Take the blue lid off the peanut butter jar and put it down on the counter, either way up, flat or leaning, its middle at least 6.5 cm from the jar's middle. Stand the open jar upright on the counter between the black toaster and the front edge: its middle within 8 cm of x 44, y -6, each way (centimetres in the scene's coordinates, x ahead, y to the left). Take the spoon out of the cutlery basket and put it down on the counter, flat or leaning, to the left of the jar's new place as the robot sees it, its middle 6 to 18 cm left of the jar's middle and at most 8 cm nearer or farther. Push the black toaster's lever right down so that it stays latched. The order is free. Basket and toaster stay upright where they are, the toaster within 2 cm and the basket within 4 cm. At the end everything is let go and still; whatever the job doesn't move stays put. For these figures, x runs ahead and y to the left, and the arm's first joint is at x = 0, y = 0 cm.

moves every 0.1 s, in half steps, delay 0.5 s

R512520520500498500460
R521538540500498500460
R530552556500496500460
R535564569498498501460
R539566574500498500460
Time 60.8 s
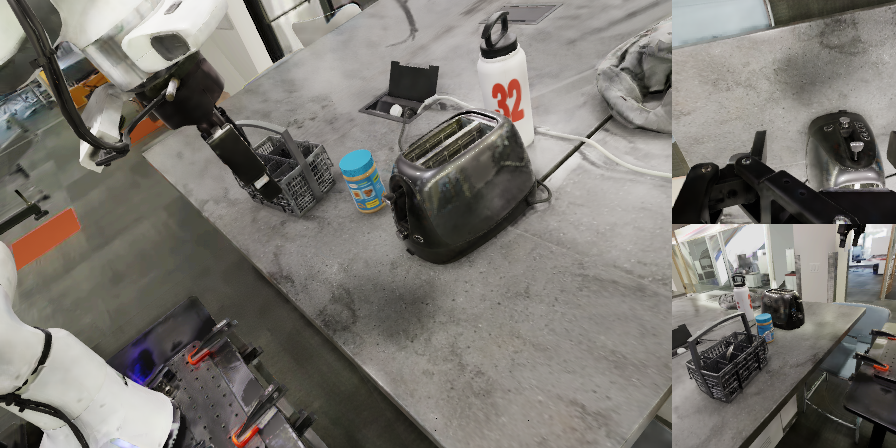C537 R453566360514599509457498590088e332482314

R540564572500500500460
R540564572501500502460
R543562573501500502463
R545556573501500502472
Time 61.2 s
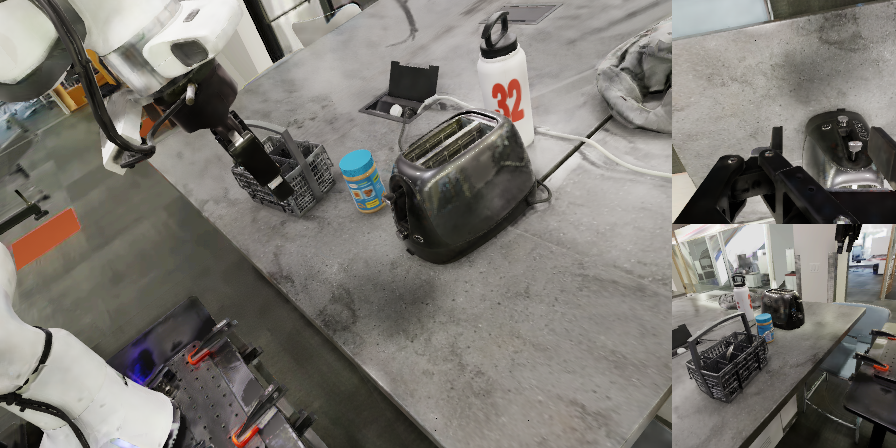C537 R456573367515598509454499589052e338479317

R547556574500500500482
R549558576500500500492
R547556574
R548558576501500502500
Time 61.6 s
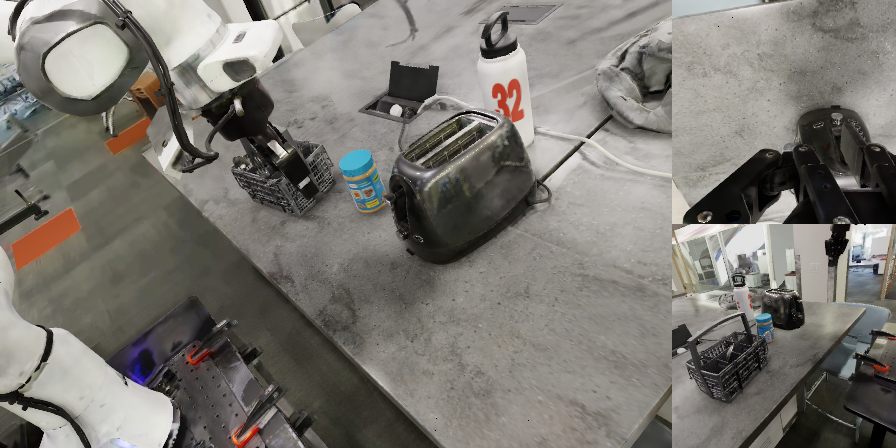C537 R460582375515598509452499588018e348476322

R548558576
R547556572501500502500
R538542556
R534536549
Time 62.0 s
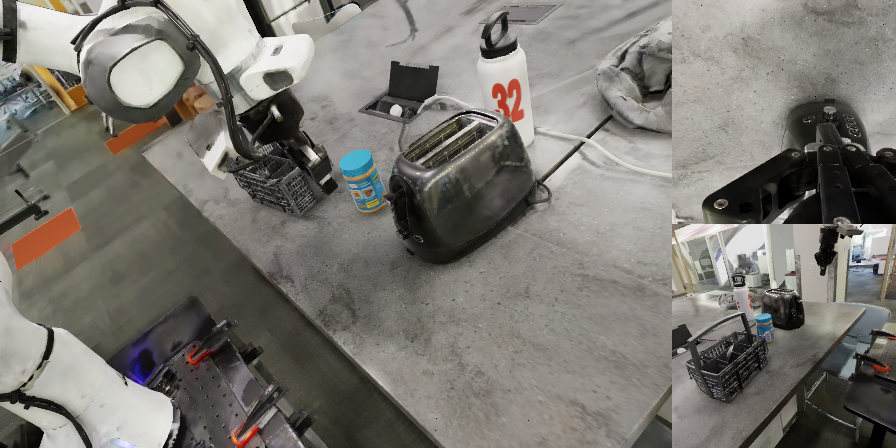C537 R465590384515598509451500587000e360475330

R530528544
R528524542502502499500
R525520539
R522518535
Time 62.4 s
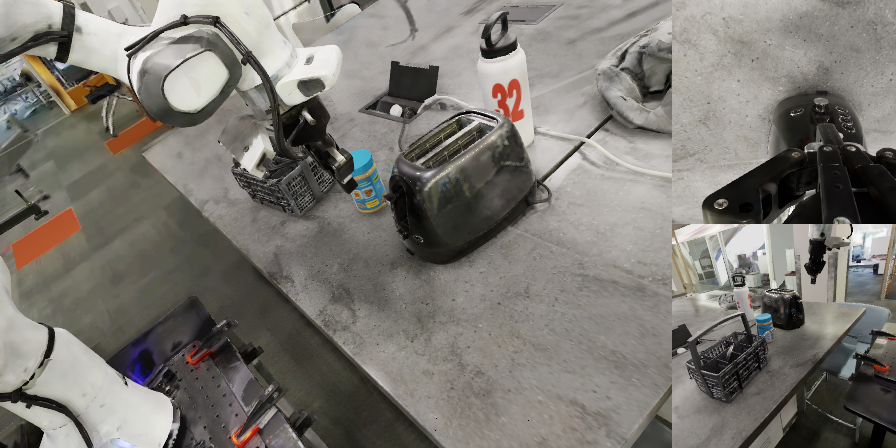C537 R470599393515599509449500586000e370475338

R519514530
R516512529
R516512527
R516512527
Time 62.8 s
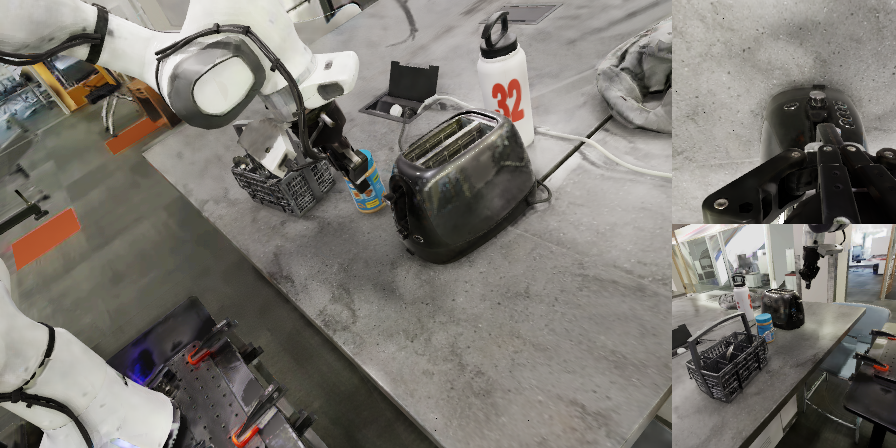C537 R473603397515599508448500586000e376477343

R515510525502502499500
R512506522
R509502518
R509498516
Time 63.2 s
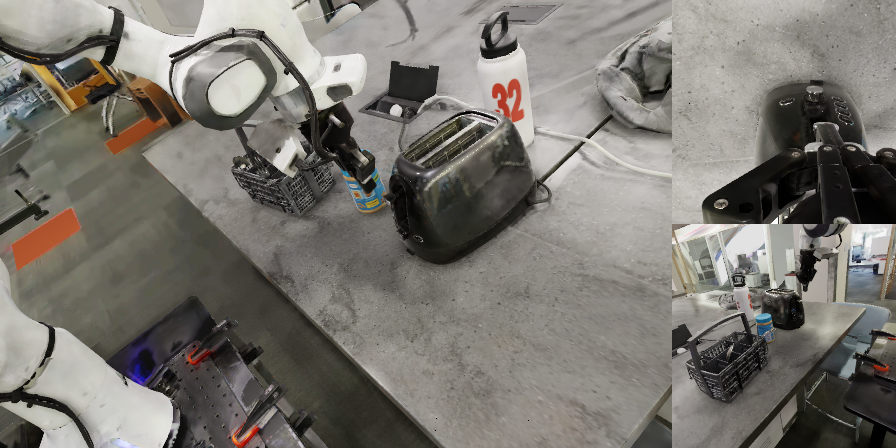C537 R474606400515599508448501585000e379478346

R508498512
R505498511
R502500508
R501500504
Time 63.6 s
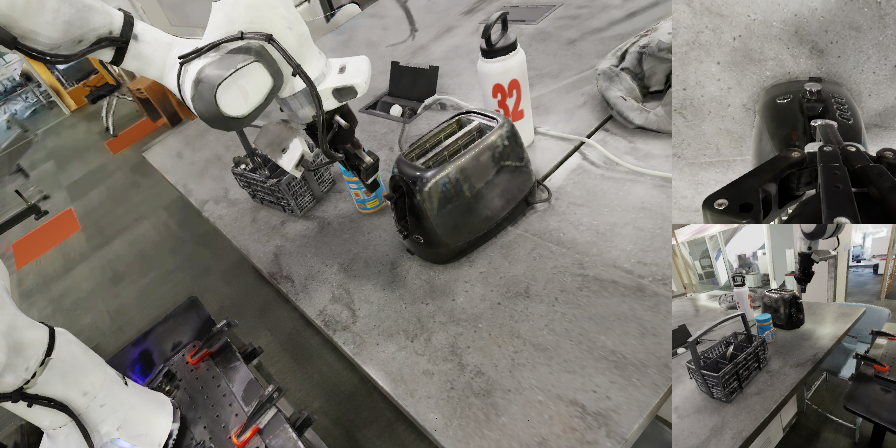C537 R475607401515599508448501585000e381479347

hold
hold
hold
hold
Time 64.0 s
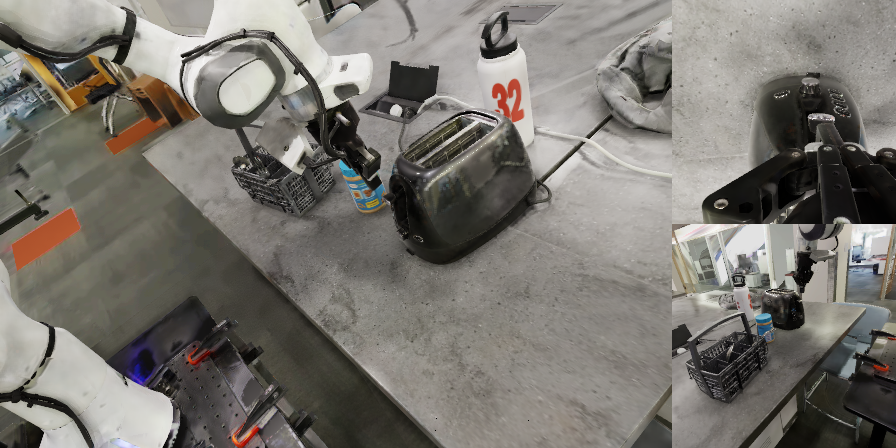C537 R476607403515598509449500586000e381479348

R503524503
R504548507
R504568507
R503578505
R502580501
R502574499
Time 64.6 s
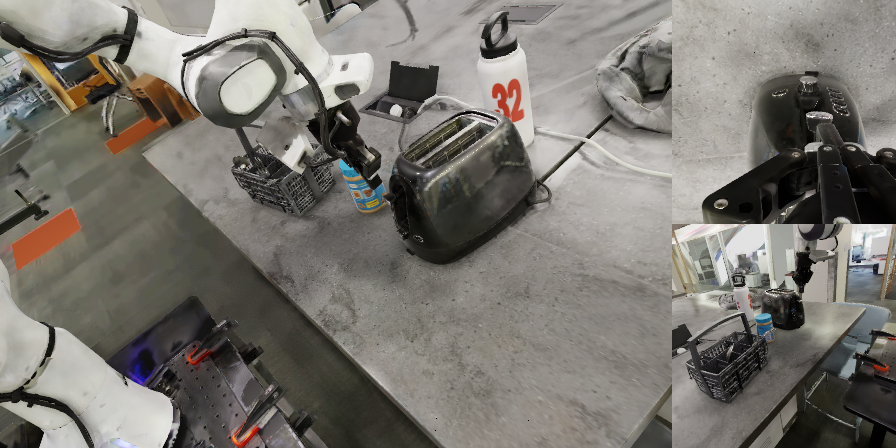C537 R476607403515598509449500586000e383479349

R502550499
R502548499
R502546499
R502548499
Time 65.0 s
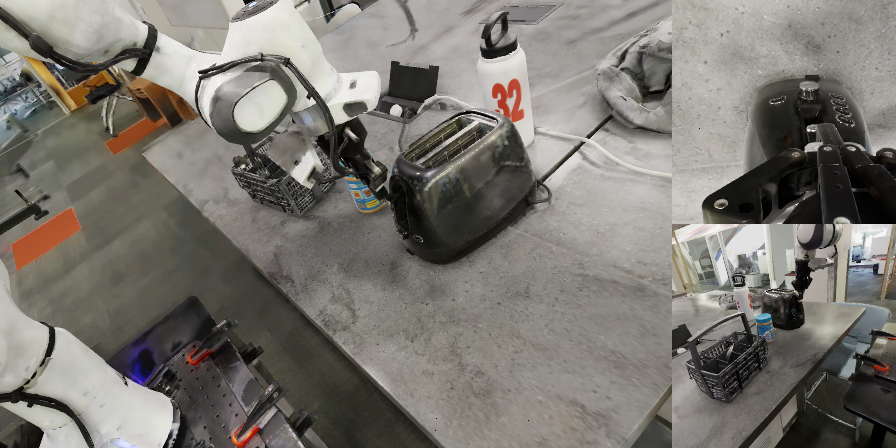C537 R477617404515598509450500587000e387482352

R501546498
R501542498
R501538498498494501500
R501534498498494501500
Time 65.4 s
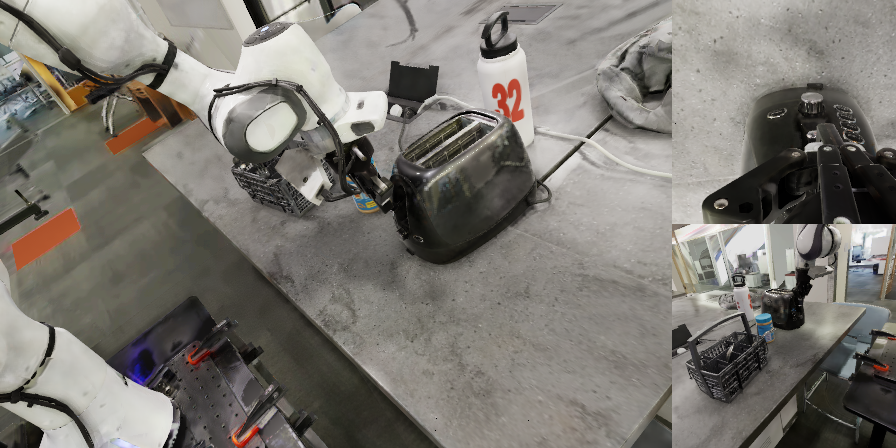C537 R477623404515598509451500587000e391484355

R501534498498494501500
R501534498498494501500
R501532498499494502500
R501528498
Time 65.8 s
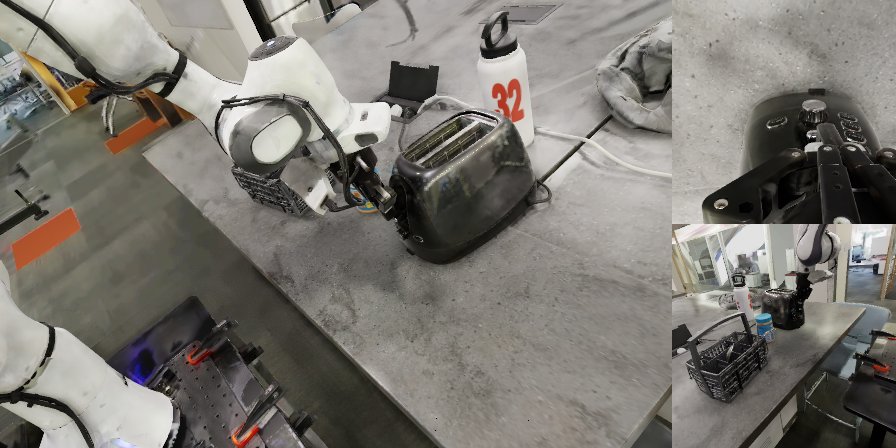C537 R477627404515598509451500587000e393486357

R501522498501494502500
R501518498500494500500
R501516498500494500500
R499514498
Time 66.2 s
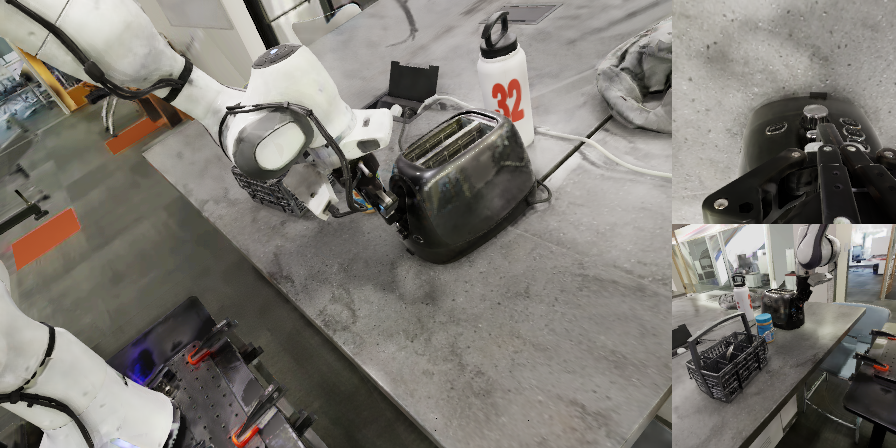C537 R477629404516598508451500587000e394487358

R499514498
R499514498
R499514498
R499514498
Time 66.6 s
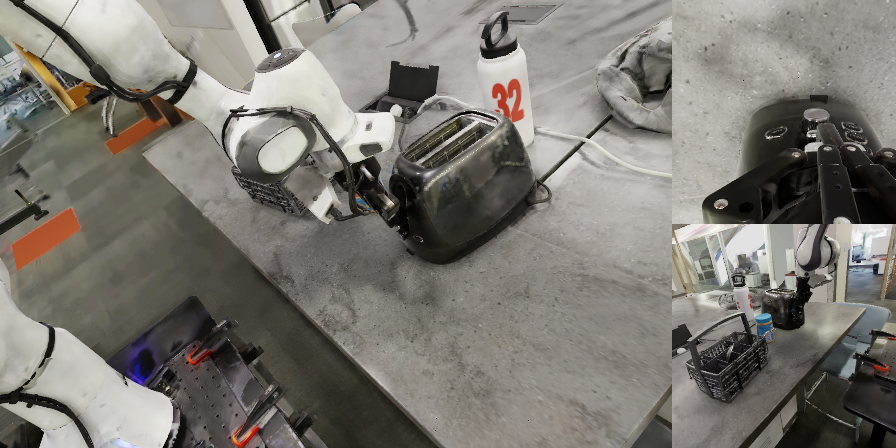C537 R477630404515598509451500587000e395487359

R499514498
R499514498
R499514498
R499514498
R479472493500496500540
R460430490501494502540
R425408512503494505540
R390392532506492509540
R377400542506492509540
R377414542507494511540
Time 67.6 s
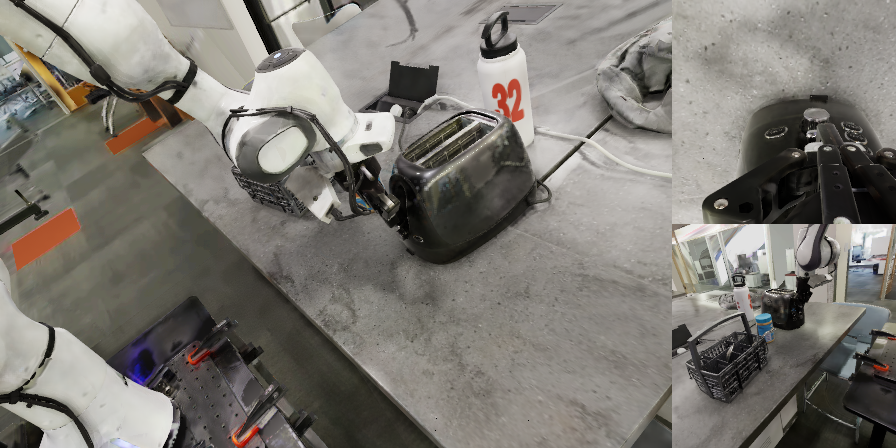C537 R477630404515598509451500587003e394486358

R385430535507496511540
R413452517505498509532
R420456518504500507523
R418456520505500509514
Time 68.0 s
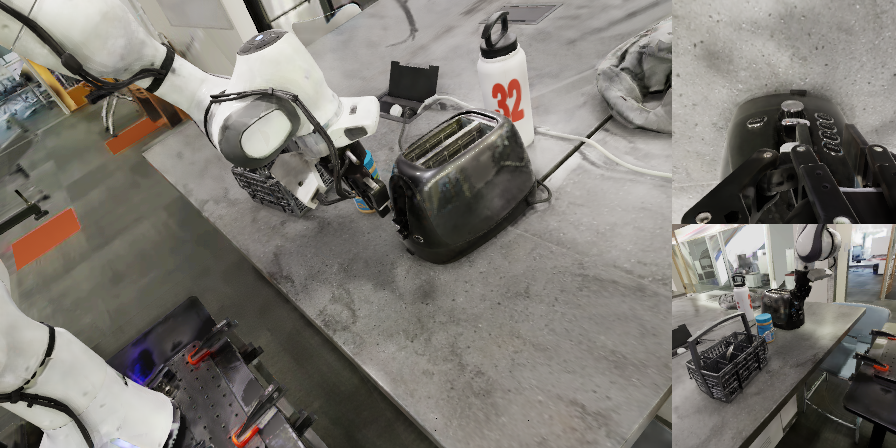C537 R469620410514598512447496585039e387482354

R410452528505500509505
R423456521505500509500
R421452521504498507500
R419452522505498509500
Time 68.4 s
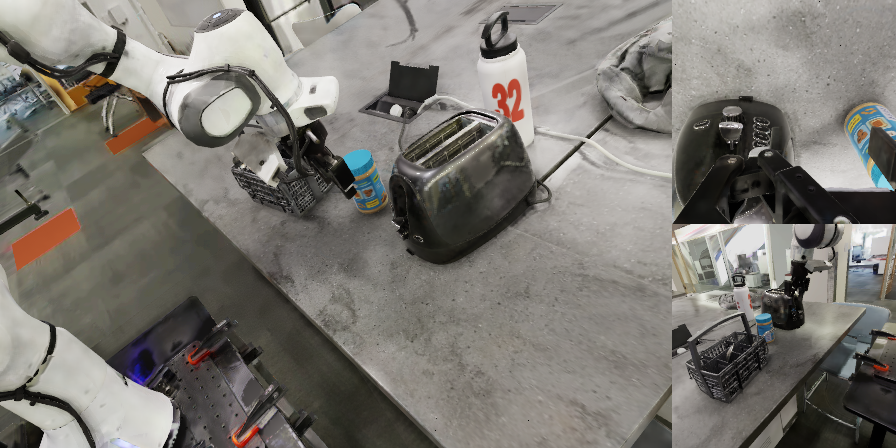C537 R456612419510598517445491583078e378478350

R410450528505498509500
R425456520502500508500
R423458523504500507500
R422460525505498509500
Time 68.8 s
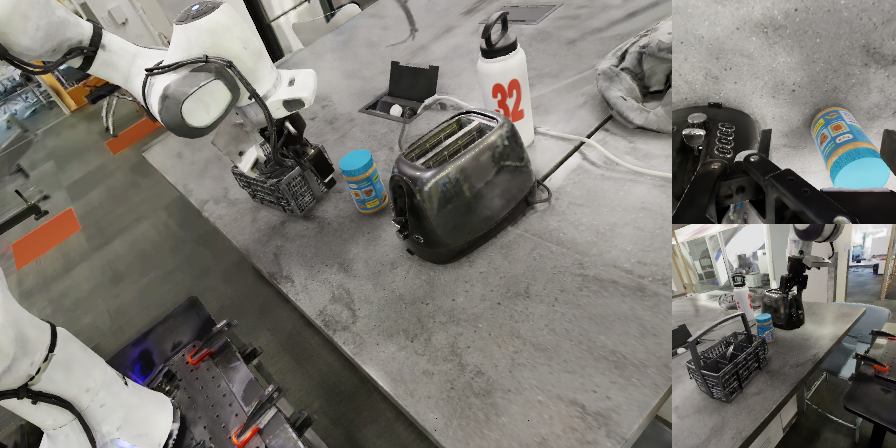C537 R448608425507598520445487582081e373477348

R415460531505498509500
R427466522502498508500
R429468528502498508500
R428470532505500509500
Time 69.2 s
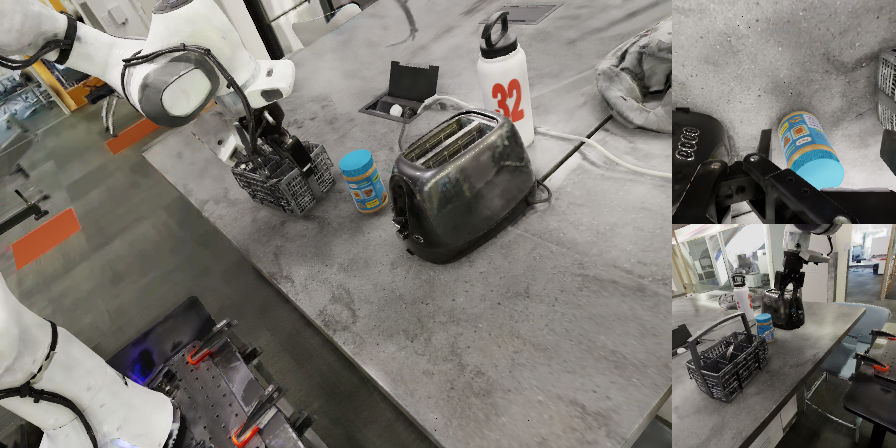C537 R439603432505597523444483581081e369476346

R422470542505498509500
R436474532505500509500
R438476540504498507500
R438480546505498509500
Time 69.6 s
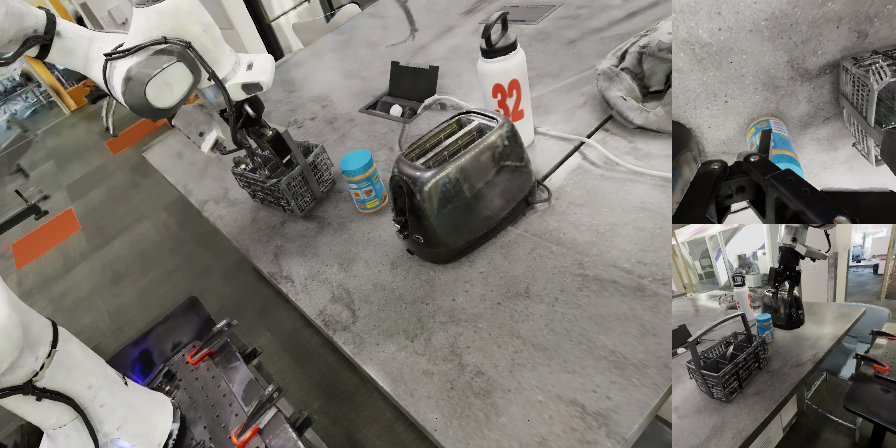C537 R429599440501596527442479579081e366475345

R433482558505498509500
R446486546502500508500
R448496551502500508500
R449502557502500508500
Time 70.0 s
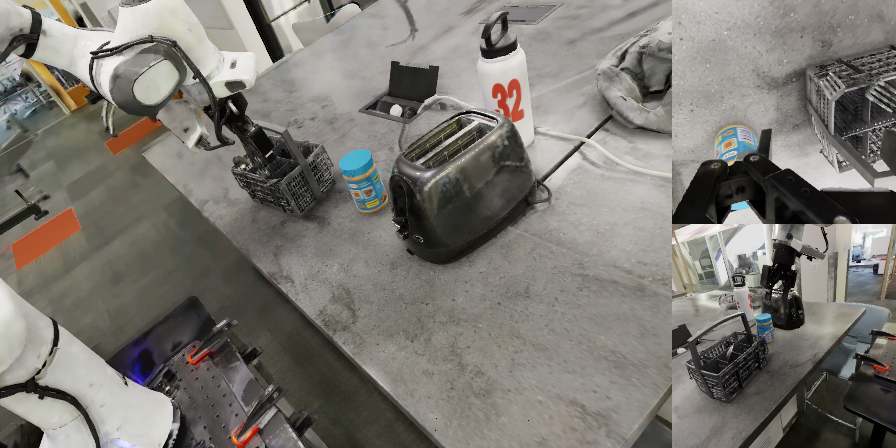C537 R421598446498596529442475578081e364475345

R446506568504498507500
R458506559503500505500
R461510564505500505500
R461514569505500505500
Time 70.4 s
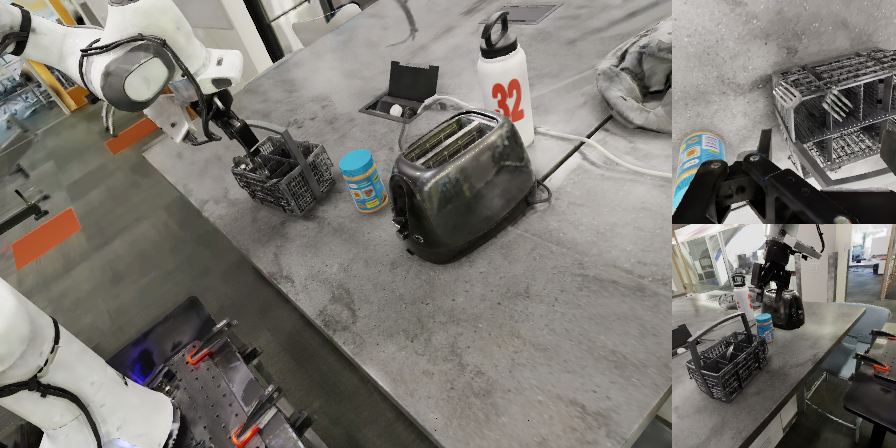C537 R412596454495595532441471576081e364476347

R460514573506500507500
R465512563503500505500
R470512558503500505500
R474510550
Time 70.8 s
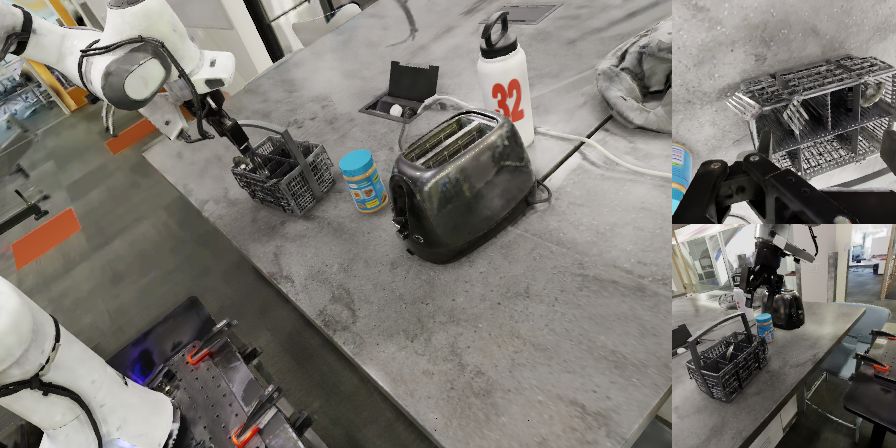C537 R404597464491594534441467574081e366477352

R477508546503502503500
R479506539
R484502533503502503500
R486500526
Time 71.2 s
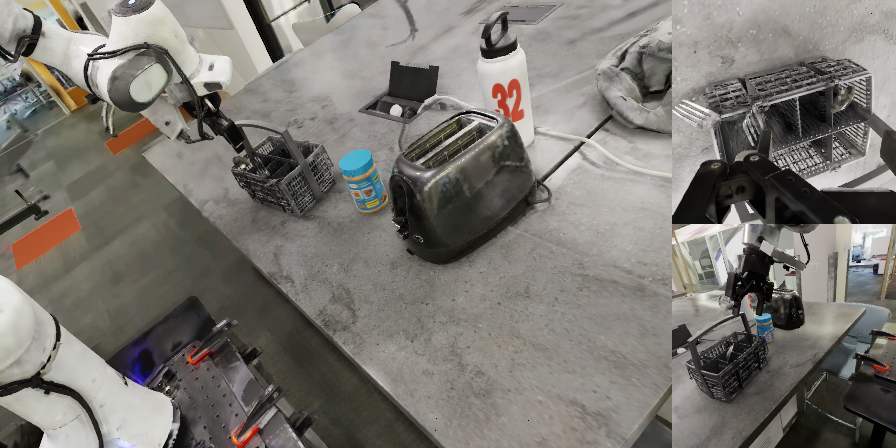C537 R399599472489593536441465572081e368478357

R490498523
R491498519
R491498519502500501500
R489500520
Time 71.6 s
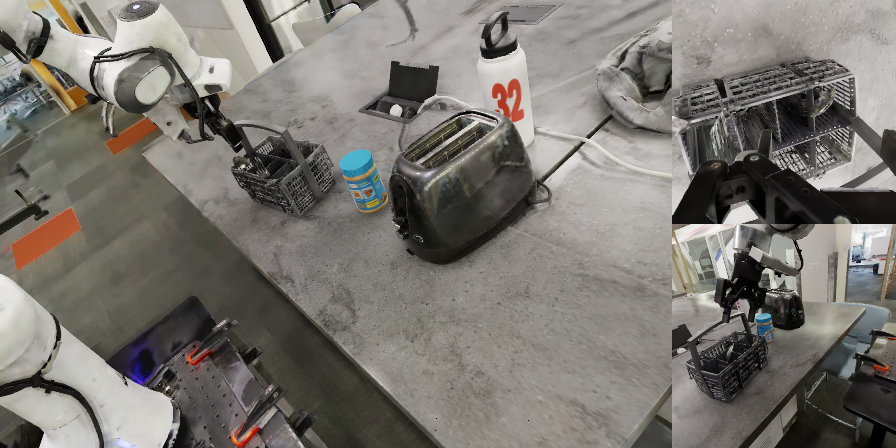C537 R395601478487592537441463572081e370480362

R492498515
R496498509
R499496504
R501494502
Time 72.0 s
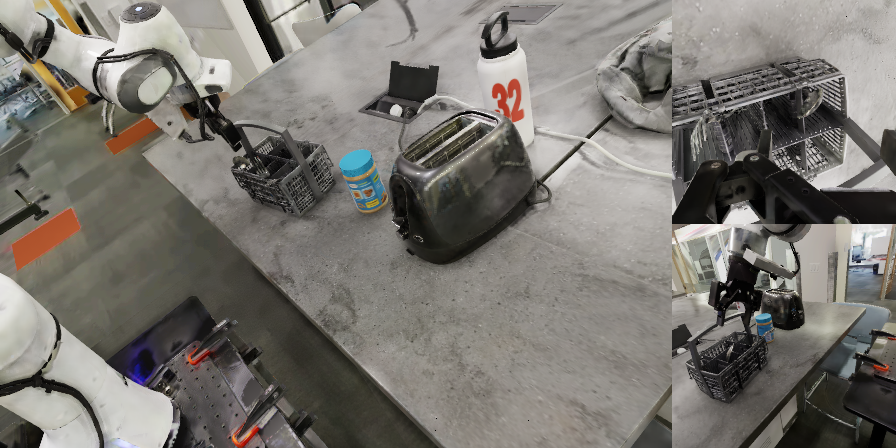C537 R394602481486592538442462572081e371481364

R500494500
R500494500
R500494500
R499494498
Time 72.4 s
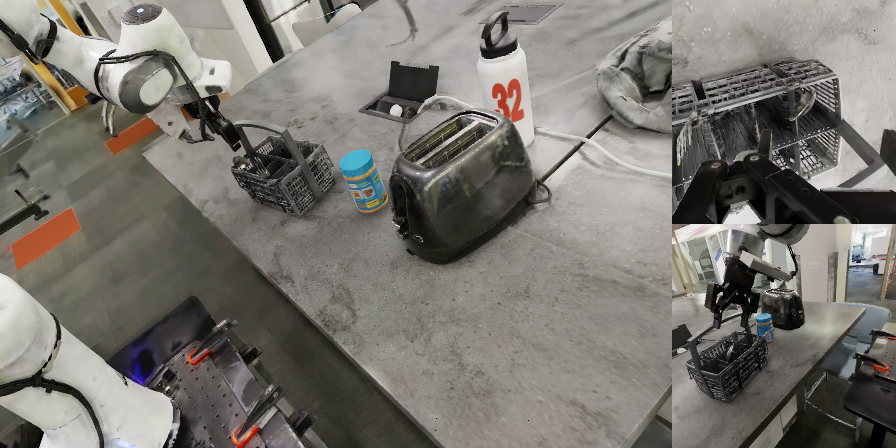C537 R393602483486591538441461571081e371482365

R499496498
R499496498
R499496498
R501496496
R501496496
R501498496
R501498496
R499500496
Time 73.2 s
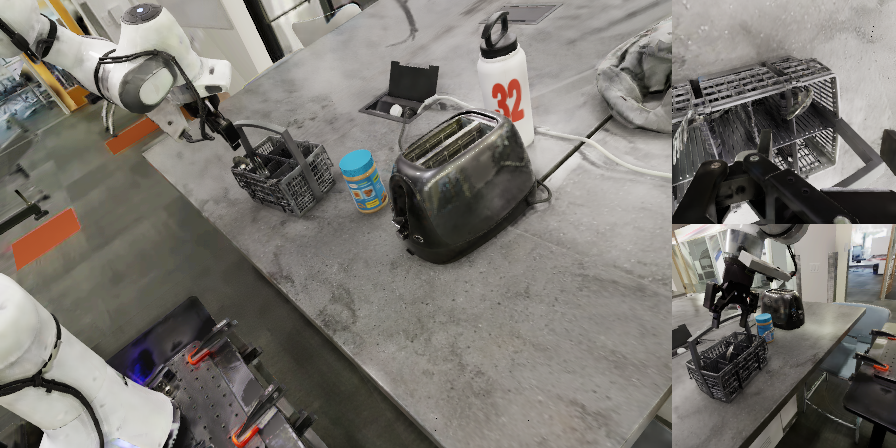C537 R393602484486591538442461571081e371482365

R499500496
R499500496
R499502496
R494528508
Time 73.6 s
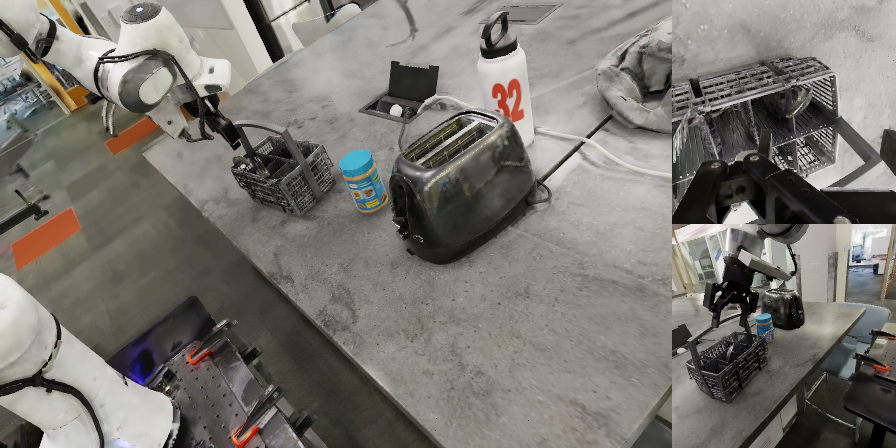C537 R393602484486591539442461571081e371482366

R488550518
R486566526
R489562528
R494560531
R497552534
R500544537
R498540538
R499536535
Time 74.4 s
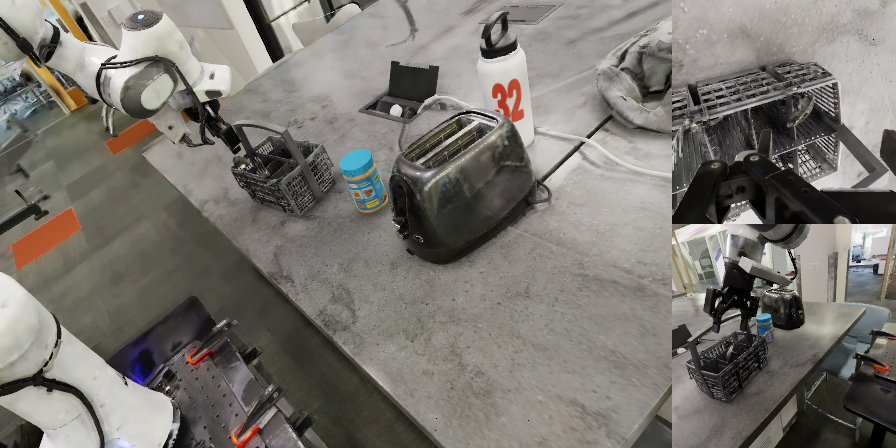C537 R391608484486592538441462571081e372483369

R499532534
R498530532
R498528530
R498528530
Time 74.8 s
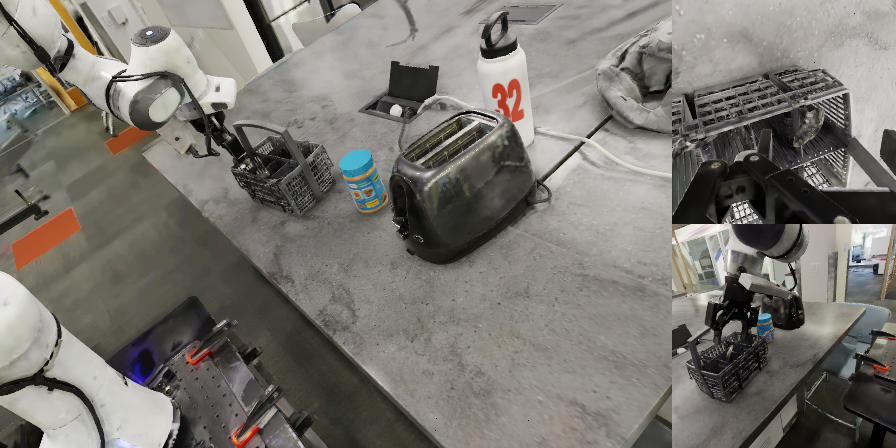C537 R390613486486592537442462572081e373486373

R499524527
R499520525
R500514523
R499512521
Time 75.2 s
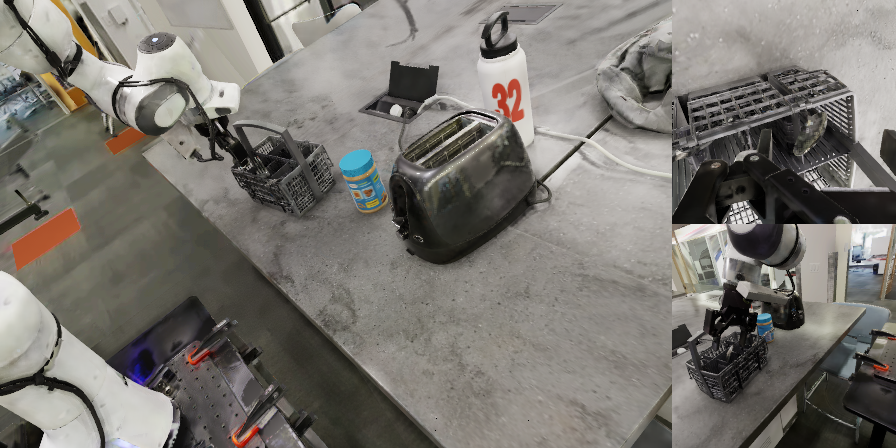C537 R390616487486592537442462572081e375487375

R499510521
R501510518
R500510516
R501510512
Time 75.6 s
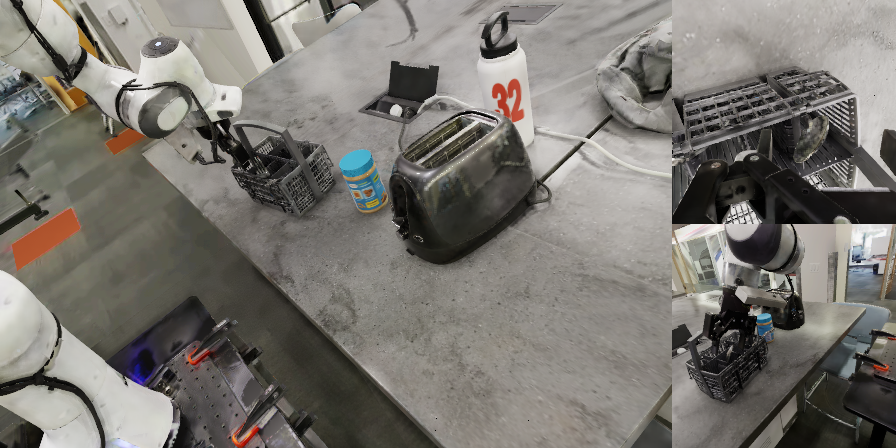C537 R390618488486592537442462572081e375489377

R504506507
R504502501
R504498499
R503496497
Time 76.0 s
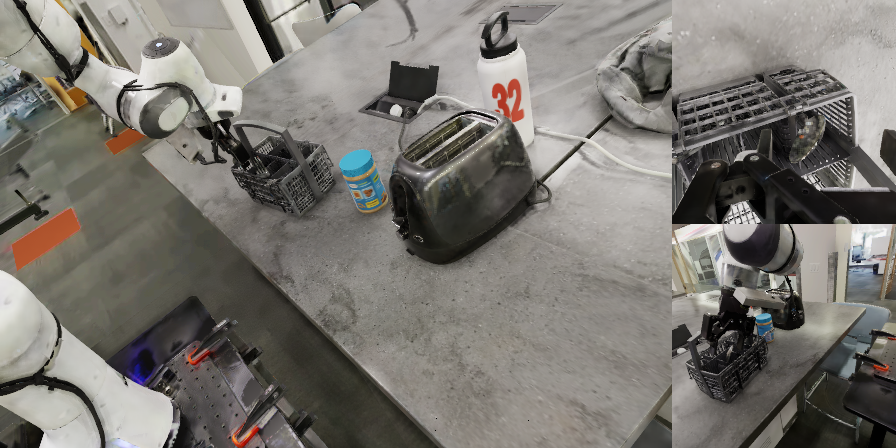C537 R389619490486591538442461572081e376490378

R501496496
R499498496
R498498494
R498498494
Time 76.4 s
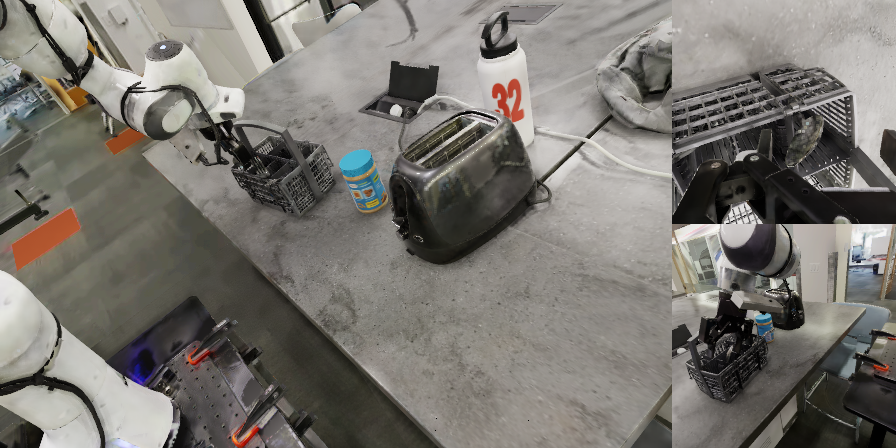C537 R389619491486591539443461572081e376490379

R500498494
R500498494
R500498494
R498498494
R498498494
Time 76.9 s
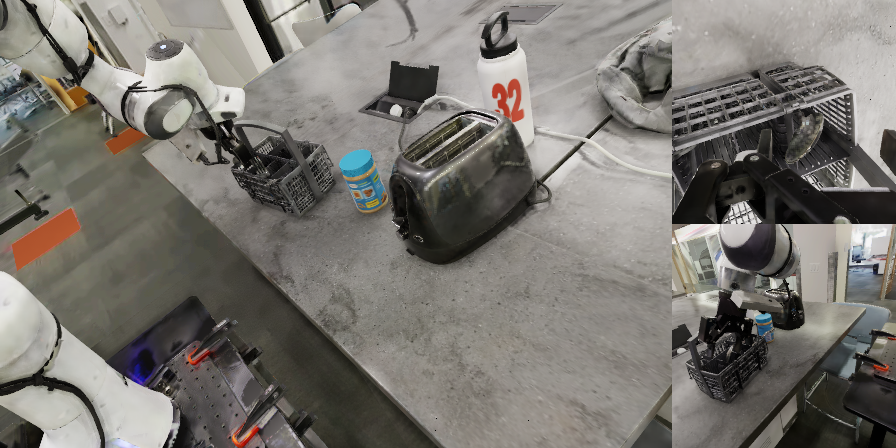C537 R390619491486591539442461571081e377491379

R494498500500500500475
R489498507500500500475
R487498512500500500460
R484498517500502500468
R486498516500502500460
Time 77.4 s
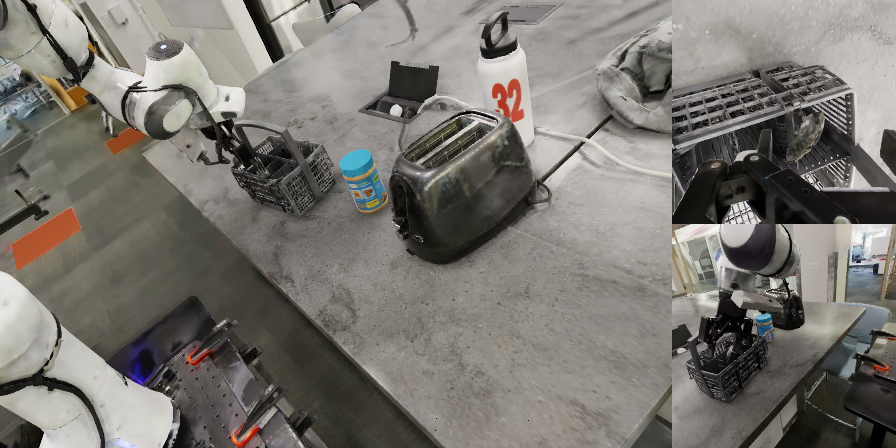C537 R390619491486591539442461571081e377491379

R490498515500504500460
R495498514500506500462
R499500513500506500471
R499500513500506500481
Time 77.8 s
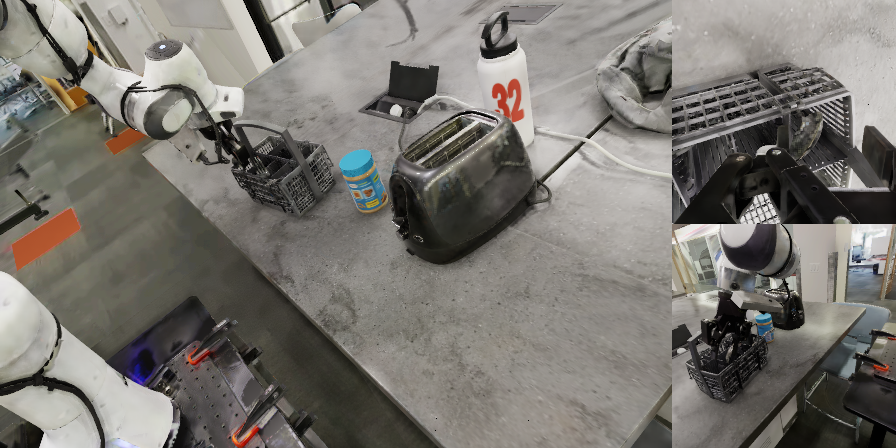C537 R389619492486591538440461570049e376491379

R501500510500506500489
R501504510499506502491
R501502510499506502491
R501502510500504500491
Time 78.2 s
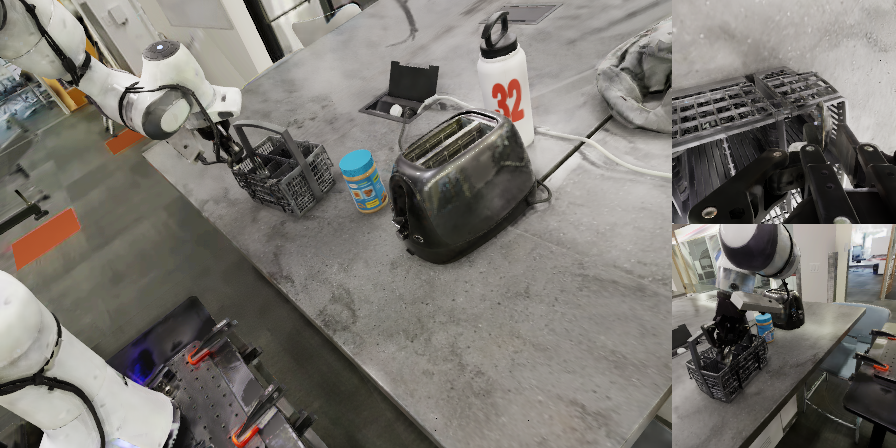C537 R387619492486591538440461570012e376490379

R500502508
R500504506
R501504504
R503504503
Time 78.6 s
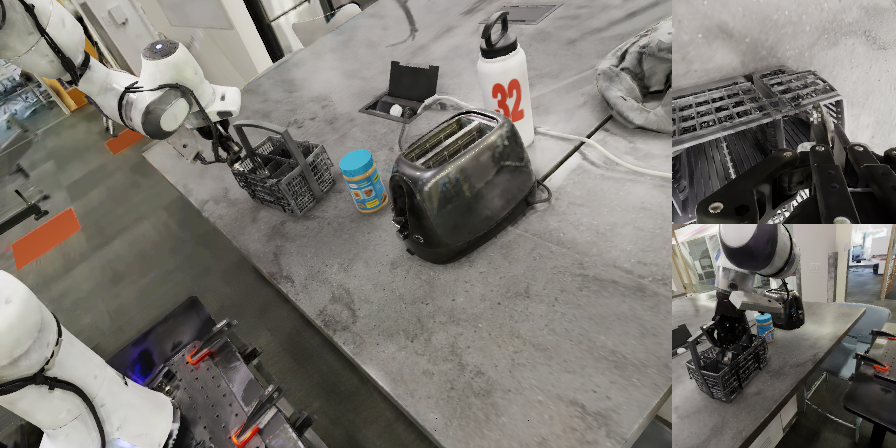C537 R387619492486591538441461571009e376490380

R502468501
R502434499
R499402498
R493378489
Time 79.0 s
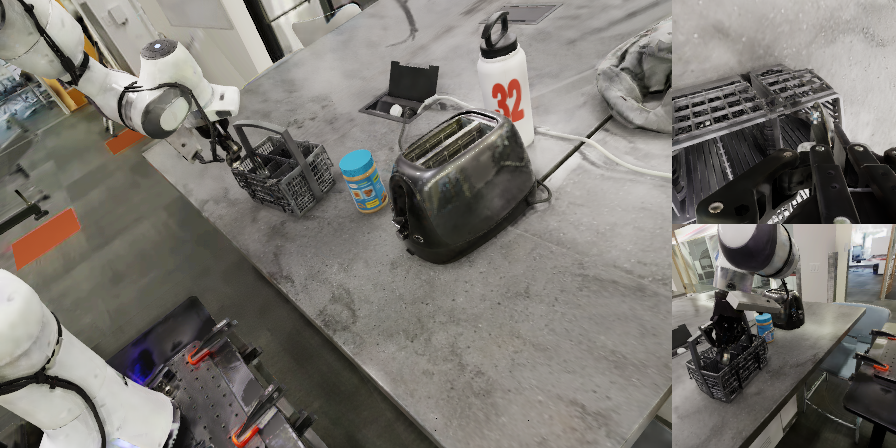C537 R387619493487591539442461571009e375491380

R491366482
R490366478
R491368467
R493372458
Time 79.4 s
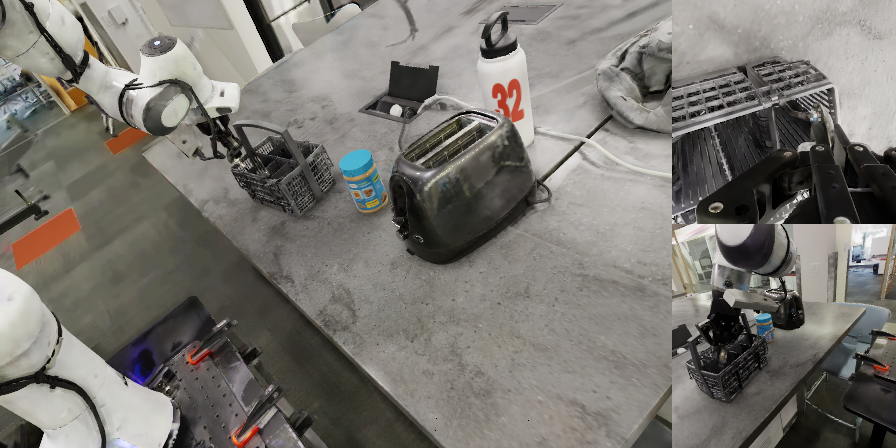C537 R388614496488591540442461571009e374489378

R494372439
R494372425
R492408432
R493446442
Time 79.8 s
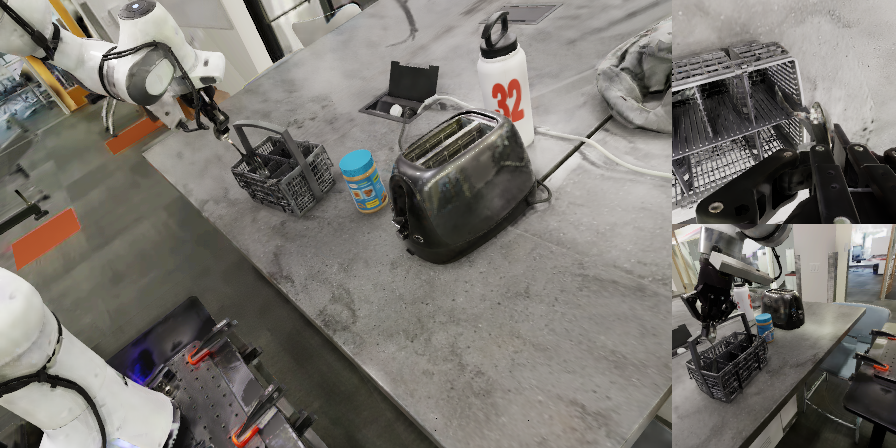C537 R388596496488591541442460571009e371484370

R491482453
R492502463494498502492
R494508469494498502492
R495504472
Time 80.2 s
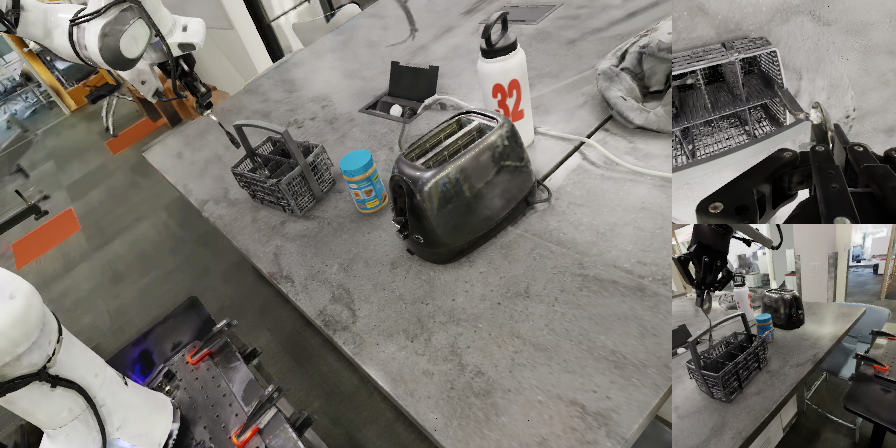C537 R389577492487590541442460571009e367479361

R496498476
R495494483
R495492489
R497494495
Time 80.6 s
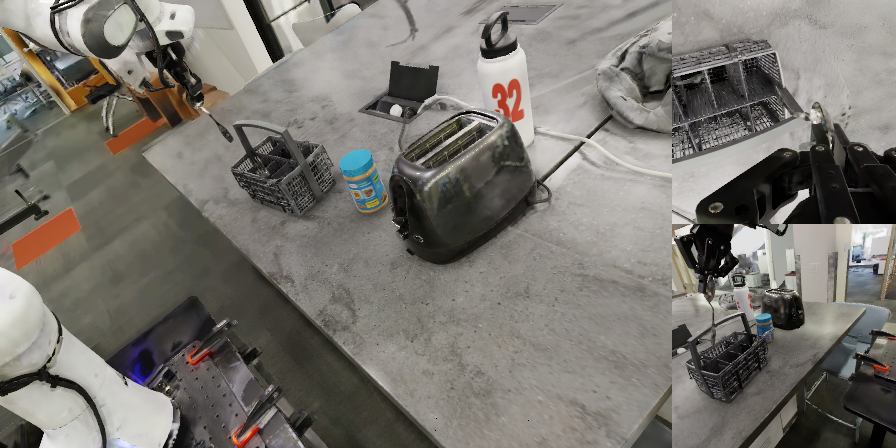C537 R388576489487591540442460571009e365478356

hold
hold
R501504504
R502504506
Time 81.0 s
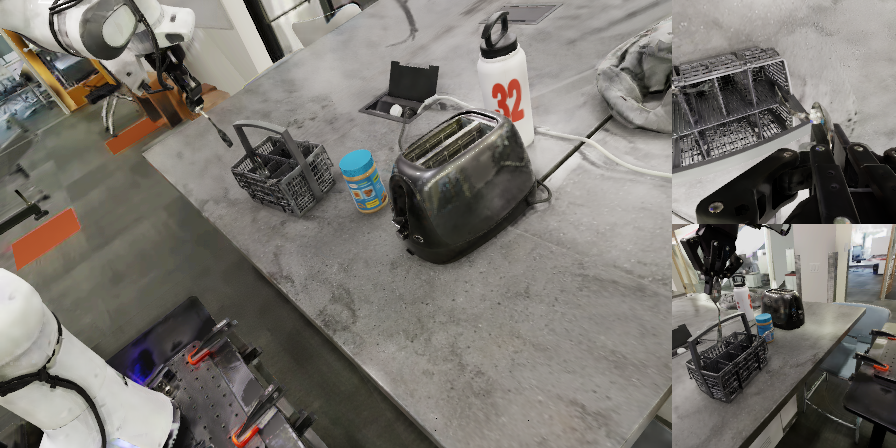C537 R388575486487591538442461572009e364477354

R502502506
R502502506
R502502506
R500502506
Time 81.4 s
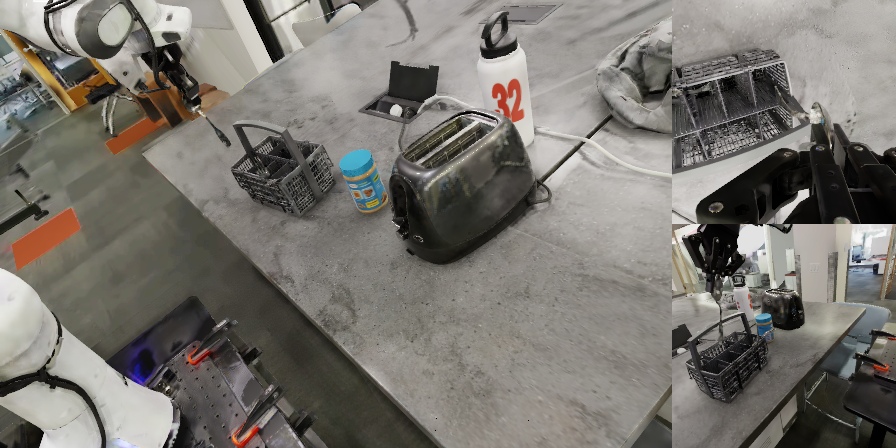C537 R388575486487591538442461572009e364477354

R500502506
R511506480499508511492
R524512452499516521492
R527512441499518525492
R533510423499522527492
R532506411498524530492
R521500418499522527492
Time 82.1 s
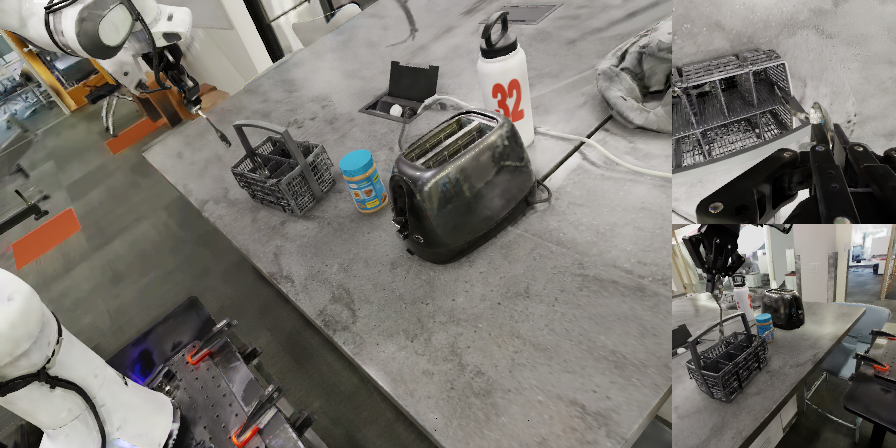C537 R388575486486591538442461572009e364477353

R522500411499524527492
R522500407500524529492
R519500416499522527492
R522502411500524529492
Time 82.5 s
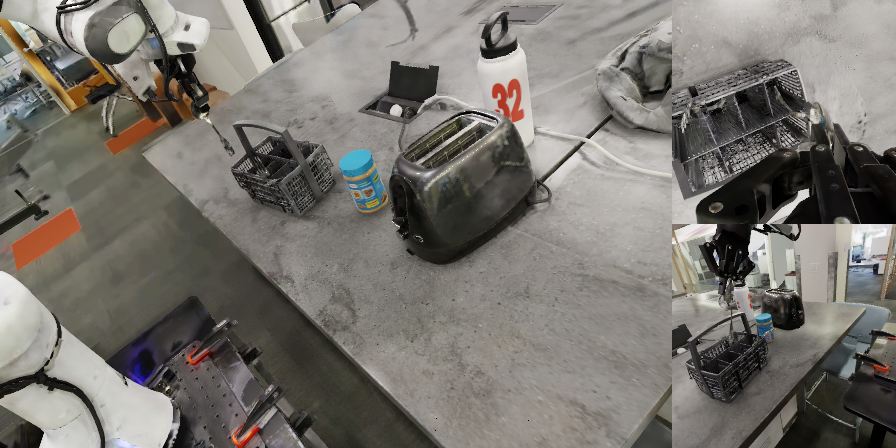C537 R393579478478589539456455578009e365477351

R523502411500526531492
R518502421502522529492
R523506417500524529492
R525508415500526531492
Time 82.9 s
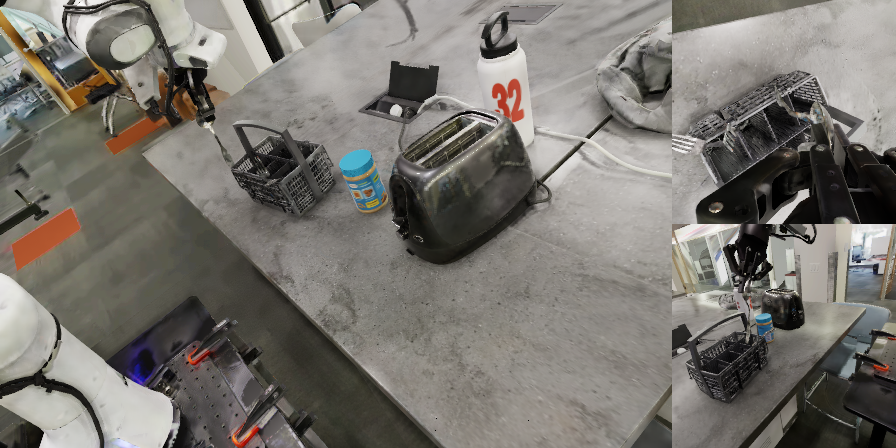C537 R398580467470587540471451582009e364476346

R518506429501524527492
R521510426500526531492
R523516425501528533492
R517512440502524529492
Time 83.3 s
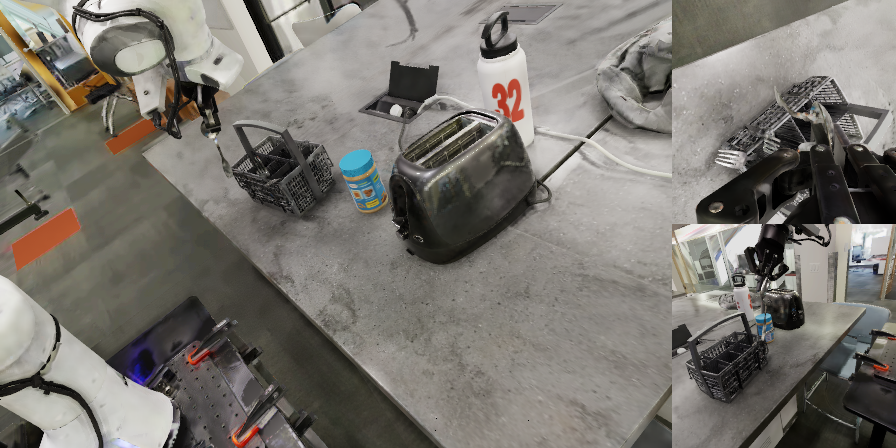C537 R403582455463582543487450585009e364475341

R523518438500526531492
R525526437499528535492
R518522452499522527492
R526532450498526532492
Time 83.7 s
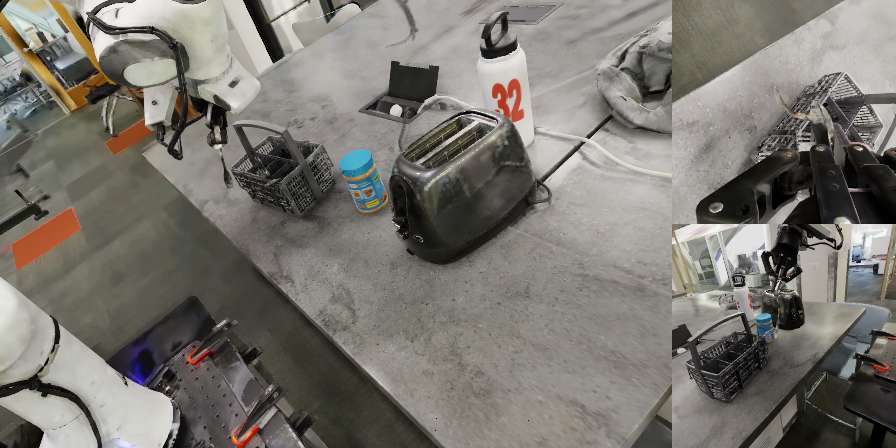C537 R408586444456576548507450586009e365475339

R530540448499528535492
R537552444498534540492
R544562440497536544492
R545568444496536545492
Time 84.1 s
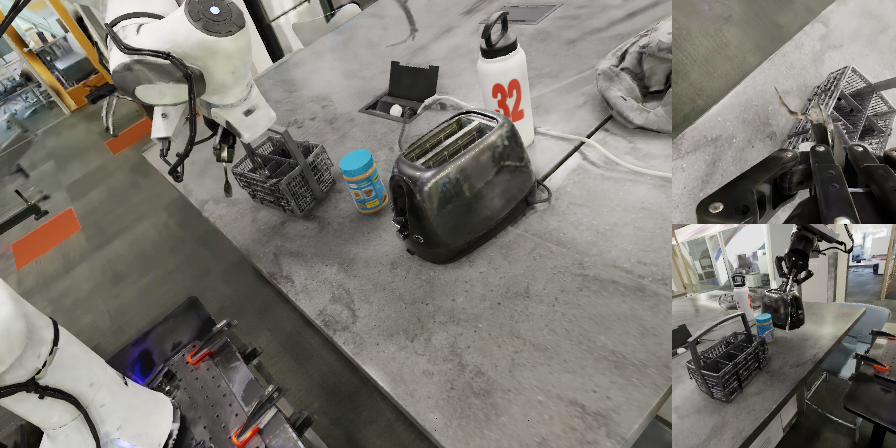C537 R412589435452570553524453585009e367475338

R544572449496536545492
R546574456496536545492
R549574460496534545492
R554576461496534545492
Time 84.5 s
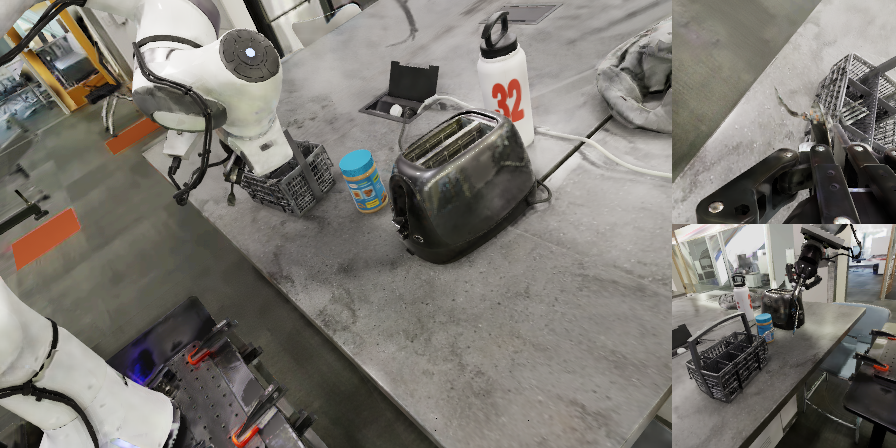C537 R417594427449563559542458581009e372476341

R557578460496534547492
R557582460496536547492
R557582458494536547492
R557584458494536547492
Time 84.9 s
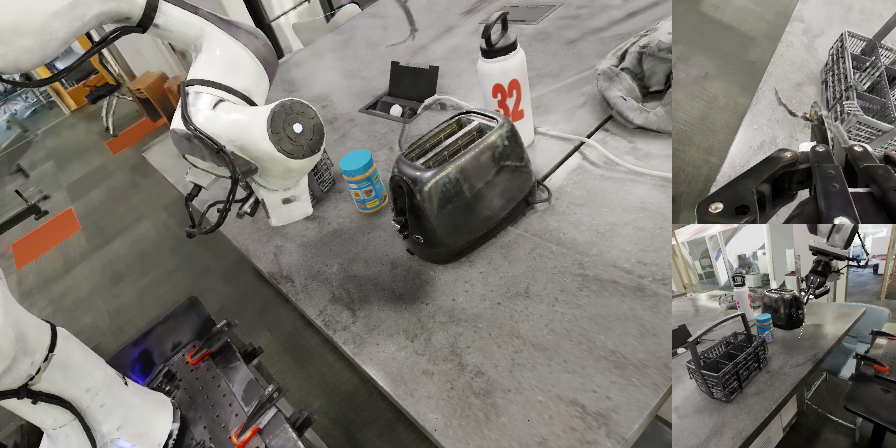C537 R422604419447552567563471572009e383479347

R557582458493536550492
R555584458493534550492
R555586458492532548492
R544570470492524539492
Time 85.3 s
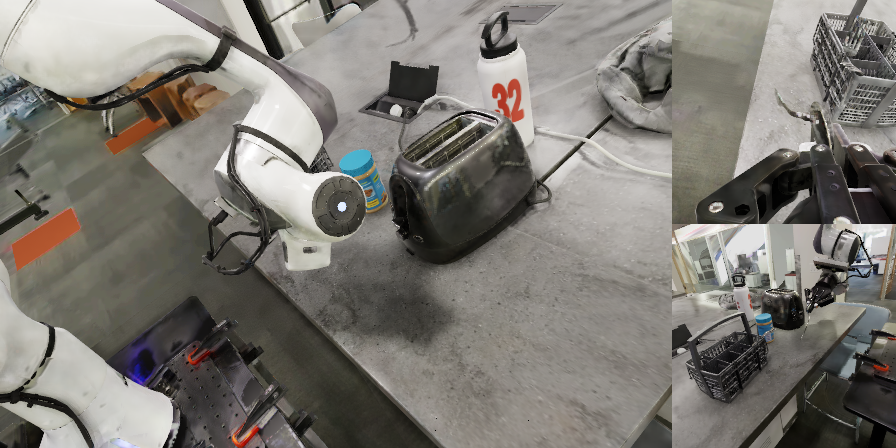C537 R429615412450542576578485560009e397487353

R535572478492520533492
R529568486493516527492
R525564491494512522492
R517550495495508520492
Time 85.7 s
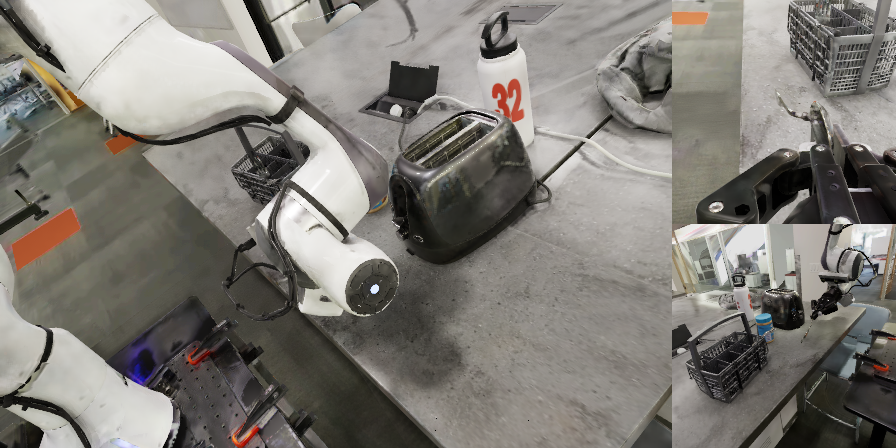C537 R435626405455532583589503546009e410497356

R514544498496506516492
R512540499495506514492
R510536499495504512492
R508532500494504510492
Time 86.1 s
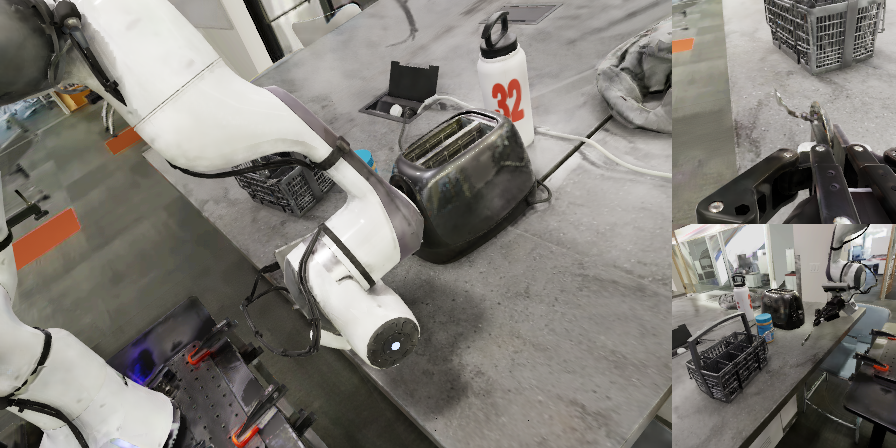C537 R439636402459528587591513539009e420507357

R508528500494504510492
R506526500496504507492
R506526500496504507492
R506526498496504507492
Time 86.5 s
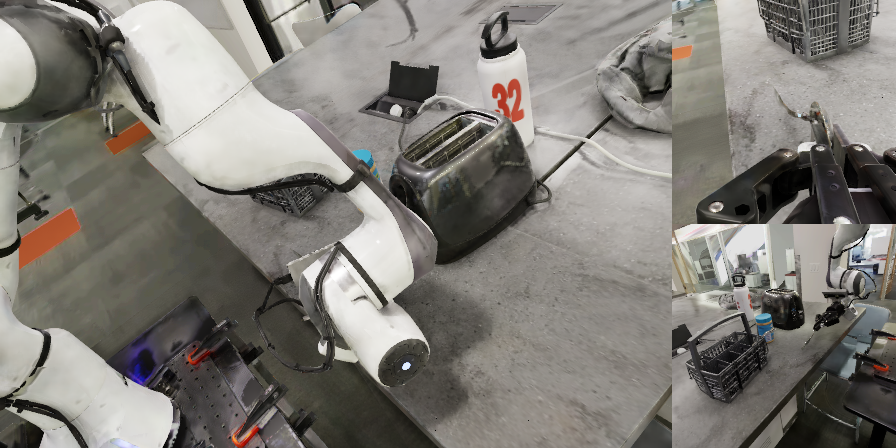C537 R440641401459527587591516538009e424512357

R506522498496504507492
R505518497495502505492
R506512498495502505492
R506508498495502505492
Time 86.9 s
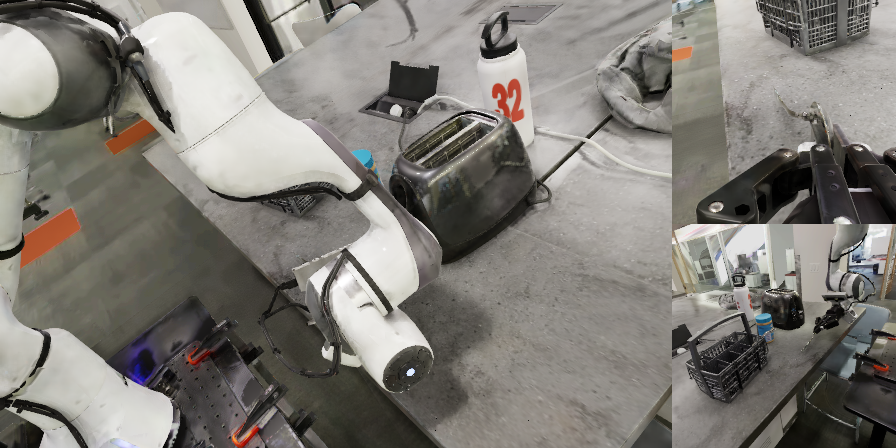C537 R440644402459527587591517537009e425515358

R506508498497502505492
R503508497495502505492
R503506497495502505492
R503504497497502505492
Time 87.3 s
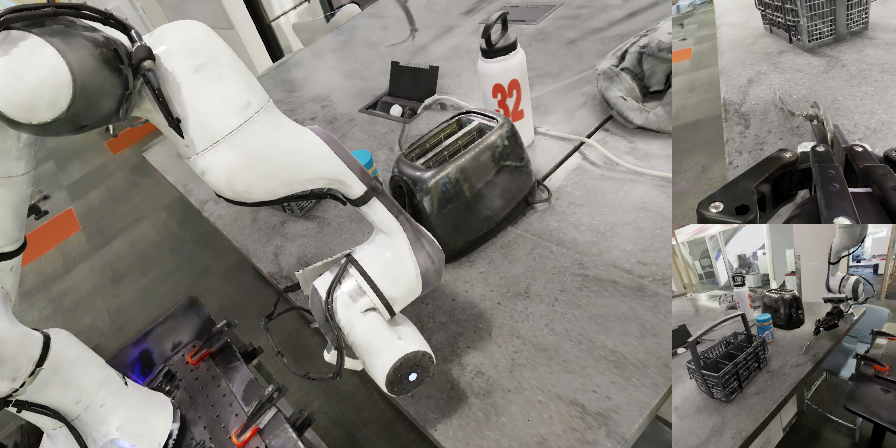C537 R440646402459527587591518537009e426516358

R504504499
R502504499
hold
hold
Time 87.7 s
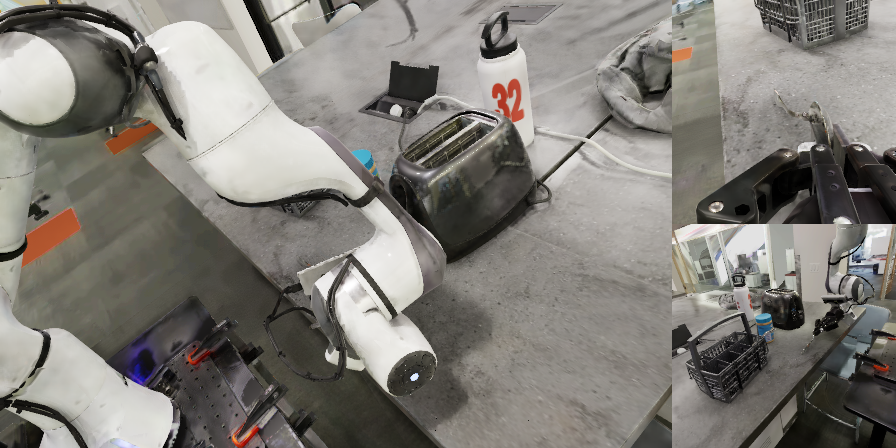C537 R441647401459527587591519537009e427517358

hold
R500502500500500500520
R500502500500500500520
R500502500500500500519
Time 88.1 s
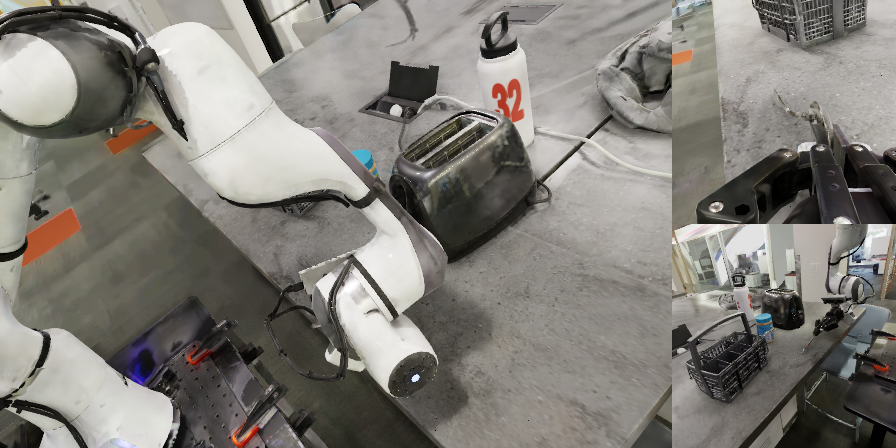C537 R441647401459527587591520536009e427517358

R500500500500500500510
hold
hold
hold
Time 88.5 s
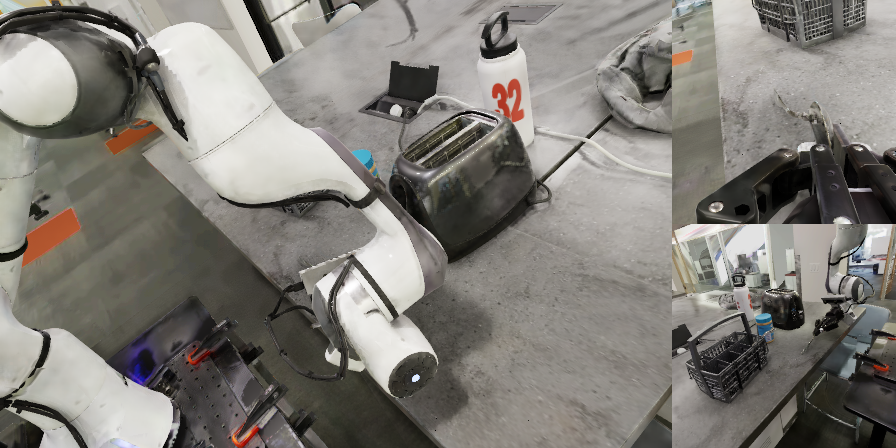C537 R441647401459527587591520536018e427517358

hold
hold
hold
hold
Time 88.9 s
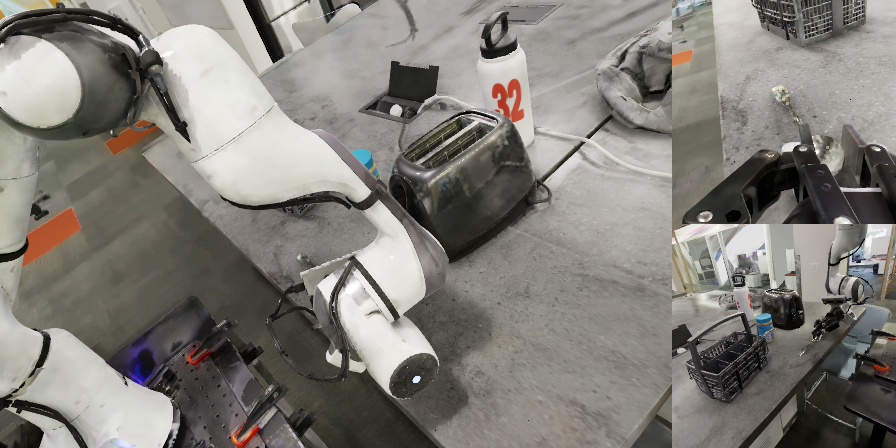C537 R441647401459527587591521536028e427518358

hold
R525486510
R553478521
R553476521
R533438522488498493500
R507402519477496485500
R480392534465492478522
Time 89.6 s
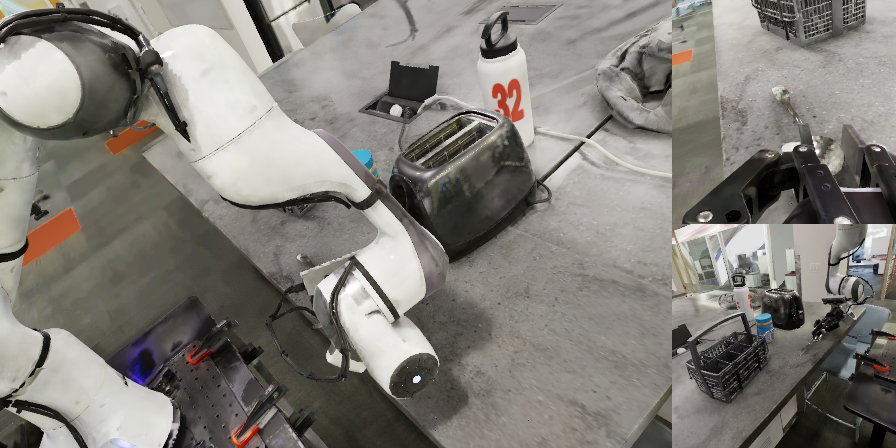C537 R442647401459527587591520536028e427517358

R459390548455490473522
R442398561451488472519
R432408562451488472510
R435418559451488472500
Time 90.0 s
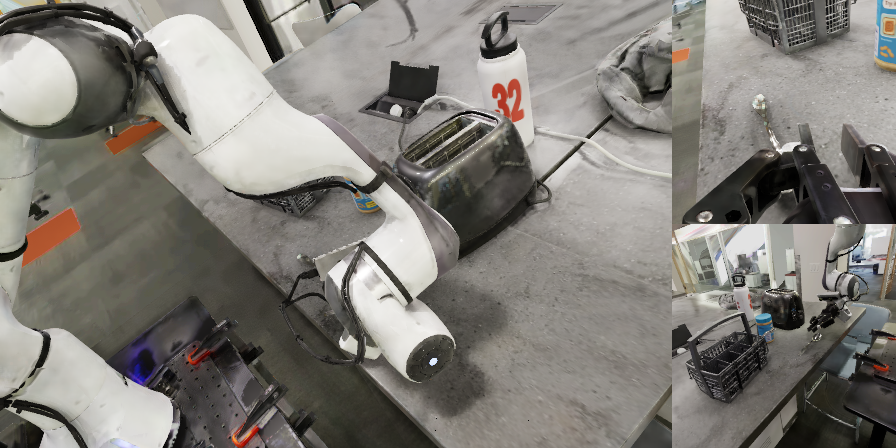C537 R450641405461532586592518535030e421510359

R446426552453490471500
R462438552455490471538
R477446554455490471538
R497460559454490469535
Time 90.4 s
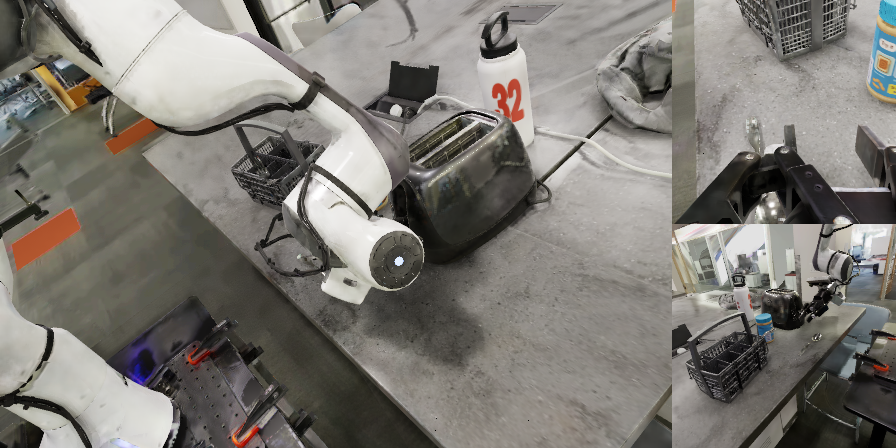C537 R447628415462552576592514536050e406495359

R513472565454490469526
R533484570457490470517
R549496574460492474508
R550506561469494477500
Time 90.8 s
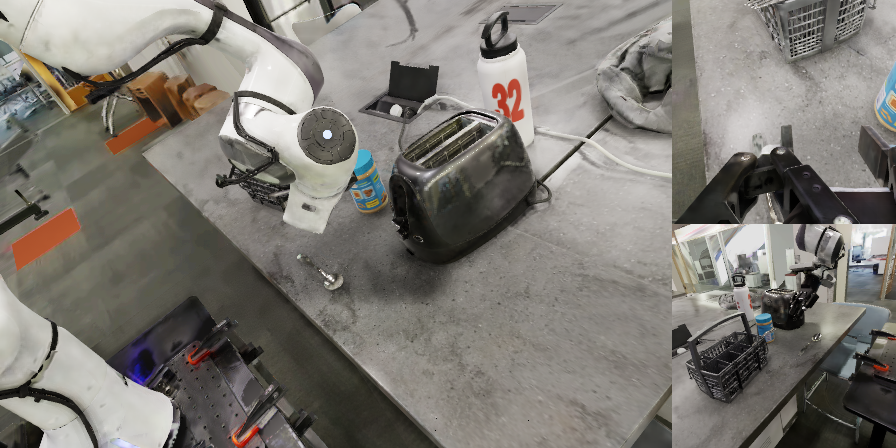C537 R442618426467573560592510538062e389484358

R560518560470492479500
R563528557470492479500
R565528557470492481500
R552526546475494486500
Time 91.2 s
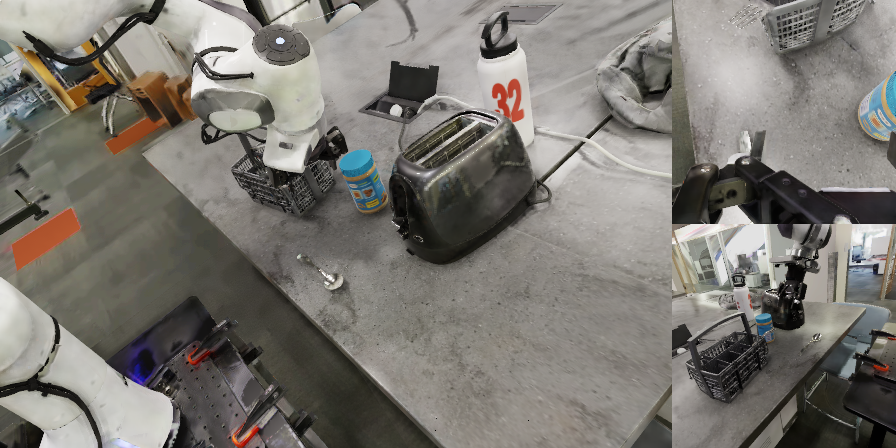C537 R445613436477588541591505541088e383482359

R546524539478494487500
R540520533480494489500
R535516528481494491500
R530514525483494492500
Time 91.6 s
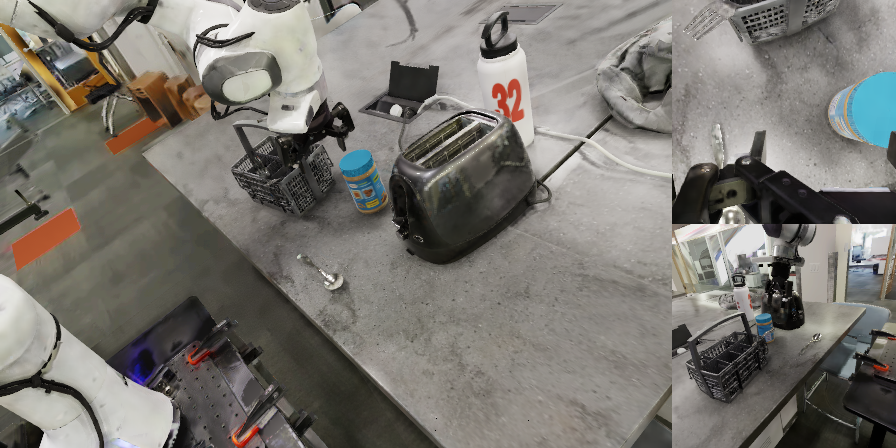C537 R452613444484594529590502543088e384485365

R522512521484492494500
R519512516484492496500
R516512514484494496500
R516512512486494495500
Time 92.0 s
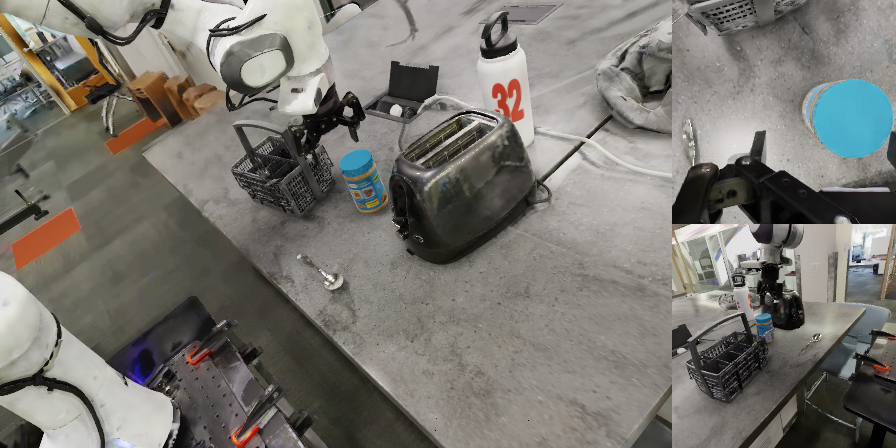C537 R458614451491597521590499543088e386489372

R514512513486494495500
R511510509487494497500
R508510506489494499500
R504508501490494501500
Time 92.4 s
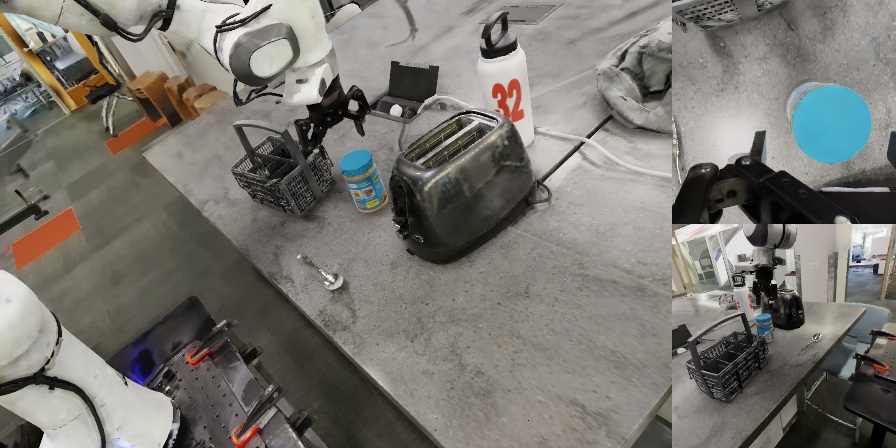C537 R461615453493598517590499544088e386491375

R501508498492494500500
R501508496492496500500
R499508496492496500500
R499506498494496500500
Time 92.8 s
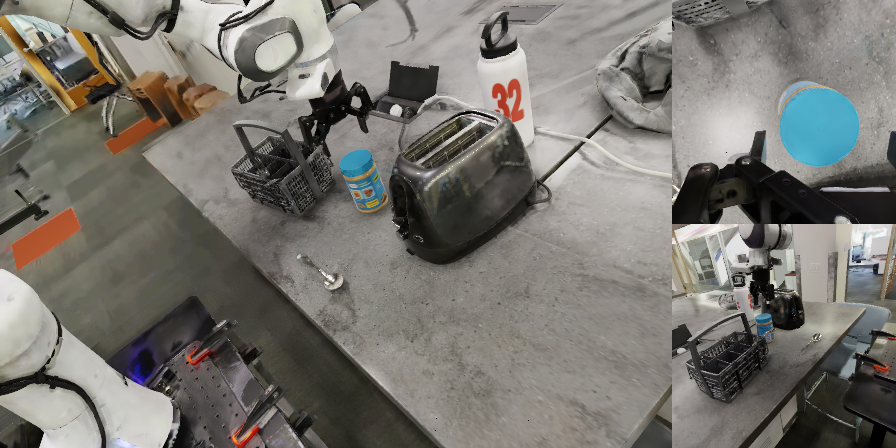C537 R462615455495599514590498545088e387493377

R500506500
R501504502
hold
hold
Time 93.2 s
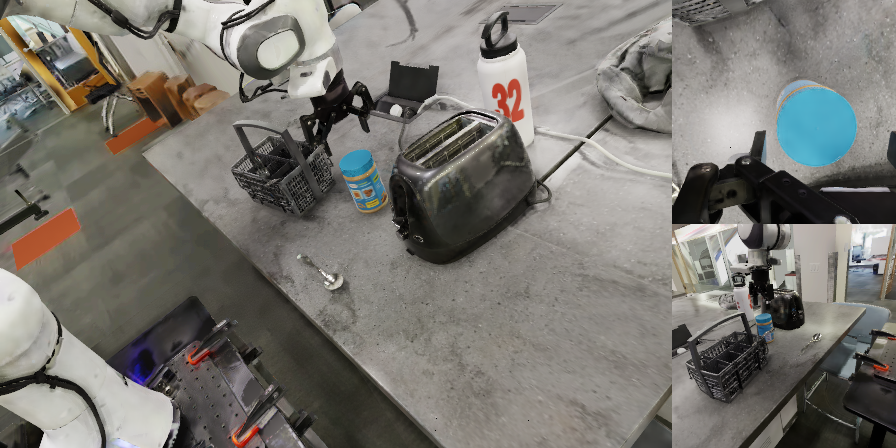C537 R463616455494599513589499545088e387494378

hold
hold
hold
hold
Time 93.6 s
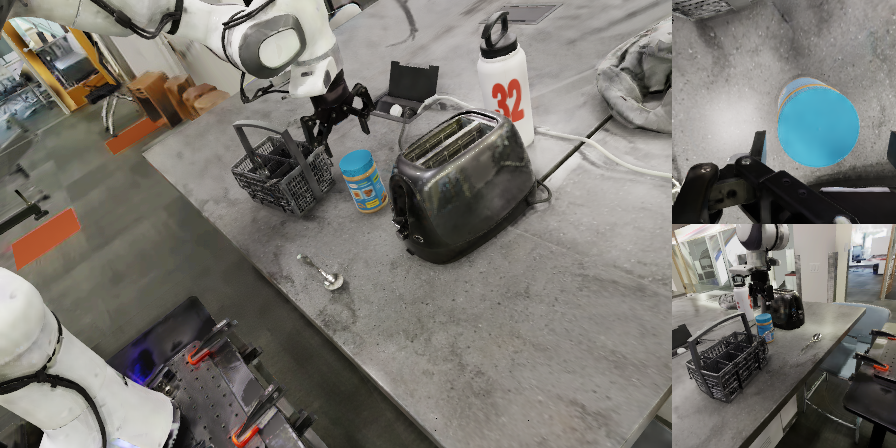C537 R463616455494599510588500547088e387494380

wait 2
R500514500
R500532500
R500548500
R501562502
R503568505
R505564509
R505556511506500498500
R508538512508500500500
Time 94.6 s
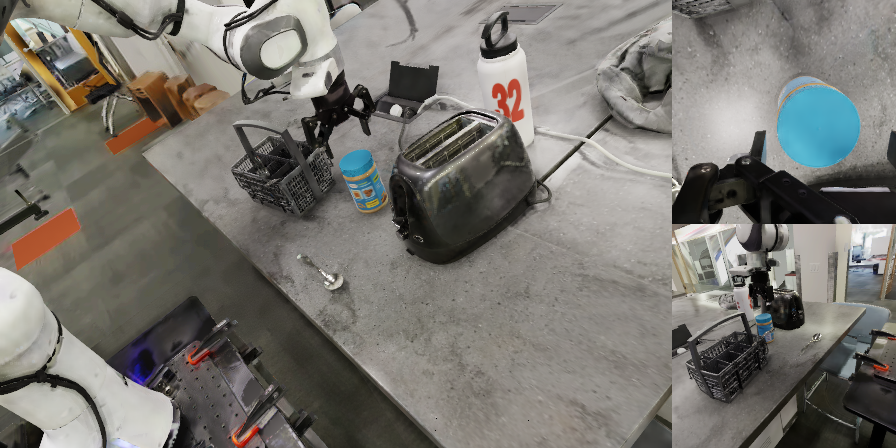C537 R462618454494599509589501547088e387495381

R508530512508498500500
R508524514508498500500
R508524512510498497500
R508526512510498497500
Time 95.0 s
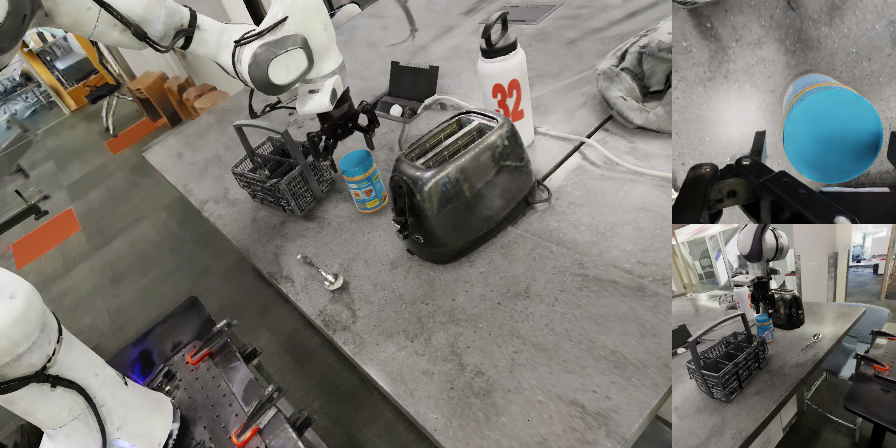C537 R462627453494600507589502546088e389498384

R508528512510496497500
R507528511508496500500
R506524509508496500500
R507516511508496500500
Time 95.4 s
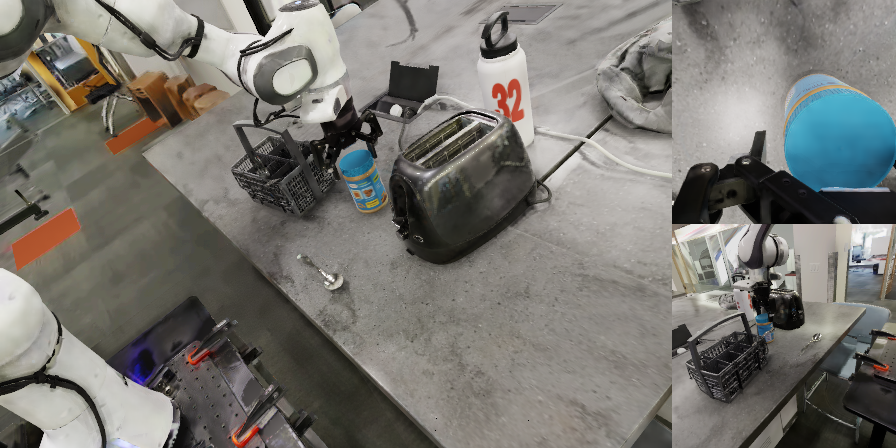C537 R462631453494600507589503545088e390500385

R508512512508496498500
R508508512510498497500
R508506512510498497500
R508506512508498498500
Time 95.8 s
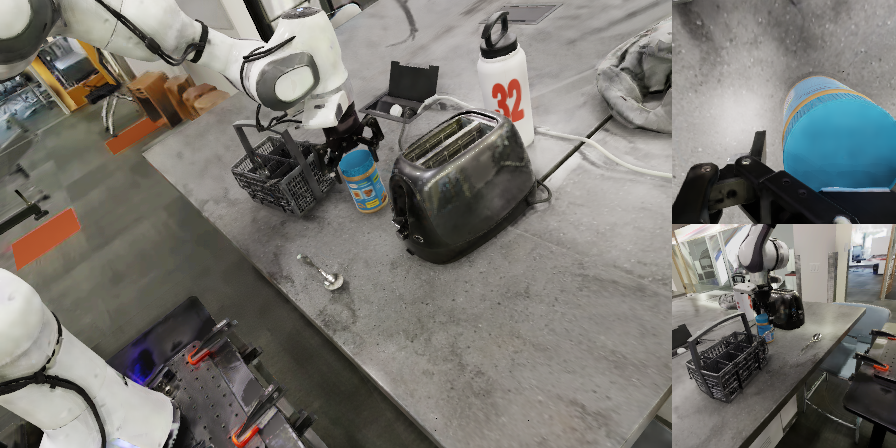C537 R462634453494600507589503545088e390501386

R505508511508496500500
R504508507506496500500
R503506503
R504502501
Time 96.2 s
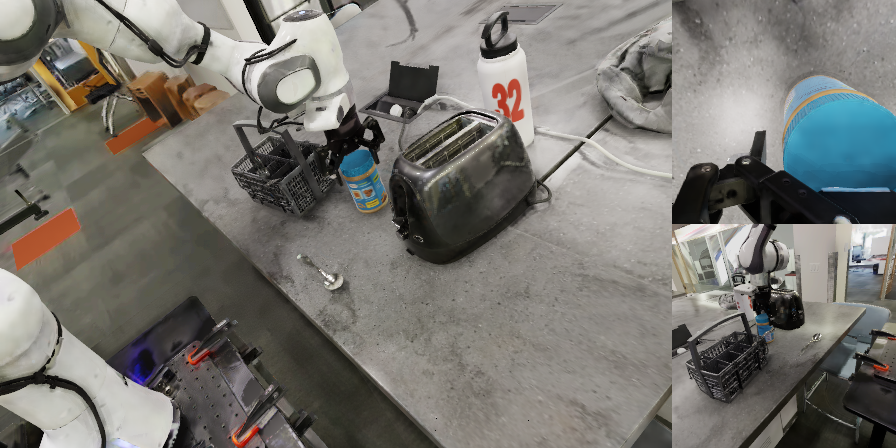C537 R462634454494600507589502545088e391502386

hold
hold
hold
hold
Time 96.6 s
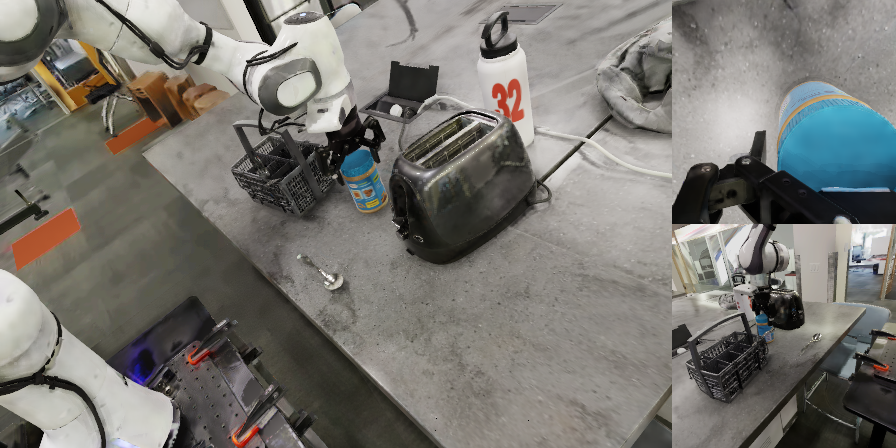C537 R463635455494599510588501547088e391502386

hold
hold
hold
R498500499500502500460
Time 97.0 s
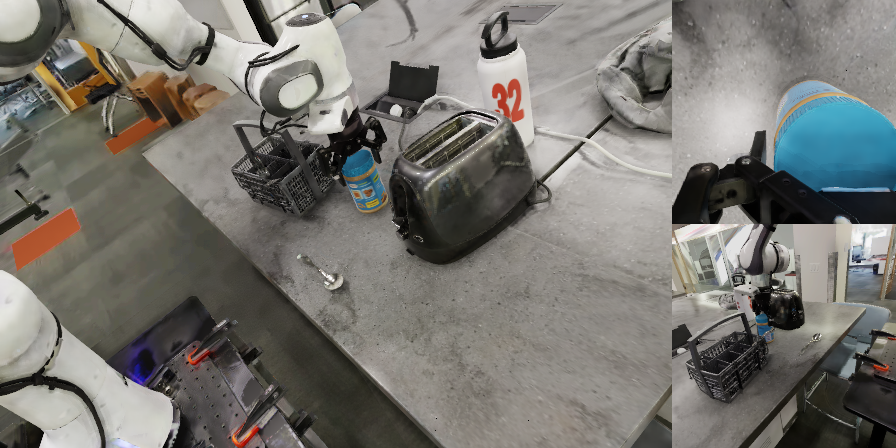C537 R463635455494599511588500547088e392503386

R498500499500502500460
R498500499500502500460
R498500499500502500460
R498500499500500500460
R499500498500500500460
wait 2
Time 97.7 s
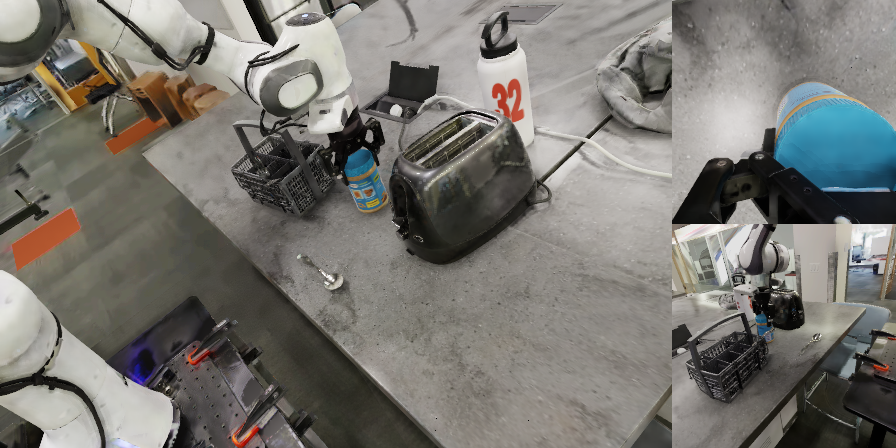C537 R463635455494599511588500547075e392502386

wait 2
R497454495
R495408489
R482400463
R466400437
R452416414
R440440400
R438458394
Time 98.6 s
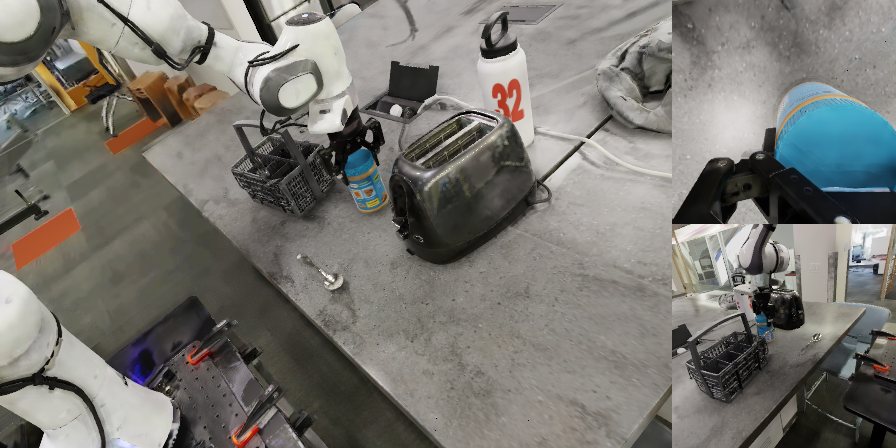C537 R463632455494599511588500547075e391500384

R438468394
R456472421
R462474421
R468472420501496496490
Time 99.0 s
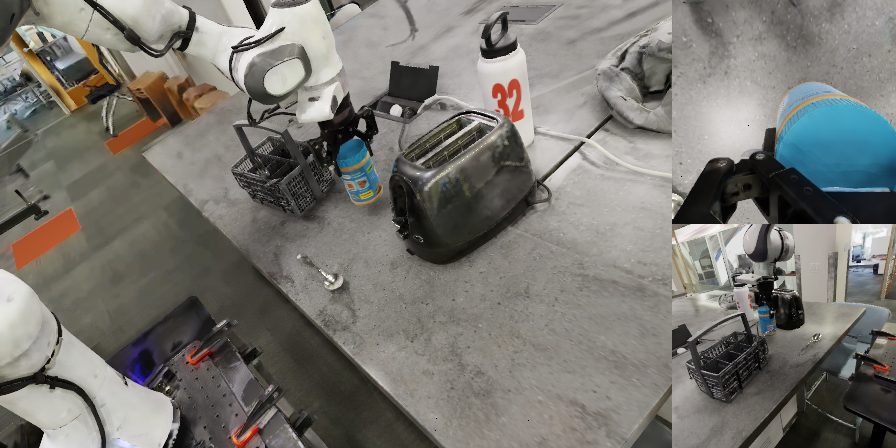C537 R460624447494599512589500546075e388494378

R469474409501496496490
R474472426501496496490
R481472422503494495490
R489472420503494495490
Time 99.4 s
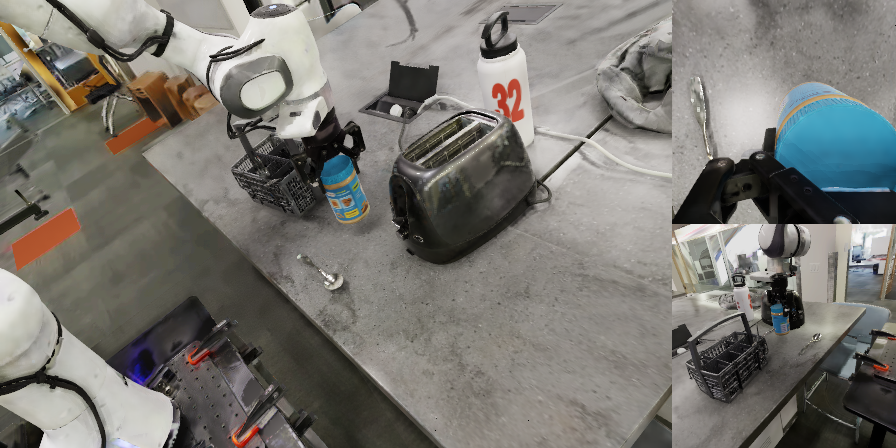C537 R453624433492599510589502545075e384487369

R496474408503494495490
R499474426503496497490
R508474423503496497490
R518474423503494497490
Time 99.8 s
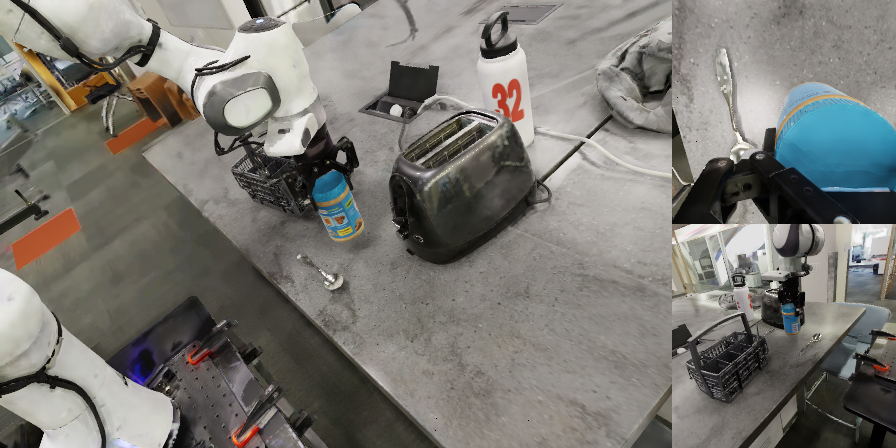C537 R449624422493599509590502544075e382483363

R526476414503494495490
R523476432503494495490
R527480431503496497490
R529484430503494497490
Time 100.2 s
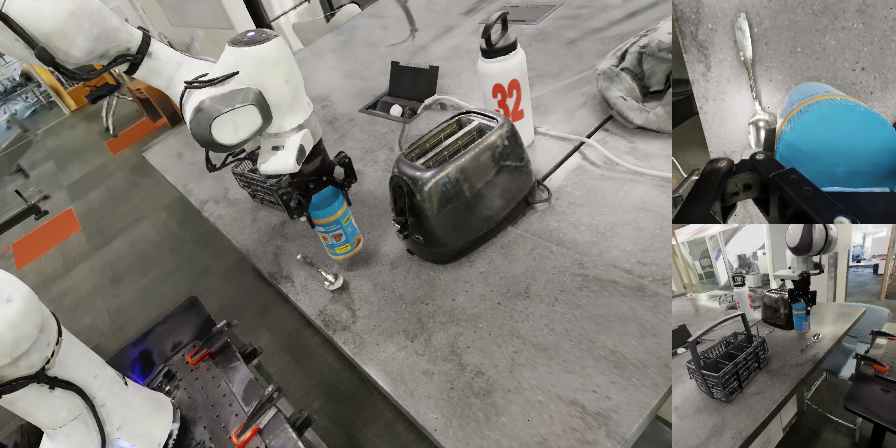C537 R449624411493599509590502544075e381481358

R533486425503494497490
R529486438503496497490
R521502457503496497490
R515514477505496495490
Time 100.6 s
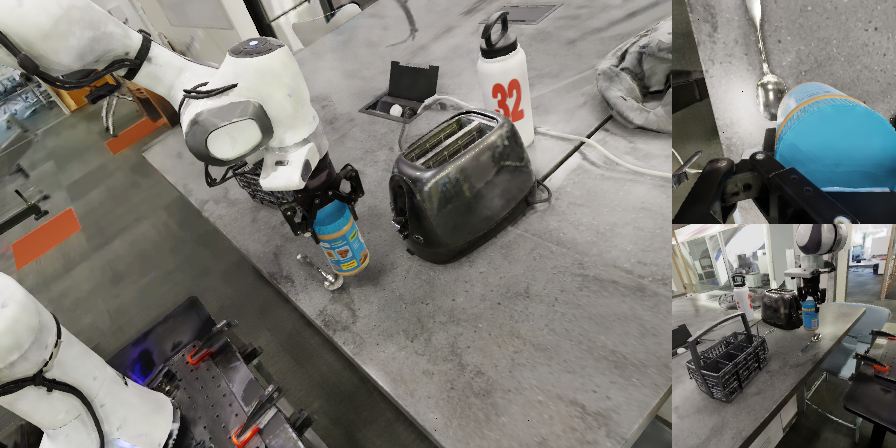C537 R453625399493599509590502545075e381480354

R511522489505496497490
R511528493
R514522496
R515518500
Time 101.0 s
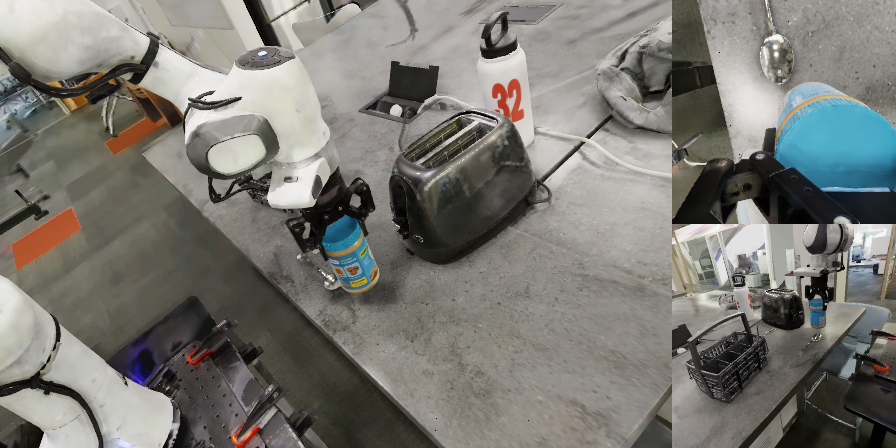C537 R456626389493599509589503545075e383480352

R516512504
R516508506
R517504508
R519504507
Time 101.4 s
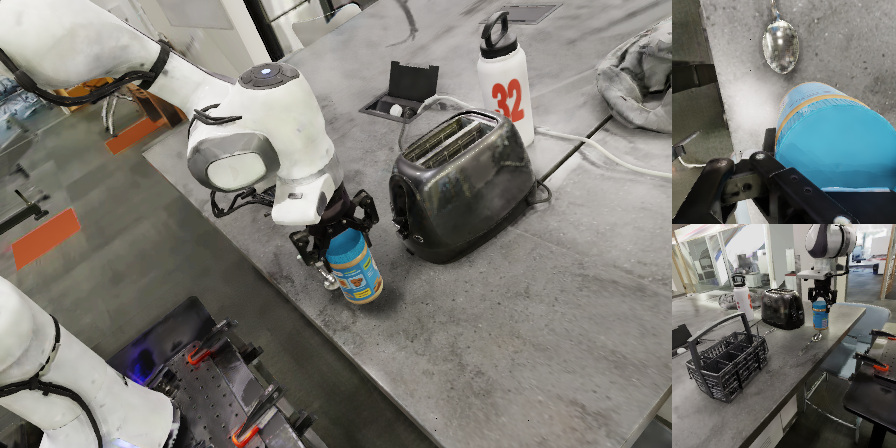C537 R456630387493599510589502545075e384481354

R519504507
R521502507
R521500507
R519500507
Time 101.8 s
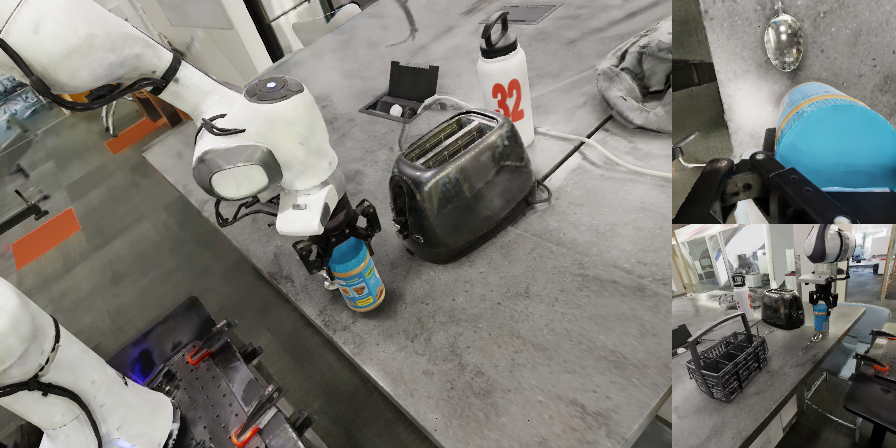C537 R455634387493599510589502545075e386482356

R519500507
R518500505
R518500505
R518500505
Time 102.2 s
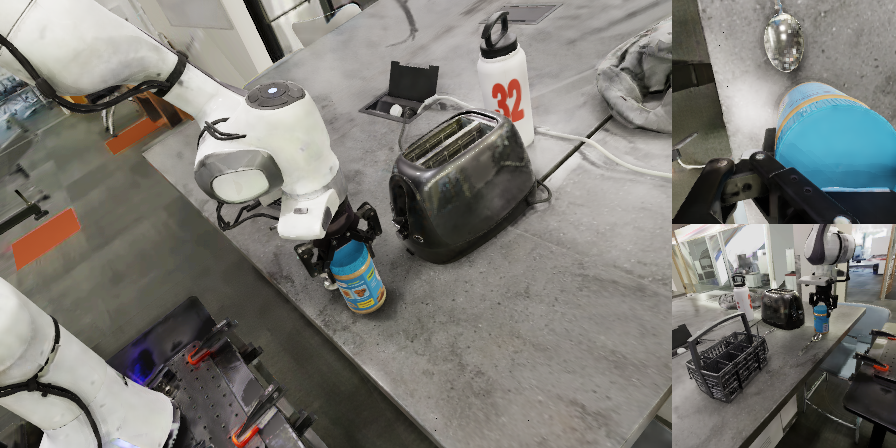C537 R455635387493599511589501545075e387483357

R516500504
R511500503
R504500501
hold
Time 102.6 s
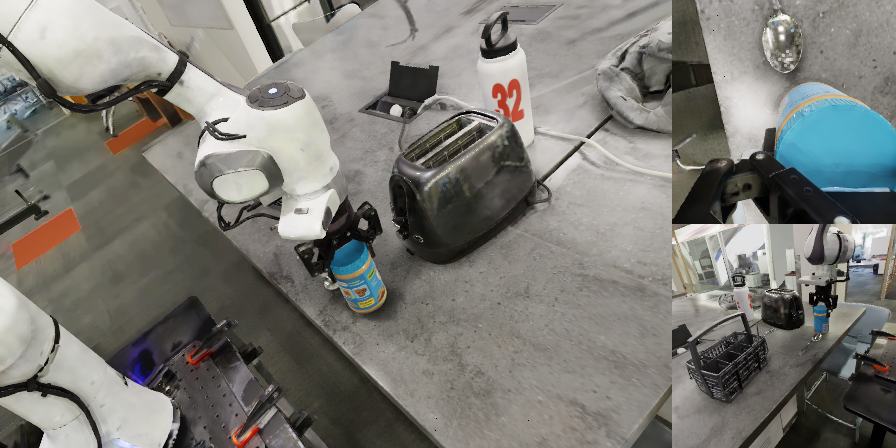C537 R456635387493599511589501546075e387483357

hold
hold
R498500501500500500514
R498500501500500500513
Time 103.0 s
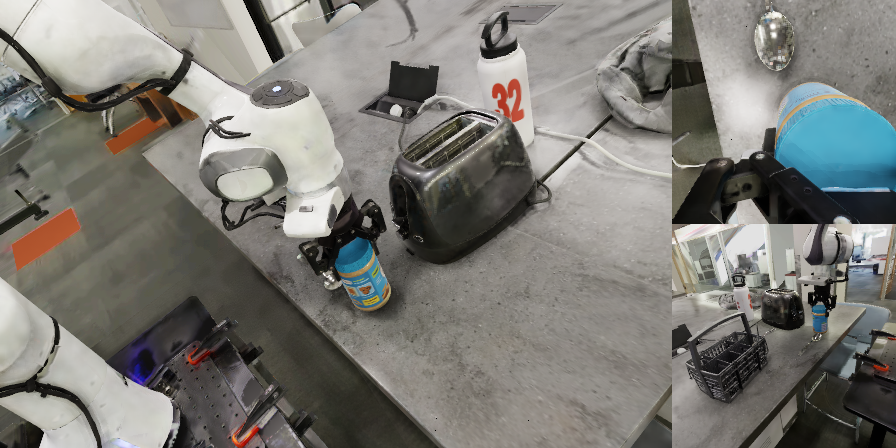C537 R458635388494599511589500546075e388483358

R498500501500500500513
R498500499498500501507
hold
hold
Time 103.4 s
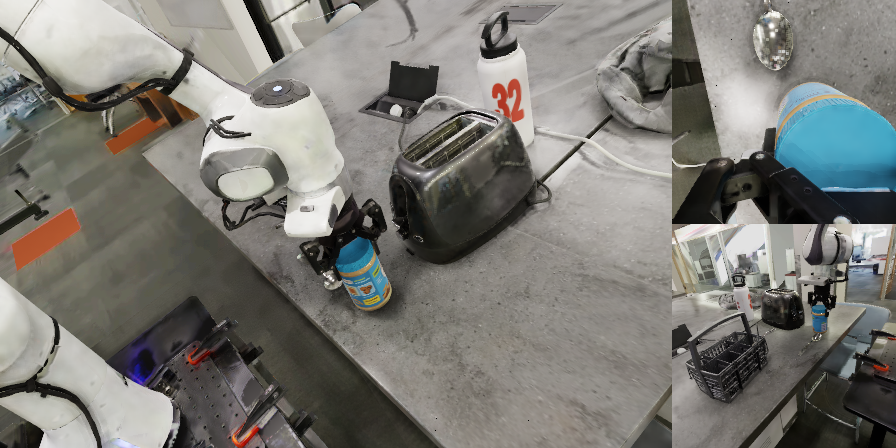C537 R458635388494599511589500546075e388483358

hold
hold
hold
hold
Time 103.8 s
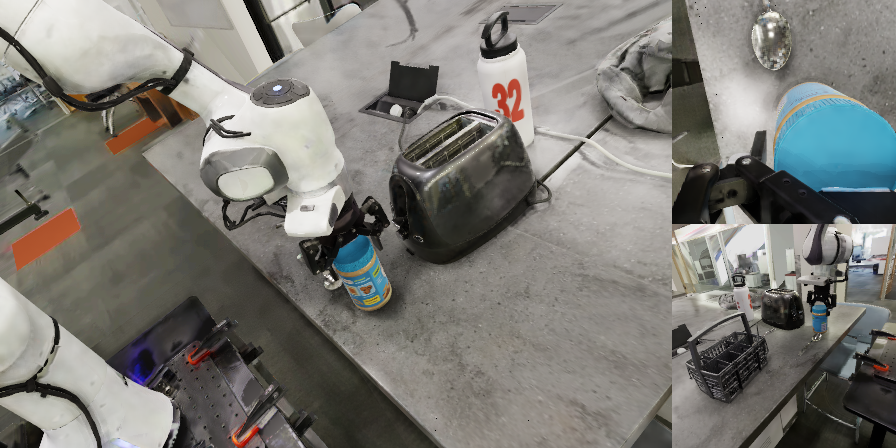C537 R458635388494599511588500547088e388483358

hold
R496486499
R496472499
R496458501
R495446503
R491452505
R488462503505502503500
R486474502505502503500
R484484500
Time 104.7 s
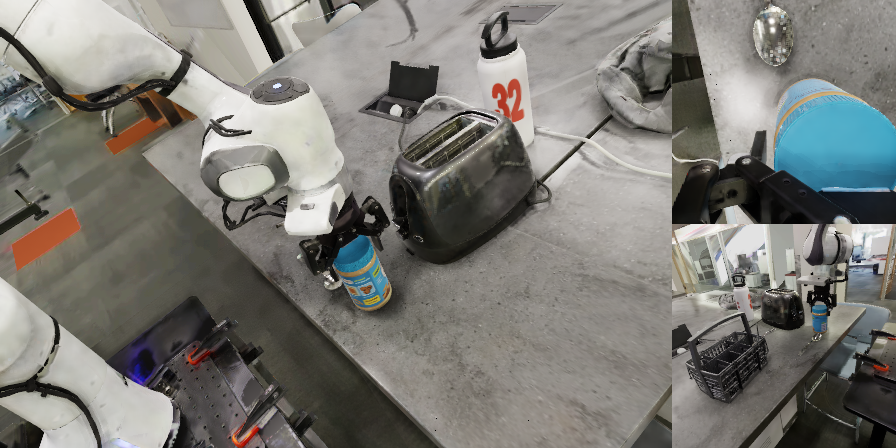C537 R459634387495600509588500547088e387483357

R484488500
R484490500
R487488499
R492490500
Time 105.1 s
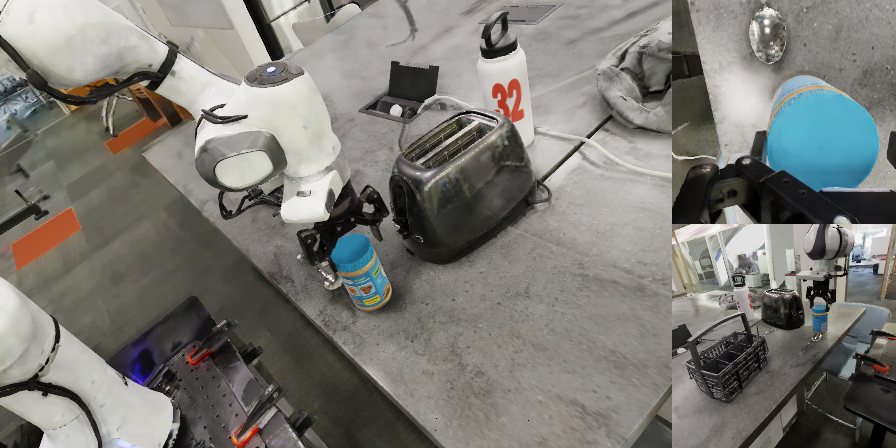C537 R460629388496599510588499547088e385481355

R496492499
hold
hold
hold
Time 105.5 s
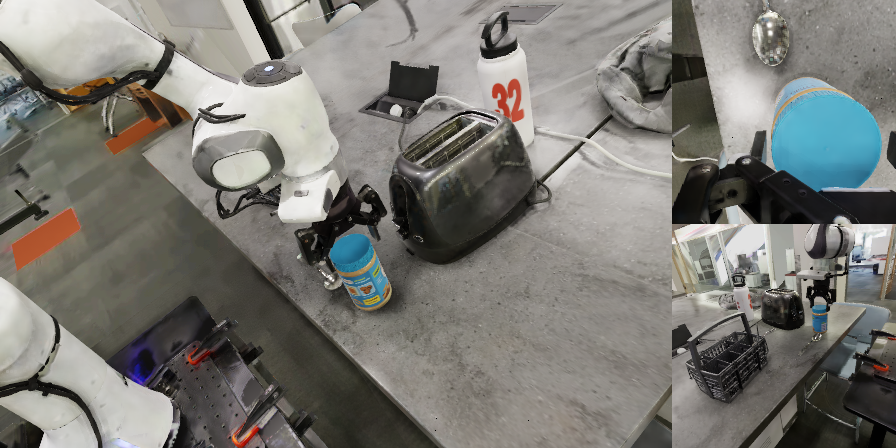C537 R458628388495599510588500547088e384481353

R502504501
R502504501
R502504501
R502504499
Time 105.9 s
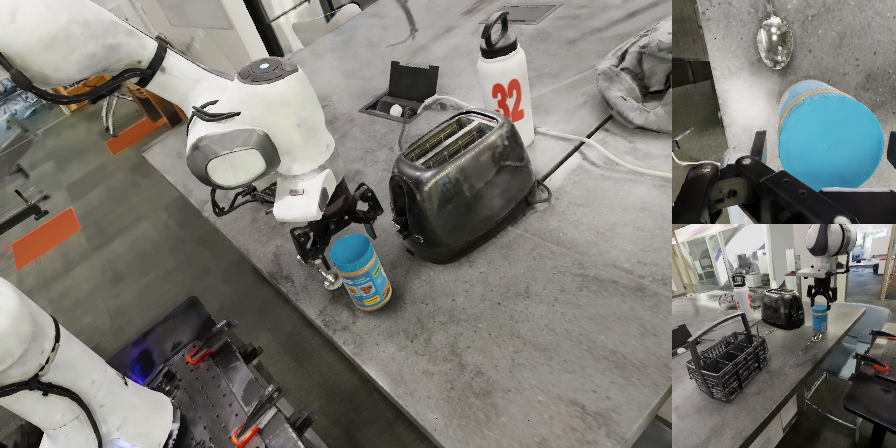C537 R457627388494599511588500547088e383480352

R502504499
R502504499
R502504499
R502504499498500501460
R502504499498500501460
R502502501500500500460
R502502501500500500460
R502502499500500500460
R502502499500500500460
R502502499500500500460
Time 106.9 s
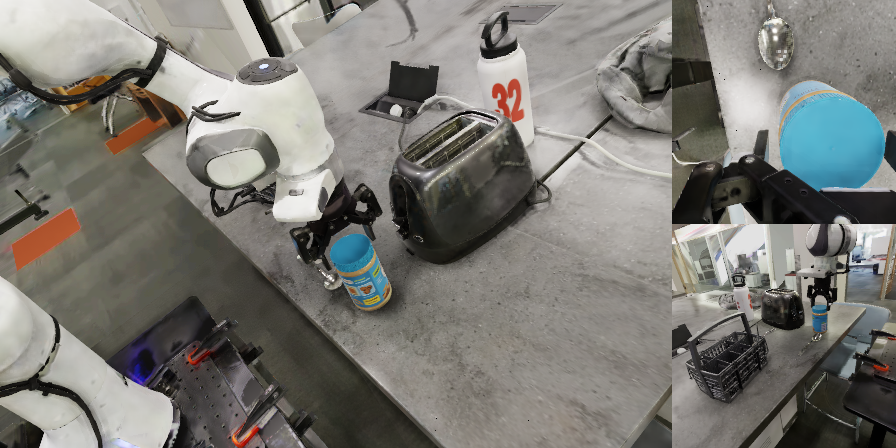C537 R457627388494599511588500547075e383480352

hold
hold
hold
hold
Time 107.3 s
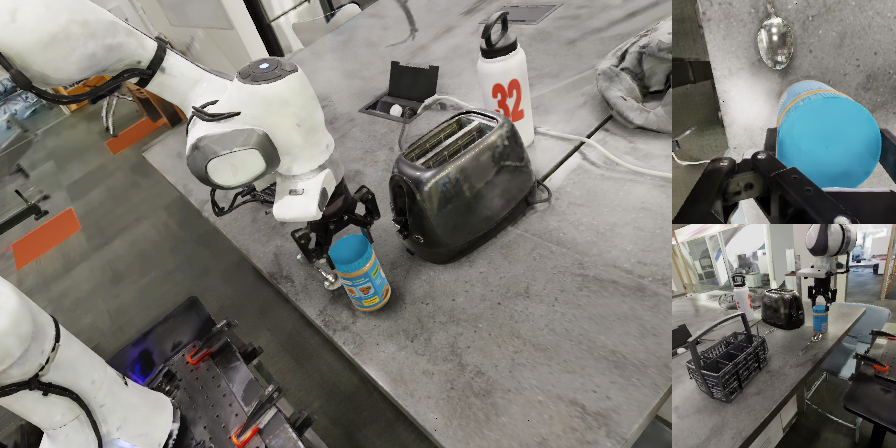C537 R457627388494599511588500547073e383480352

R502492499
R500482500
R500470500
R500458500
R500438500
R498420501
R510422483
R520430466
R530454442
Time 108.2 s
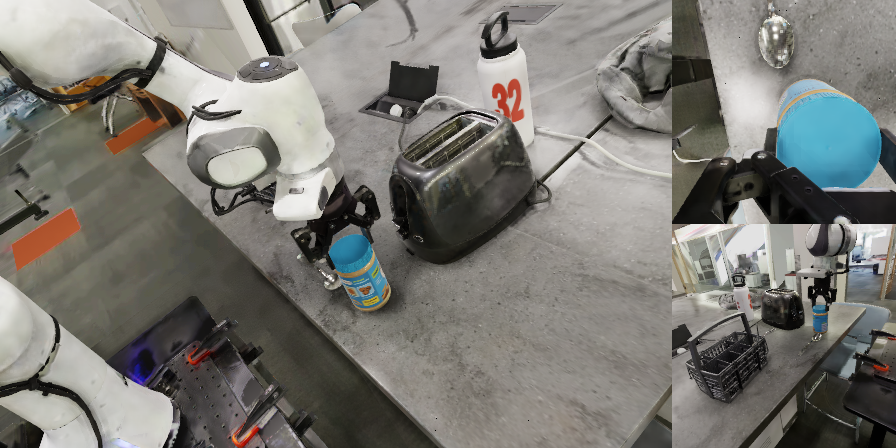C537 R458627387494599509588501547073e383480351

R536474426
R540490417
R543500416
R546508417
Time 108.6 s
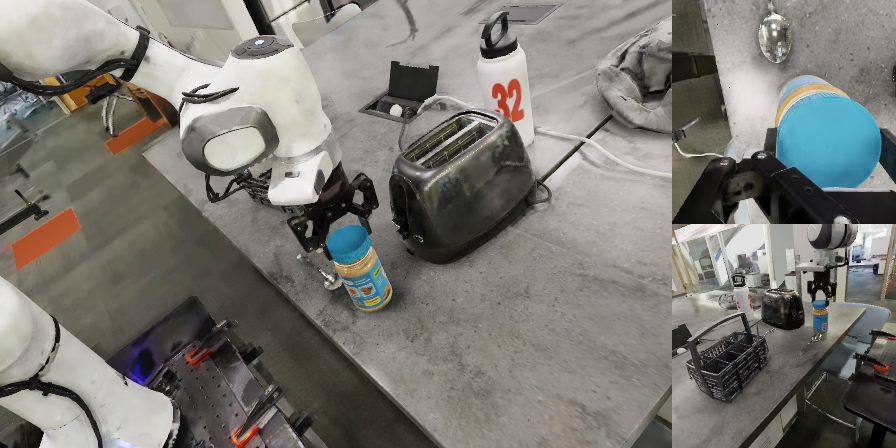C537 R460619386494599509588501547073e381478347

R549512422
R540538441
R531560461
R523572477
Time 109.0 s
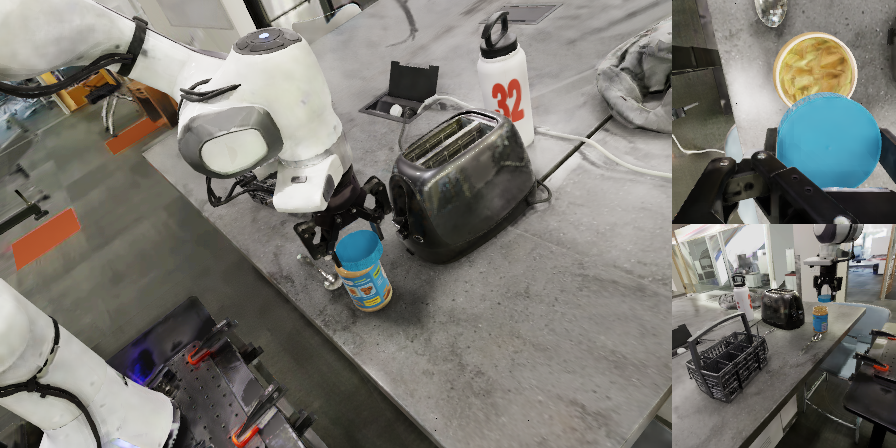C537 R465618374495599509589500545073e381478344

R520586488
R520592497
R518592499501496496490
R516586500501496496490
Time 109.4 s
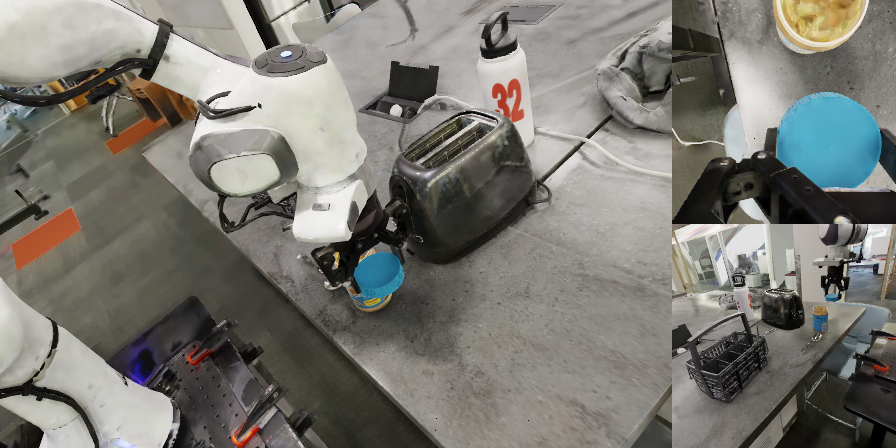C537 R471622363494599510589501545073e386480346

R518576499501496496490
R518562499502496493490
R520550499502498493490
R518538499502498493490
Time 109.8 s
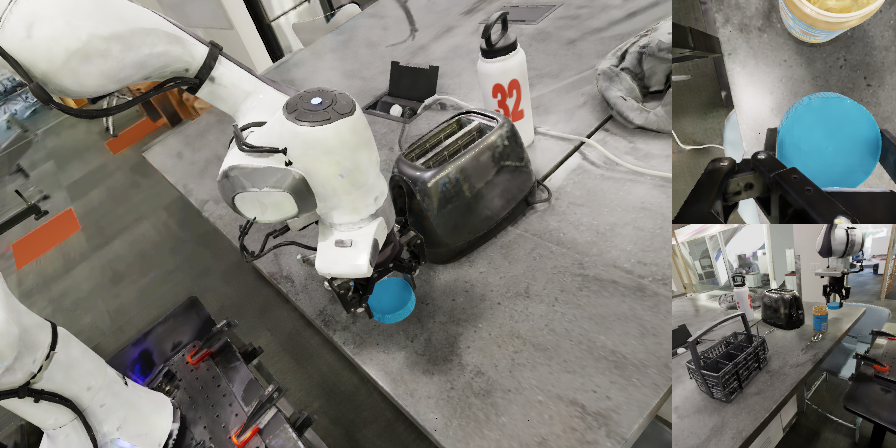C537 R471635362492599510589502545073e395486354

R518526499502498493490
R518518499502498493490
R518512499504498493490
R516512500504498493490
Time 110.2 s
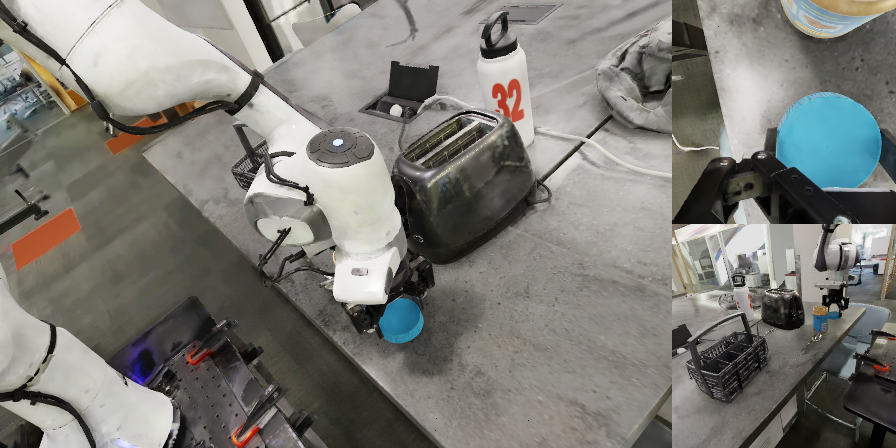C537 R471647362491599509589503545073e402492360

R516508500504496493490
R514508498502496493490
R515508500502498493490
R515504500502498493490
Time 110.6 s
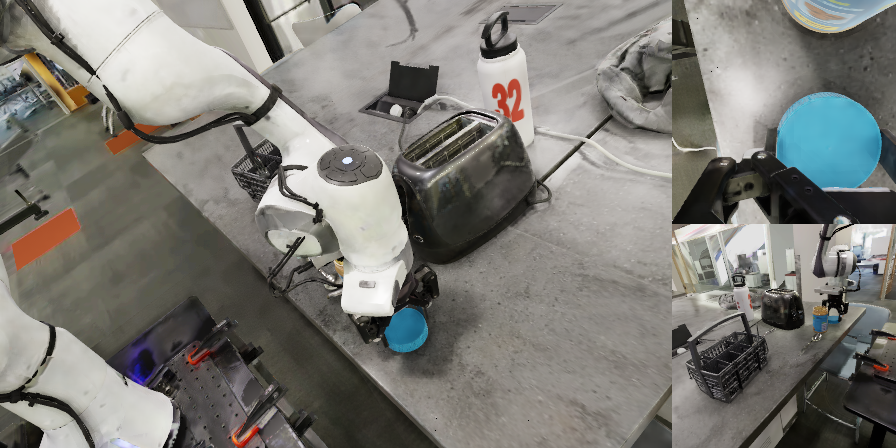C537 R471652362491599509589504545073e406495362

R515500500502498493490
R515500500502498493490
R515500500502498493490
R515500500502498493490
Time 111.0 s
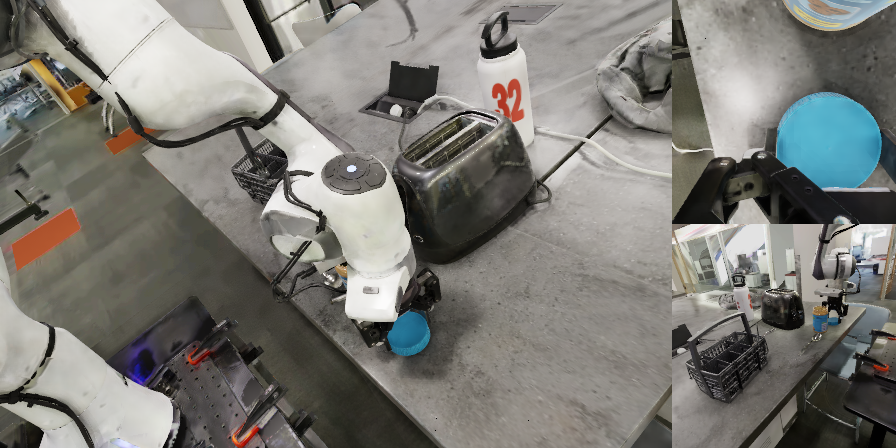C537 R471654362491599509589503546073e408497362

R514500498502498493490
R512500499503498495490
R508500498
R505498497
hold
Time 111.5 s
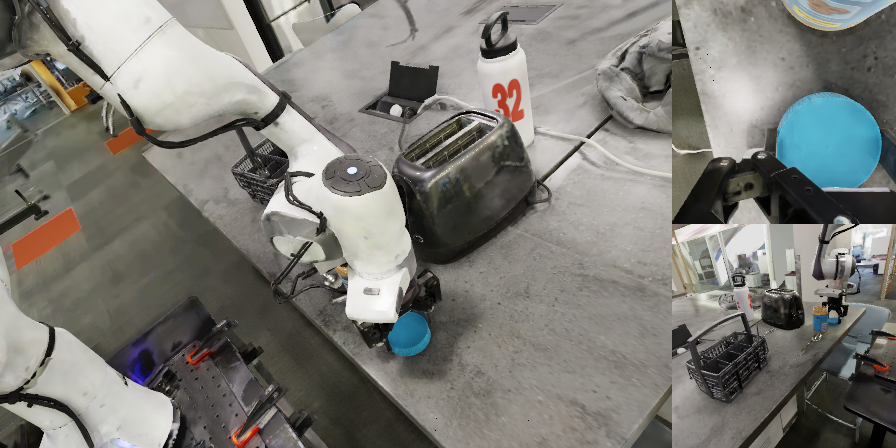C537 R472654362492599510589503546073e408497362

hold
hold
hold
R498498501500500500515
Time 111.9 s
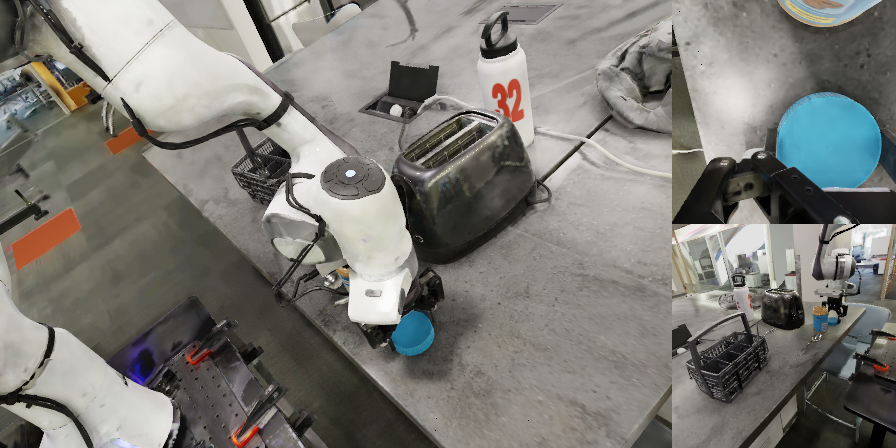C537 R473654362494599511589500546073e409497361

R498498501500500500515
R498498501500500500515
R498498501500500500508
hold
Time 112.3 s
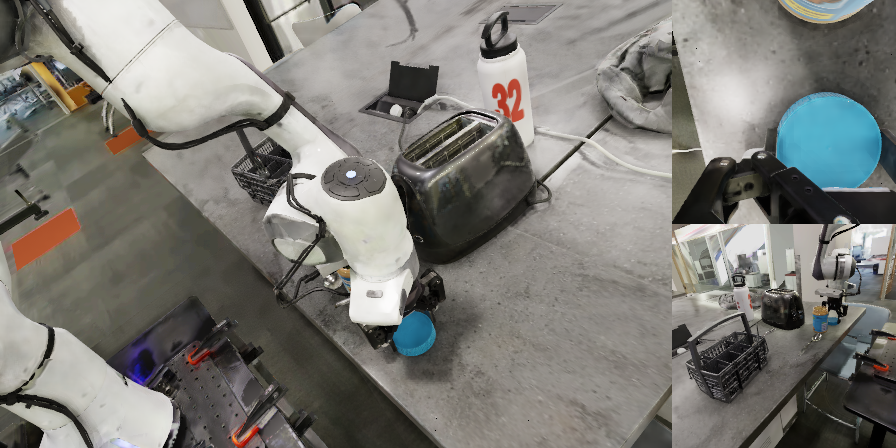C537 R473654362494599511589500546073e409497361

hold
hold
hold
hold
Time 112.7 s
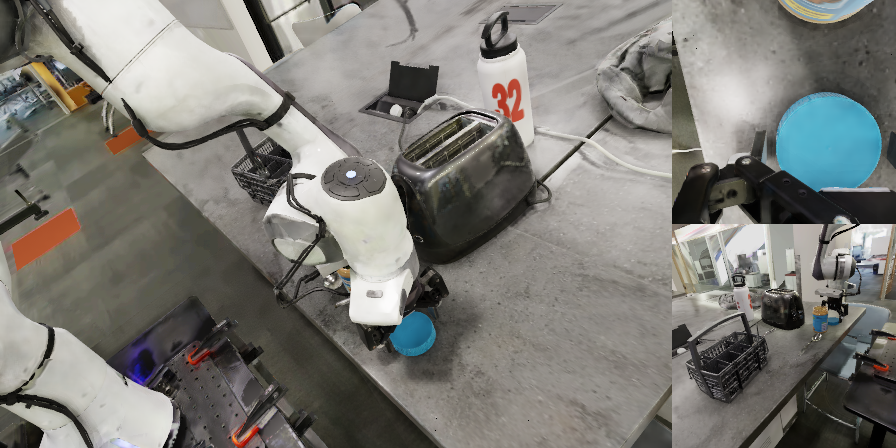C537 R473654362494599511589500546088e408497361

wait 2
R498458501
R498418501
R496380501
R487354506
R477344508503504505500
R471344508503504505500
R466348505502504506500
R466352503502504506500
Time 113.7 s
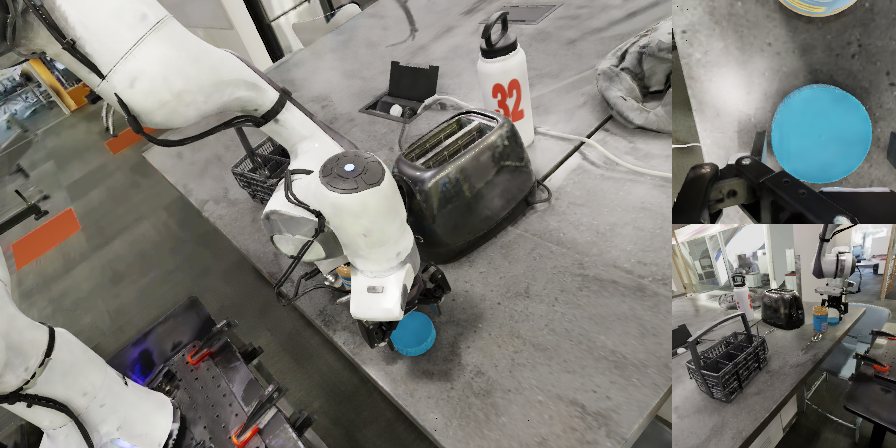C537 R476646361496599509588499548088e403492359

R468394503502506506500
R469436500502506506500
R472472497500504506500
R476494494498504507500
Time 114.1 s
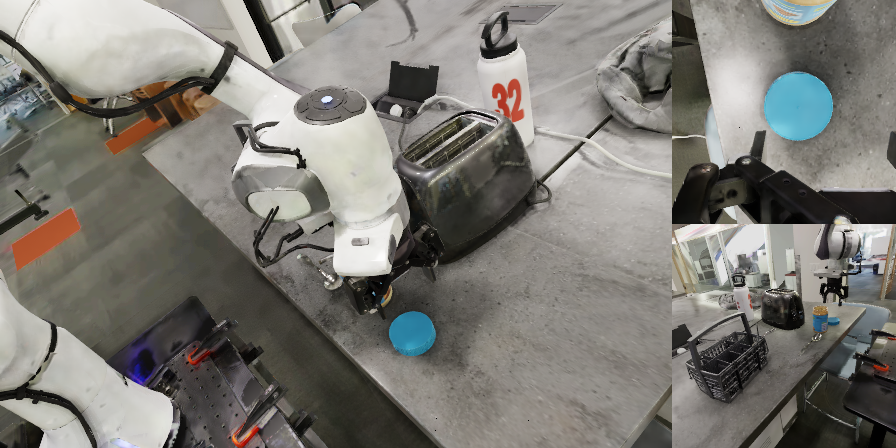C537 R477627361497599510587498548088e393484352

R480500495496504507500
R482498495495504505500
R489496497495504505500
R493494498
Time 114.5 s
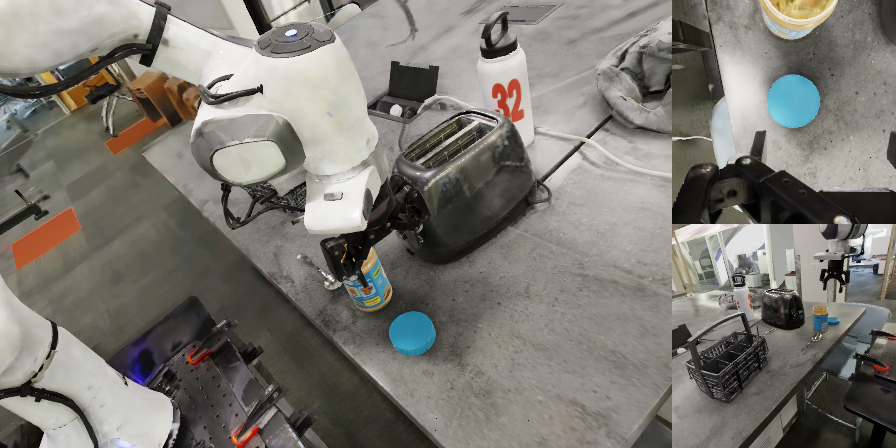C537 R476614362497599513588497548088e384479343

R496492499
R500492500
R502494499
hold
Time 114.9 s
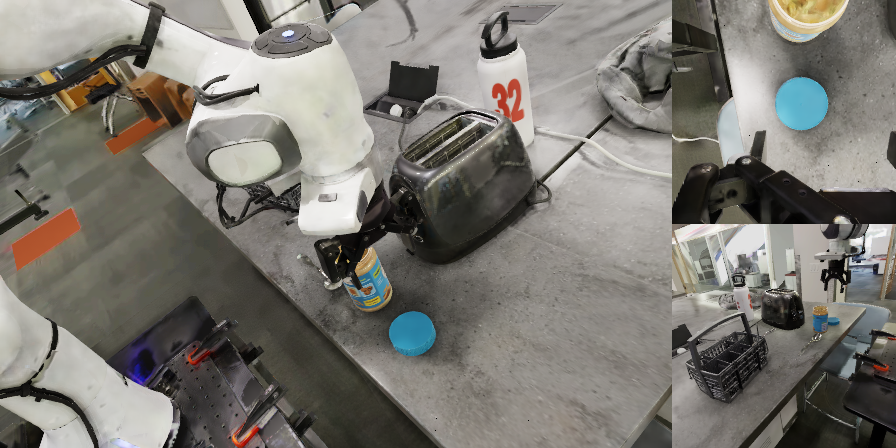C537 R474615362495599511588500547088e383478342

hold
hold
hold
hold
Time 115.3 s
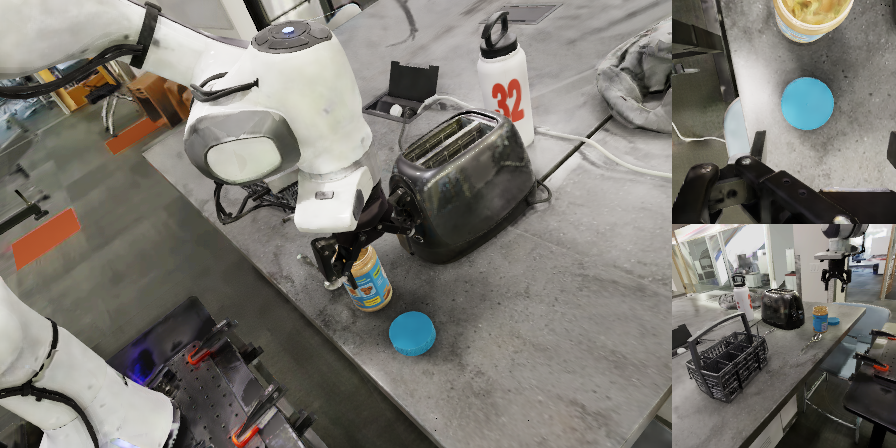C537 R473614362494599510589501546088e383478341

hold
hold
hold
hold
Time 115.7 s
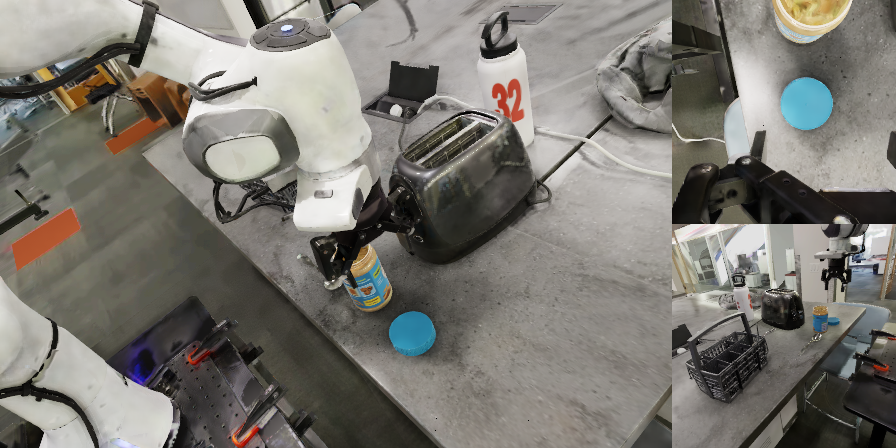C537 R473614362494599511589501546088e382478341

hold
hold
hold
hold
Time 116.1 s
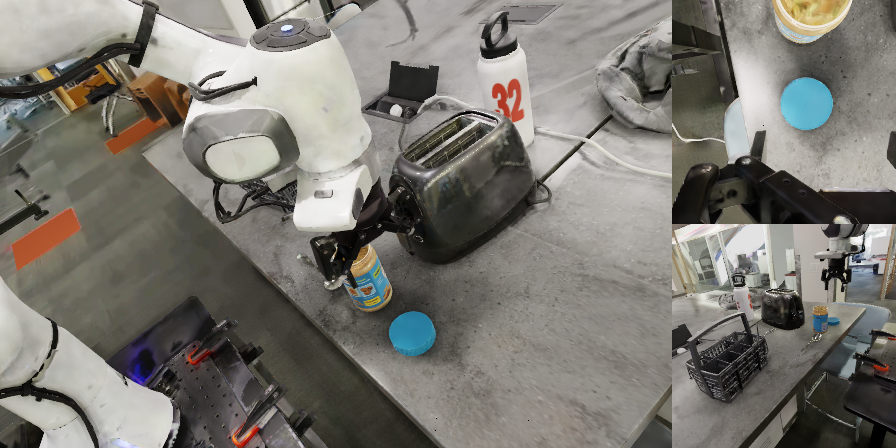C537 R473614362494599511589501546088e382478341

hold
hold
hold
hold
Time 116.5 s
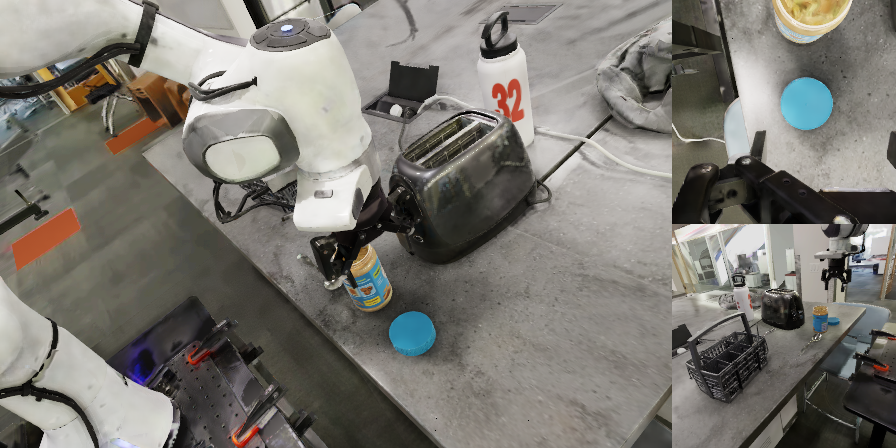C537 R473614362494599511589501546088e382478341

done
